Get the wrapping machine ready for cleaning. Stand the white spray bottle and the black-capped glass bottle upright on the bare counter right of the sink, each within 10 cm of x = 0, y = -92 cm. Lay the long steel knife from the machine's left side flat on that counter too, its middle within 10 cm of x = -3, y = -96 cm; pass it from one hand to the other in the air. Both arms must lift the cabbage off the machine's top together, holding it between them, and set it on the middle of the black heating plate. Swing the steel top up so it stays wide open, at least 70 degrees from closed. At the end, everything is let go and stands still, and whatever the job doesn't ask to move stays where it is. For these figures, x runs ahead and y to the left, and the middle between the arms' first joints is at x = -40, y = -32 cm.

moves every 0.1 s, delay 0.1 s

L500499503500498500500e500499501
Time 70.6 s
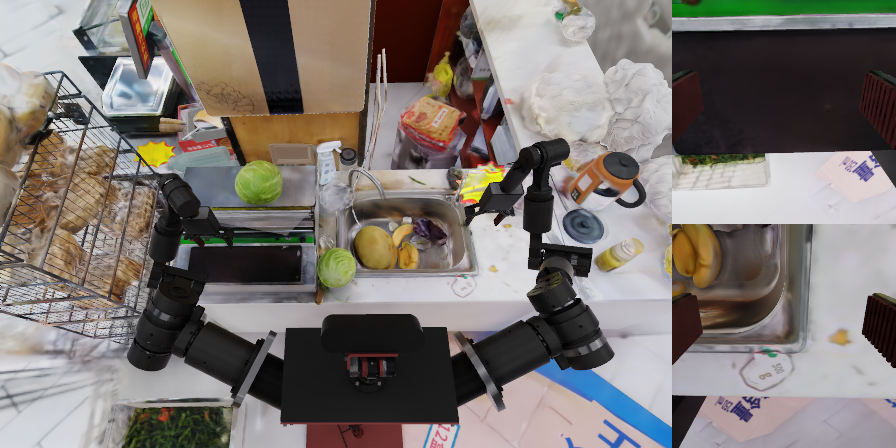C563 R616786392498600500600502501087e644755348 L395786373502600498600497498087e368758336

L499498510500493498500e502498505
L497495521500486496500e504496509
L496492531500480495500e506493514
L495490539499475493500e507490518
L494489544498471491500e509487521
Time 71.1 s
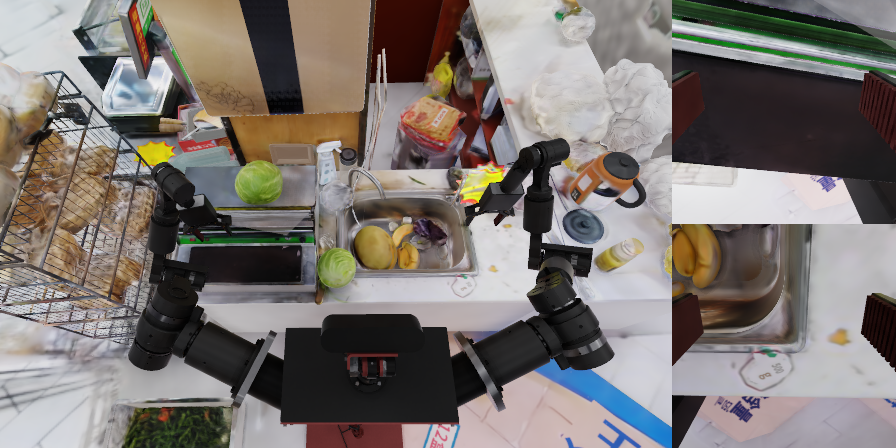C563 R616786392498600500600502501087e644755348 L394784383509600499597492522087e370756340

L493488547497469489500e510485523
L494488547495467487500e511483525
L496489546493467486500e512481525
L499491542491469485500e512479525
L504492539489471484500e512478524
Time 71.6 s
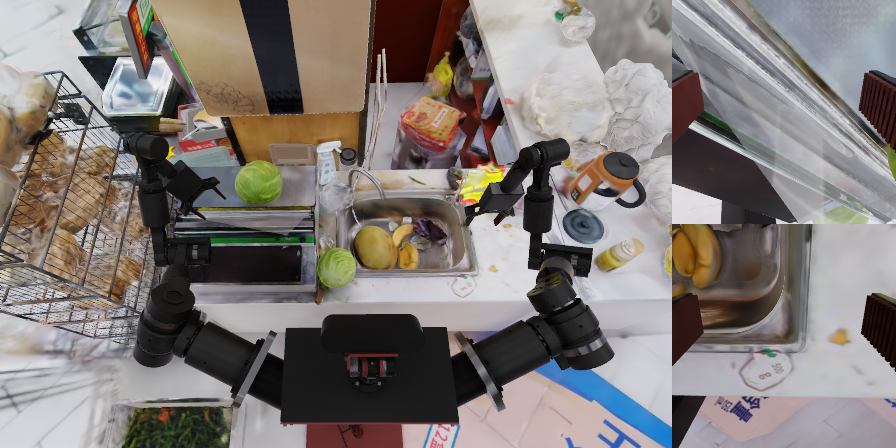C563 R616786392498600500600502501087e644755348 L391778408530595502563479575087e375748352

L510494533488475484500e512477523
L515495528487479485500e512477521
L520496523487482486500e511478518
L524495518488486487500e510480516
L524497512488490489500e509482513
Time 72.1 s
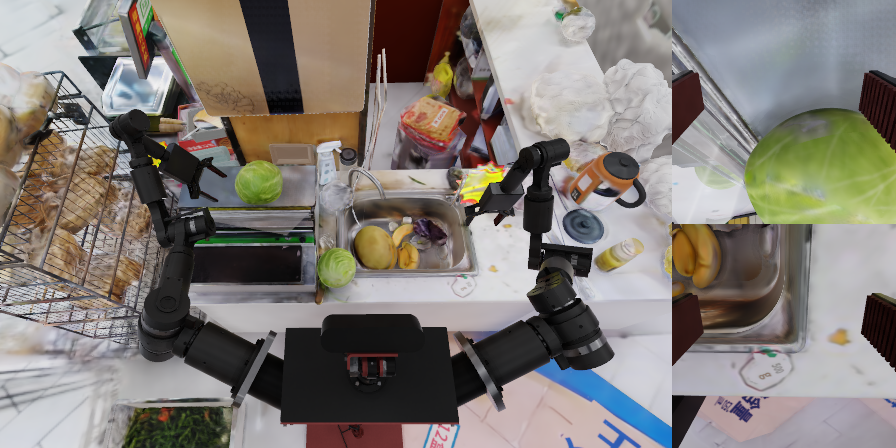C563 R616786392498600500600502501087e644755348 L397776424554584499519488597087e380736362

L523496509490493491500e507484511
L518497506493496494500e505488508
L511498503496499497500e504493504
L505499500e502498502
L502500499
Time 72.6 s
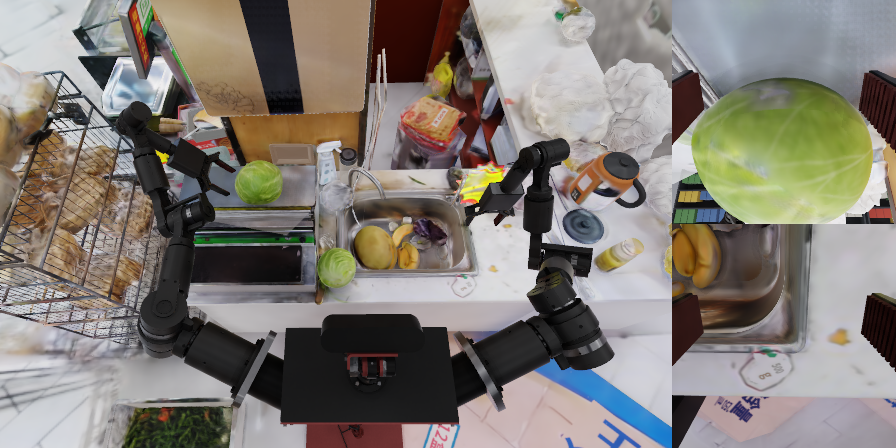C563 R616786392498600500600502501087e643755348 L405774428564577495508500600087e383730367

L501500499
L501500498
L501501498
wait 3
R482503505502497503500e491503501
R434506517506488510500e469509503
R376504525511479517500e442513505
R331488520515472523500e423511504
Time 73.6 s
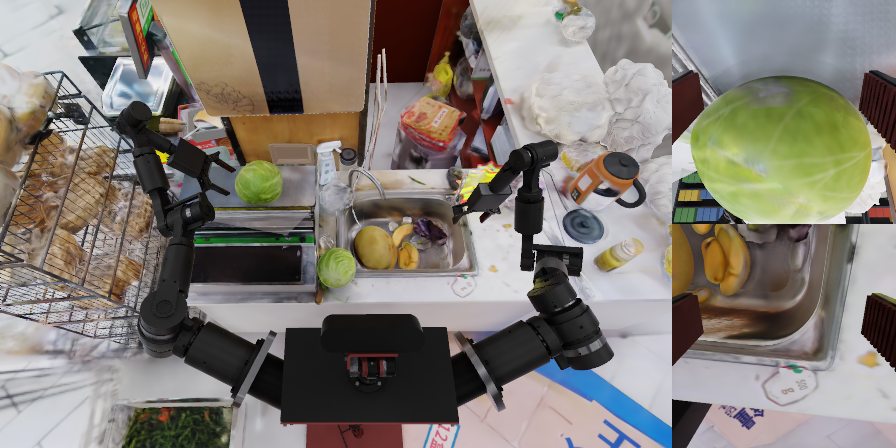C563 R598788397488599505599511513087e636757348 L405774428564577495508500600087e383730367

R390487506509482515500e450505502
R391475494509483515500e451501499
R368462487512479519500e442498497
R393464483510483516500e453497496
R455483489504493506500e480498498
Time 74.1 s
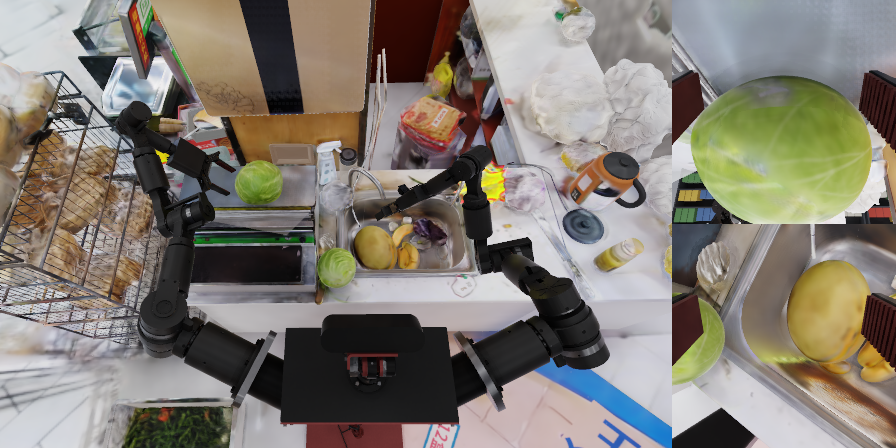C563 R531776398453587514578534552087e607759348 L405774428564577495508500600087e383730367

R490496497
hold
hold
hold
R497500501500499501500e500501499
R488500505502498503500e497501498
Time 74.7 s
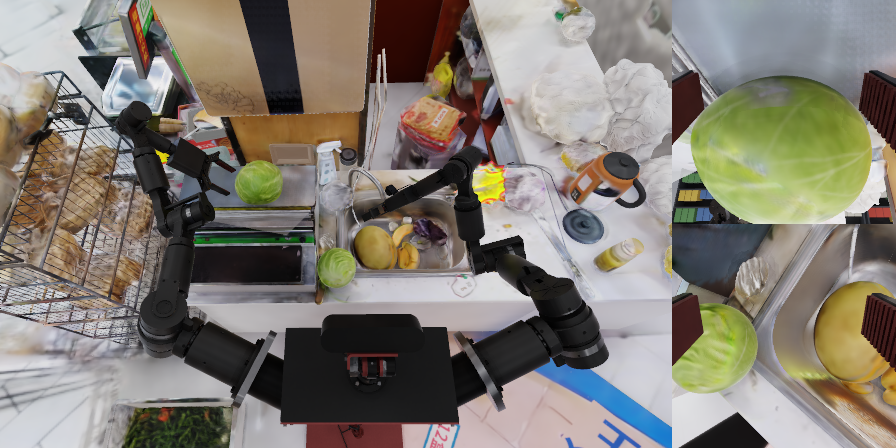C563 R524774396450586514575535556087e602759348 L405774428564577495508500600087e383730367

R475499509504496505500e494502497
R464499512506493506500e490501496
R455499515507492507500e487500496
R447499517509491509500e485500494
R442499518511491509500e484501493
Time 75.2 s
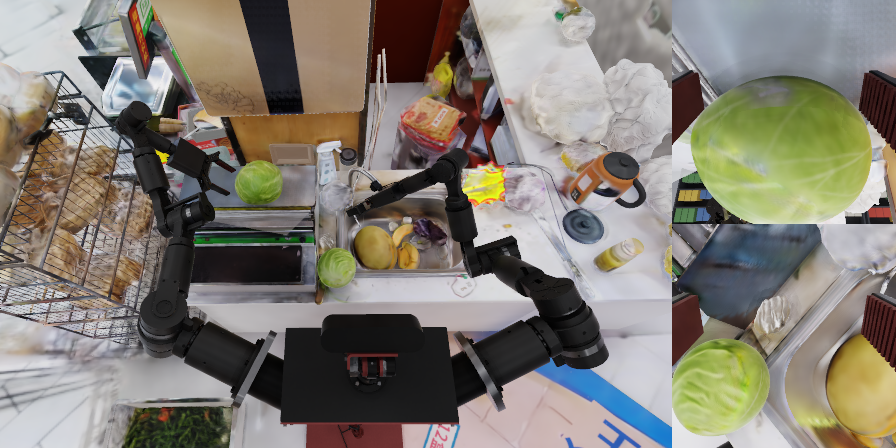C563 R507773403440578516564535568087e598759346 L405774428564577495508500600087e383730367

R439499519512492509500e482500493
R438499518513491509500e482500492
R439501515514492508500e481500491
R443502514514494507500e482500491
R447503511514494506500e483499491
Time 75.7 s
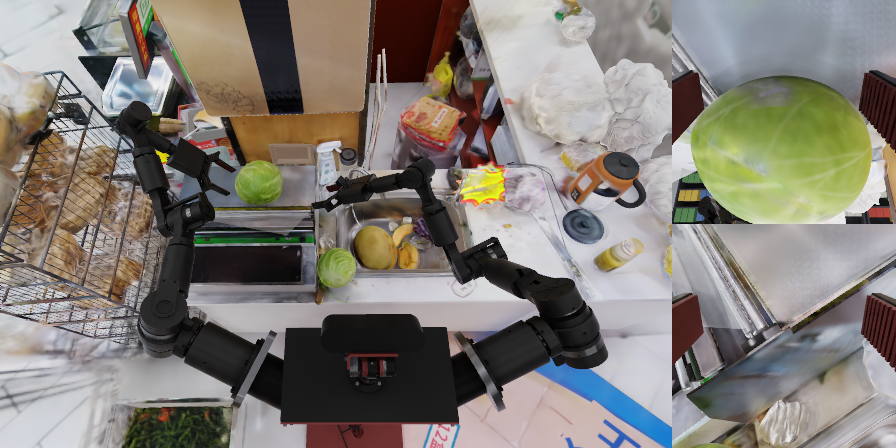C563 R476773413425562523547524585087e589759342 L405774428564577495508500600087e383730367

R452503509514495505500e484499492
R457503507513496504500e485499492
R464503504512497503500e487498493
R472503503510498502500e490499494
R480502501507499501500e492499496
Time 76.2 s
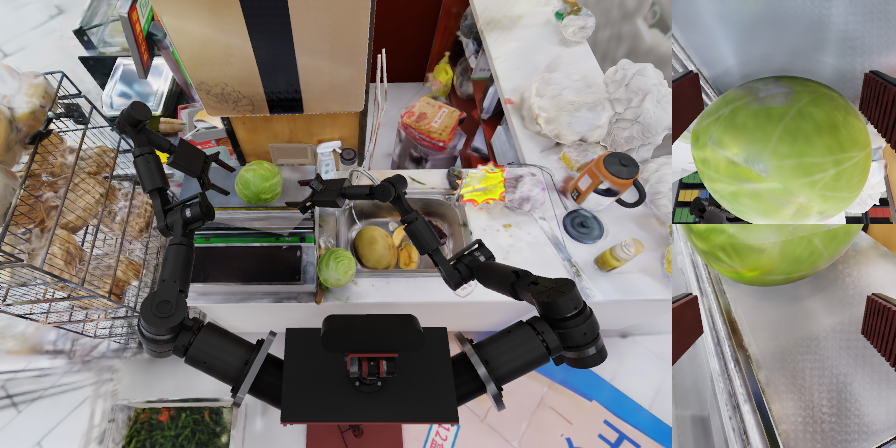C563 R454774418419550531538505592087e582759338 L405774428564577495508500600087e383730367

R488501501504499501500e495499498
R495500500e498499499
hold
hold
hold
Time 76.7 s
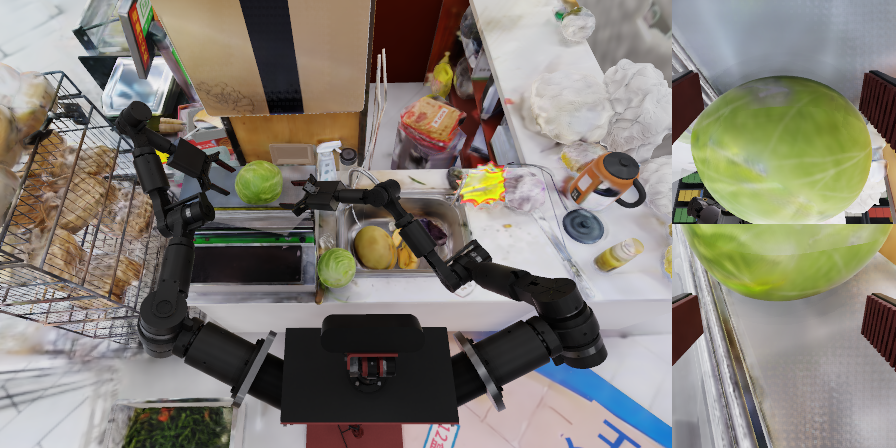C563 R449775418418547533537500593087e580759337 L405774428564577495508500600087e383730367

hold
R497503501 L503502500
R494506502 L505505500
R492508502 L506508500
R490509503e506492513 L507510500
R493506502e510492516 L505506500
R495506502 L505506499
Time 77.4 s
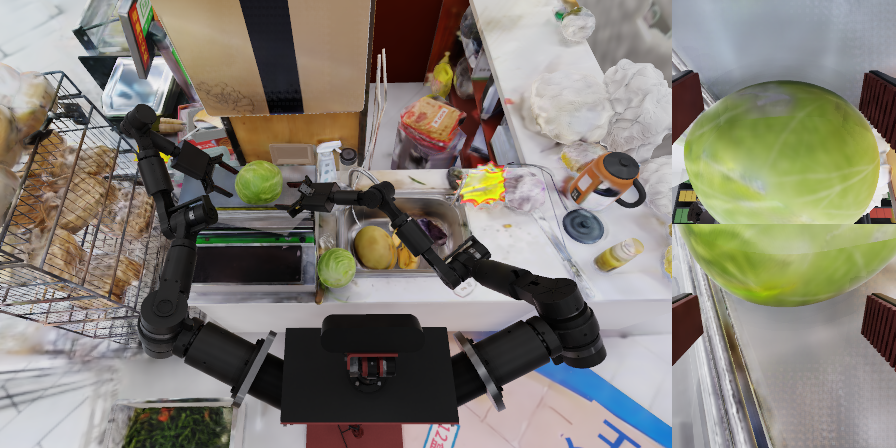C563 R445778418418547532537501593087e580757339 L407777428564577495509500600087e385732366

R492508503 L506508499
R494506502 L505506500
R494503502e503492510 L506504500
R492503503e503490512 L508504499
R492503502 L509503499
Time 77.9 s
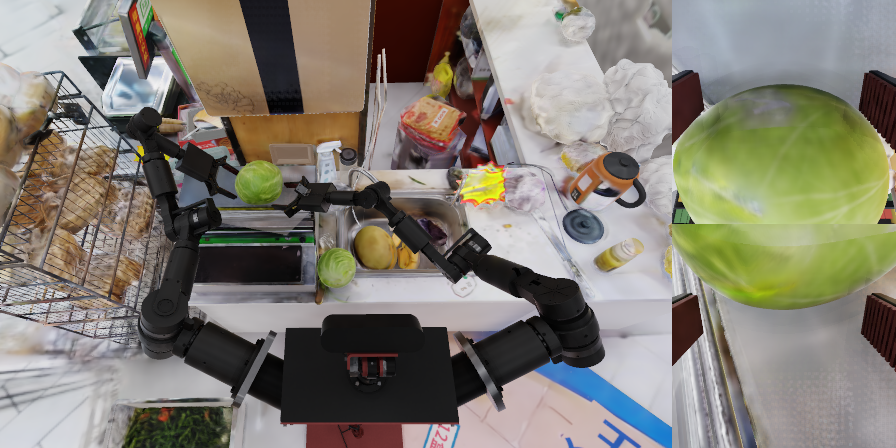C563 R442780419418547532537501593087e580754342 L410780428564577495509500600087e387735366

R493501503 L508501499
R493499502 L507500498
R493498501 L507499498
R494498501e501491509 L506499499
R496498501e503491511 L504498499
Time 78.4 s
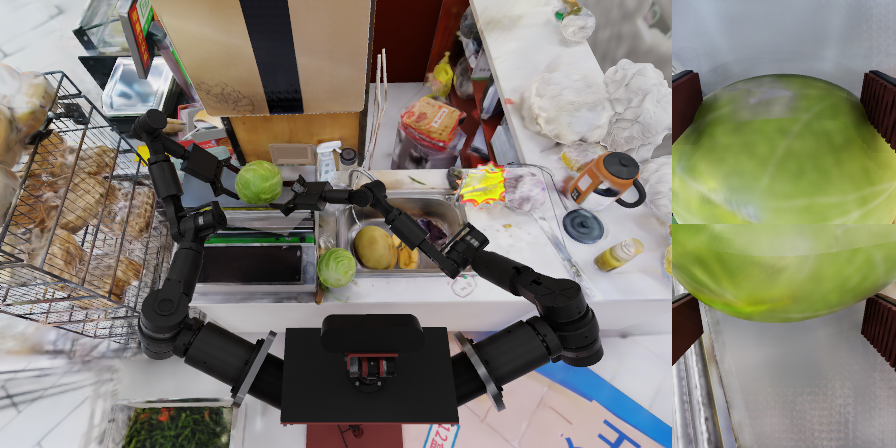C563 R439781421418547533537500593087e578750345 L414780427564577495508500600087e389737365

R498497502 L503496499
R498494501 L503495500
R498491499 L502492498
R499488497 L502490497
R499485493e507496508 L502488494
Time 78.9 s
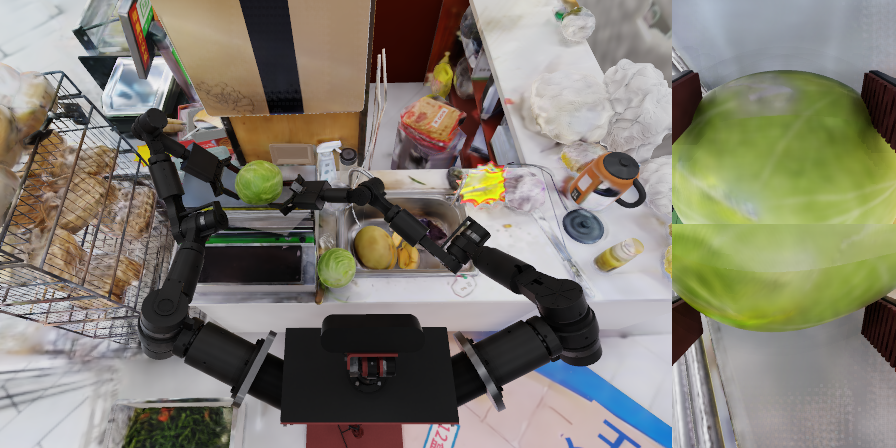C563 R438780421419548532537501593087e579748347 L414778426563577495507501600087e391737365

R499484491e508496508 L501486491
R499485490 L501487489
R499485489 L502488489
R499491493 L502493494
R499496498 L501498499
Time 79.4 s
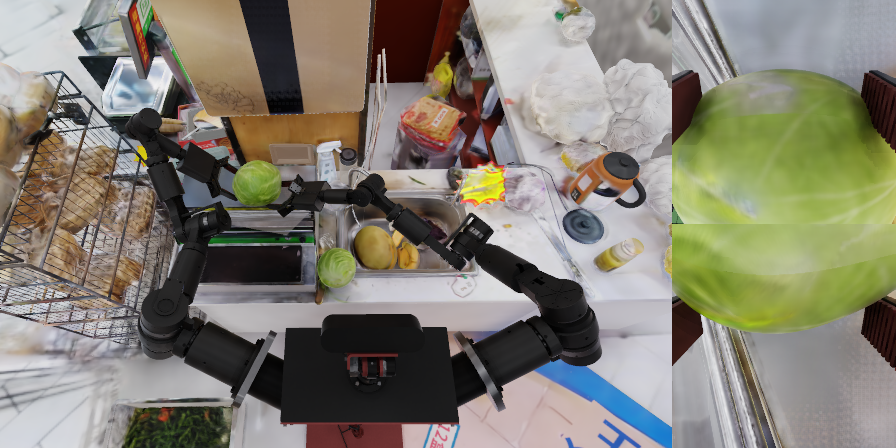C563 R438774416419548533537500593087e582748349 L414772421563577495507501600087e393738365

R499497500
R499497500
R499497500
R499498500
hold
R499498500
R495492492 L502493490
R491485483 L502486481
R491487482 L500490481
R494492485 L499496485
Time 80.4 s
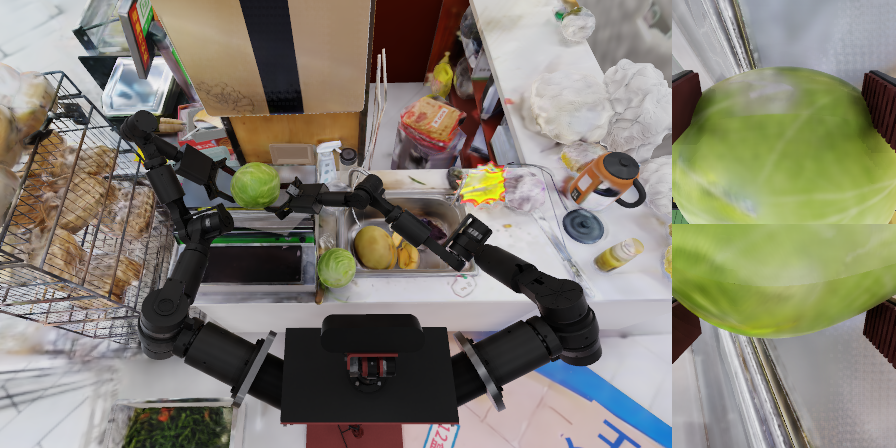C563 R437772412419549533538501593089e581748348 L414769417563578496506500600087e394739365

R494494485e503499502 L500499486
R495495486e503498503 L500499486e495511492
R496495489 L500498489e492511492
R495496488 L499501488
R494498486 L499503487502501499500
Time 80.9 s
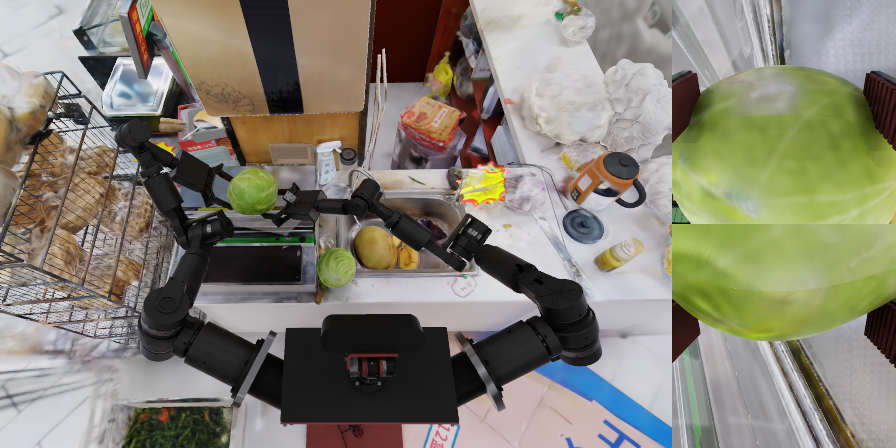C563 R435771406419549533538501592089e582748348 L413768410563577496506501600088e393743362

R494499485 L499503486
R495499486502500501500e503499502 L499503486
R495498488e504497504 L499502489e489511490
R495498488 L500502489e485512488
R495497487 L498504486
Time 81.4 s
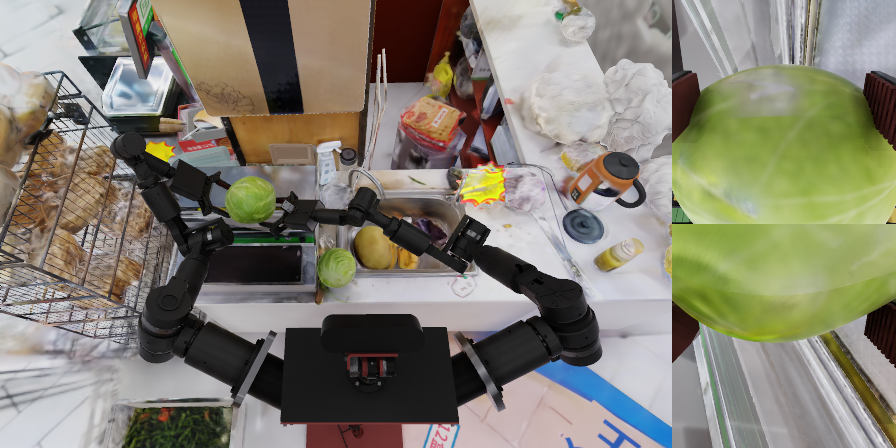C563 R434773399420549534539500592089e582750347 L411769403564577497506500600088e392748358

R495498486 L498504486
R495498486 L498503486502502500500
R495498488e501498502 L499502488e486511486
R495498488e501496504 L500502488e481512484
R495498487503499500500 L498504486
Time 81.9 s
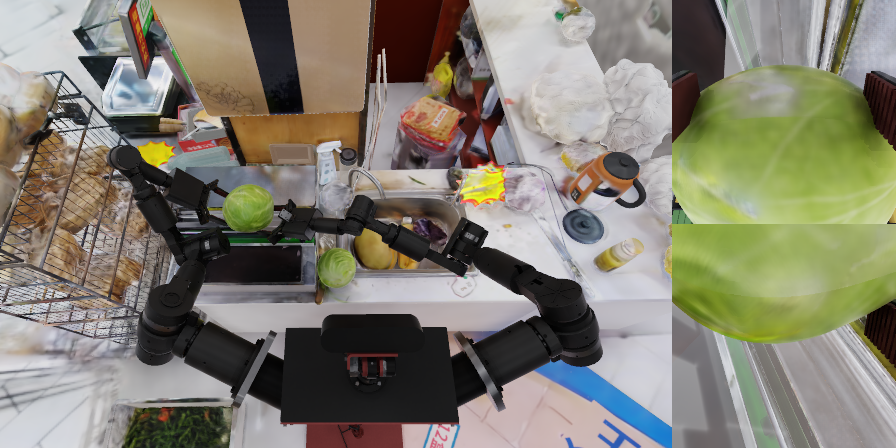C563 R432775392420549534539500592089e582751346 L410770396564577497506499600088e387753353

R494498486503499500500 L498504486
R494498486 L498503486e486510485
R495497488 L499502488e481509483
R495498488e502498503 L498504488
R495499487e502497504 L498505487502501500500
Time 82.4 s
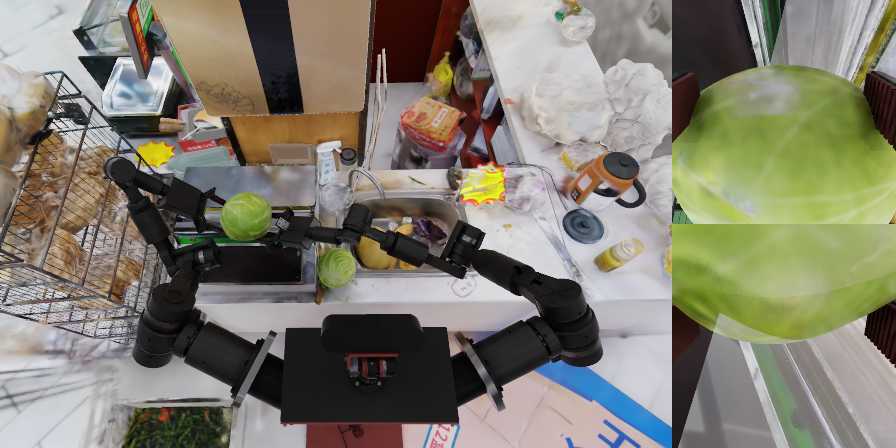C563 R431776386420549534539499592089e581752344 L408772390563577497506499600089e380758346

R494499486503499501500 L499505487e484510480
R494500487 L499504487e478509478
R495499489 L498504489
R495499490e501498502 L499505490
R495501489502499501500e501497503 L499506489502501499500e483507478
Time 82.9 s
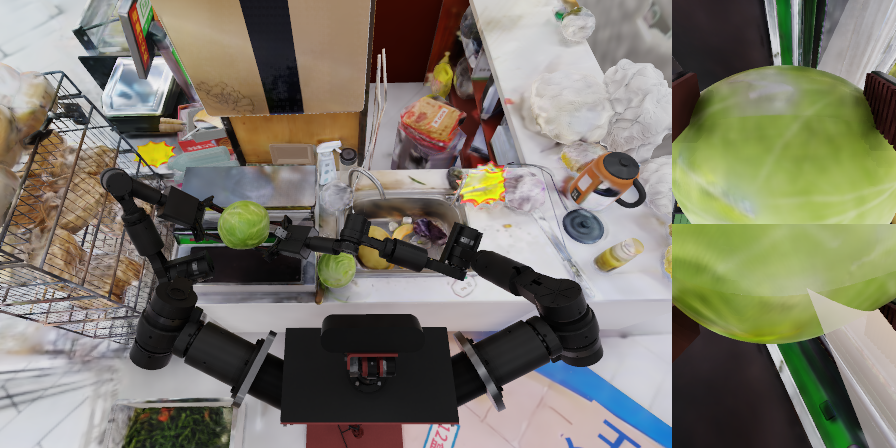C563 R430779380420549535539498592089e581753343 L407775384563578498506498600089e374761338

R495502488503499501500 L499507488e478507473
R495503487 L498508487
R496500491 L499505492
R496501493e500497503 L500505493502501500500e487503482
R495504491502499501500e499496503 L500508491e484504477
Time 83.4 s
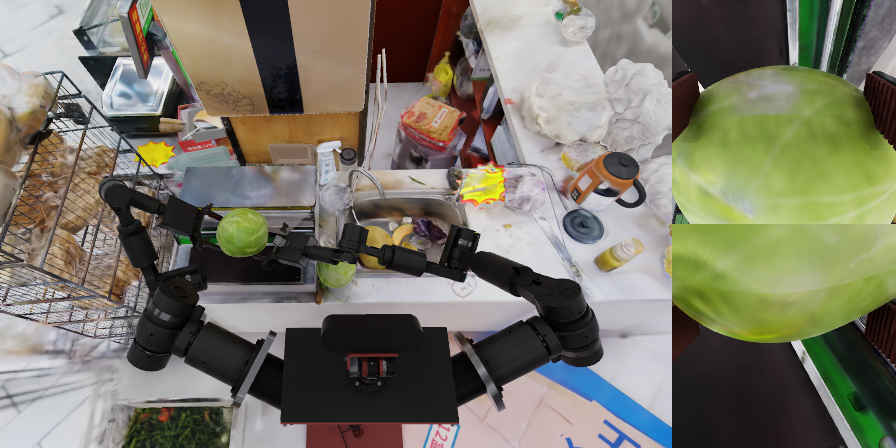C563 R428782375420548535539497592089e581753342 L406778379563577499506497600089e369764329

R495505489503499501500 L498510488502501500500
R495504490 L499509490
R496506490502500500500 L500510490
R496508490e499500499 L500510490501501499500e494505480
R497510490501499501500e500499501 L501511490e493505479
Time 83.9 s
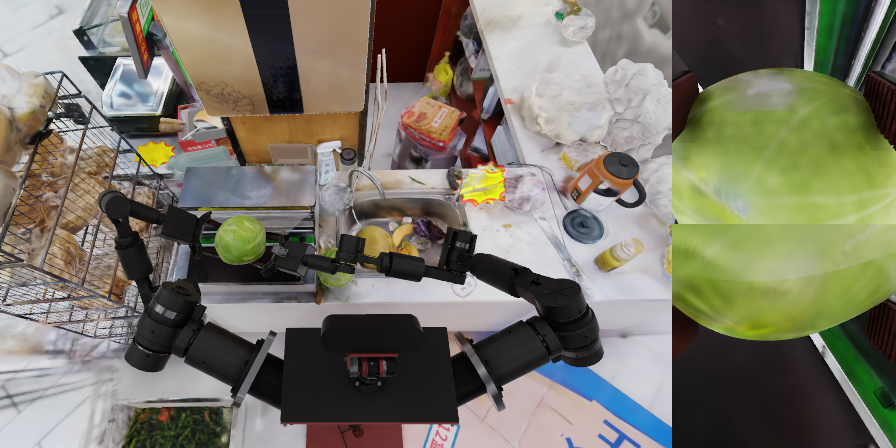C563 R427785370419546537538493592090e580754340 L404783374563578501507493599089e365767320

R497508492 L500510491501500500500
R497509492501500501500 L500510492
R497509491 L500511491
R497510491501500500500e497500498 L499511491501500499500
R497508492e497497501 L499509493
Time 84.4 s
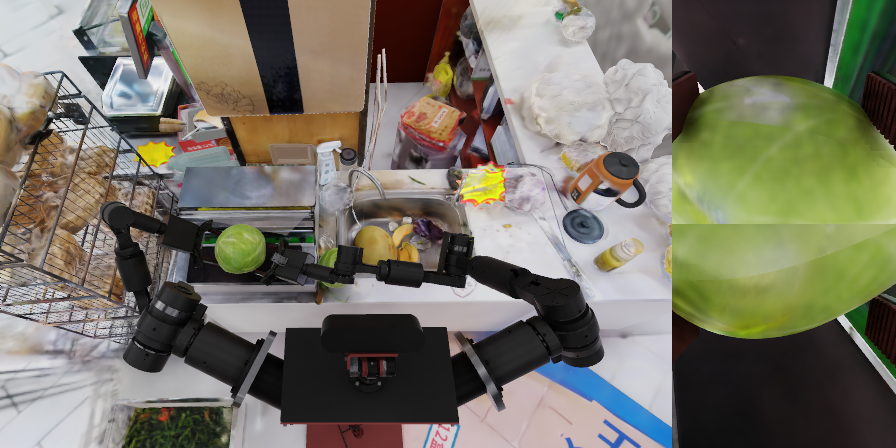C563 R426791366419546537538492592090e580756338 L404788370563578502509491599089e364769311

R497507493502500500500 L500510493
R497509493 L500511493501500500500
R497509492501500501500 L499511492
R497509494 L500511494
R498509496e499498502 L501511496
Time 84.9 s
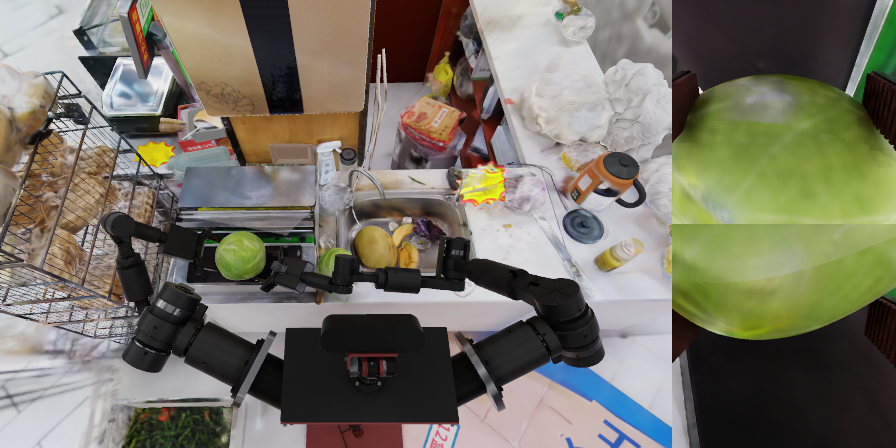C563 R425797362419545538538489592089e579757336 L403794366563577503509489599089e366772305

R499507498e499496505 L501509498
R498504499 L501507499e498501490
R503502498 L497503499e495499492
R508500496 L492501498
R511499495 L488498499
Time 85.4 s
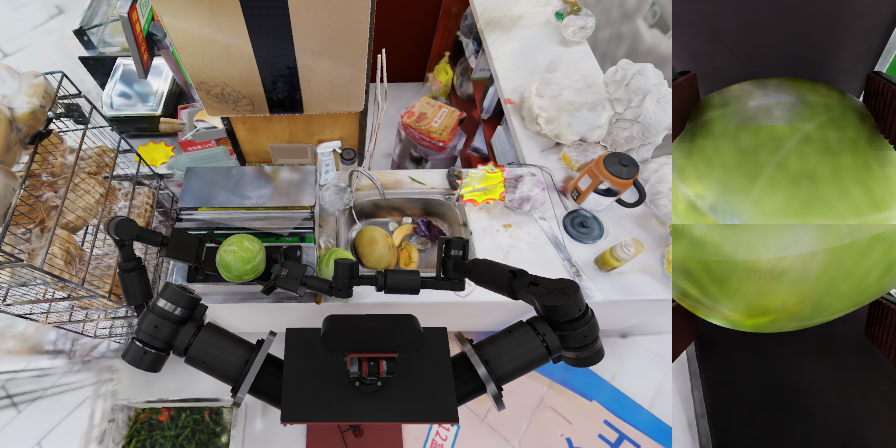C563 R425799361419544538538490592089e579757336 L403798365564577503508490599089e365772301

R512496495e510499508 L487496500
R508498497e506496509 L491497500
R510494496 L489493499
R515488494 L485488499
R516477494 L483476500
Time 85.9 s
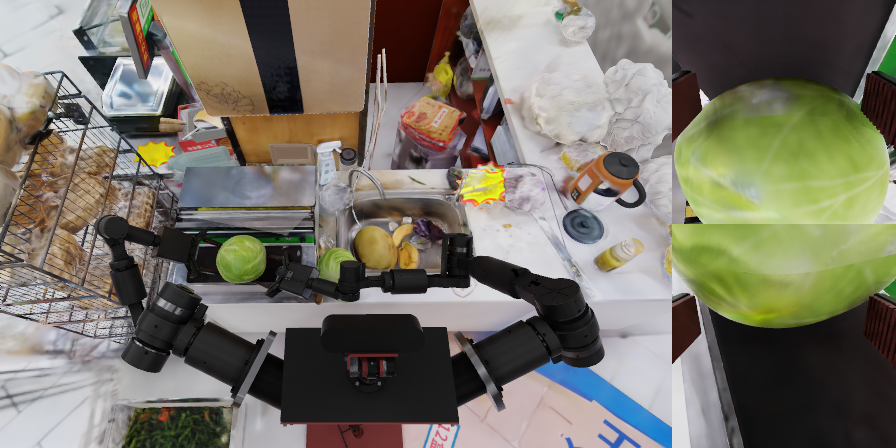C563 R430795358418543538538490592089e583756339 L397795365564577503509489599089e362770302

R516468494 L483465500
R517469497496503494467 L480467501504507503460
R517472499492505488467 L479474501506514506460
R517473500490506486476 L479476501506516507460
R516472499489506487495 L479476501506516508469e470468513
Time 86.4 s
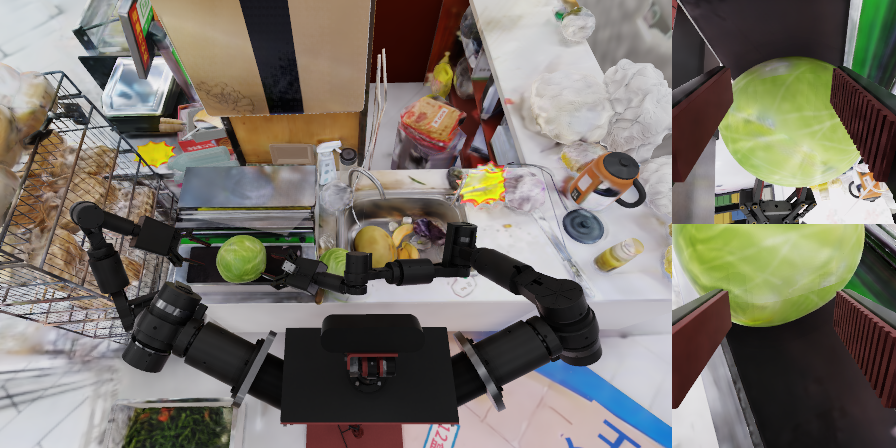C563 R440782356426556538541492591055e582750345 L387781364560580499522485596050e352762310

R508482500493504493507e482475509 L487486501503508505488e478478503
R501493501e494487507 L495496500
hold
hold
hold
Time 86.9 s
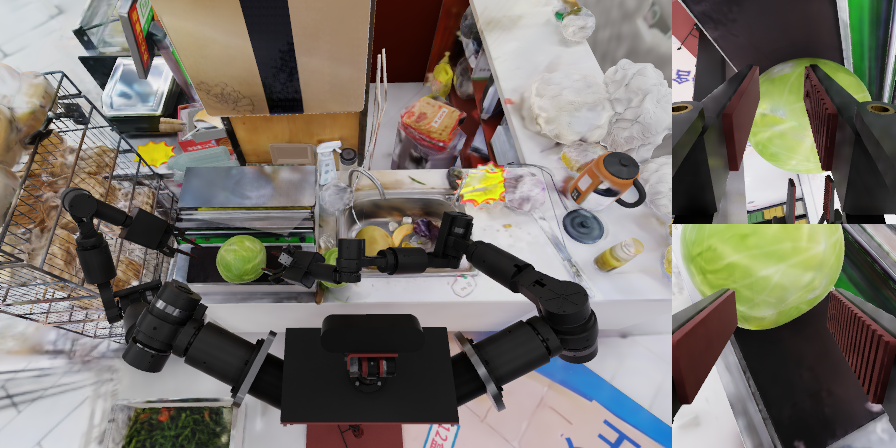C563 R441775355433564536544495590054e574742348 L383775365555584496533483593028e345754313

hold
L499501500501501500500e499499499
L495502501503503502500e496498496
L491505501504505504500e493495493
L487508501506508506500e489492489
L482510501508510508500e487490486
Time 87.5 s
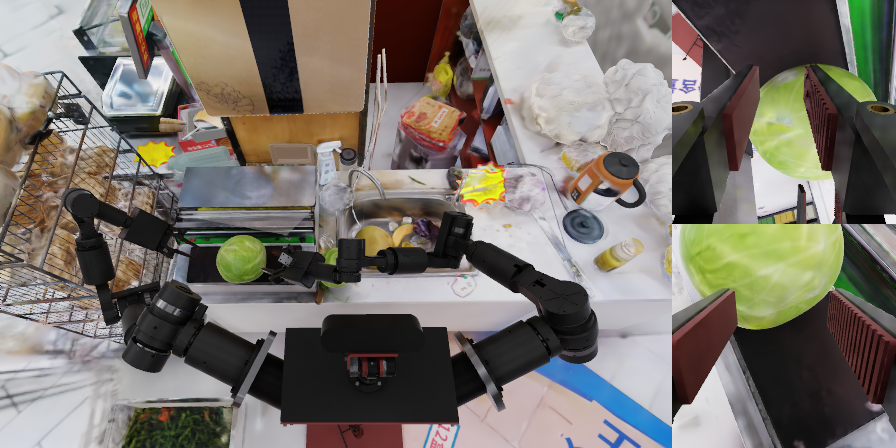C563 R442775356433564537544496590054e574742348 L381777365552585496540480589028e344753311

L478512501509513509500e485487483
L476513500509515510500e483485482
L474514499509517512500e483482481
L473514498508520513500e483480481
L472513497507521513500e483479482
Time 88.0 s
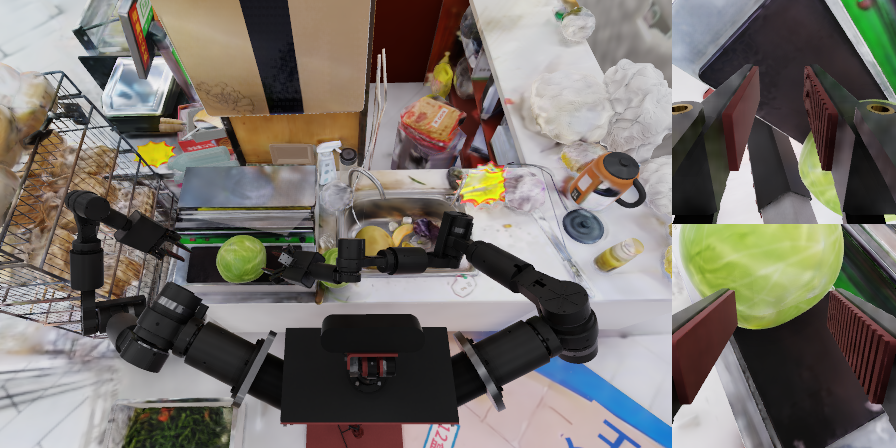C563 R442775356433564537544496590054e574742348 L369784365535594499568475569028e336745302

L471513497507522513500e484478481
L472512497506523513500e486477482
L474511495504524512500e487477485
L476510495503523511500e489478486
L479509495502521510500e490480488
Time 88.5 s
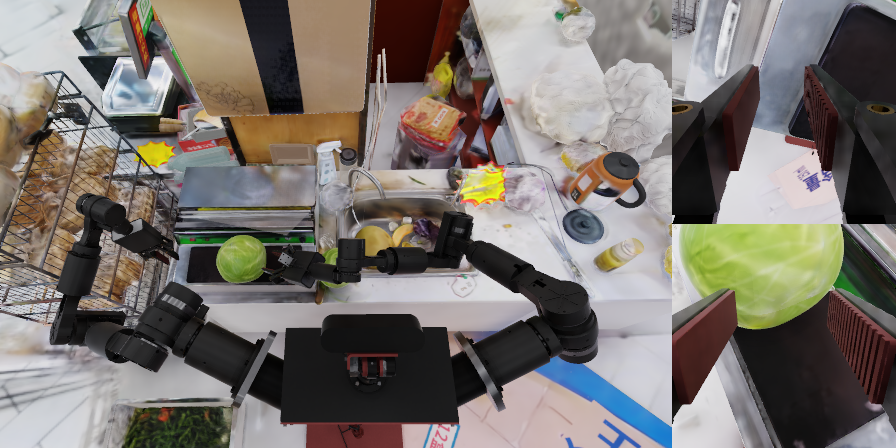C563 R442775356433564537544496590054e574742348 L355790364513599500595487530028e328734294

L482508495501518508500e492482491
L486506496500515506500e494485493
L490504497500512505500e496488496
L494502498500507503500e497493498
L497501499e499497499
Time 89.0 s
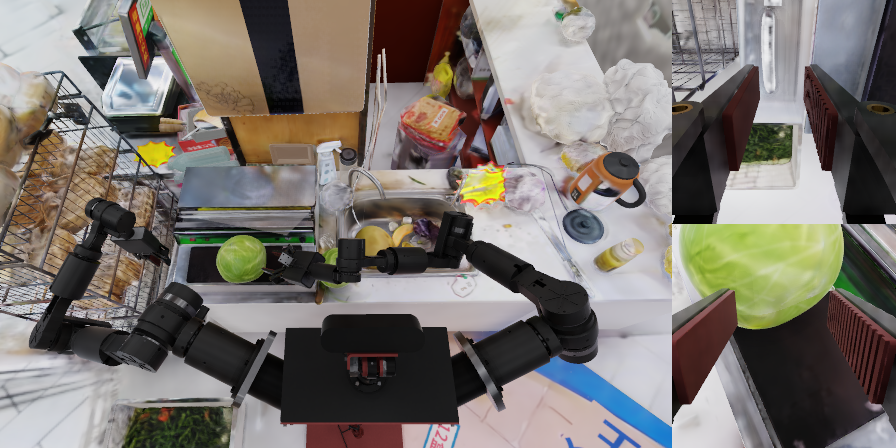C563 R442775356433564537544496590054e574742348 L348793362501600500600499502028e325727290

hold
hold
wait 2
L499508504500500499500e501504500
L496527512500499495500e506514501
L492549518500498492500e510524501
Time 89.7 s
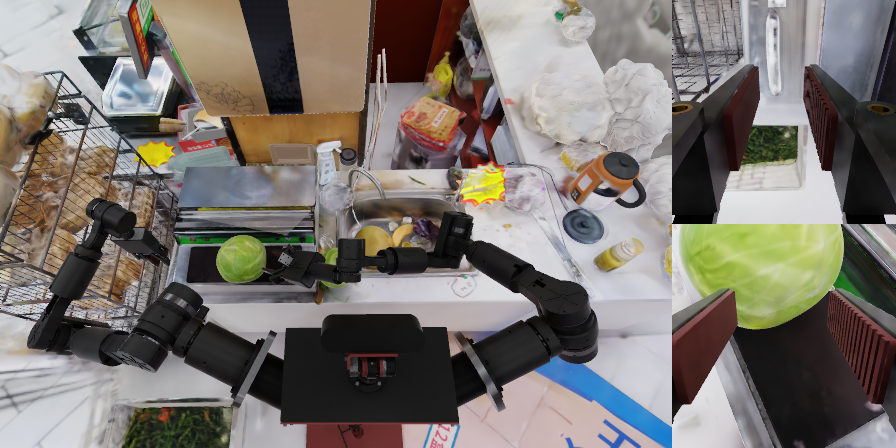C563 R442775356433564537544496590054e574742348 L347796363502600500600498500028e325727290

L490563518500497492500e514529501
L491562513500498493500e514527502
L495543506499499495500e510518502
L498518501e504508501
L500504500
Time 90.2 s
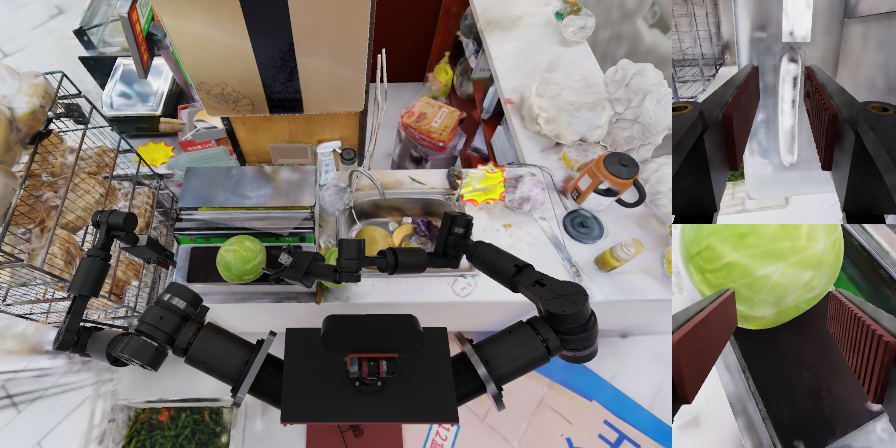C563 R442775356433564537544496590054e574742348 L343822369513599500599487503028e331738290

hold
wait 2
L501505501e502503499
L503516502501499499500e504507499
L504519502e505508499
L503511499e503505500
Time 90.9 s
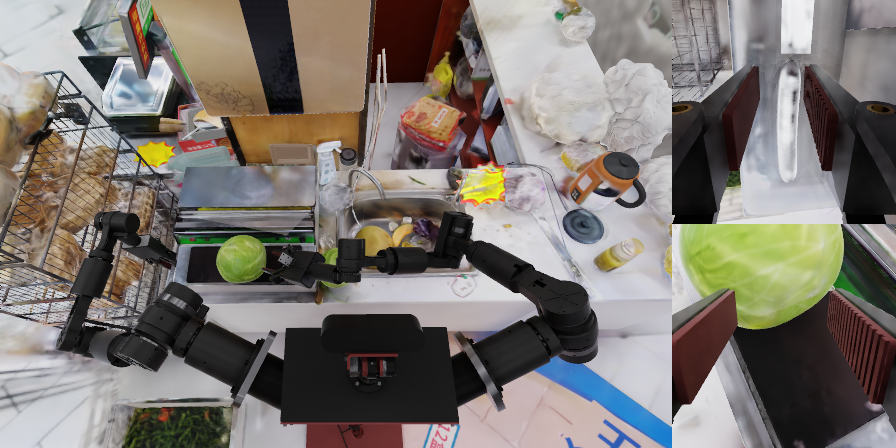C563 R442775356433564537544496590054e574742348 L343825371514599501599486503028e332740290

L501502499
L500500500
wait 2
L499501500499500501500
L498502500499500503500
L498502501500500504500
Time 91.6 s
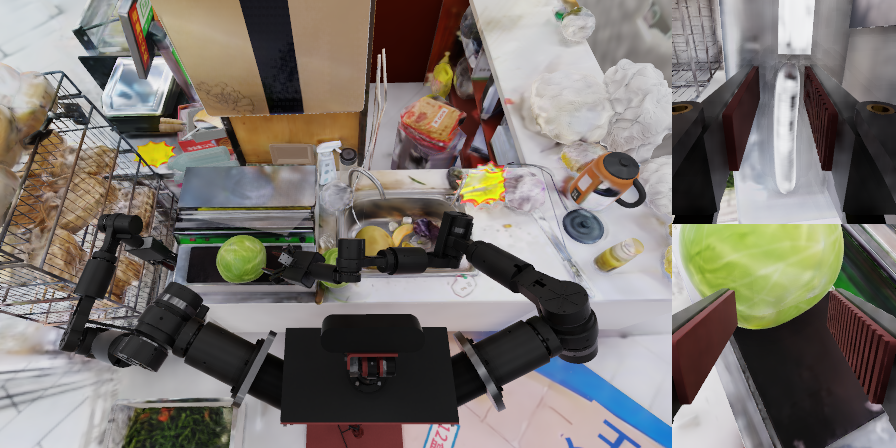C563 R442775356433564537544496590054e574742348 L344827371513599501599487503028e332741290

L497501499500500504500
L497501499500500504492
L497501500500500504492
L499501500500501502475
L500501500499501501481
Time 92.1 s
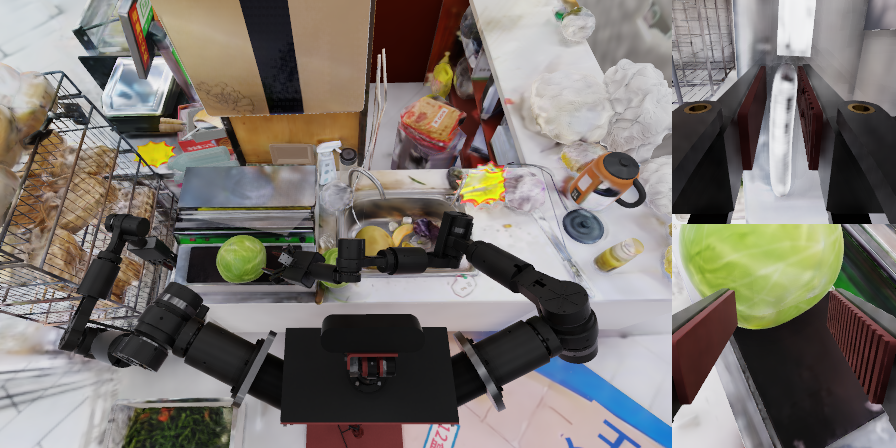C563 R442775356433564537544496590054e574742348 L342828371507600501600493503017e332741291

L499500499499500500485
L500500500500500500485
L499501500500500500486
L500500500
hold
L500494500
L500488500
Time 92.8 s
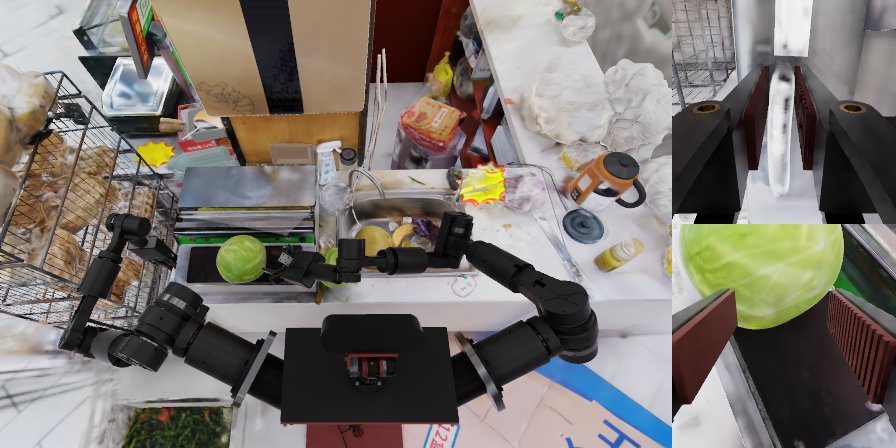C563 R442775356433564537544496590054e574742348 L342828371506600500600494502015e332740291

L499473500
L498460500
L498451500
L498447498
L498447490
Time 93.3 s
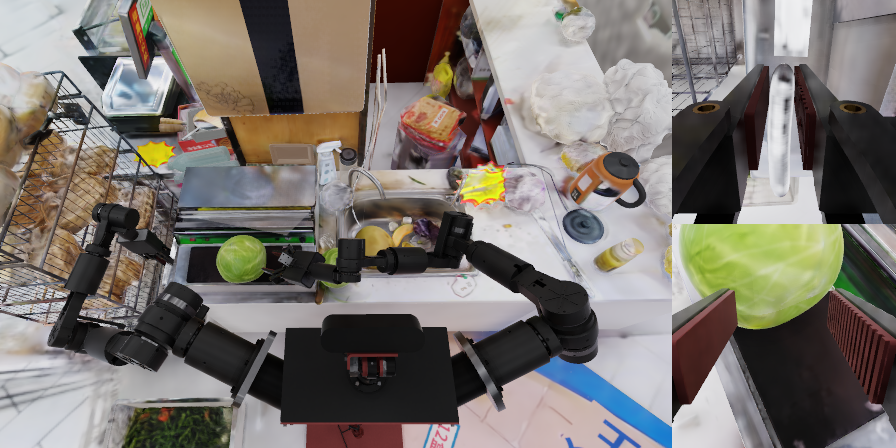C563 R442775356433564537544496590054e574742348 L342810370507600500600493503015e329734292

L499448483
L500451477
L500452473
L506454475500499501490
L511452478500498501490
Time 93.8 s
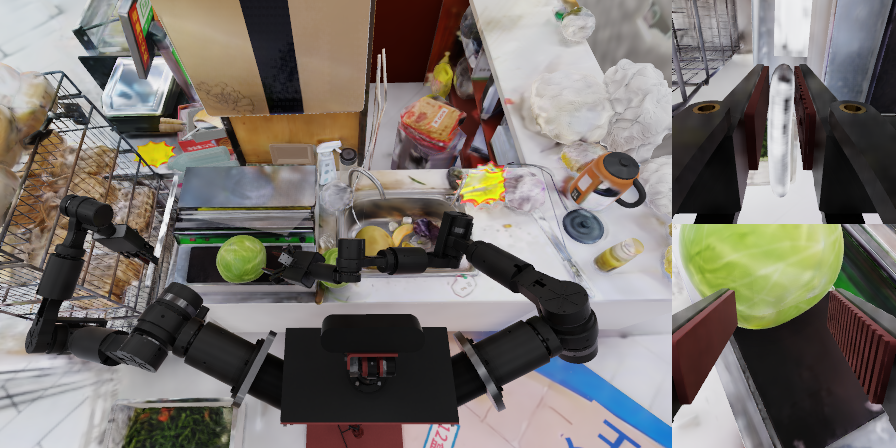C563 R442775356433564537544496590054e574742348 L343784359507600500600493504015e324724289

L522456488500496501490
L532459498500494501490
L537461503500495502490
L538461504500495502490
L538461504501495502490
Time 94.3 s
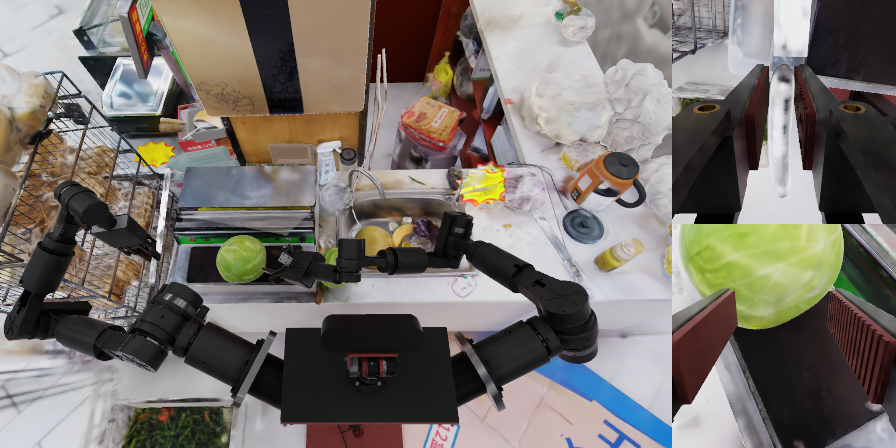C563 R442775356433564537544496590054e574742348 L358762355505600499599495516015e321709295

L537461505501494502490
L537461504500494502490
L538461504500494502490
L538461505500494502490
L537461505500494502490
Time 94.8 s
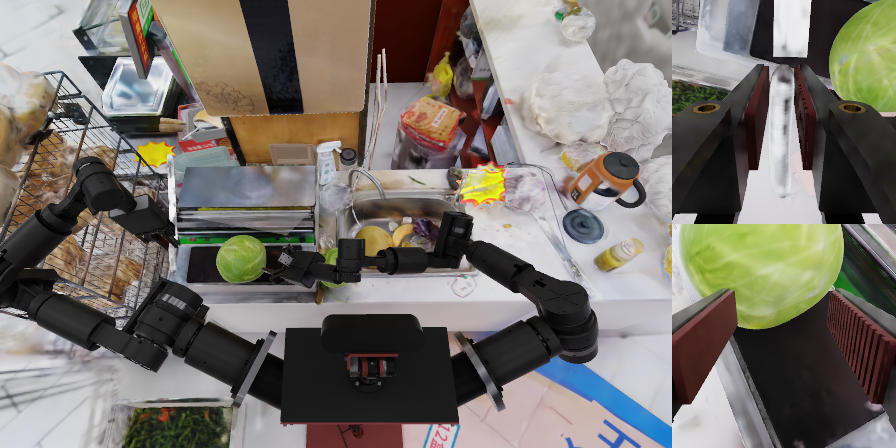C563 R442775356433564537544496590054e574742348 L379742357503600500596497528015e323677304

L534463503500493503490
L532467503500494503490
L518481503500497502490
L504494501
hold
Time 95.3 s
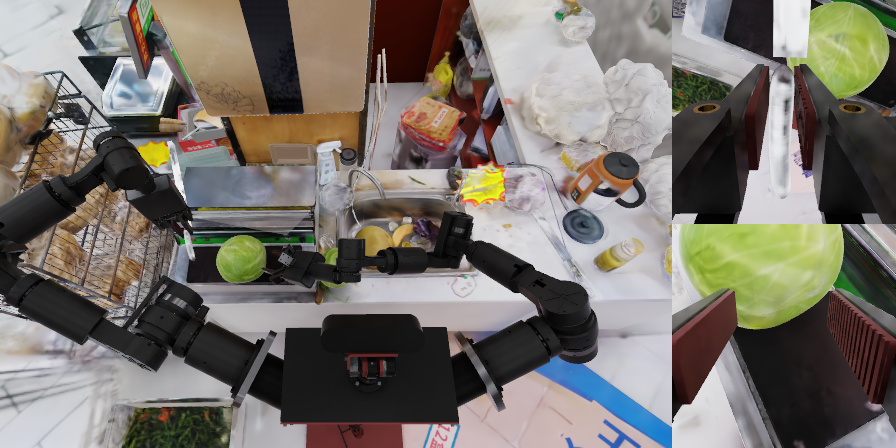C563 R442775356433564537544496590054e574741349 L393728358500600500593500537015e336646304

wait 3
R502497507500501498500e498494503
R509488526500505494500e493479510
R517471546498509491500e488460518
R524450553496510489500e485441522
R529429546494510488500e483427521
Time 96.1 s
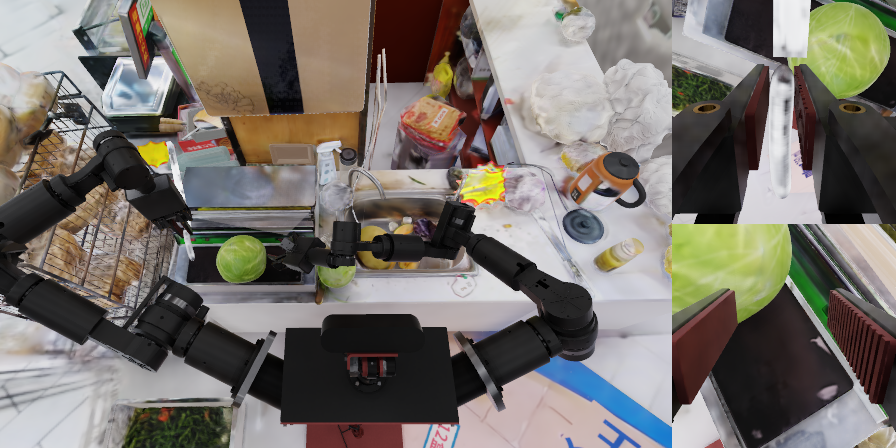C563 R448769368444572540551493586054e571730353 L393728358500600500593500537015e336646304

R532413527491509490500e484419514
R530402505489505493500e487418507
R528406488490501495500e491426500
R522420479492499497500e494439495
R514450483495499499500e498463495
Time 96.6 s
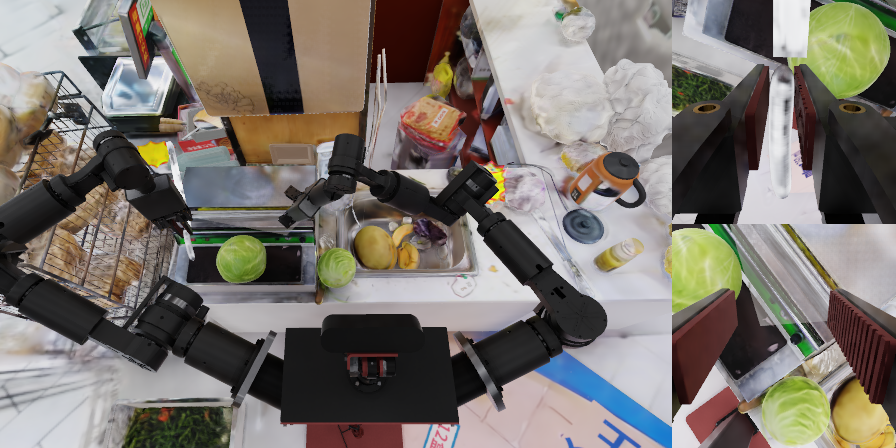C563 R463725374460586531558498581054e565694358 L393728358500600500593500537015e336646304

R505479492e499485497
R501496498
hold
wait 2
L500500500501499499490e498503499
L500499501501496497490e493509497
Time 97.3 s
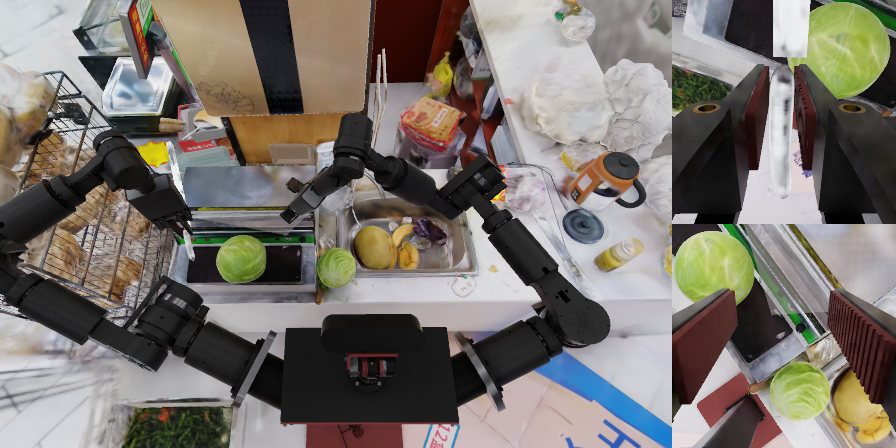C563 R466716371460587528557500582054e564685357 L393728359500600500593500538015e336647304

L501498501502493495490e488517496
L501499502503491493490e483527494
L503499503503489490490e480535495
L508499504503488488490e480543499
L513500505503489487490e482548506
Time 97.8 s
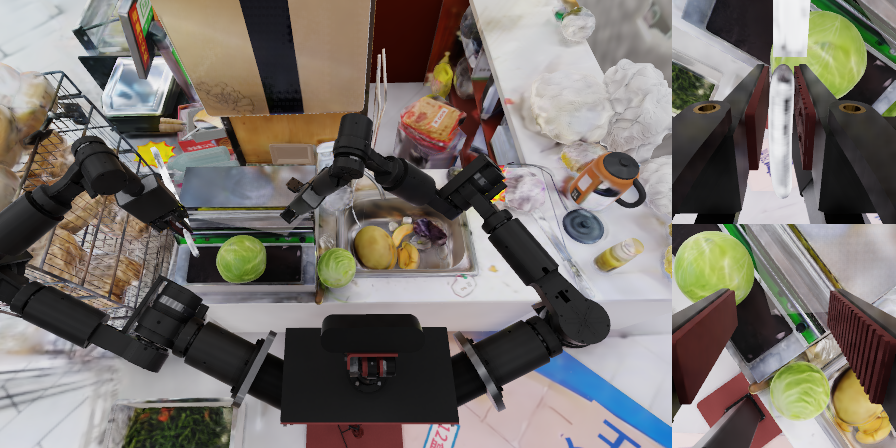C563 R466716371460587528557500582054e564685357 L394727359511599505584488553015e329659303

L518502506501491487490e486549512
L522503505499492487490e492549519
L528499509500492487490e497551528
L532496509501496488490e502545533
L531496507500498491490e506536534
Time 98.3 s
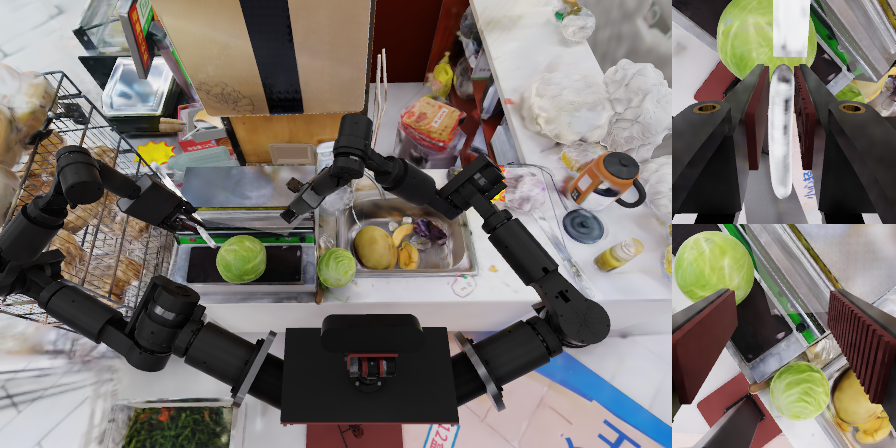C563 R466716371460587528557500582054e564685357 L404727362532594509569471567015e324682311

L529495506500499493490e510527533
L526494505500500494490e510520528
L519495503500501496490e509513522
L512497502e506507514
L506498501e503502506
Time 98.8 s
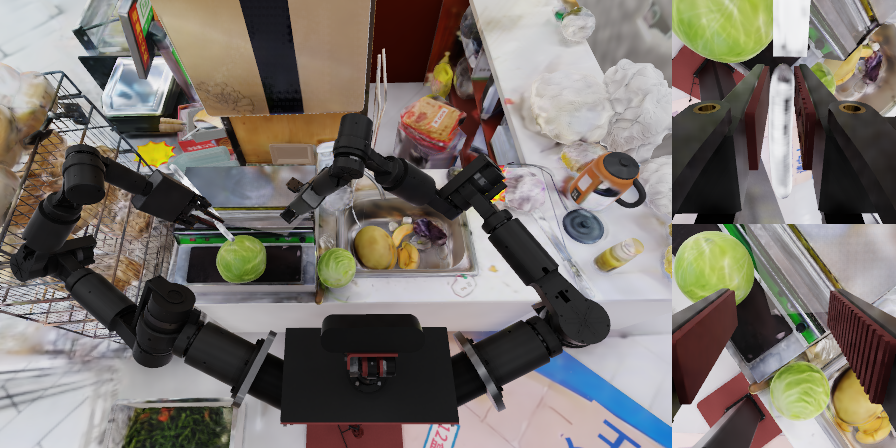C563 R466716371460587528557500582054e564685357 L415725365541591509564464568015e327694324

L502499501
hold
hold
hold
L502501501499499500490e501502503
L506504504497498499490e506506511
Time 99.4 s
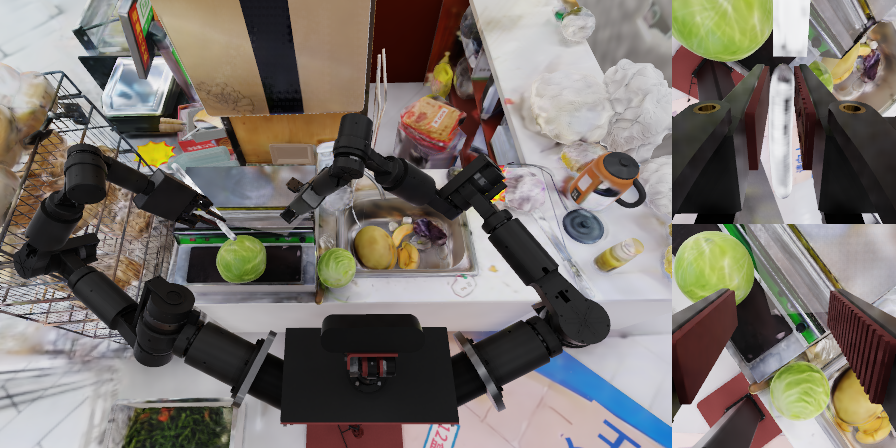C563 R466716371460587528557500582054e564685357 L416725365541591509564464568015e329695327

L512508507494499499490e513511524
L519511510492499500490e522513537
L527511513491499502490e532511546
L533510514491499505490e542505553
L537508514492500509490e552497555
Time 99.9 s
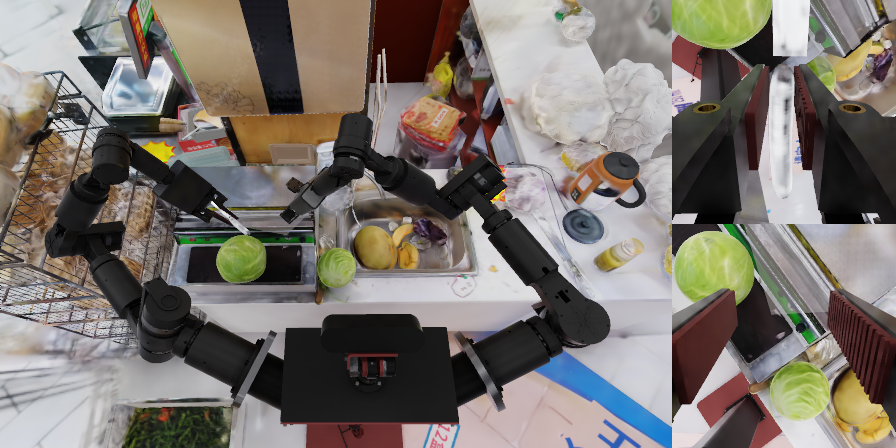C563 R466716371460587528557500582054e564685357 L425730370539592498561475576015e339699342

L538506514494500513490e560487553
L539501513497500515490e565479548
L536494513501499517490e566471539
L532490512504498518490e566465529
L527487511507498517490e560464519
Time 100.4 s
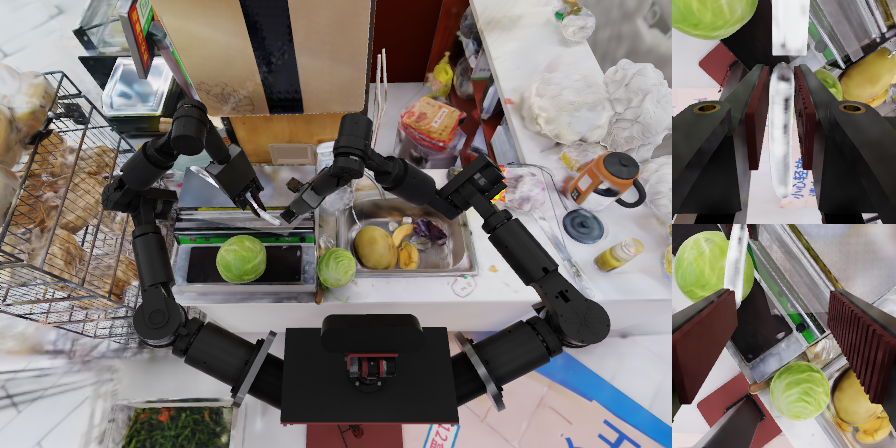C563 R466716371460587528557500582054e564685357 L442732377515599493561497580015e369691365

L521484510508497515490e551466511
L515485508507497511490e538472505
L509490504505499506490e522483501
L504496501503500503490e509493500
hold
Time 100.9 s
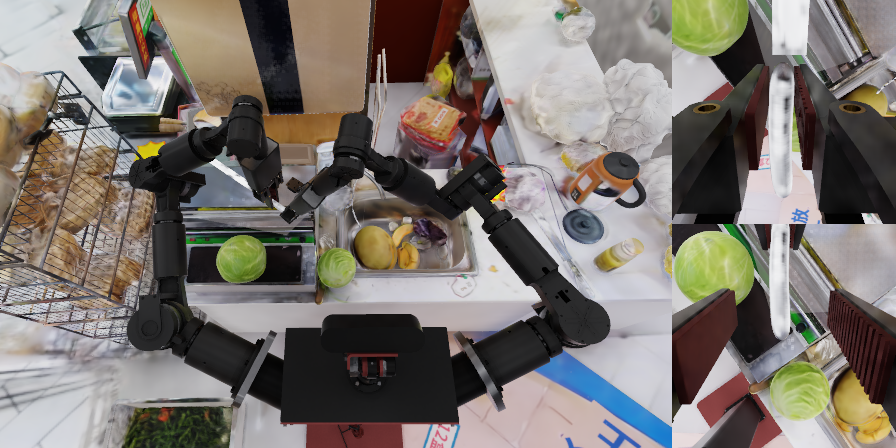C563 R466716371460587528557500582054e564685357 L451726381495600503557500582015e389678371

hold
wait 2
R495511504e499505500
R486532509e497517500
R485537509e497520499
R493521504e498511499
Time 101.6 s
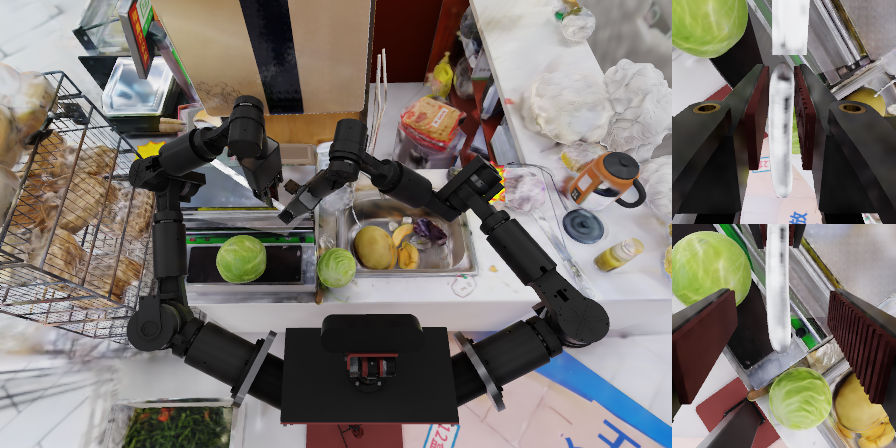C563 R463723373460587529558500582054e564688357 L451726381495600504557500582015e390677370

R498506500
R499500500
hold
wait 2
R500500500500500500460
R500500500500500500460
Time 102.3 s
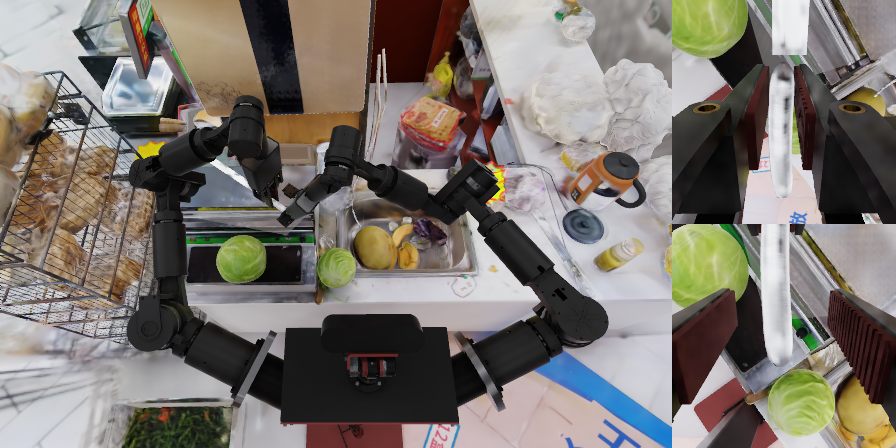C563 R462728374461588528558500581049e564692357 L451726381495600504557500582015e390677370

R500500500500500500460
R500500500500500500476
R500501500500500500485
R500500500500500500485
R500500501500500500485
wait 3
L500500500500500500531
L500500500500500500531
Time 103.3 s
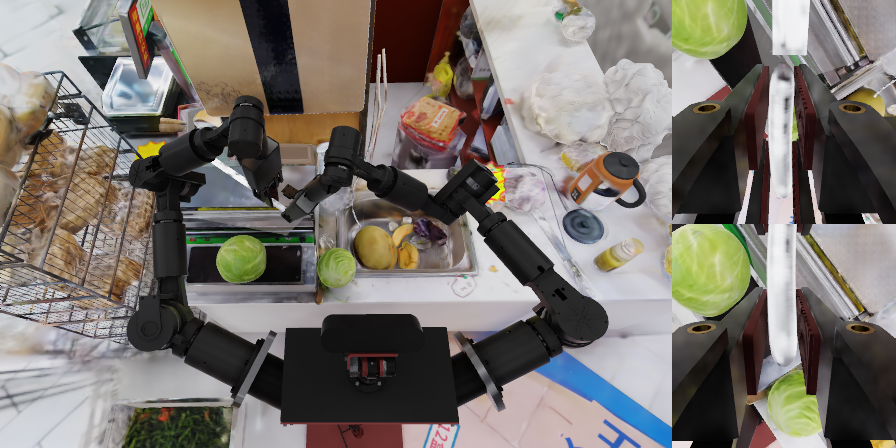C563 R461728374460587528557500582016e563692357 L450726381494600504557500582016e390677370

L500497500500501500527
L500495500500501500508
L500484500
L499474499
L489467499500500499540
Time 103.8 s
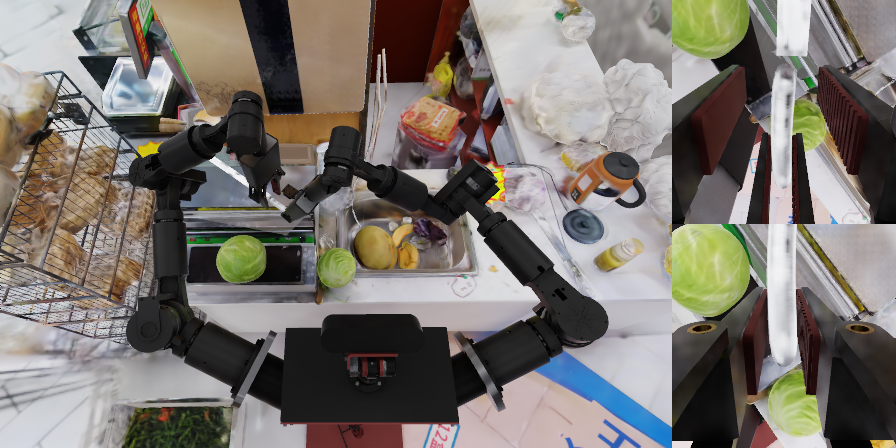C563 R462728374461588528557500582016e563692357 L450721381494600504556500583044e390675370

L480463498500500499540
L470464498500500500531
L463466499500501500512
L463471499
L465473499e477484487
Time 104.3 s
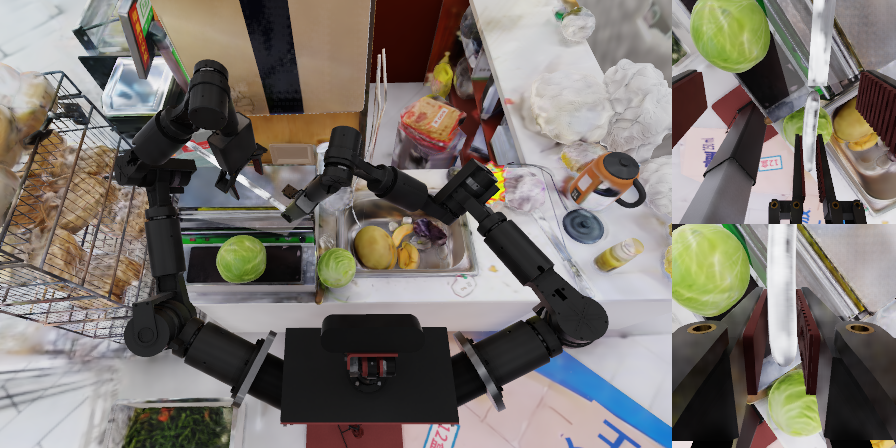C563 R462728374461588528557500582016e563692357 L437704380494600504557500582084e387667367

L481484500e485488490
L494495500
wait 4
R501500501e501499501
R504500506502498499490e507497505
R509500513504495499490e516493510
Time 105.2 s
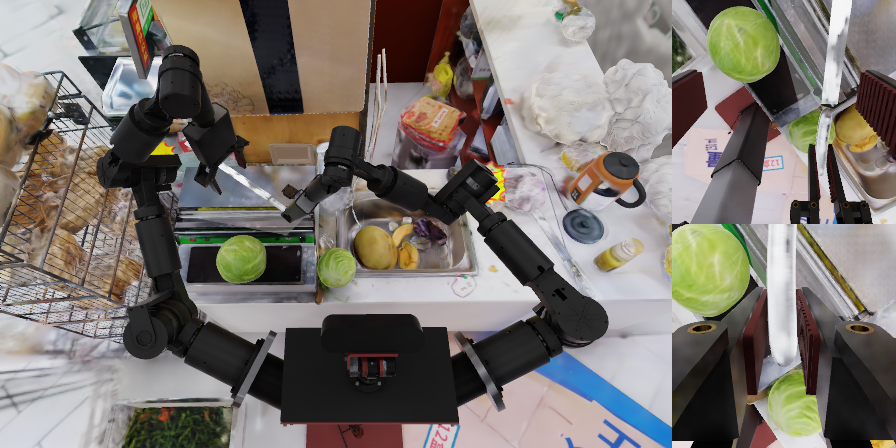C563 R462728374461588528557499582016e565691358 L429698380495600504557500582084e381663364

R514500520505493499490e525490516
R520502525505492498490e533487519
R528505528505490497490e541484520
R536509530505489496490e549482520
R545513531504490495490e556479518
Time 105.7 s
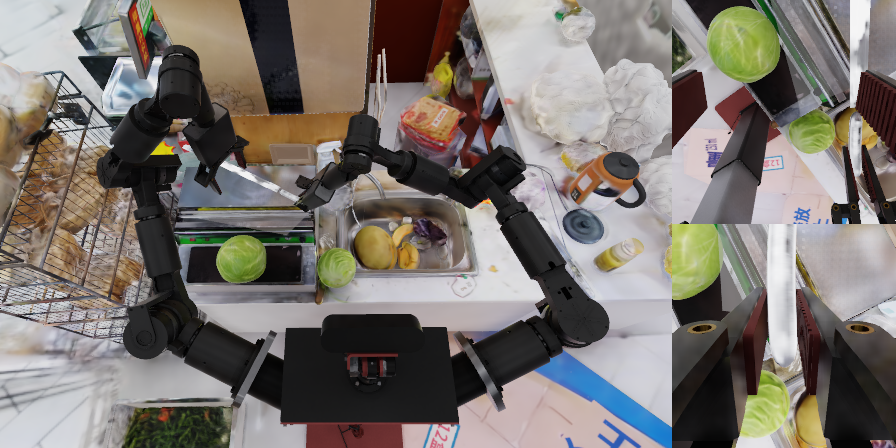C563 R471730385459586529542490590016e581685366 L429698380495600504557500582084e381663364

R554516529502491495490e563477515
R563520526500491495490e569477510
R570523523497493496490e574477503
R576524518494496497490e577477496
R579522511492498499490e578479488
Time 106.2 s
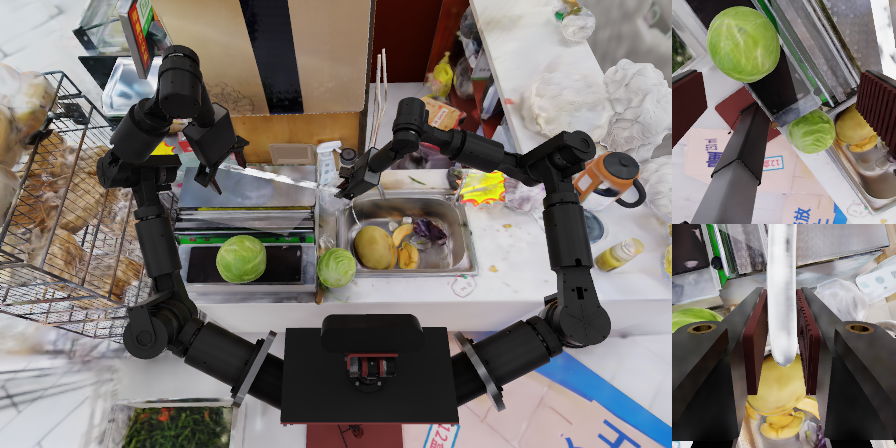C563 R501740396461590521523487597016e614674371 L429698380495600504557500582084e381663364

R578519505490501502490e578481480
R576515501489504505490e577484473
R571511496488506508490e573488467
R564507495488509510490e568491462
R556503495488511512490e560494459
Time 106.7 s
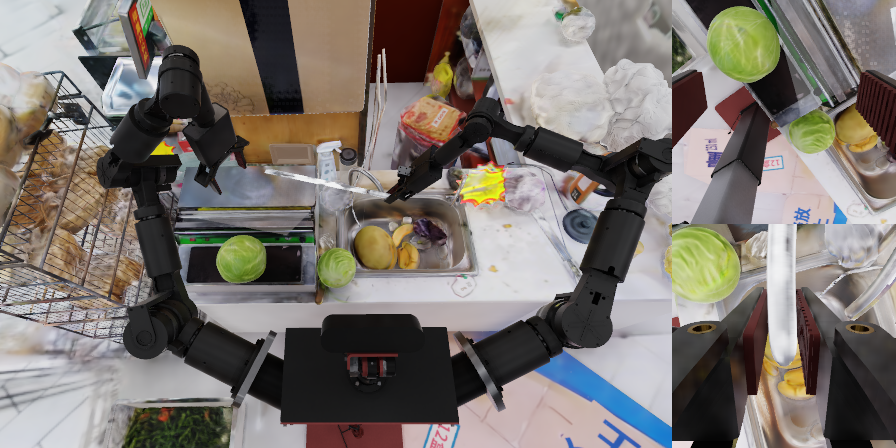C563 R538748396454588505525507597016e652666359 L429698380495600504557500582084e381663364

R548499494490512513490e553497457
R542497496491513513490e546500457
R536495499493513512490e539502460
R529495500494513511490e531503464
R524495501495511510490e524503470
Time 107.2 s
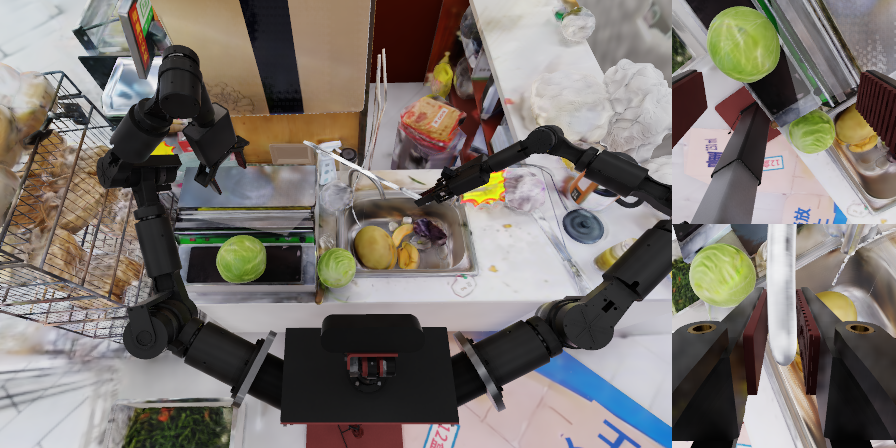C563 R559747393436576503539529587016e676665339 L429698380495600504557500582084e381663364

R517497501496508507490e516502478
R510498501498505504490e509501487
R504498501e504501494
hold
hold
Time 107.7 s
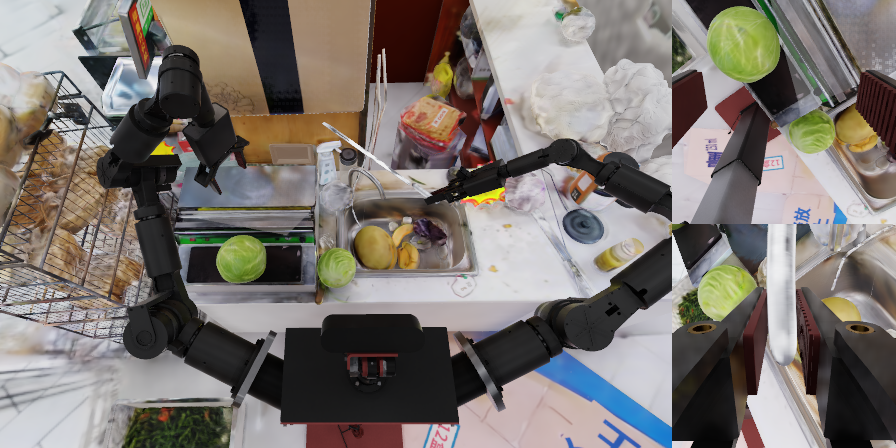C563 R565745394429570507545536582016e683666330 L429698380495600504557500582084e381663364

hold
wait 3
R505502502e502500498
R518506509502502500490e506502491
R537513517504505499490e512503481
R557520523505508498490e516505472
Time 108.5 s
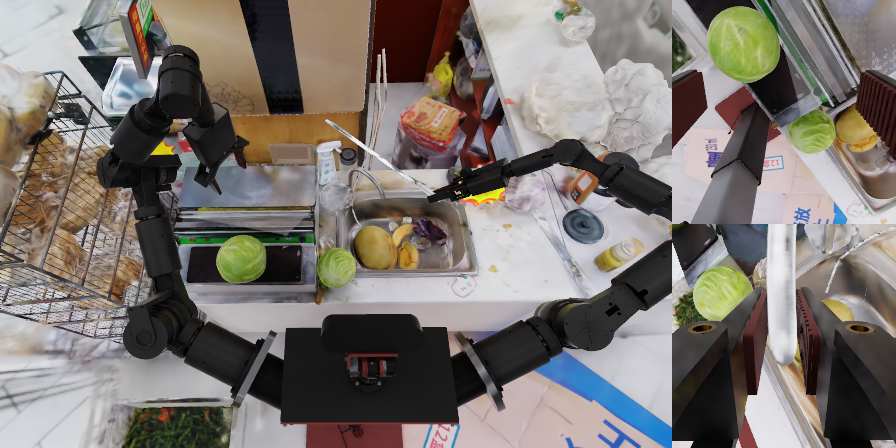C563 R569746396429570510545534582016e685666327 L429698380495600504557500582084e381663364

R575527523506510497490e519507463
R591534519506512496490e521508454
R603540511506514495490e520511448
R610548498506514494490e518514443
R613553483505514493490e514516439
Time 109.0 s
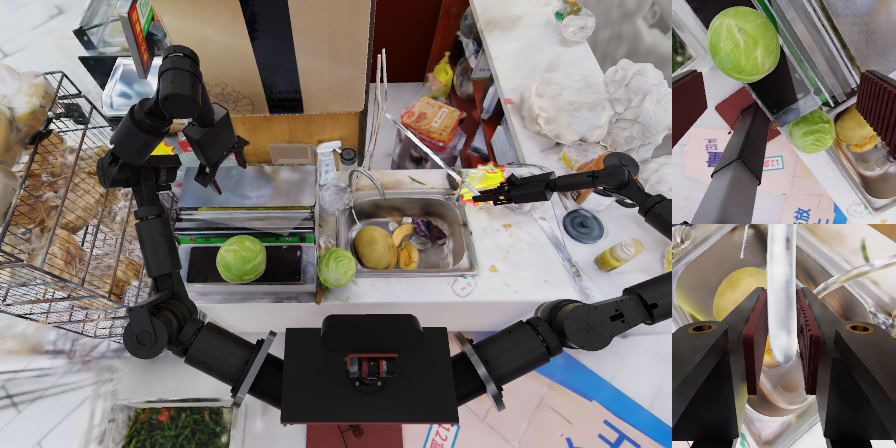C563 R613764405439573531562519576016e694671306 L429698380495600504557500582084e381663364

R611558467503514492490e509518437
R604562451501513492490e504519437
R594564436500511493490e499519438
R578564427499510493490e495519442
R561563421497510494490e491518446
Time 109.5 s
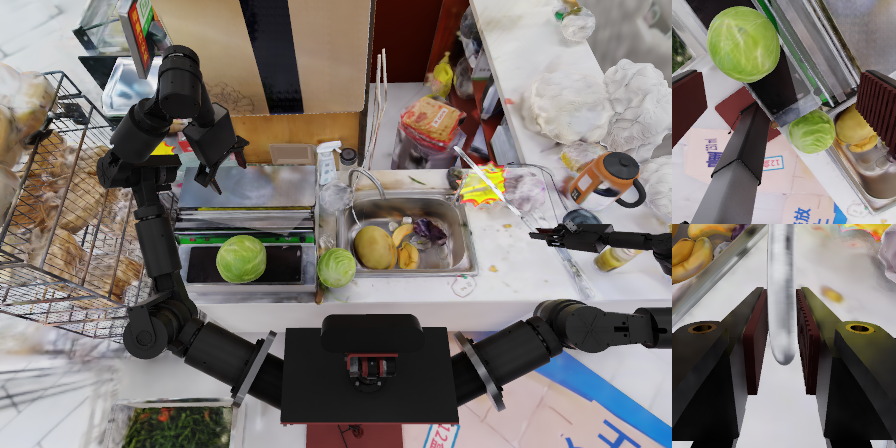C563 R666794382458578546577504564016e697679275 L429698380495600504557500582084e381663364

R545557420496507495490e489517452
R531550426496506496490e488515460
R519541437496505498490e488513467
R510530452497503499490e491510477
R504517472e494506486
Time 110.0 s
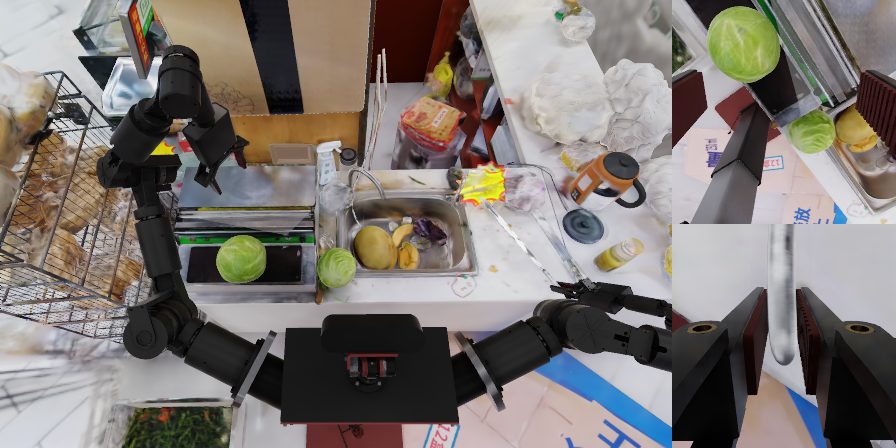C563 R684820346469584545583501556016e692687253 L429698380495600504557500582084e381663364

R501507489e498502495
R501501498
hold
hold
hold
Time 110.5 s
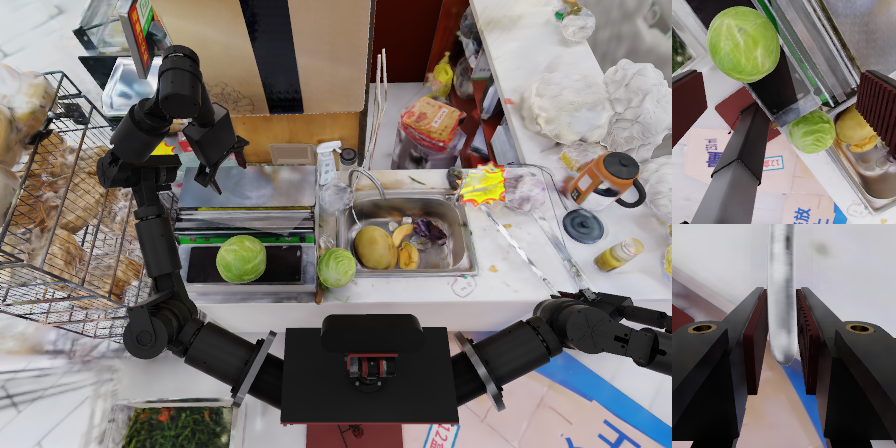C563 R685823341469584545583501555016e691687251 L429698380495600504557500582084e381663364

hold
R500503500497500498490
R500505500495500496490
R499505499494499496490
R500505499493499496490
R500505499495499496490e505491515
R500504499496499497490e503495510
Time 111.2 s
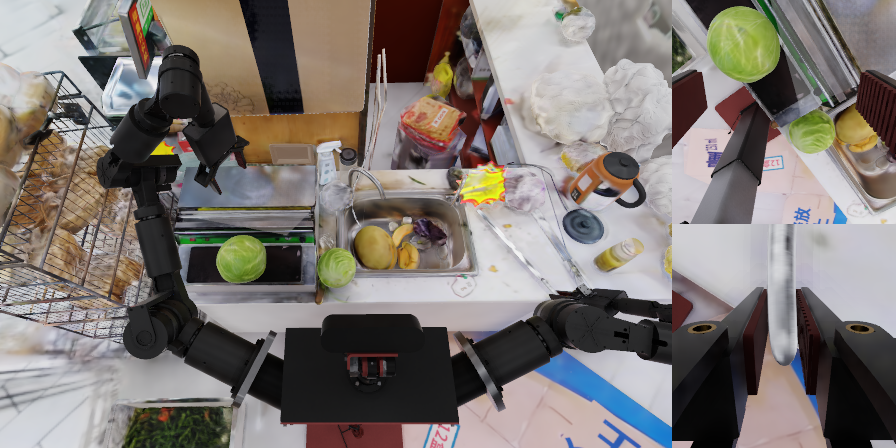C563 R685825342474589537584501555016e694682259 L429698380495600504557500582084e381663364

R500502500498499498490
hold
R500501499499500500525
R500501500499500500525
R500500500500500500523
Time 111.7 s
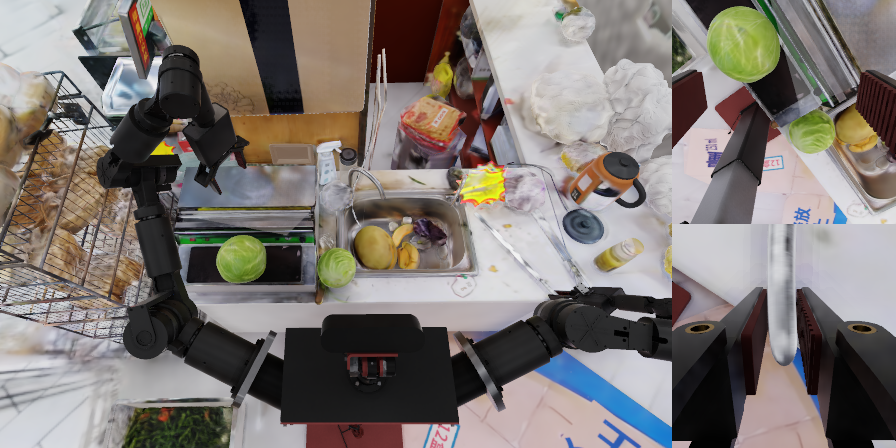C563 R685826342476591534583501555025e694680262 L429698380495600504557500582084e381663364

R500500500500500500506
R501496498
R501492498
R504478495500500500518
R506466491500500500518
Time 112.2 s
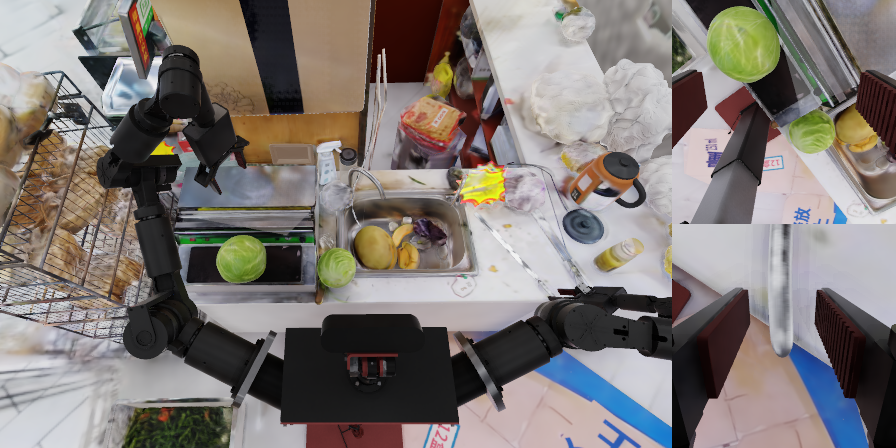C563 R685823341476591534583501556042e693677261 L429698380495600504557500582084e381663364

R506455491499501500532
R506449492499501499521
R504445495500500499514e475464485
R504442496e473468483
R503466498
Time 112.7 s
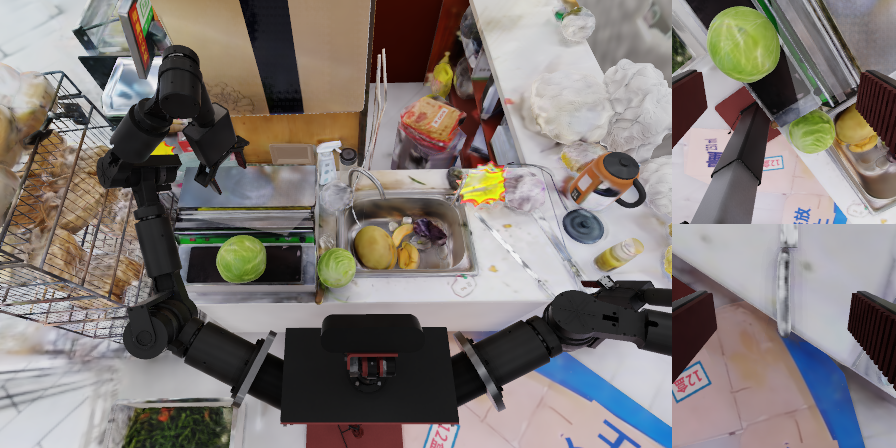C563 R687798339476591534583501556075e684661256 L429698380495600504557500582084e381663364

R503491500
hold
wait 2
R497499507500499500500e502500505
R491496525501494499500e509499518
R481493548502487498500e516500536
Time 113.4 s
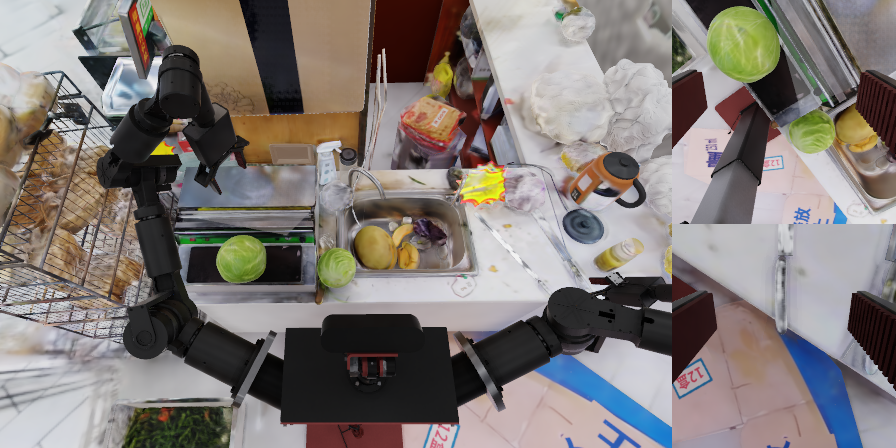C563 R687792340477591534582500557075e682656257 L429698380495600504557500582084e381663364

R465490569502481498500e521502554
R445489582503476499500e521504569
R423489588505473501500e517508579
R401490584505472503500e511513585
R384490573505472504500e503517586
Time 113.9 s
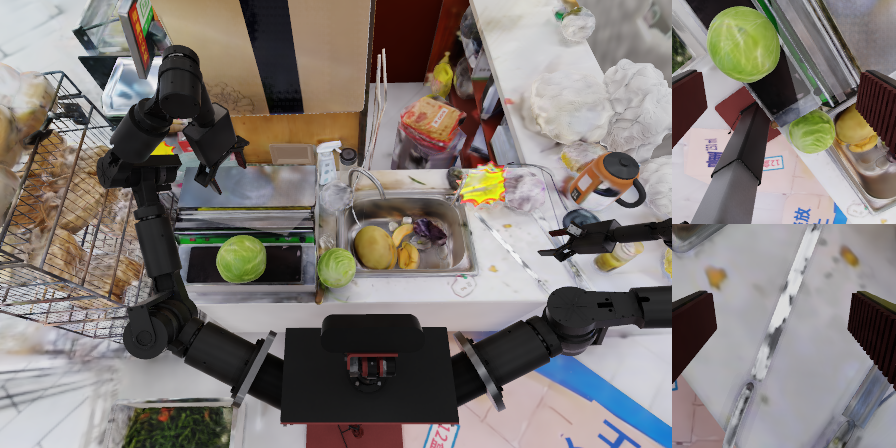C563 R660786379466589529556494583075e690659287 L429698380495600504557500582084e381663364

R375489558505473506500e495520583
R378488540505476507500e489521574
R390489523503480507500e486521562
R414490511502484506500e486518546
R448493505502490504500e491511527
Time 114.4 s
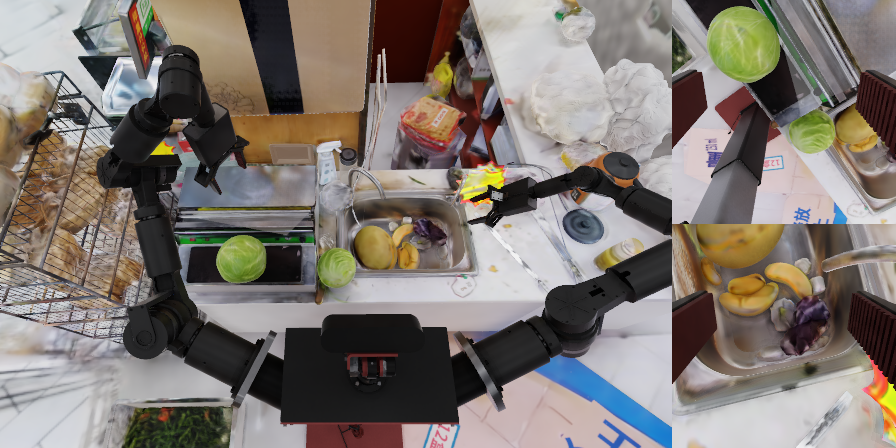C563 R603780402447583517518491598075e687667323 L429698380495600504557500582084e381663364

R479497501501496502500e496504510
R495499500
hold
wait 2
R497500505e498502504
R488499520502500500500e494507515
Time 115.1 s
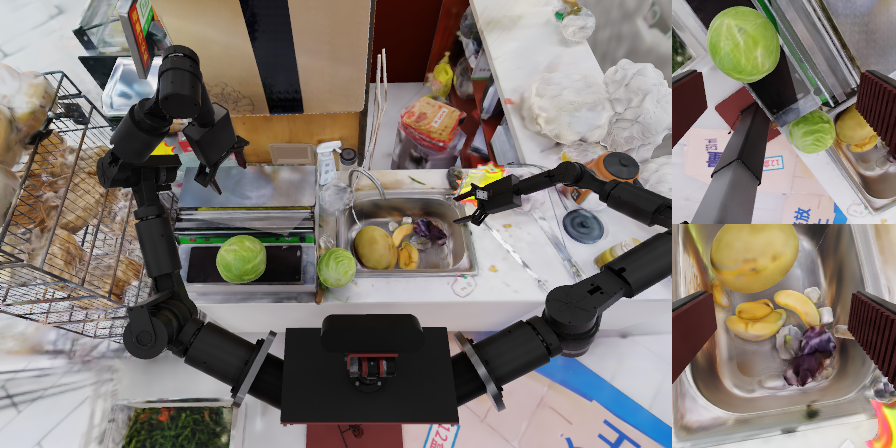C563 R594779402444581514513491599075e684671330 L429698380495600504557500582084e381663364

R475497539504501501500e487513528
R458494555506501503500e479520540
R442490565506501505500e470527548
R427487569506502507500e461533552
R415484568505503509500e453537551
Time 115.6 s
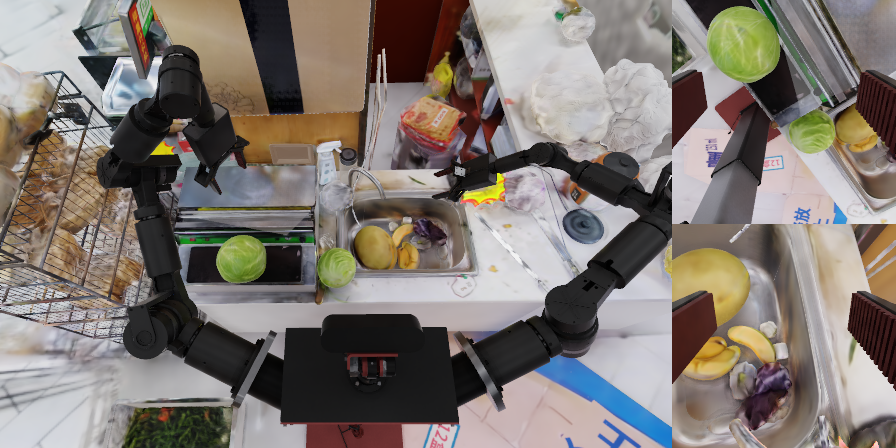C563 R575775428440577523517483597075e674680346 L429698380495600504557500582084e381663364

R405483561503504512500e445540548
R404483554501506514500e441541541
R405485543499507515500e439542533
R412489531496507514500e440539524
R424495522494507512500e444534517
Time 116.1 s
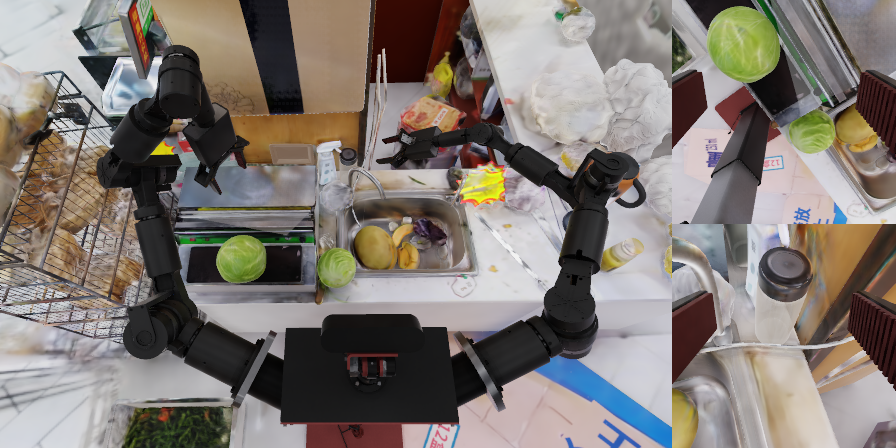C563 R528767457428561533531487594075e647699368 L429698380495600504557500582084e381663364

R437499513494506511500e452528510
R453501507495504508500e464521505
R473503502496503505500e478513502
R488501499e491505501
R497501500
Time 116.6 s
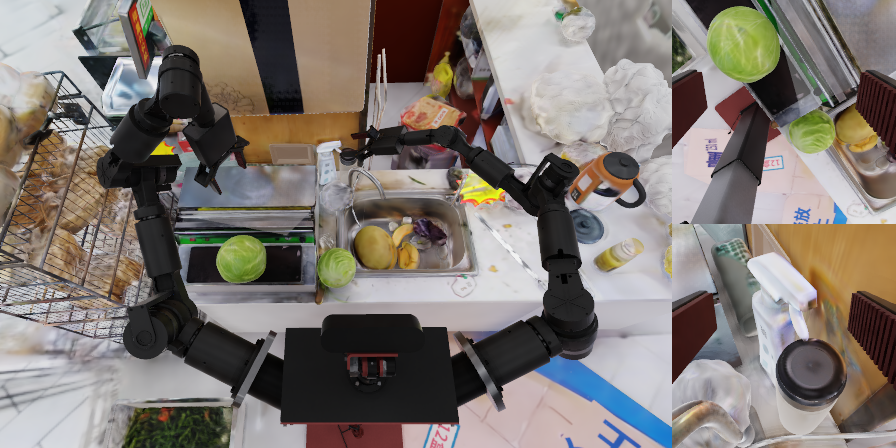C563 R503766462422553534540500592075e628710372 L429698380495600504557500582084e381663364

hold
hold
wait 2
R496504502
R492507505
R490508506
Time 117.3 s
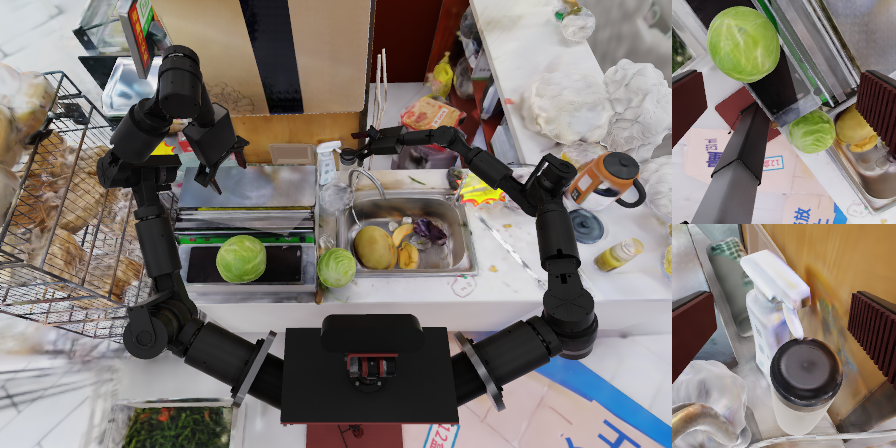C563 R503767464422553535541500591075e626711372 L429698380495600504557500582084e381663364

R489508505
R489508505
R490507505
R490508504
R488507503
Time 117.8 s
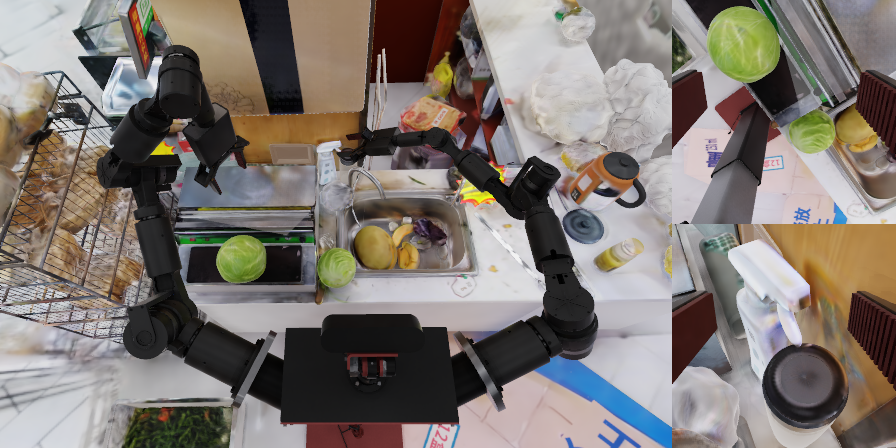C563 R498772467423553535541500591075e617715372 L429698380495600504557500582084e381663364

R487507503
R487507503
R491506502
R490505501
R487505502
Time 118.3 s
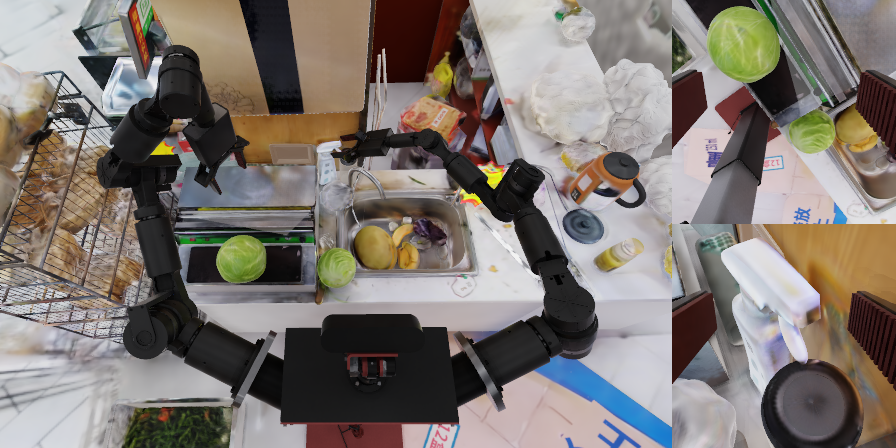C563 R493776469423553535541500591075e608717372 L429698380495600504557500582084e381663364

R486505501
R490502498500500500479
R495499496500500500479
R496498497500499500469
R495498497500499500487
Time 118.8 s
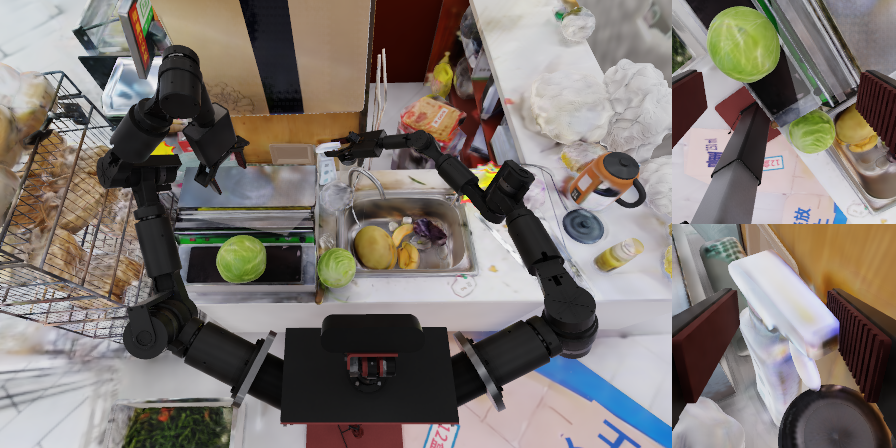C563 R488777468422553534540500591049e602717371 L429698380495600504557500582084e381663364

R492498496500500500481
R491499495500500500488
R495500497500500500466
R499500499500500500475
R500500500500500500478
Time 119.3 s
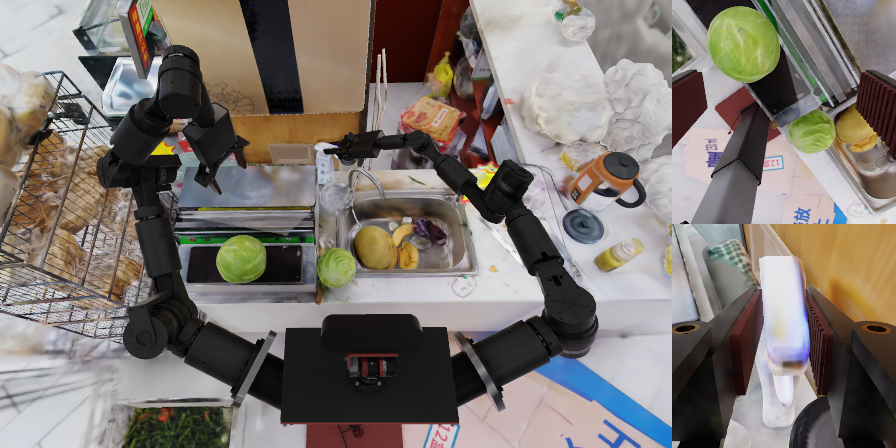C563 R486776467422553534540501591022e602716371 L429698380495600504557500582084e381663364

R500499500500500500478
R500490497500500500478
R501482495
R502467492501499501490
R503453491502499502490
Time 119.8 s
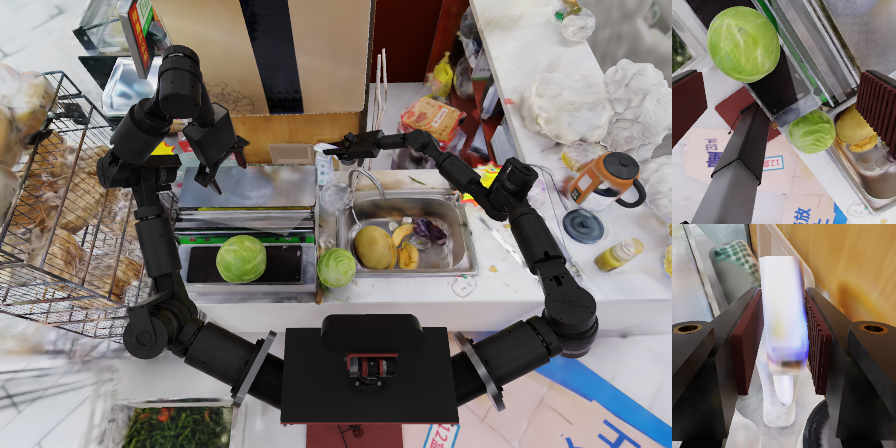C563 R485772464422553533540502592022e607715372 L429698380495600504557500582084e381663364

R505447491505498508490
R507446492507496513490
R510450491505497516490
R512454489505497517490
R517460478504499513490
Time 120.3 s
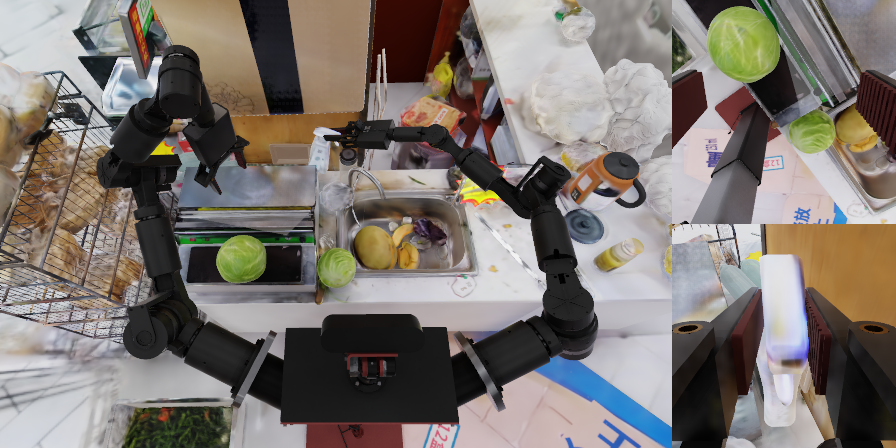C563 R488746459412534533535500594022e624714372 L429698380495600504557500582084e381663364

R520464468502502509490
R515477474502502504490
R511489485
R506494487
R505492488500501500490
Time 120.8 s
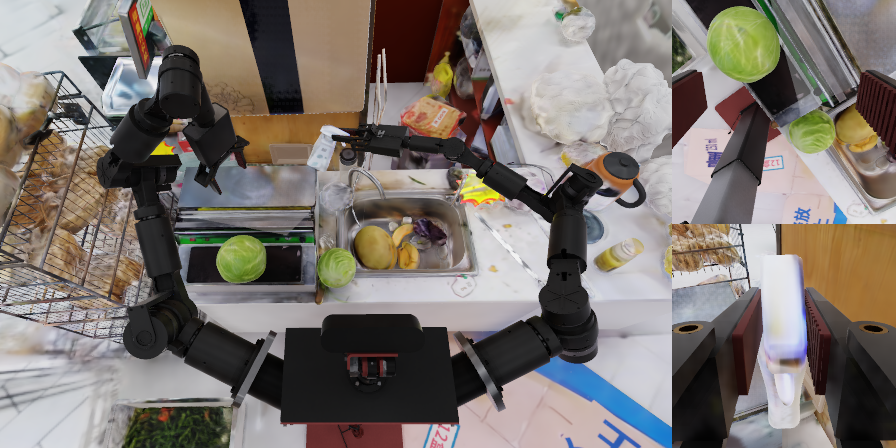C563 R495733447409523535536501593021e642714368 L429698380495600504557500582084e381663364

R506492489
R506492489501501499490
R506492490
R505491490
R512480479500502498490
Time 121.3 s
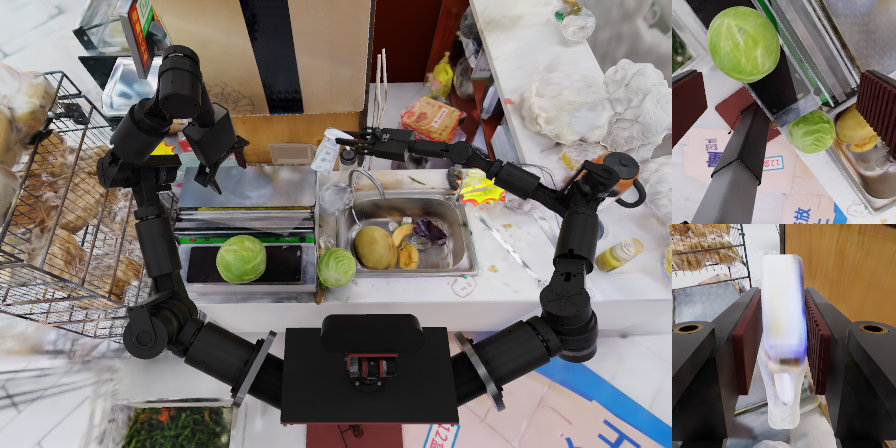C563 R498730442410524536538501593021e649705366 L429698380495600504557500582084e381663364

R519468468499503495490
R523459469500501492490
R523454472500499491490
R522451474499499491490
R521450475498500491490
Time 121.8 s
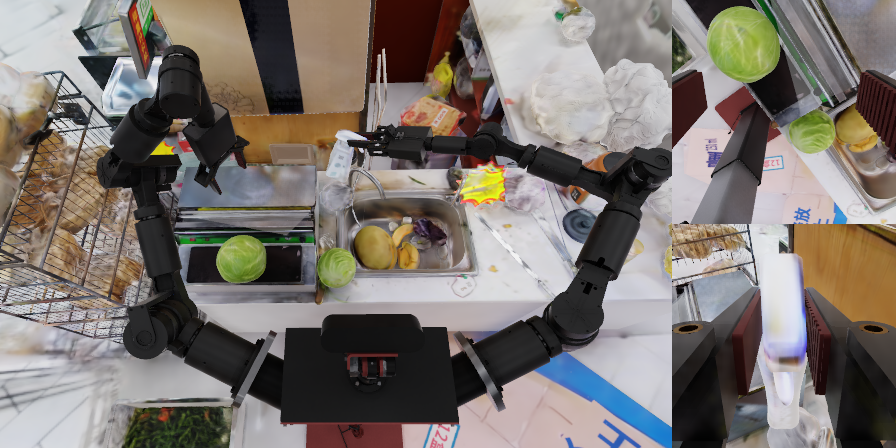C563 R508715427415537537540502591022e658678360 L429698380495600504557500582084e381663364

R521451474498500491490
R521451474498500491490
R519454476498500492490
R517456477498499493490
R509473487500499497490
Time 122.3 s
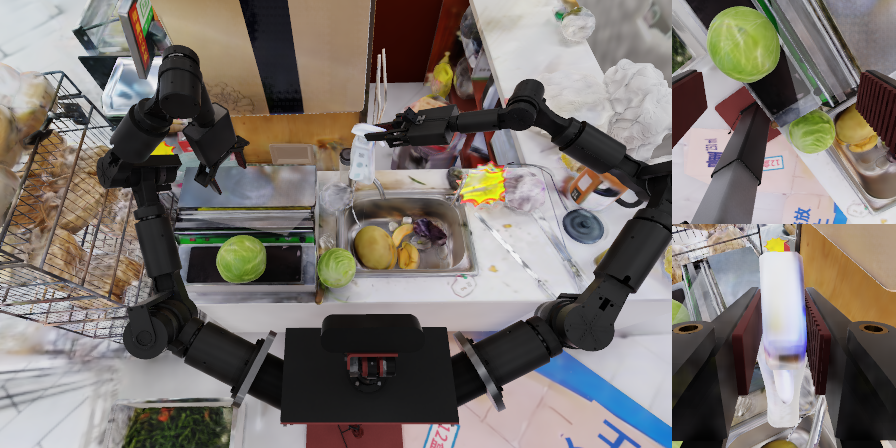C563 R519693414422553534541501591022e661662352 L429698380495600504557500582084e381663364

R501489496
R500498500
hold
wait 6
R511506502500501498490e505499496
R543522508499503493490e519500484
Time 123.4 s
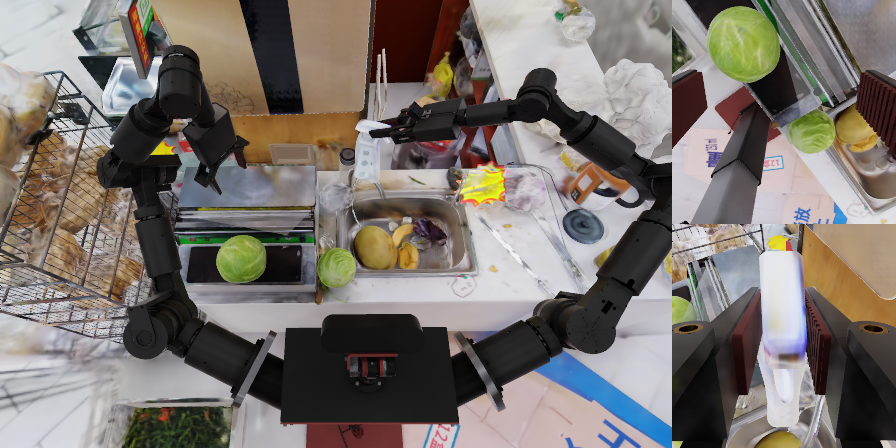C563 R521688412423554534540500591022e663660349 L429698380495600504557500582084e381663364

R582541510498504487490e536502468
R610556503495504485490e547508454
R622562488492503486490e552515444
R614563470489501490490e548522441
R594556459488500495490e540527444
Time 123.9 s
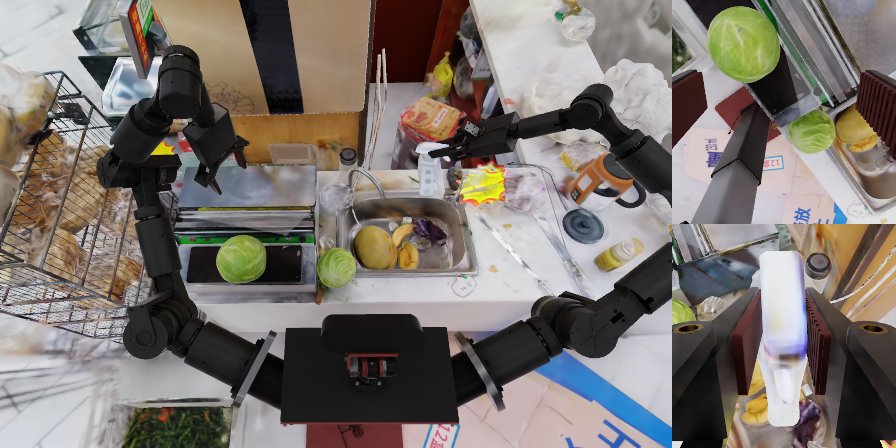C563 R569713410439573531542497591021e681664331 L429698380495600504557500582084e381663364

R567544458489499499490e529525454
R537527469492499500490e516517472
R514510487497500501490e506508489
R501501498
hold
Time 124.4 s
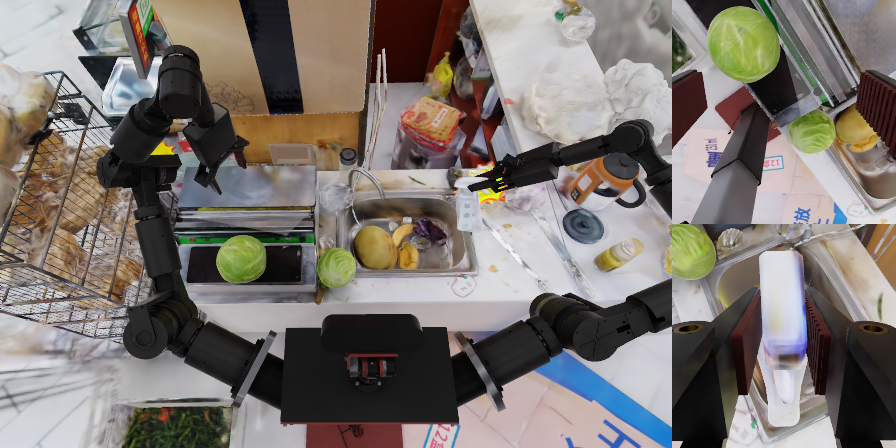C563 R593728396440577521540507591021e693673313 L429698380495600504557500582084e381663364

hold
hold
R504501499e501501498
R517505501500502501490e505507489
R534511503502503502490e510515475
R549517502503505504490e514524462
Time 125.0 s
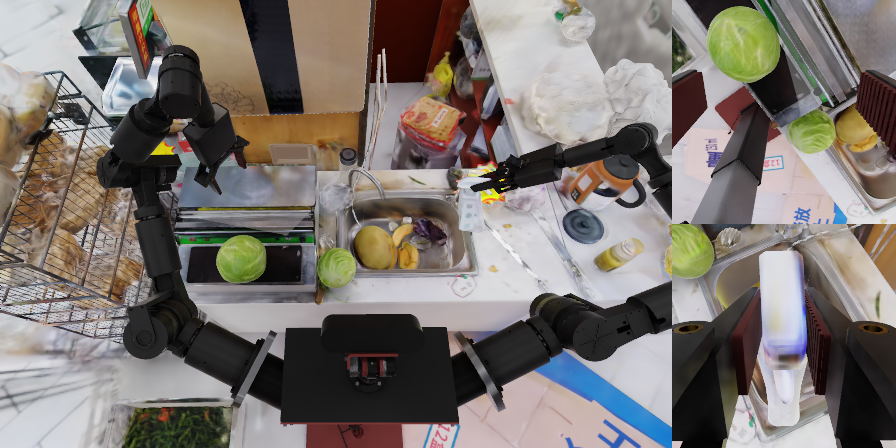C563 R597730396439576522541506591021e694675309 L429698380495600504557500582084e381663364

R558524499503506505490e514530452
R564530493504507506490e510536445
R566537485504508507490e506540437
R562542477504509508490e499542434
R555546470504509508490e491543434
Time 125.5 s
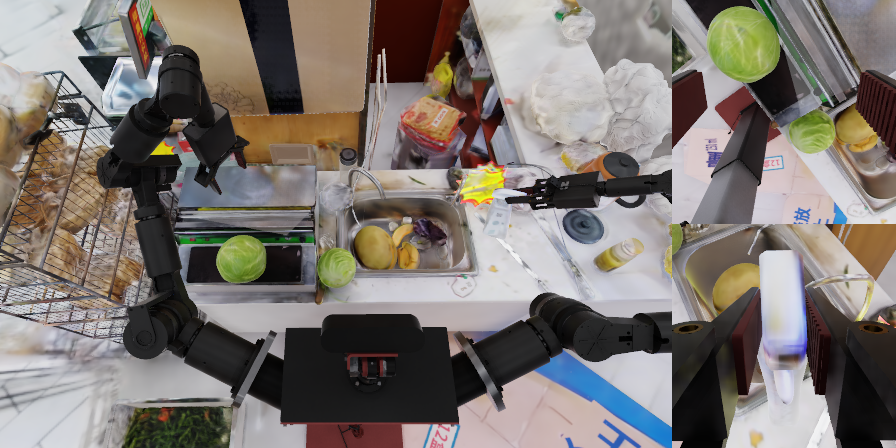C563 R627744392435568534549502587021e698692283 L429698380495600504557500582084e381663364

R546547466505508508490e485542437
R535545465504508507490e480538443
R524541466503507507490e477533452
R515535470503506506490e478527460
R508526477502505505490e481519470
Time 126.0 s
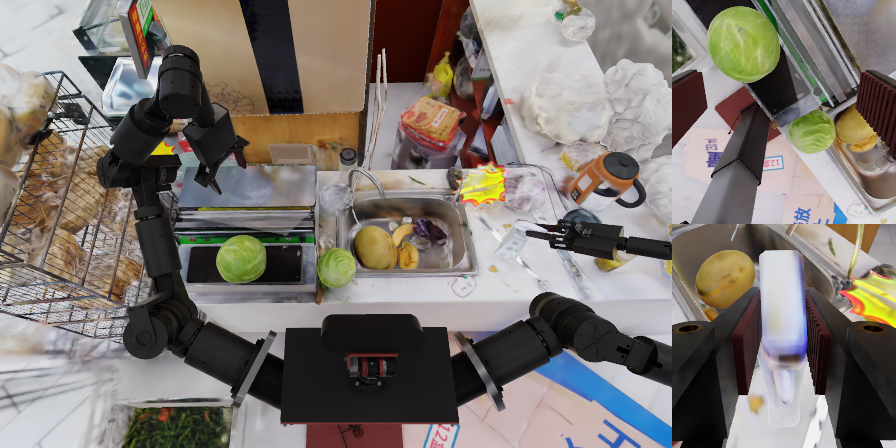C563 R646767376433557548558500581021e691710256 L429698380495600504557500582084e381663364

R503515486502503503490e488511482
R500505494e495505493
hold
hold
hold
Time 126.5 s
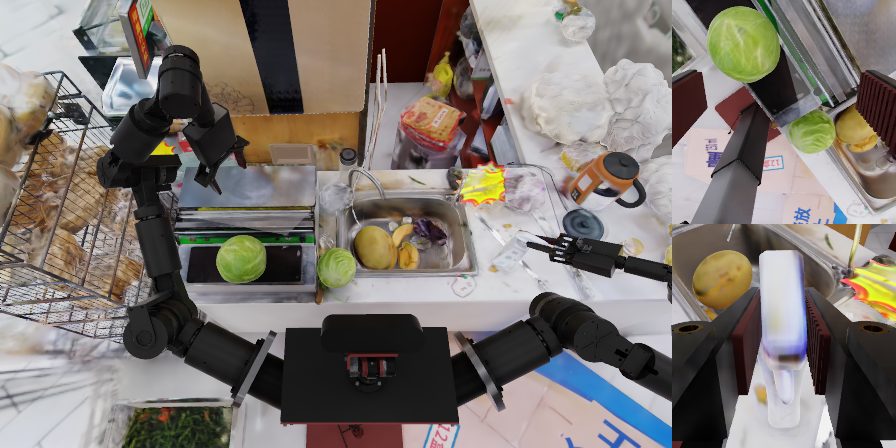C563 R648772371433553552561501579021e686715248 L429698380495600504557500582084e381663364

hold
R500506500500500500507
R500511500
R500510500
R500508500
R500505500
R500504500
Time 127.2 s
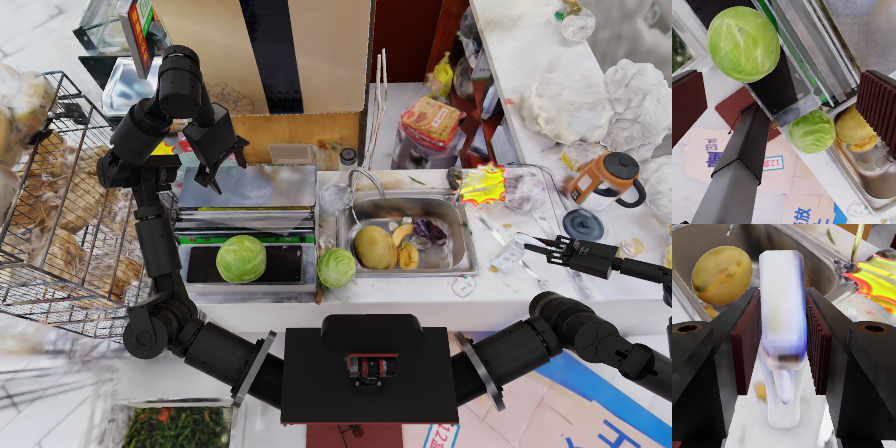C563 R648776371433553552561501579022e686717248 L429698380495600504557500582084e381663364

R499502500500500500540
R500500500500500500540
R500499500500500500540
R500499499499500500535
R502486498499500500522
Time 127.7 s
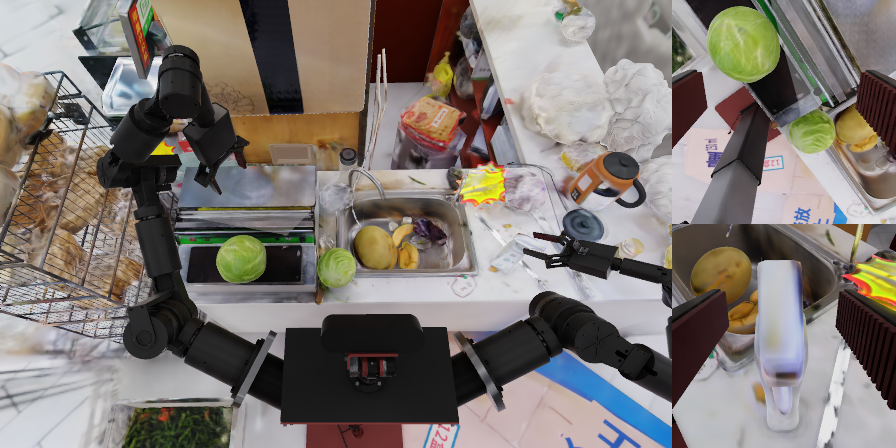C563 R647776371433552552562501579068e686717248 L429698380495600504557500582084e381663364

R503473497500499500512
R503459498
R502450498
R497448504
R491449510
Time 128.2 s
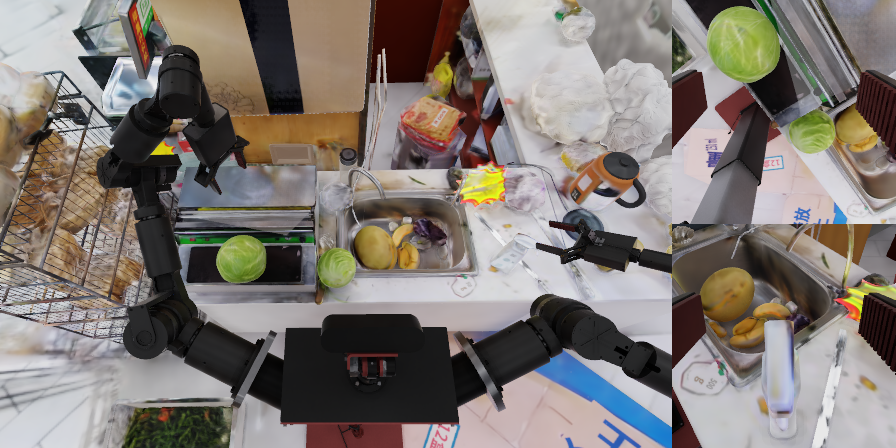C563 R648756371432552552562501579085e687709248 L429698380495600504557500582084e381663364

R493471507
R499493502
hold
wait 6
R500501501499500499500e501497501
R499502503497499496500e505492507
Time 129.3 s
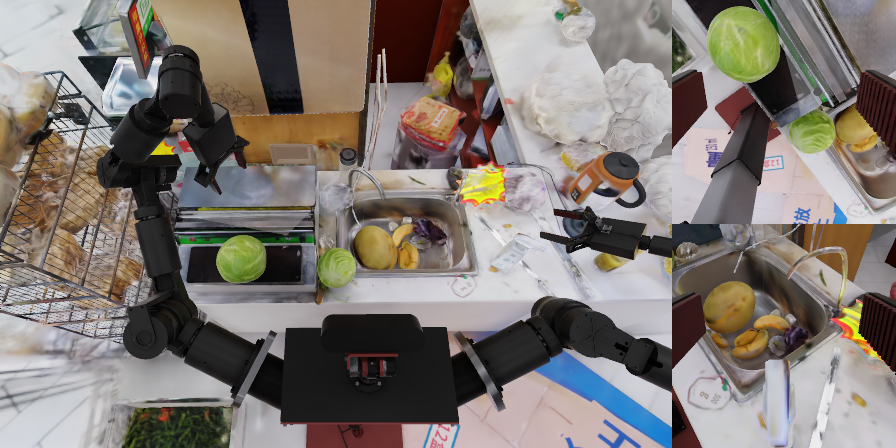C563 R646746374432552552561501579085e689702250 L429698380495600504557500582084e381663364

R499505506495498493500e509486516
R499507511493496490500e513479527
R498508514491495487500e516472537
R496509518490495484500e515467545
R494510522490495482500e513465554
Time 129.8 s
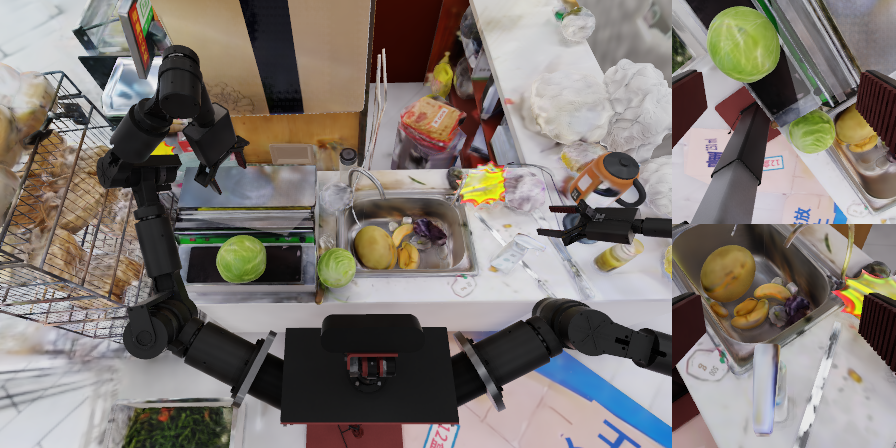C563 R646750378440569541558502581085e694693262 L429698380495600504557500582084e381663364

R491510526490494481500e509464562
R487510530491494480500e503464569
R480510533493494480500e497466574
R472511536495494480500e489471577
R465512537497494481500e482476578
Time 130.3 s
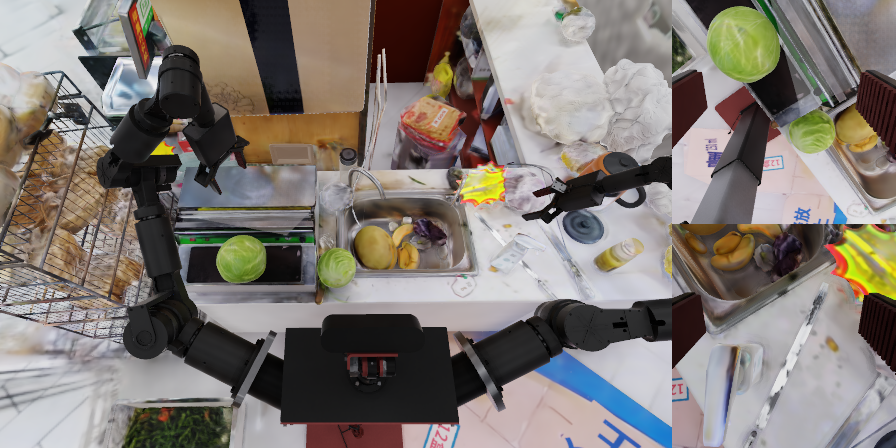C563 R640755393466591525552496585085e696675295 L429698380495600504557500582084e381663364

R457512536499493483500e475481577
R448514533501493486500e468488574
R441516529502494488500e464494570
R437516524502494491500e460499565
R436516519503494493500e460504557
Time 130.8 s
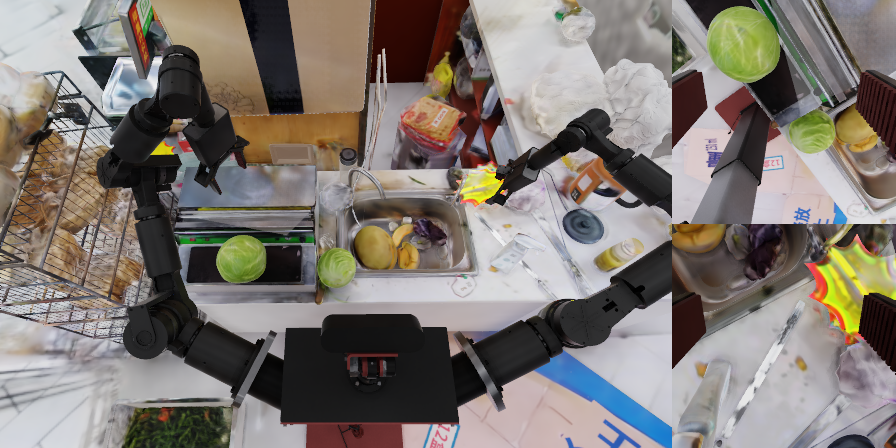C563 R617761411489597523543484589085e682668332 L429698380495600504557500582084e381663364

R438516513503494495500e461508548
R442514507502494497500e465509539
R451512503502496499500e470509530
R464510501502497500500e478507520
R478506499e486504512
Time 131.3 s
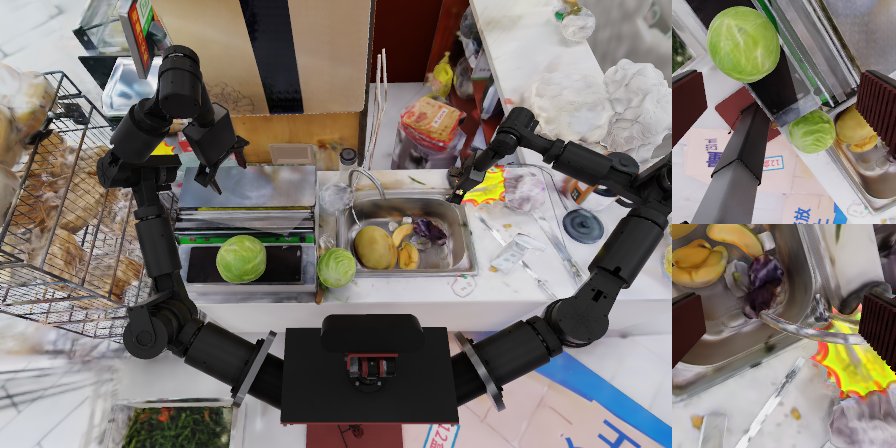C563 R590768416494596527535477591085e665671353 L429698380495600504557500582084e381663364

R490503499e493502506
R497501500
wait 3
R492498507501501501500e494502505
R474493528506504503500e482507514
R449487552511508507500e466515525
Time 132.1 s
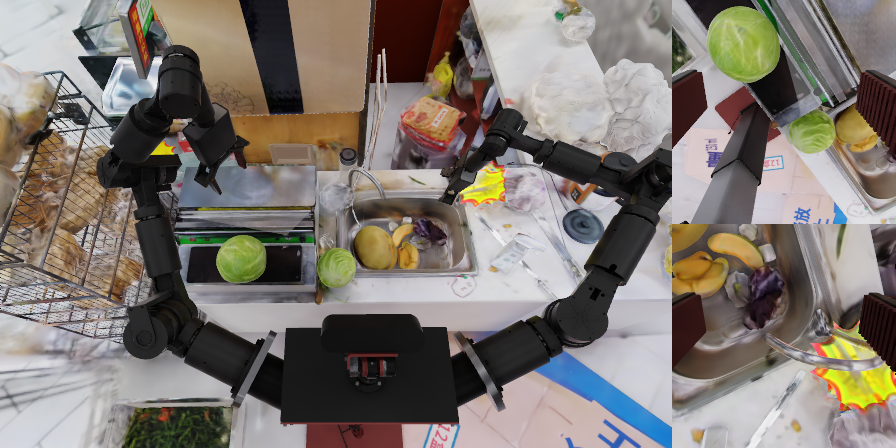C563 R584768419493595530537475590085e659673357 L429698380495600504557500582084e381663364

R425482567513511511500e451525533
R407481570512513516500e438534535
R398484564510516520500e431542530
R400494552506519522500e426547522
R408506538502520522500e426549513
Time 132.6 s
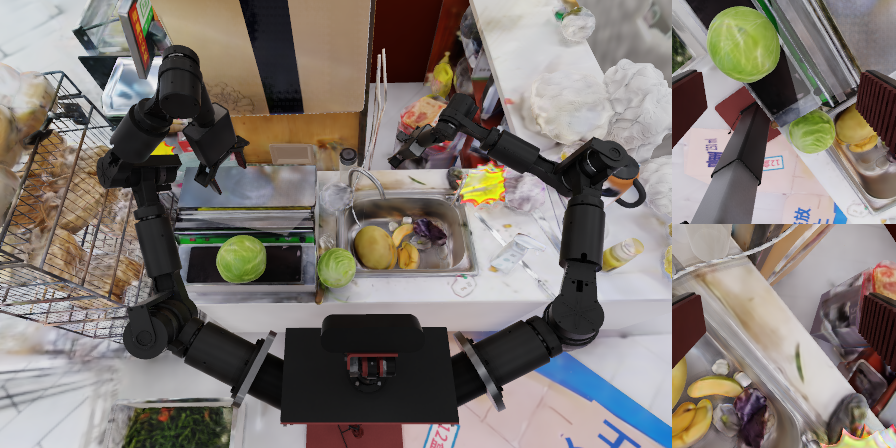C563 R542759454481583552567472569085e633688371 L429698380495600504557500582084e381663364

R422519523498520520500e431548504
R439528510495518517500e441542497
R458530503494514512500e455532493
R474522497495508506500e472519494
R489510497498503502500e488508497
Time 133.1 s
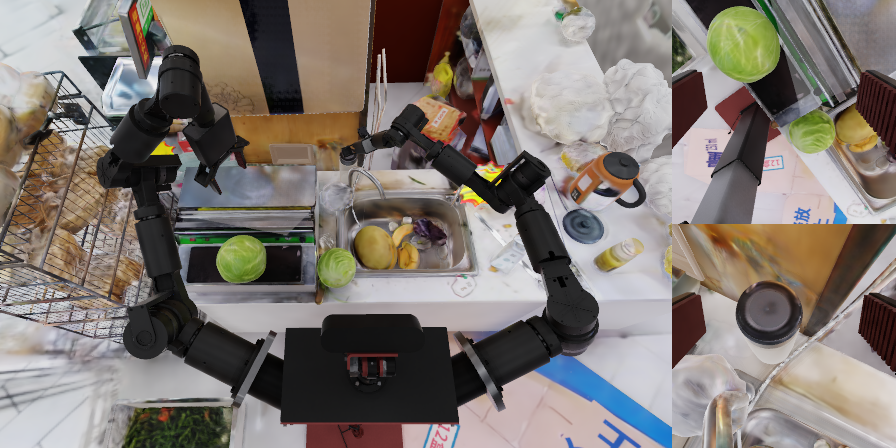C563 R510769463474579556590498544085e604708373 L429698380495600504557500582084e381663364

R497502499
hold
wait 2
R497505503e498502499
R493519510500500501500e490507497
R491535516e482513494
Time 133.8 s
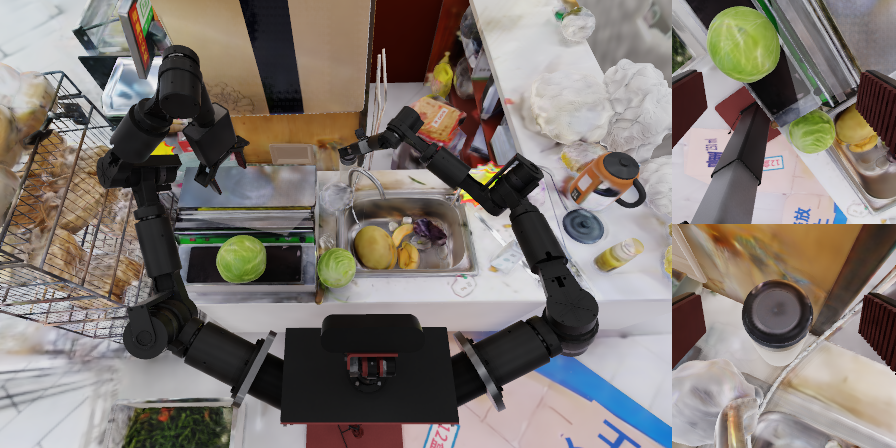C563 R508772465474578556591500542085e600710372 L429698380495600504557500582084e381663364

R491545517e477515492
R494546512e478513491
R497532505e485509494
R499514501e493504497
R500503500
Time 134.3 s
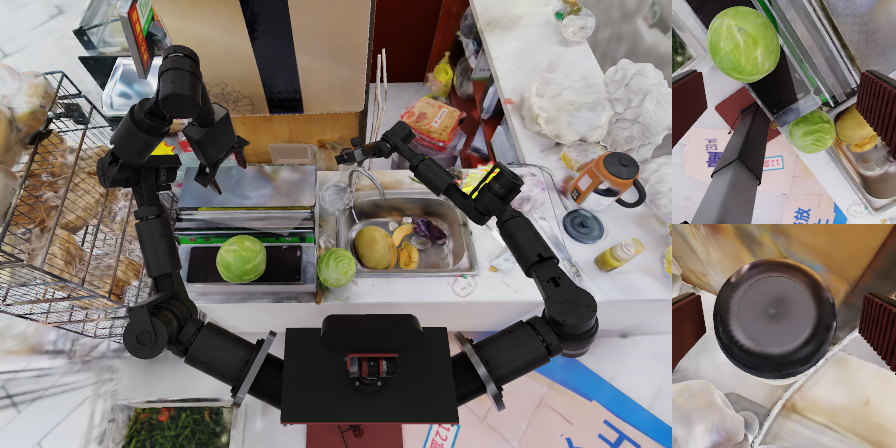C563 R506790471474579556591500542085e592716369 L429698380495600504557500582084e381663364

hold
hold
hold
R497500500500500499470
R493500500500500499470
R495499500500500500477
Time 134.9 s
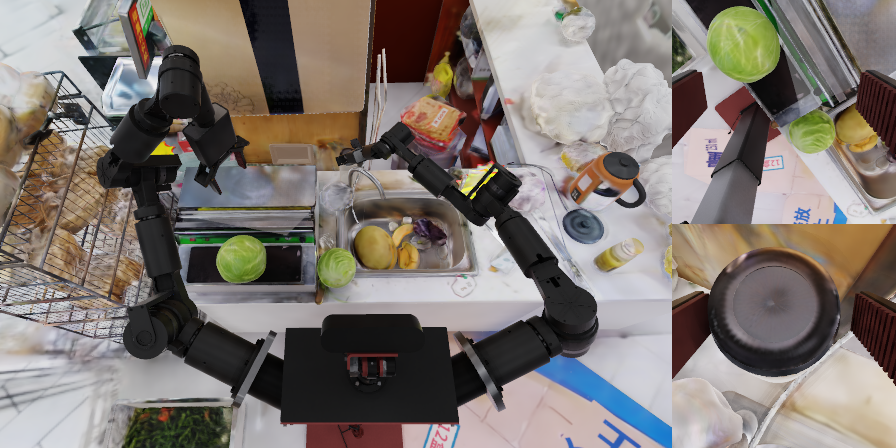C563 R505792471475579556591499542073e591716369 L429698380495600504557500582084e381663364

R498499500500500500487
R500491499500500500487
R501482498500500501487
R503467496
R508456496501499500490
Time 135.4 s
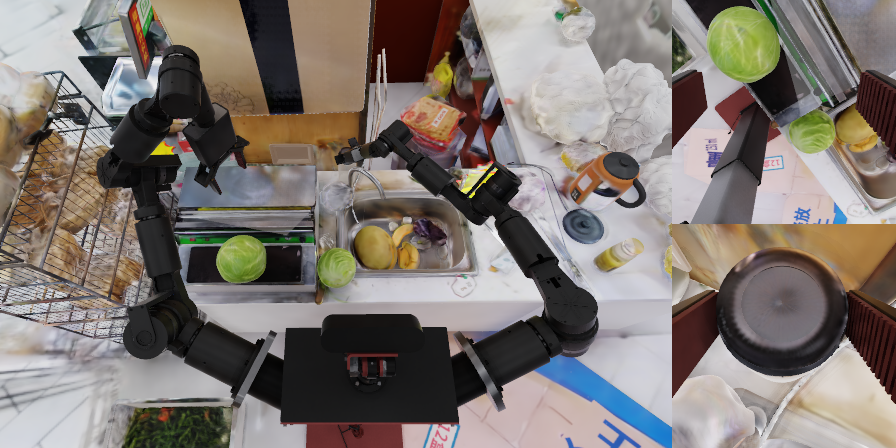C563 R504787469475579555591500542068e592714369 L429698380495600504557500582084e381663364

R516453494502497500490
R525454492502496501490
R532457491502496501490
R535459490502496501490
R537461489501496500490
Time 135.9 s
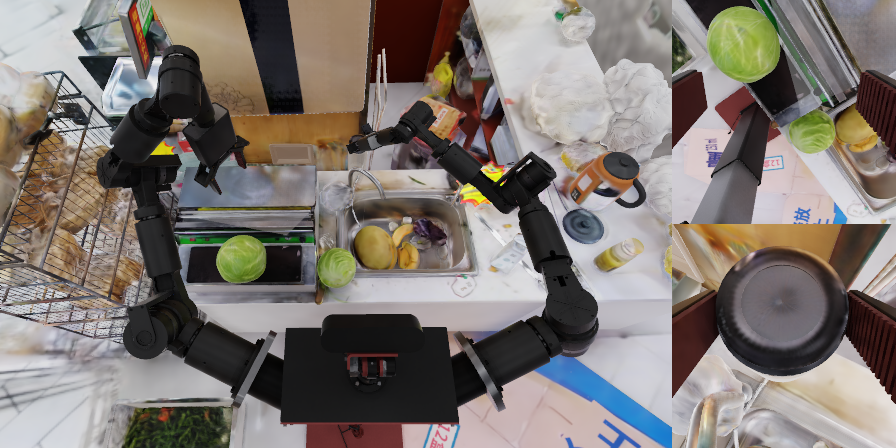C563 R515765464471578555588500547068e610708374 L429698380495600504557500582084e381663364

R538463488500496500490
R538463487500497500490
R538463486500497500490
R538464486500497500490
R538464486499497500490
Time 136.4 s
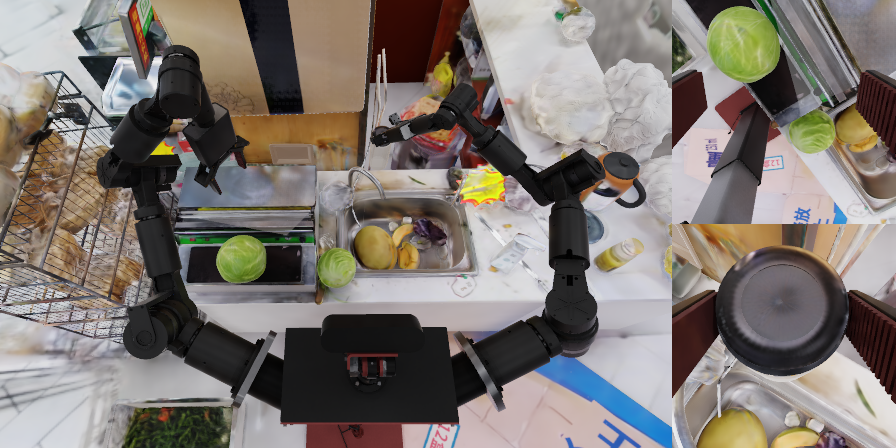C563 R534746457467578553585500553068e632699373 L429698380495600504557500582084e381663364

R539463485499497499490
R538463485500498500490
R536465487500498500490
R534468488500497500490
R520481494
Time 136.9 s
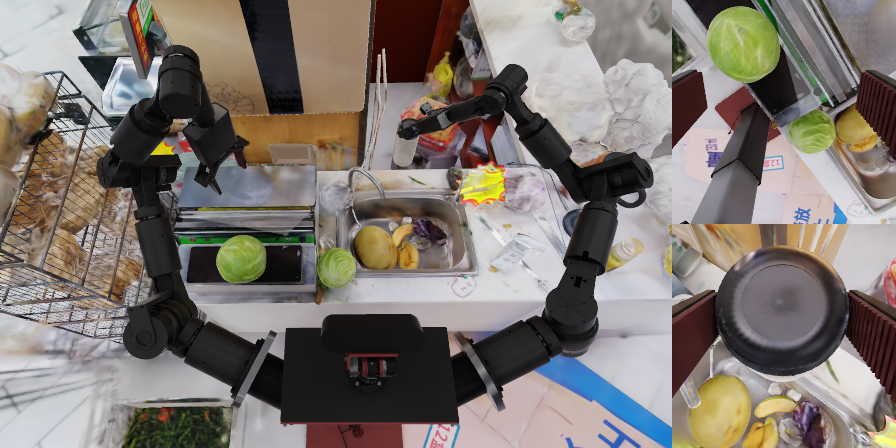C563 R553729448465580549581500558068e647690368 L429698380495600504557500582084e381663364

R506494499
hold
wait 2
R501500500e500499500
R507501501501499498490e504495498
R516503503502498495490e509490494
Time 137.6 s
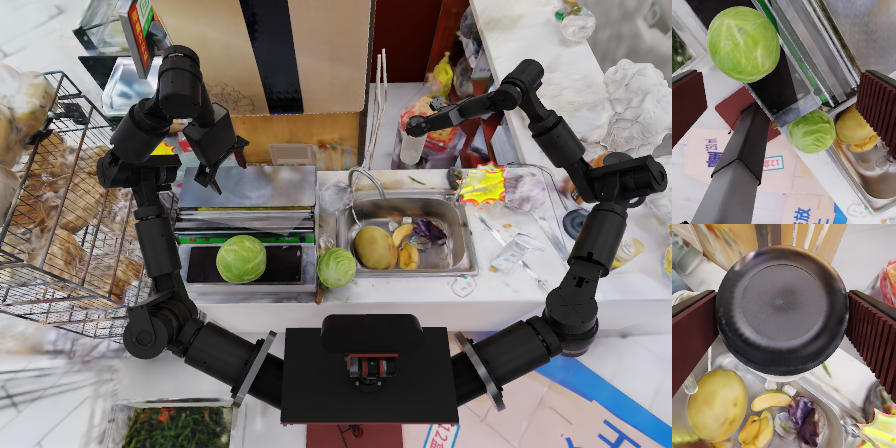C563 R557726447464579549581499559068e652687366 L429698380495600504557500582084e381663364

R526504504502498494490e515486490
R536505504503498493490e521483485
R546506504503498491490e526480480
R555508504502498491490e528478475
R563510502502498491490e532478469
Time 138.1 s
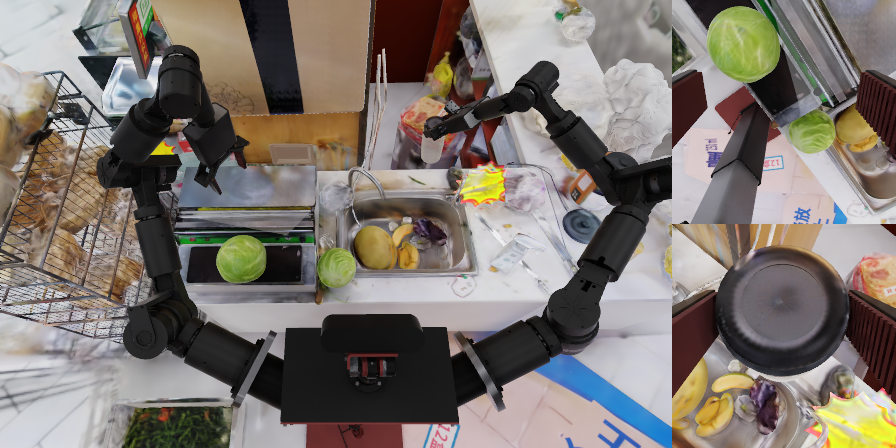C563 R574729449472581551576486563068e662680358 L429698380495600504557500582084e381663364

R572512499501499491490e534479463
R579514495500501492490e535480458
R585516489500502494490e537483451
R588519483499502496490e536488446
R589522478498504498490e534492443
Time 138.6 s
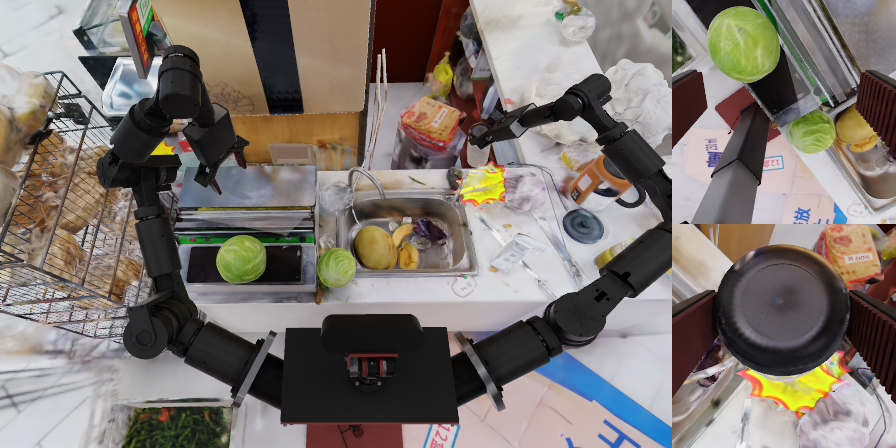C563 R612736446483584552571475565068e679670338 L429698380495600504557500582084e381663364

R587526472498505500490e531497440
R583530465498505502490e528502438
R576534460498507505490e524508437
R569538455498508506490e520513437
R559541453499507507490e516517439
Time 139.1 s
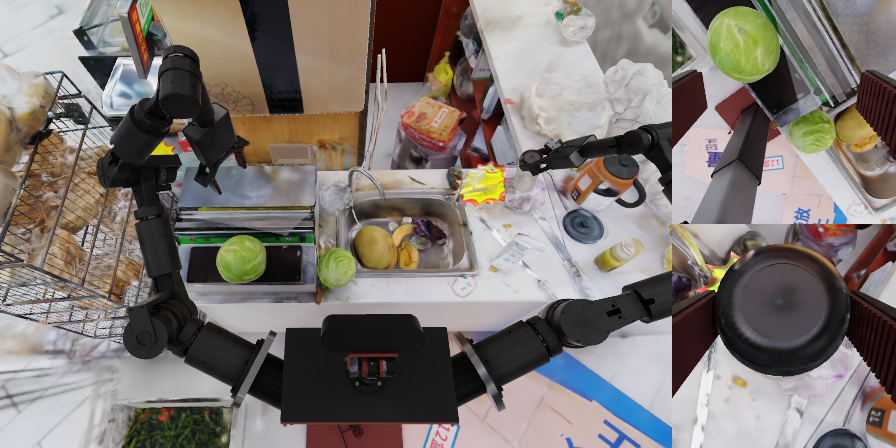C563 R654751429484585550577479561068e693670308 L429698380495600504557500582084e381663364

R548543452499507509490e511520442
R538545452499508510490e507522446
R526544456500507509490e504523452
R518542459500507509490e501524457
R510538463500506509490e499523464
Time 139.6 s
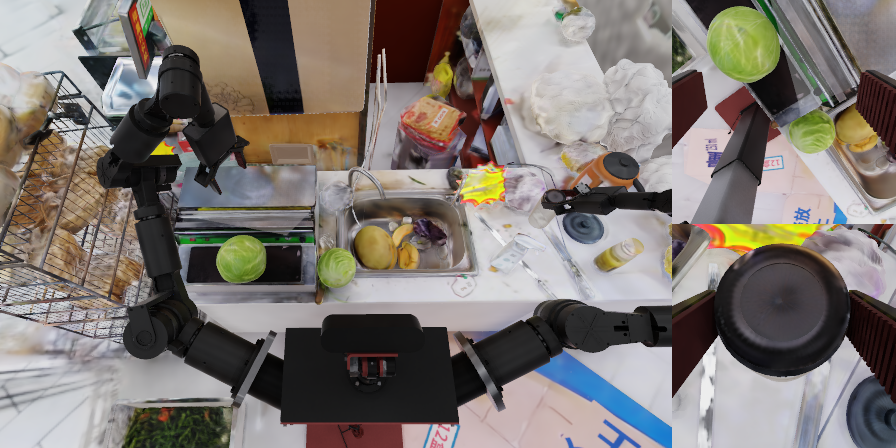C563 R673773406477582552585491552068e697680281 L429698380495600504557500582084e381663364

R506534468500505508490e498520470
R502527475500504507490e497516477
R500519482500504505490e498512484
R499511490500502503490e498507491
R499504496e500503497
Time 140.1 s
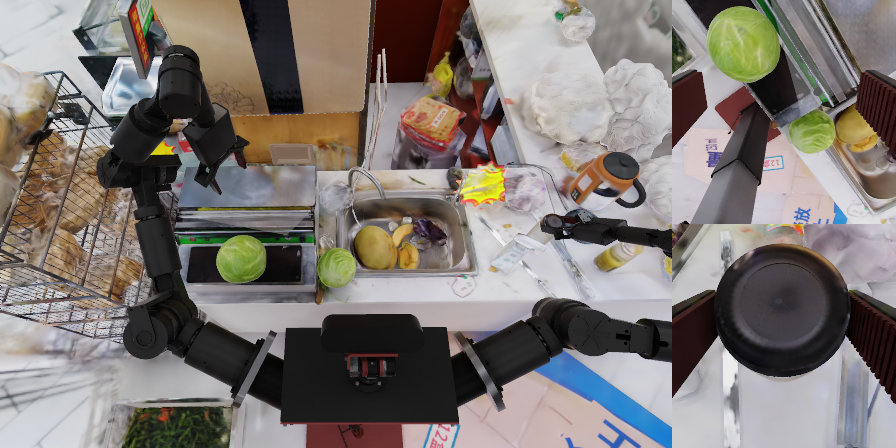C563 R675787393472579554589500546068e697688268 L429698380495600504557500582084e381663364

hold
hold
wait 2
R500506500500500500506
R500511500
R500511500
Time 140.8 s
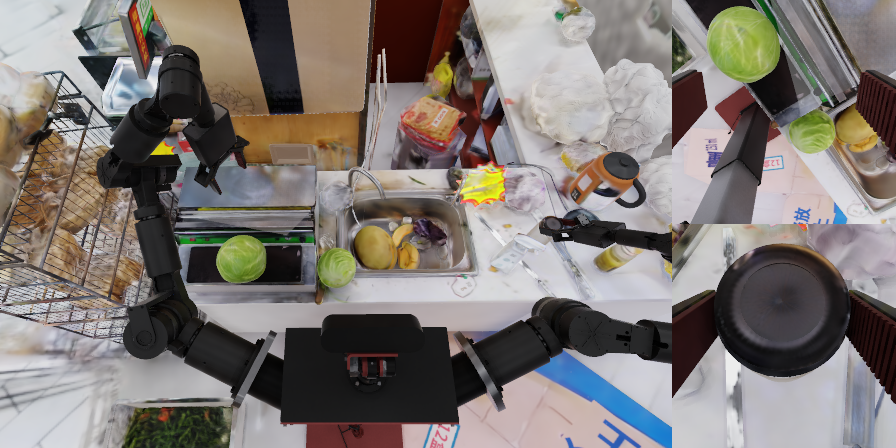C563 R675789392471579554589501546068e697690267 L429698380495600504557500582084e381663364

R500508500
R500505500
R500504500
R500502500500500500517
R500500500500500500517
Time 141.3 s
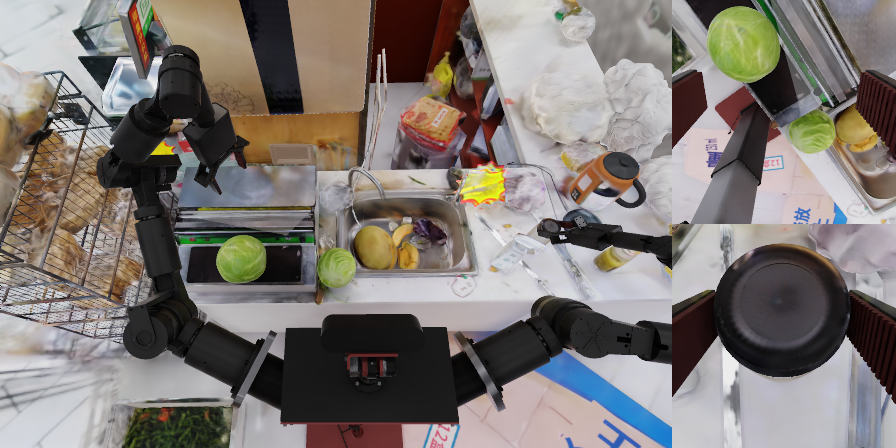C563 R675792392471579554589501546070e697692268 L429698380495600504557500582084e381663364

R500499499500500500514
R500499498499500500505
R503489493
R506478489
R509466483
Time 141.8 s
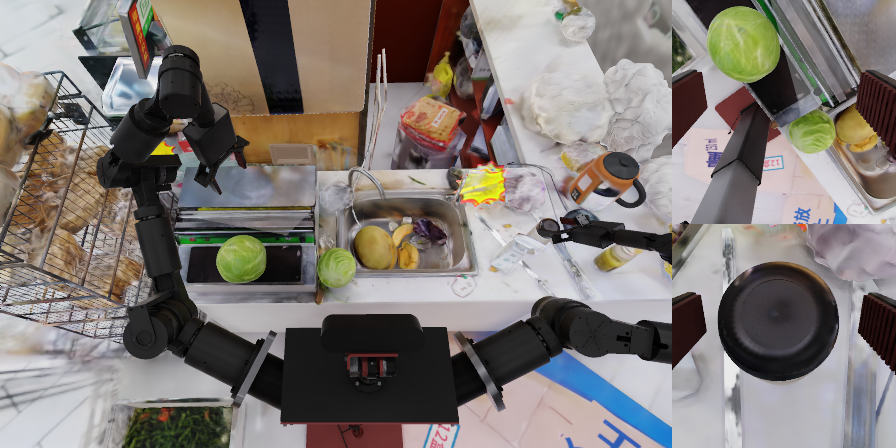C563 R675788392471579555589501546084e696690266 L429698380495600504557500582084e381663364

R511459479
R513455477
R514452476
R509472486
R504492496
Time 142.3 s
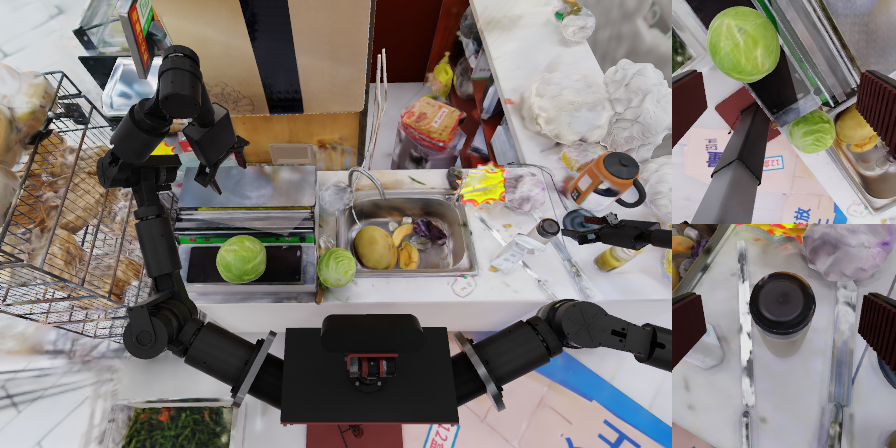C563 R681767381471579555589501546084e691683255 L429698380495600504557500582084e381663364

hold
hold
L501502503e500502501
L502509509500499499500e500509504
L504518516500498498500e499519508
L505528524500497497500e498528510
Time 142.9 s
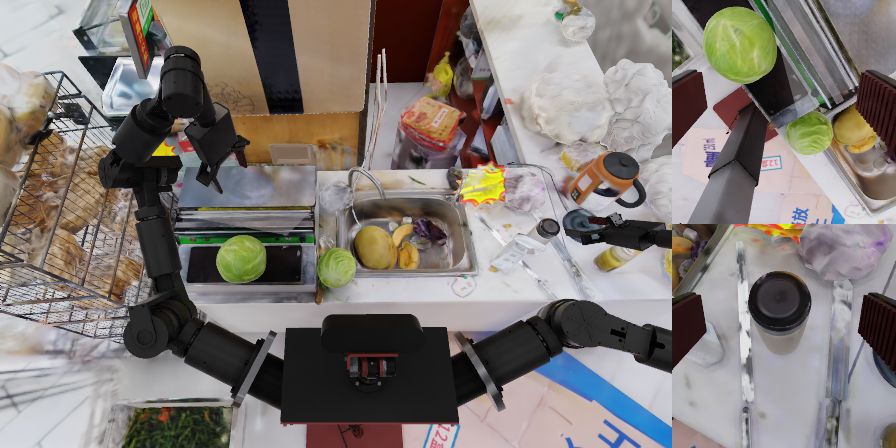C563 R681765381471579555589501546084e690682254 L430700383496600504556499583084e381667365

L504537530500496495500e497538511
L502545534500494495500e495546511
L498552536500493495500e493552508
L493558538501491494500e490558504
L486563537501489494500e486562499
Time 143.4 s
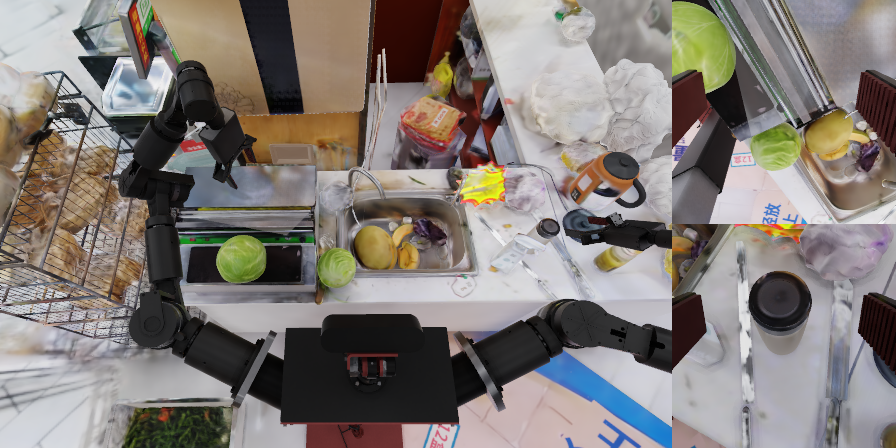C563 R681765381471579555589501546084e690682254 L430722400504600506547493588084e378688369

L477567535500488496500e484563493
L468569531500486497500e483562487
L458571526500484498500e480561480
L450568520501484499500e479556475
L445565512500485501500e479551471
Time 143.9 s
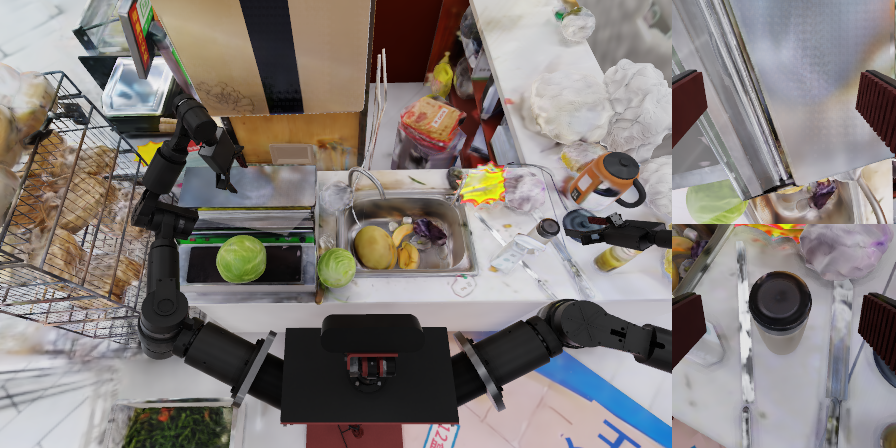C563 R681765381471579555589501546084e690682254 L415755418509599511524487596084e370718363

L443558506500486502500e481542471
L444551501500486503500e483535471
L450542496499488504500e485527474
L462529495500492503500e489519480
L477517496500496502500e494512487
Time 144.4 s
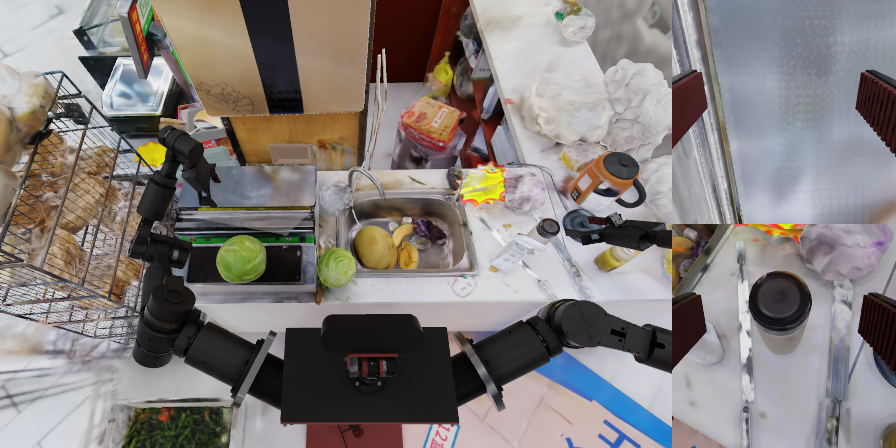C563 R681765381471579555589501546084e690682254 L388781420501599513502487599084e361737350

L490507498e498505495
L498502500
hold
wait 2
L500504500e500502499
L500510501e500504497
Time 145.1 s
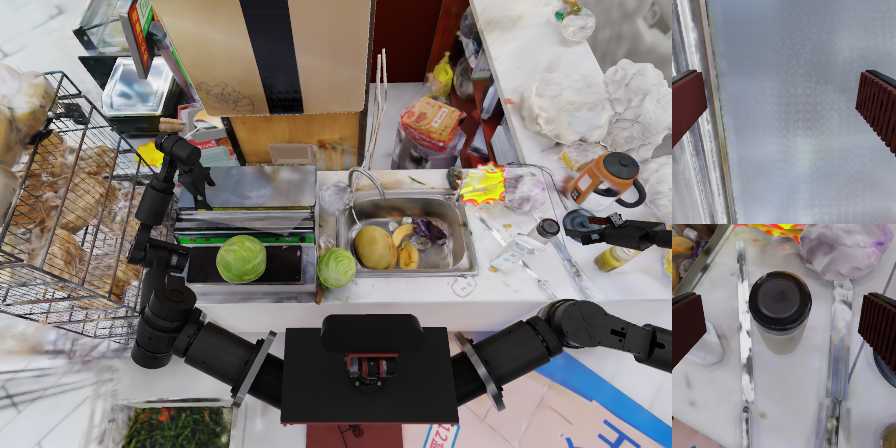C563 R681765381471579555589501546084e690682254 L384784420500599513500487599084e360740348

L500511502e500504497
L500506501e500502498
hold
hold
hold
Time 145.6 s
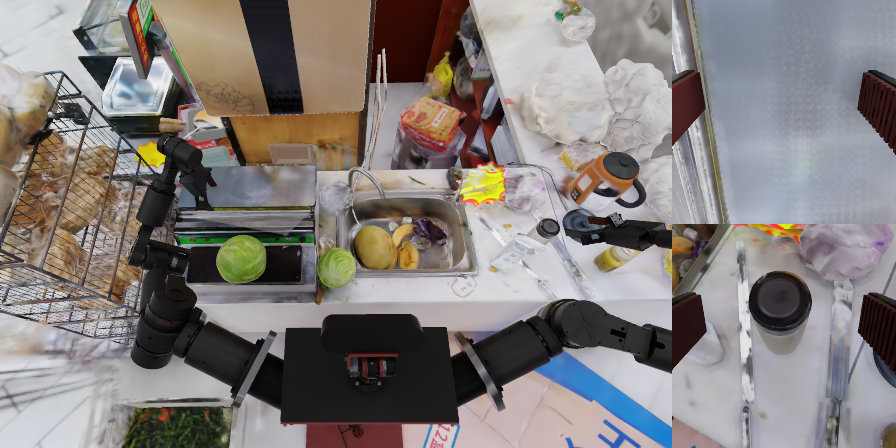C563 R681765381471579555589501546084e690682254 L384786421500599514500486599086e360741347

hold
L500501501
L500500502
L500500503
L500500504
L500500504
L500500503
L500499504
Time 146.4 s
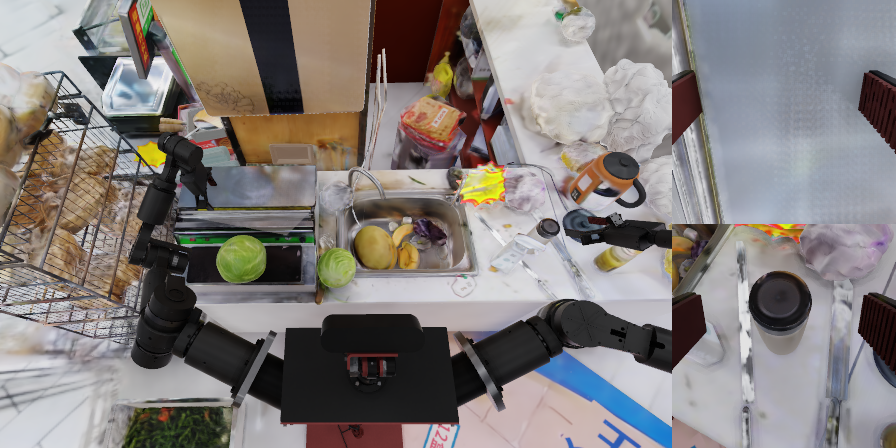C563 R681765381471579555589501546084e690682254 L384787421500599513500487599087e361740348

L500499505
L500500505
L500500505
L500497505
L501495505
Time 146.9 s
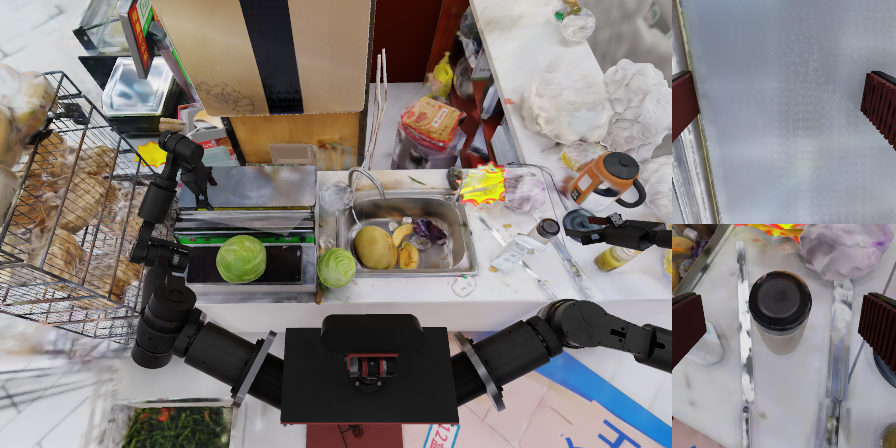C563 R681765381471579555589501546084e690682254 L384787422500599511500489599089e361740349

L501493505
L501491505
L501488506
L501486506
L501484506
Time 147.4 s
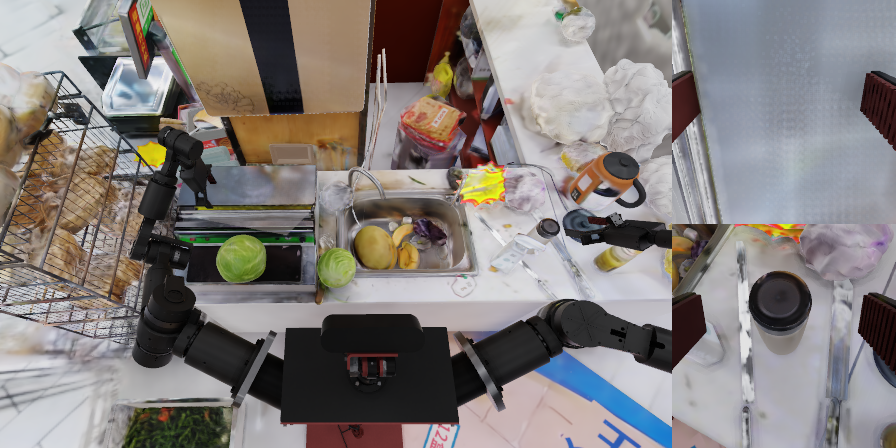C563 R681765381471579555589501546084e690682254 L384784422499599511500489599088e362738350

L501482506502499500500
L501480508503499500500
L501480509504500499500
L501480510504500499500
L501480510503500500500
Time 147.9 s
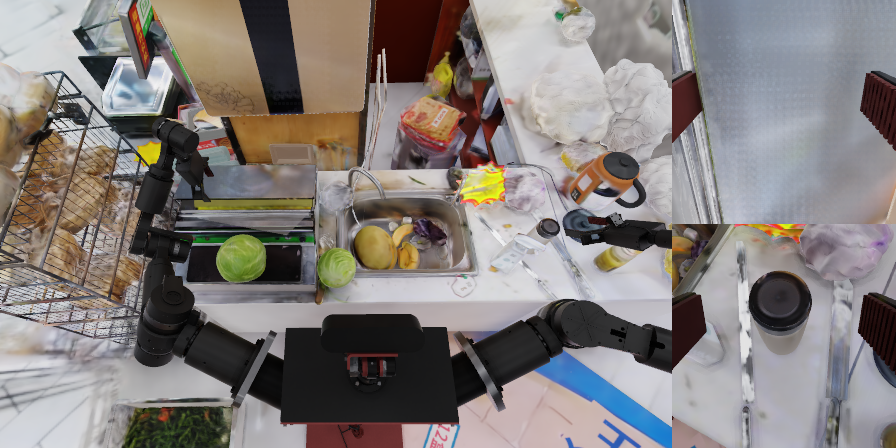C563 R681765381471579555589501546084e690682254 L384775424500599513500487599088e363734354

L501480511503500500500
L501481512503500500500
L500482512503500500500
L500482512503499499500
L501482513504499499500
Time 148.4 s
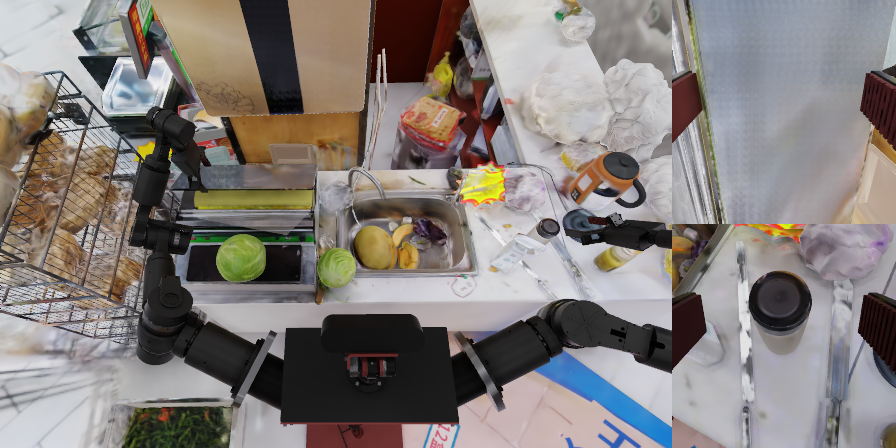C563 R681765381471579555589501546084e690682254 L384766428500599517501483599088e364729357

L501482514504500500500
L501484514
L501484515503500500500
L500487508
L500490500
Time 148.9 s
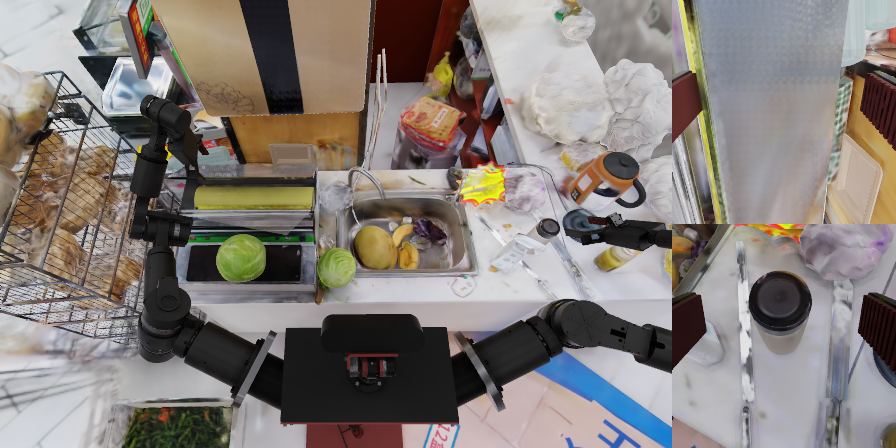C563 R681765381471579555589501546084e690682254 L384758434500598522501478598088e366724360

L500492494
L500492491
L500496495
hold
hold
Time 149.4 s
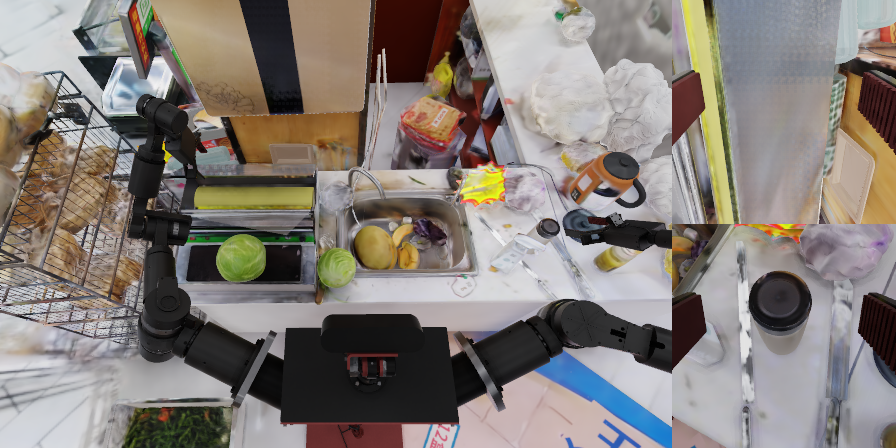C563 R681765381471579555589501546084e690682254 L384754433500597523501477597086e365723360

hold
L496502496
L492504492
L493504492
L493507497
L492511500
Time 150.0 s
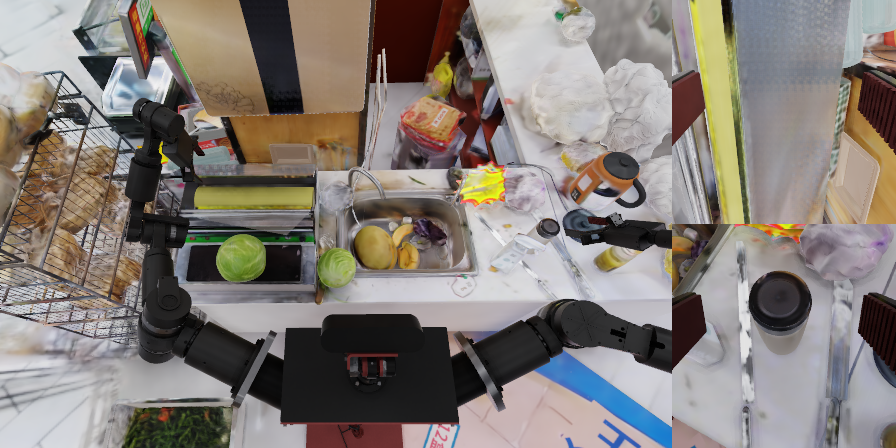C563 R681765381471579555589501546084e690682254 L382755430500597523500477597086e363724358

L494509500
L493505504
L491504508
L492504506
L494498508
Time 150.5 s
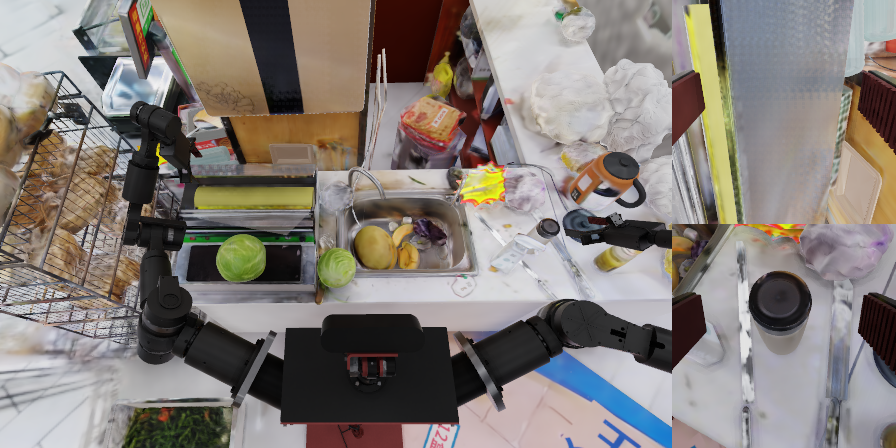C563 R681765381471579555589501546084e690682254 L378759432500597523501477597086e361725357

L495492512
L493487515501499500500
L491484517502499500500
L490483520503500500500
L490484521
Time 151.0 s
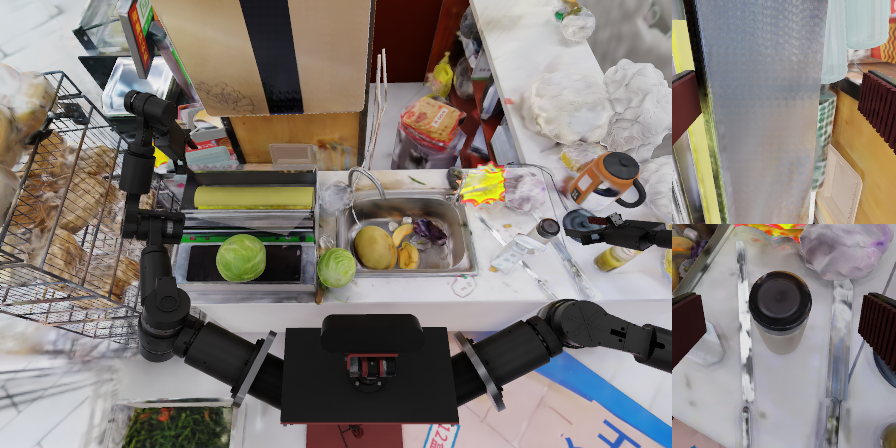C563 R681765381471579555589501546084e690682254 L375754439500597524500476597086e362720360

L492488518502499500500
L494491515
L494493513502500500500
L495494510
L496495511
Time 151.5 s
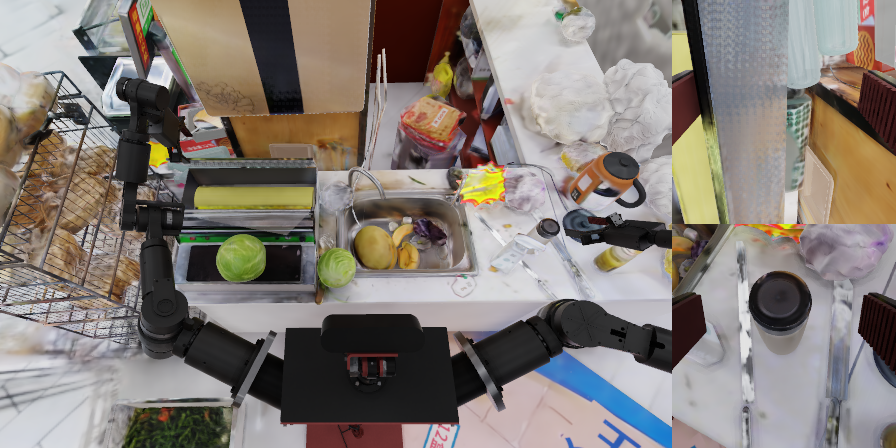C563 R681766381471579555589501546084e690682254 L371749446500596527500473596086e364713362

L496494513
L496494514501500500500
L497495511
L498496511502500500500
L498495513
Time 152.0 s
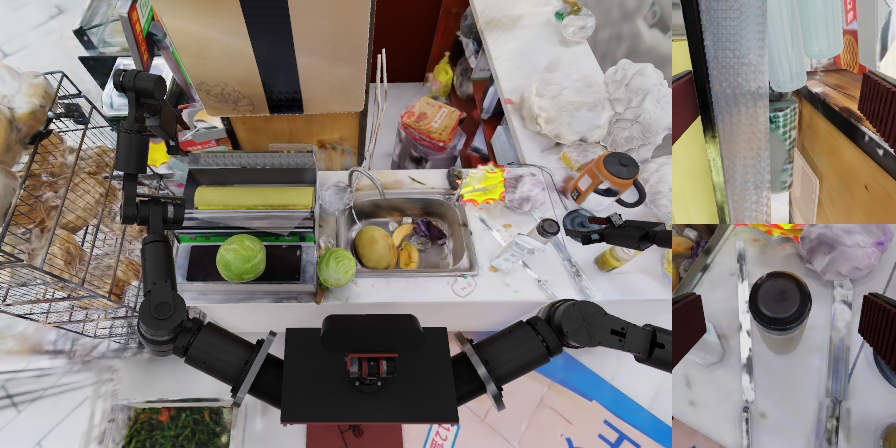C563 R681766381471579555589501546084e690682254 L369747452500596528500472596086e367709365

L498495514
L499496511
L499497511501499500500
L499498513
L499497515502500500500
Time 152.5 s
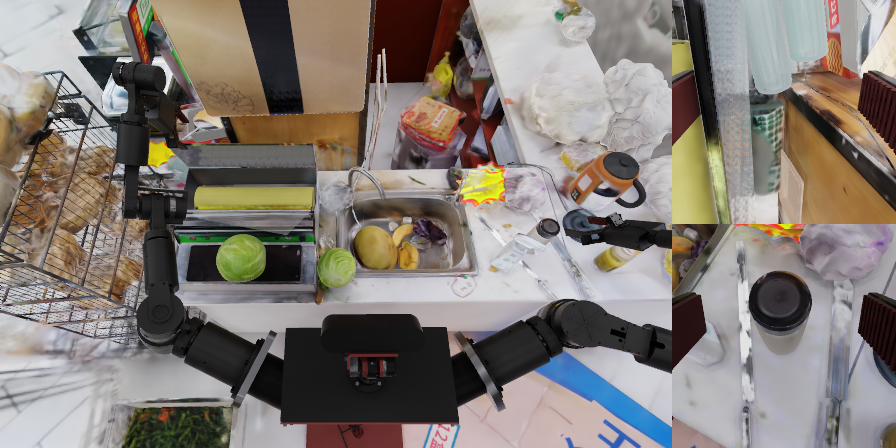C563 R681766381471579555589501546084e690682254 L368745458500596530499470596086e369705367

L499497511
L499492501
L500486494
L499479490
L496475486
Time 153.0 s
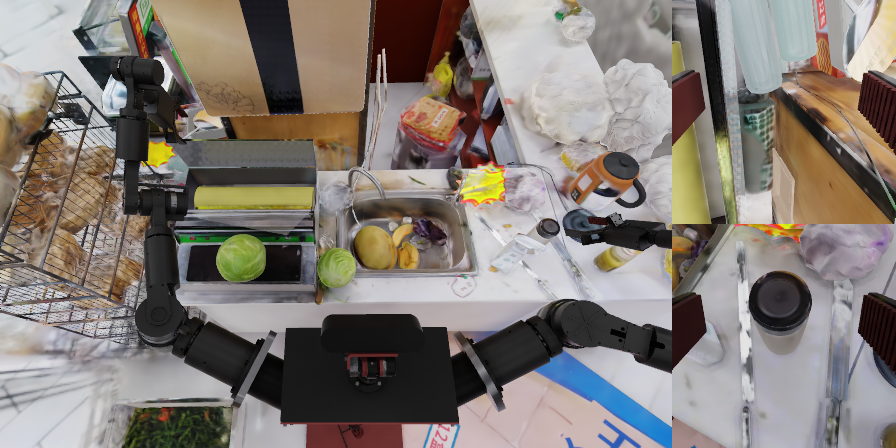C563 R681766381471579555589501546084e690682254 L368741460500595531500469595086e371701367

L495471480
L493469474
L492469470
L491469468
L494481482
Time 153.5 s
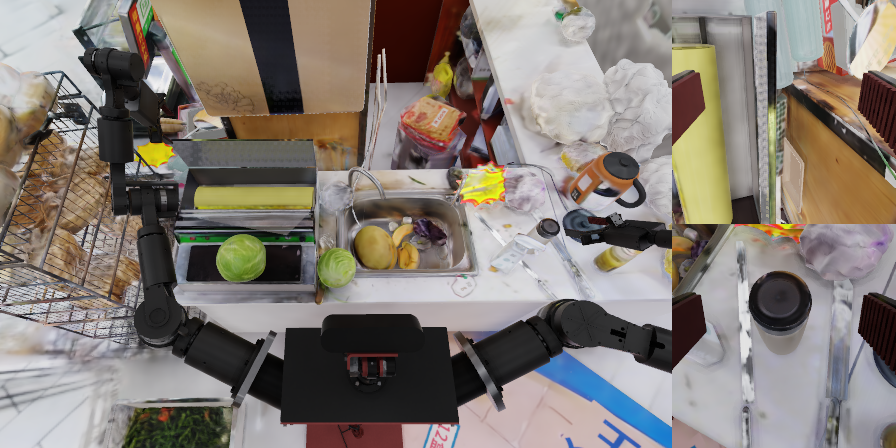C563 R681766381471579555589501546084e690682254 L365726447500595531500469595086e366698366

L498494496
hold
hold
hold
hold
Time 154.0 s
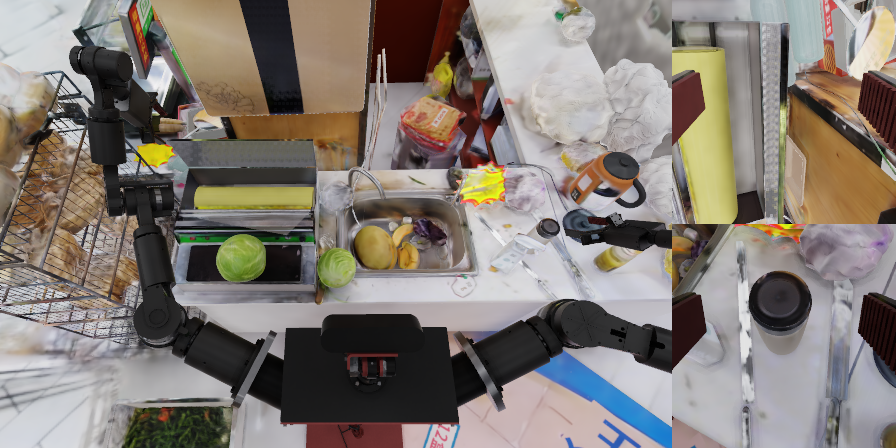C563 R681766381471579555589501546084e690682254 L363722444500595532499468595086e364696364

hold
hold
hold
hold
hold
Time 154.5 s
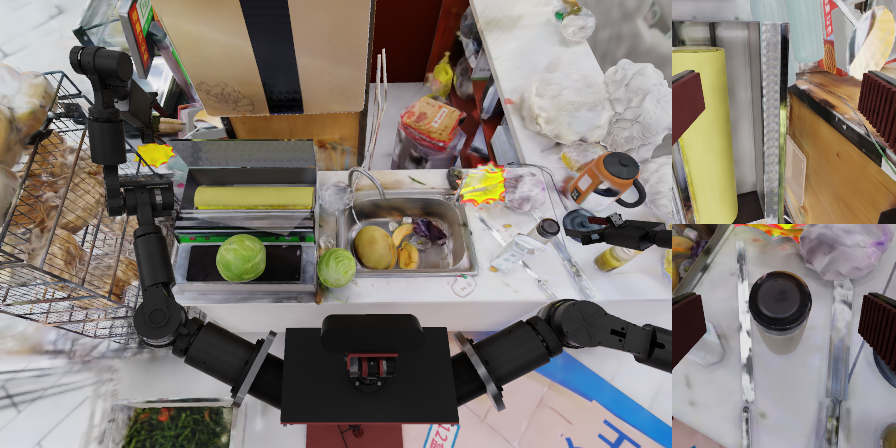C563 R681766381471579555589501546084e690682254 L363722444500595532499468595086e364696364

hold
hold
hold
hold
hold
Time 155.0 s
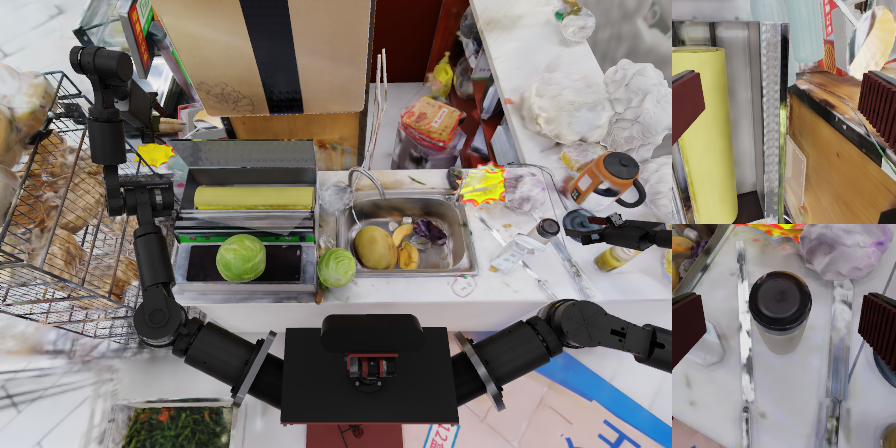C563 R681766381471579555589501546084e690682254 L363722444500595532499468595086e364696364

done
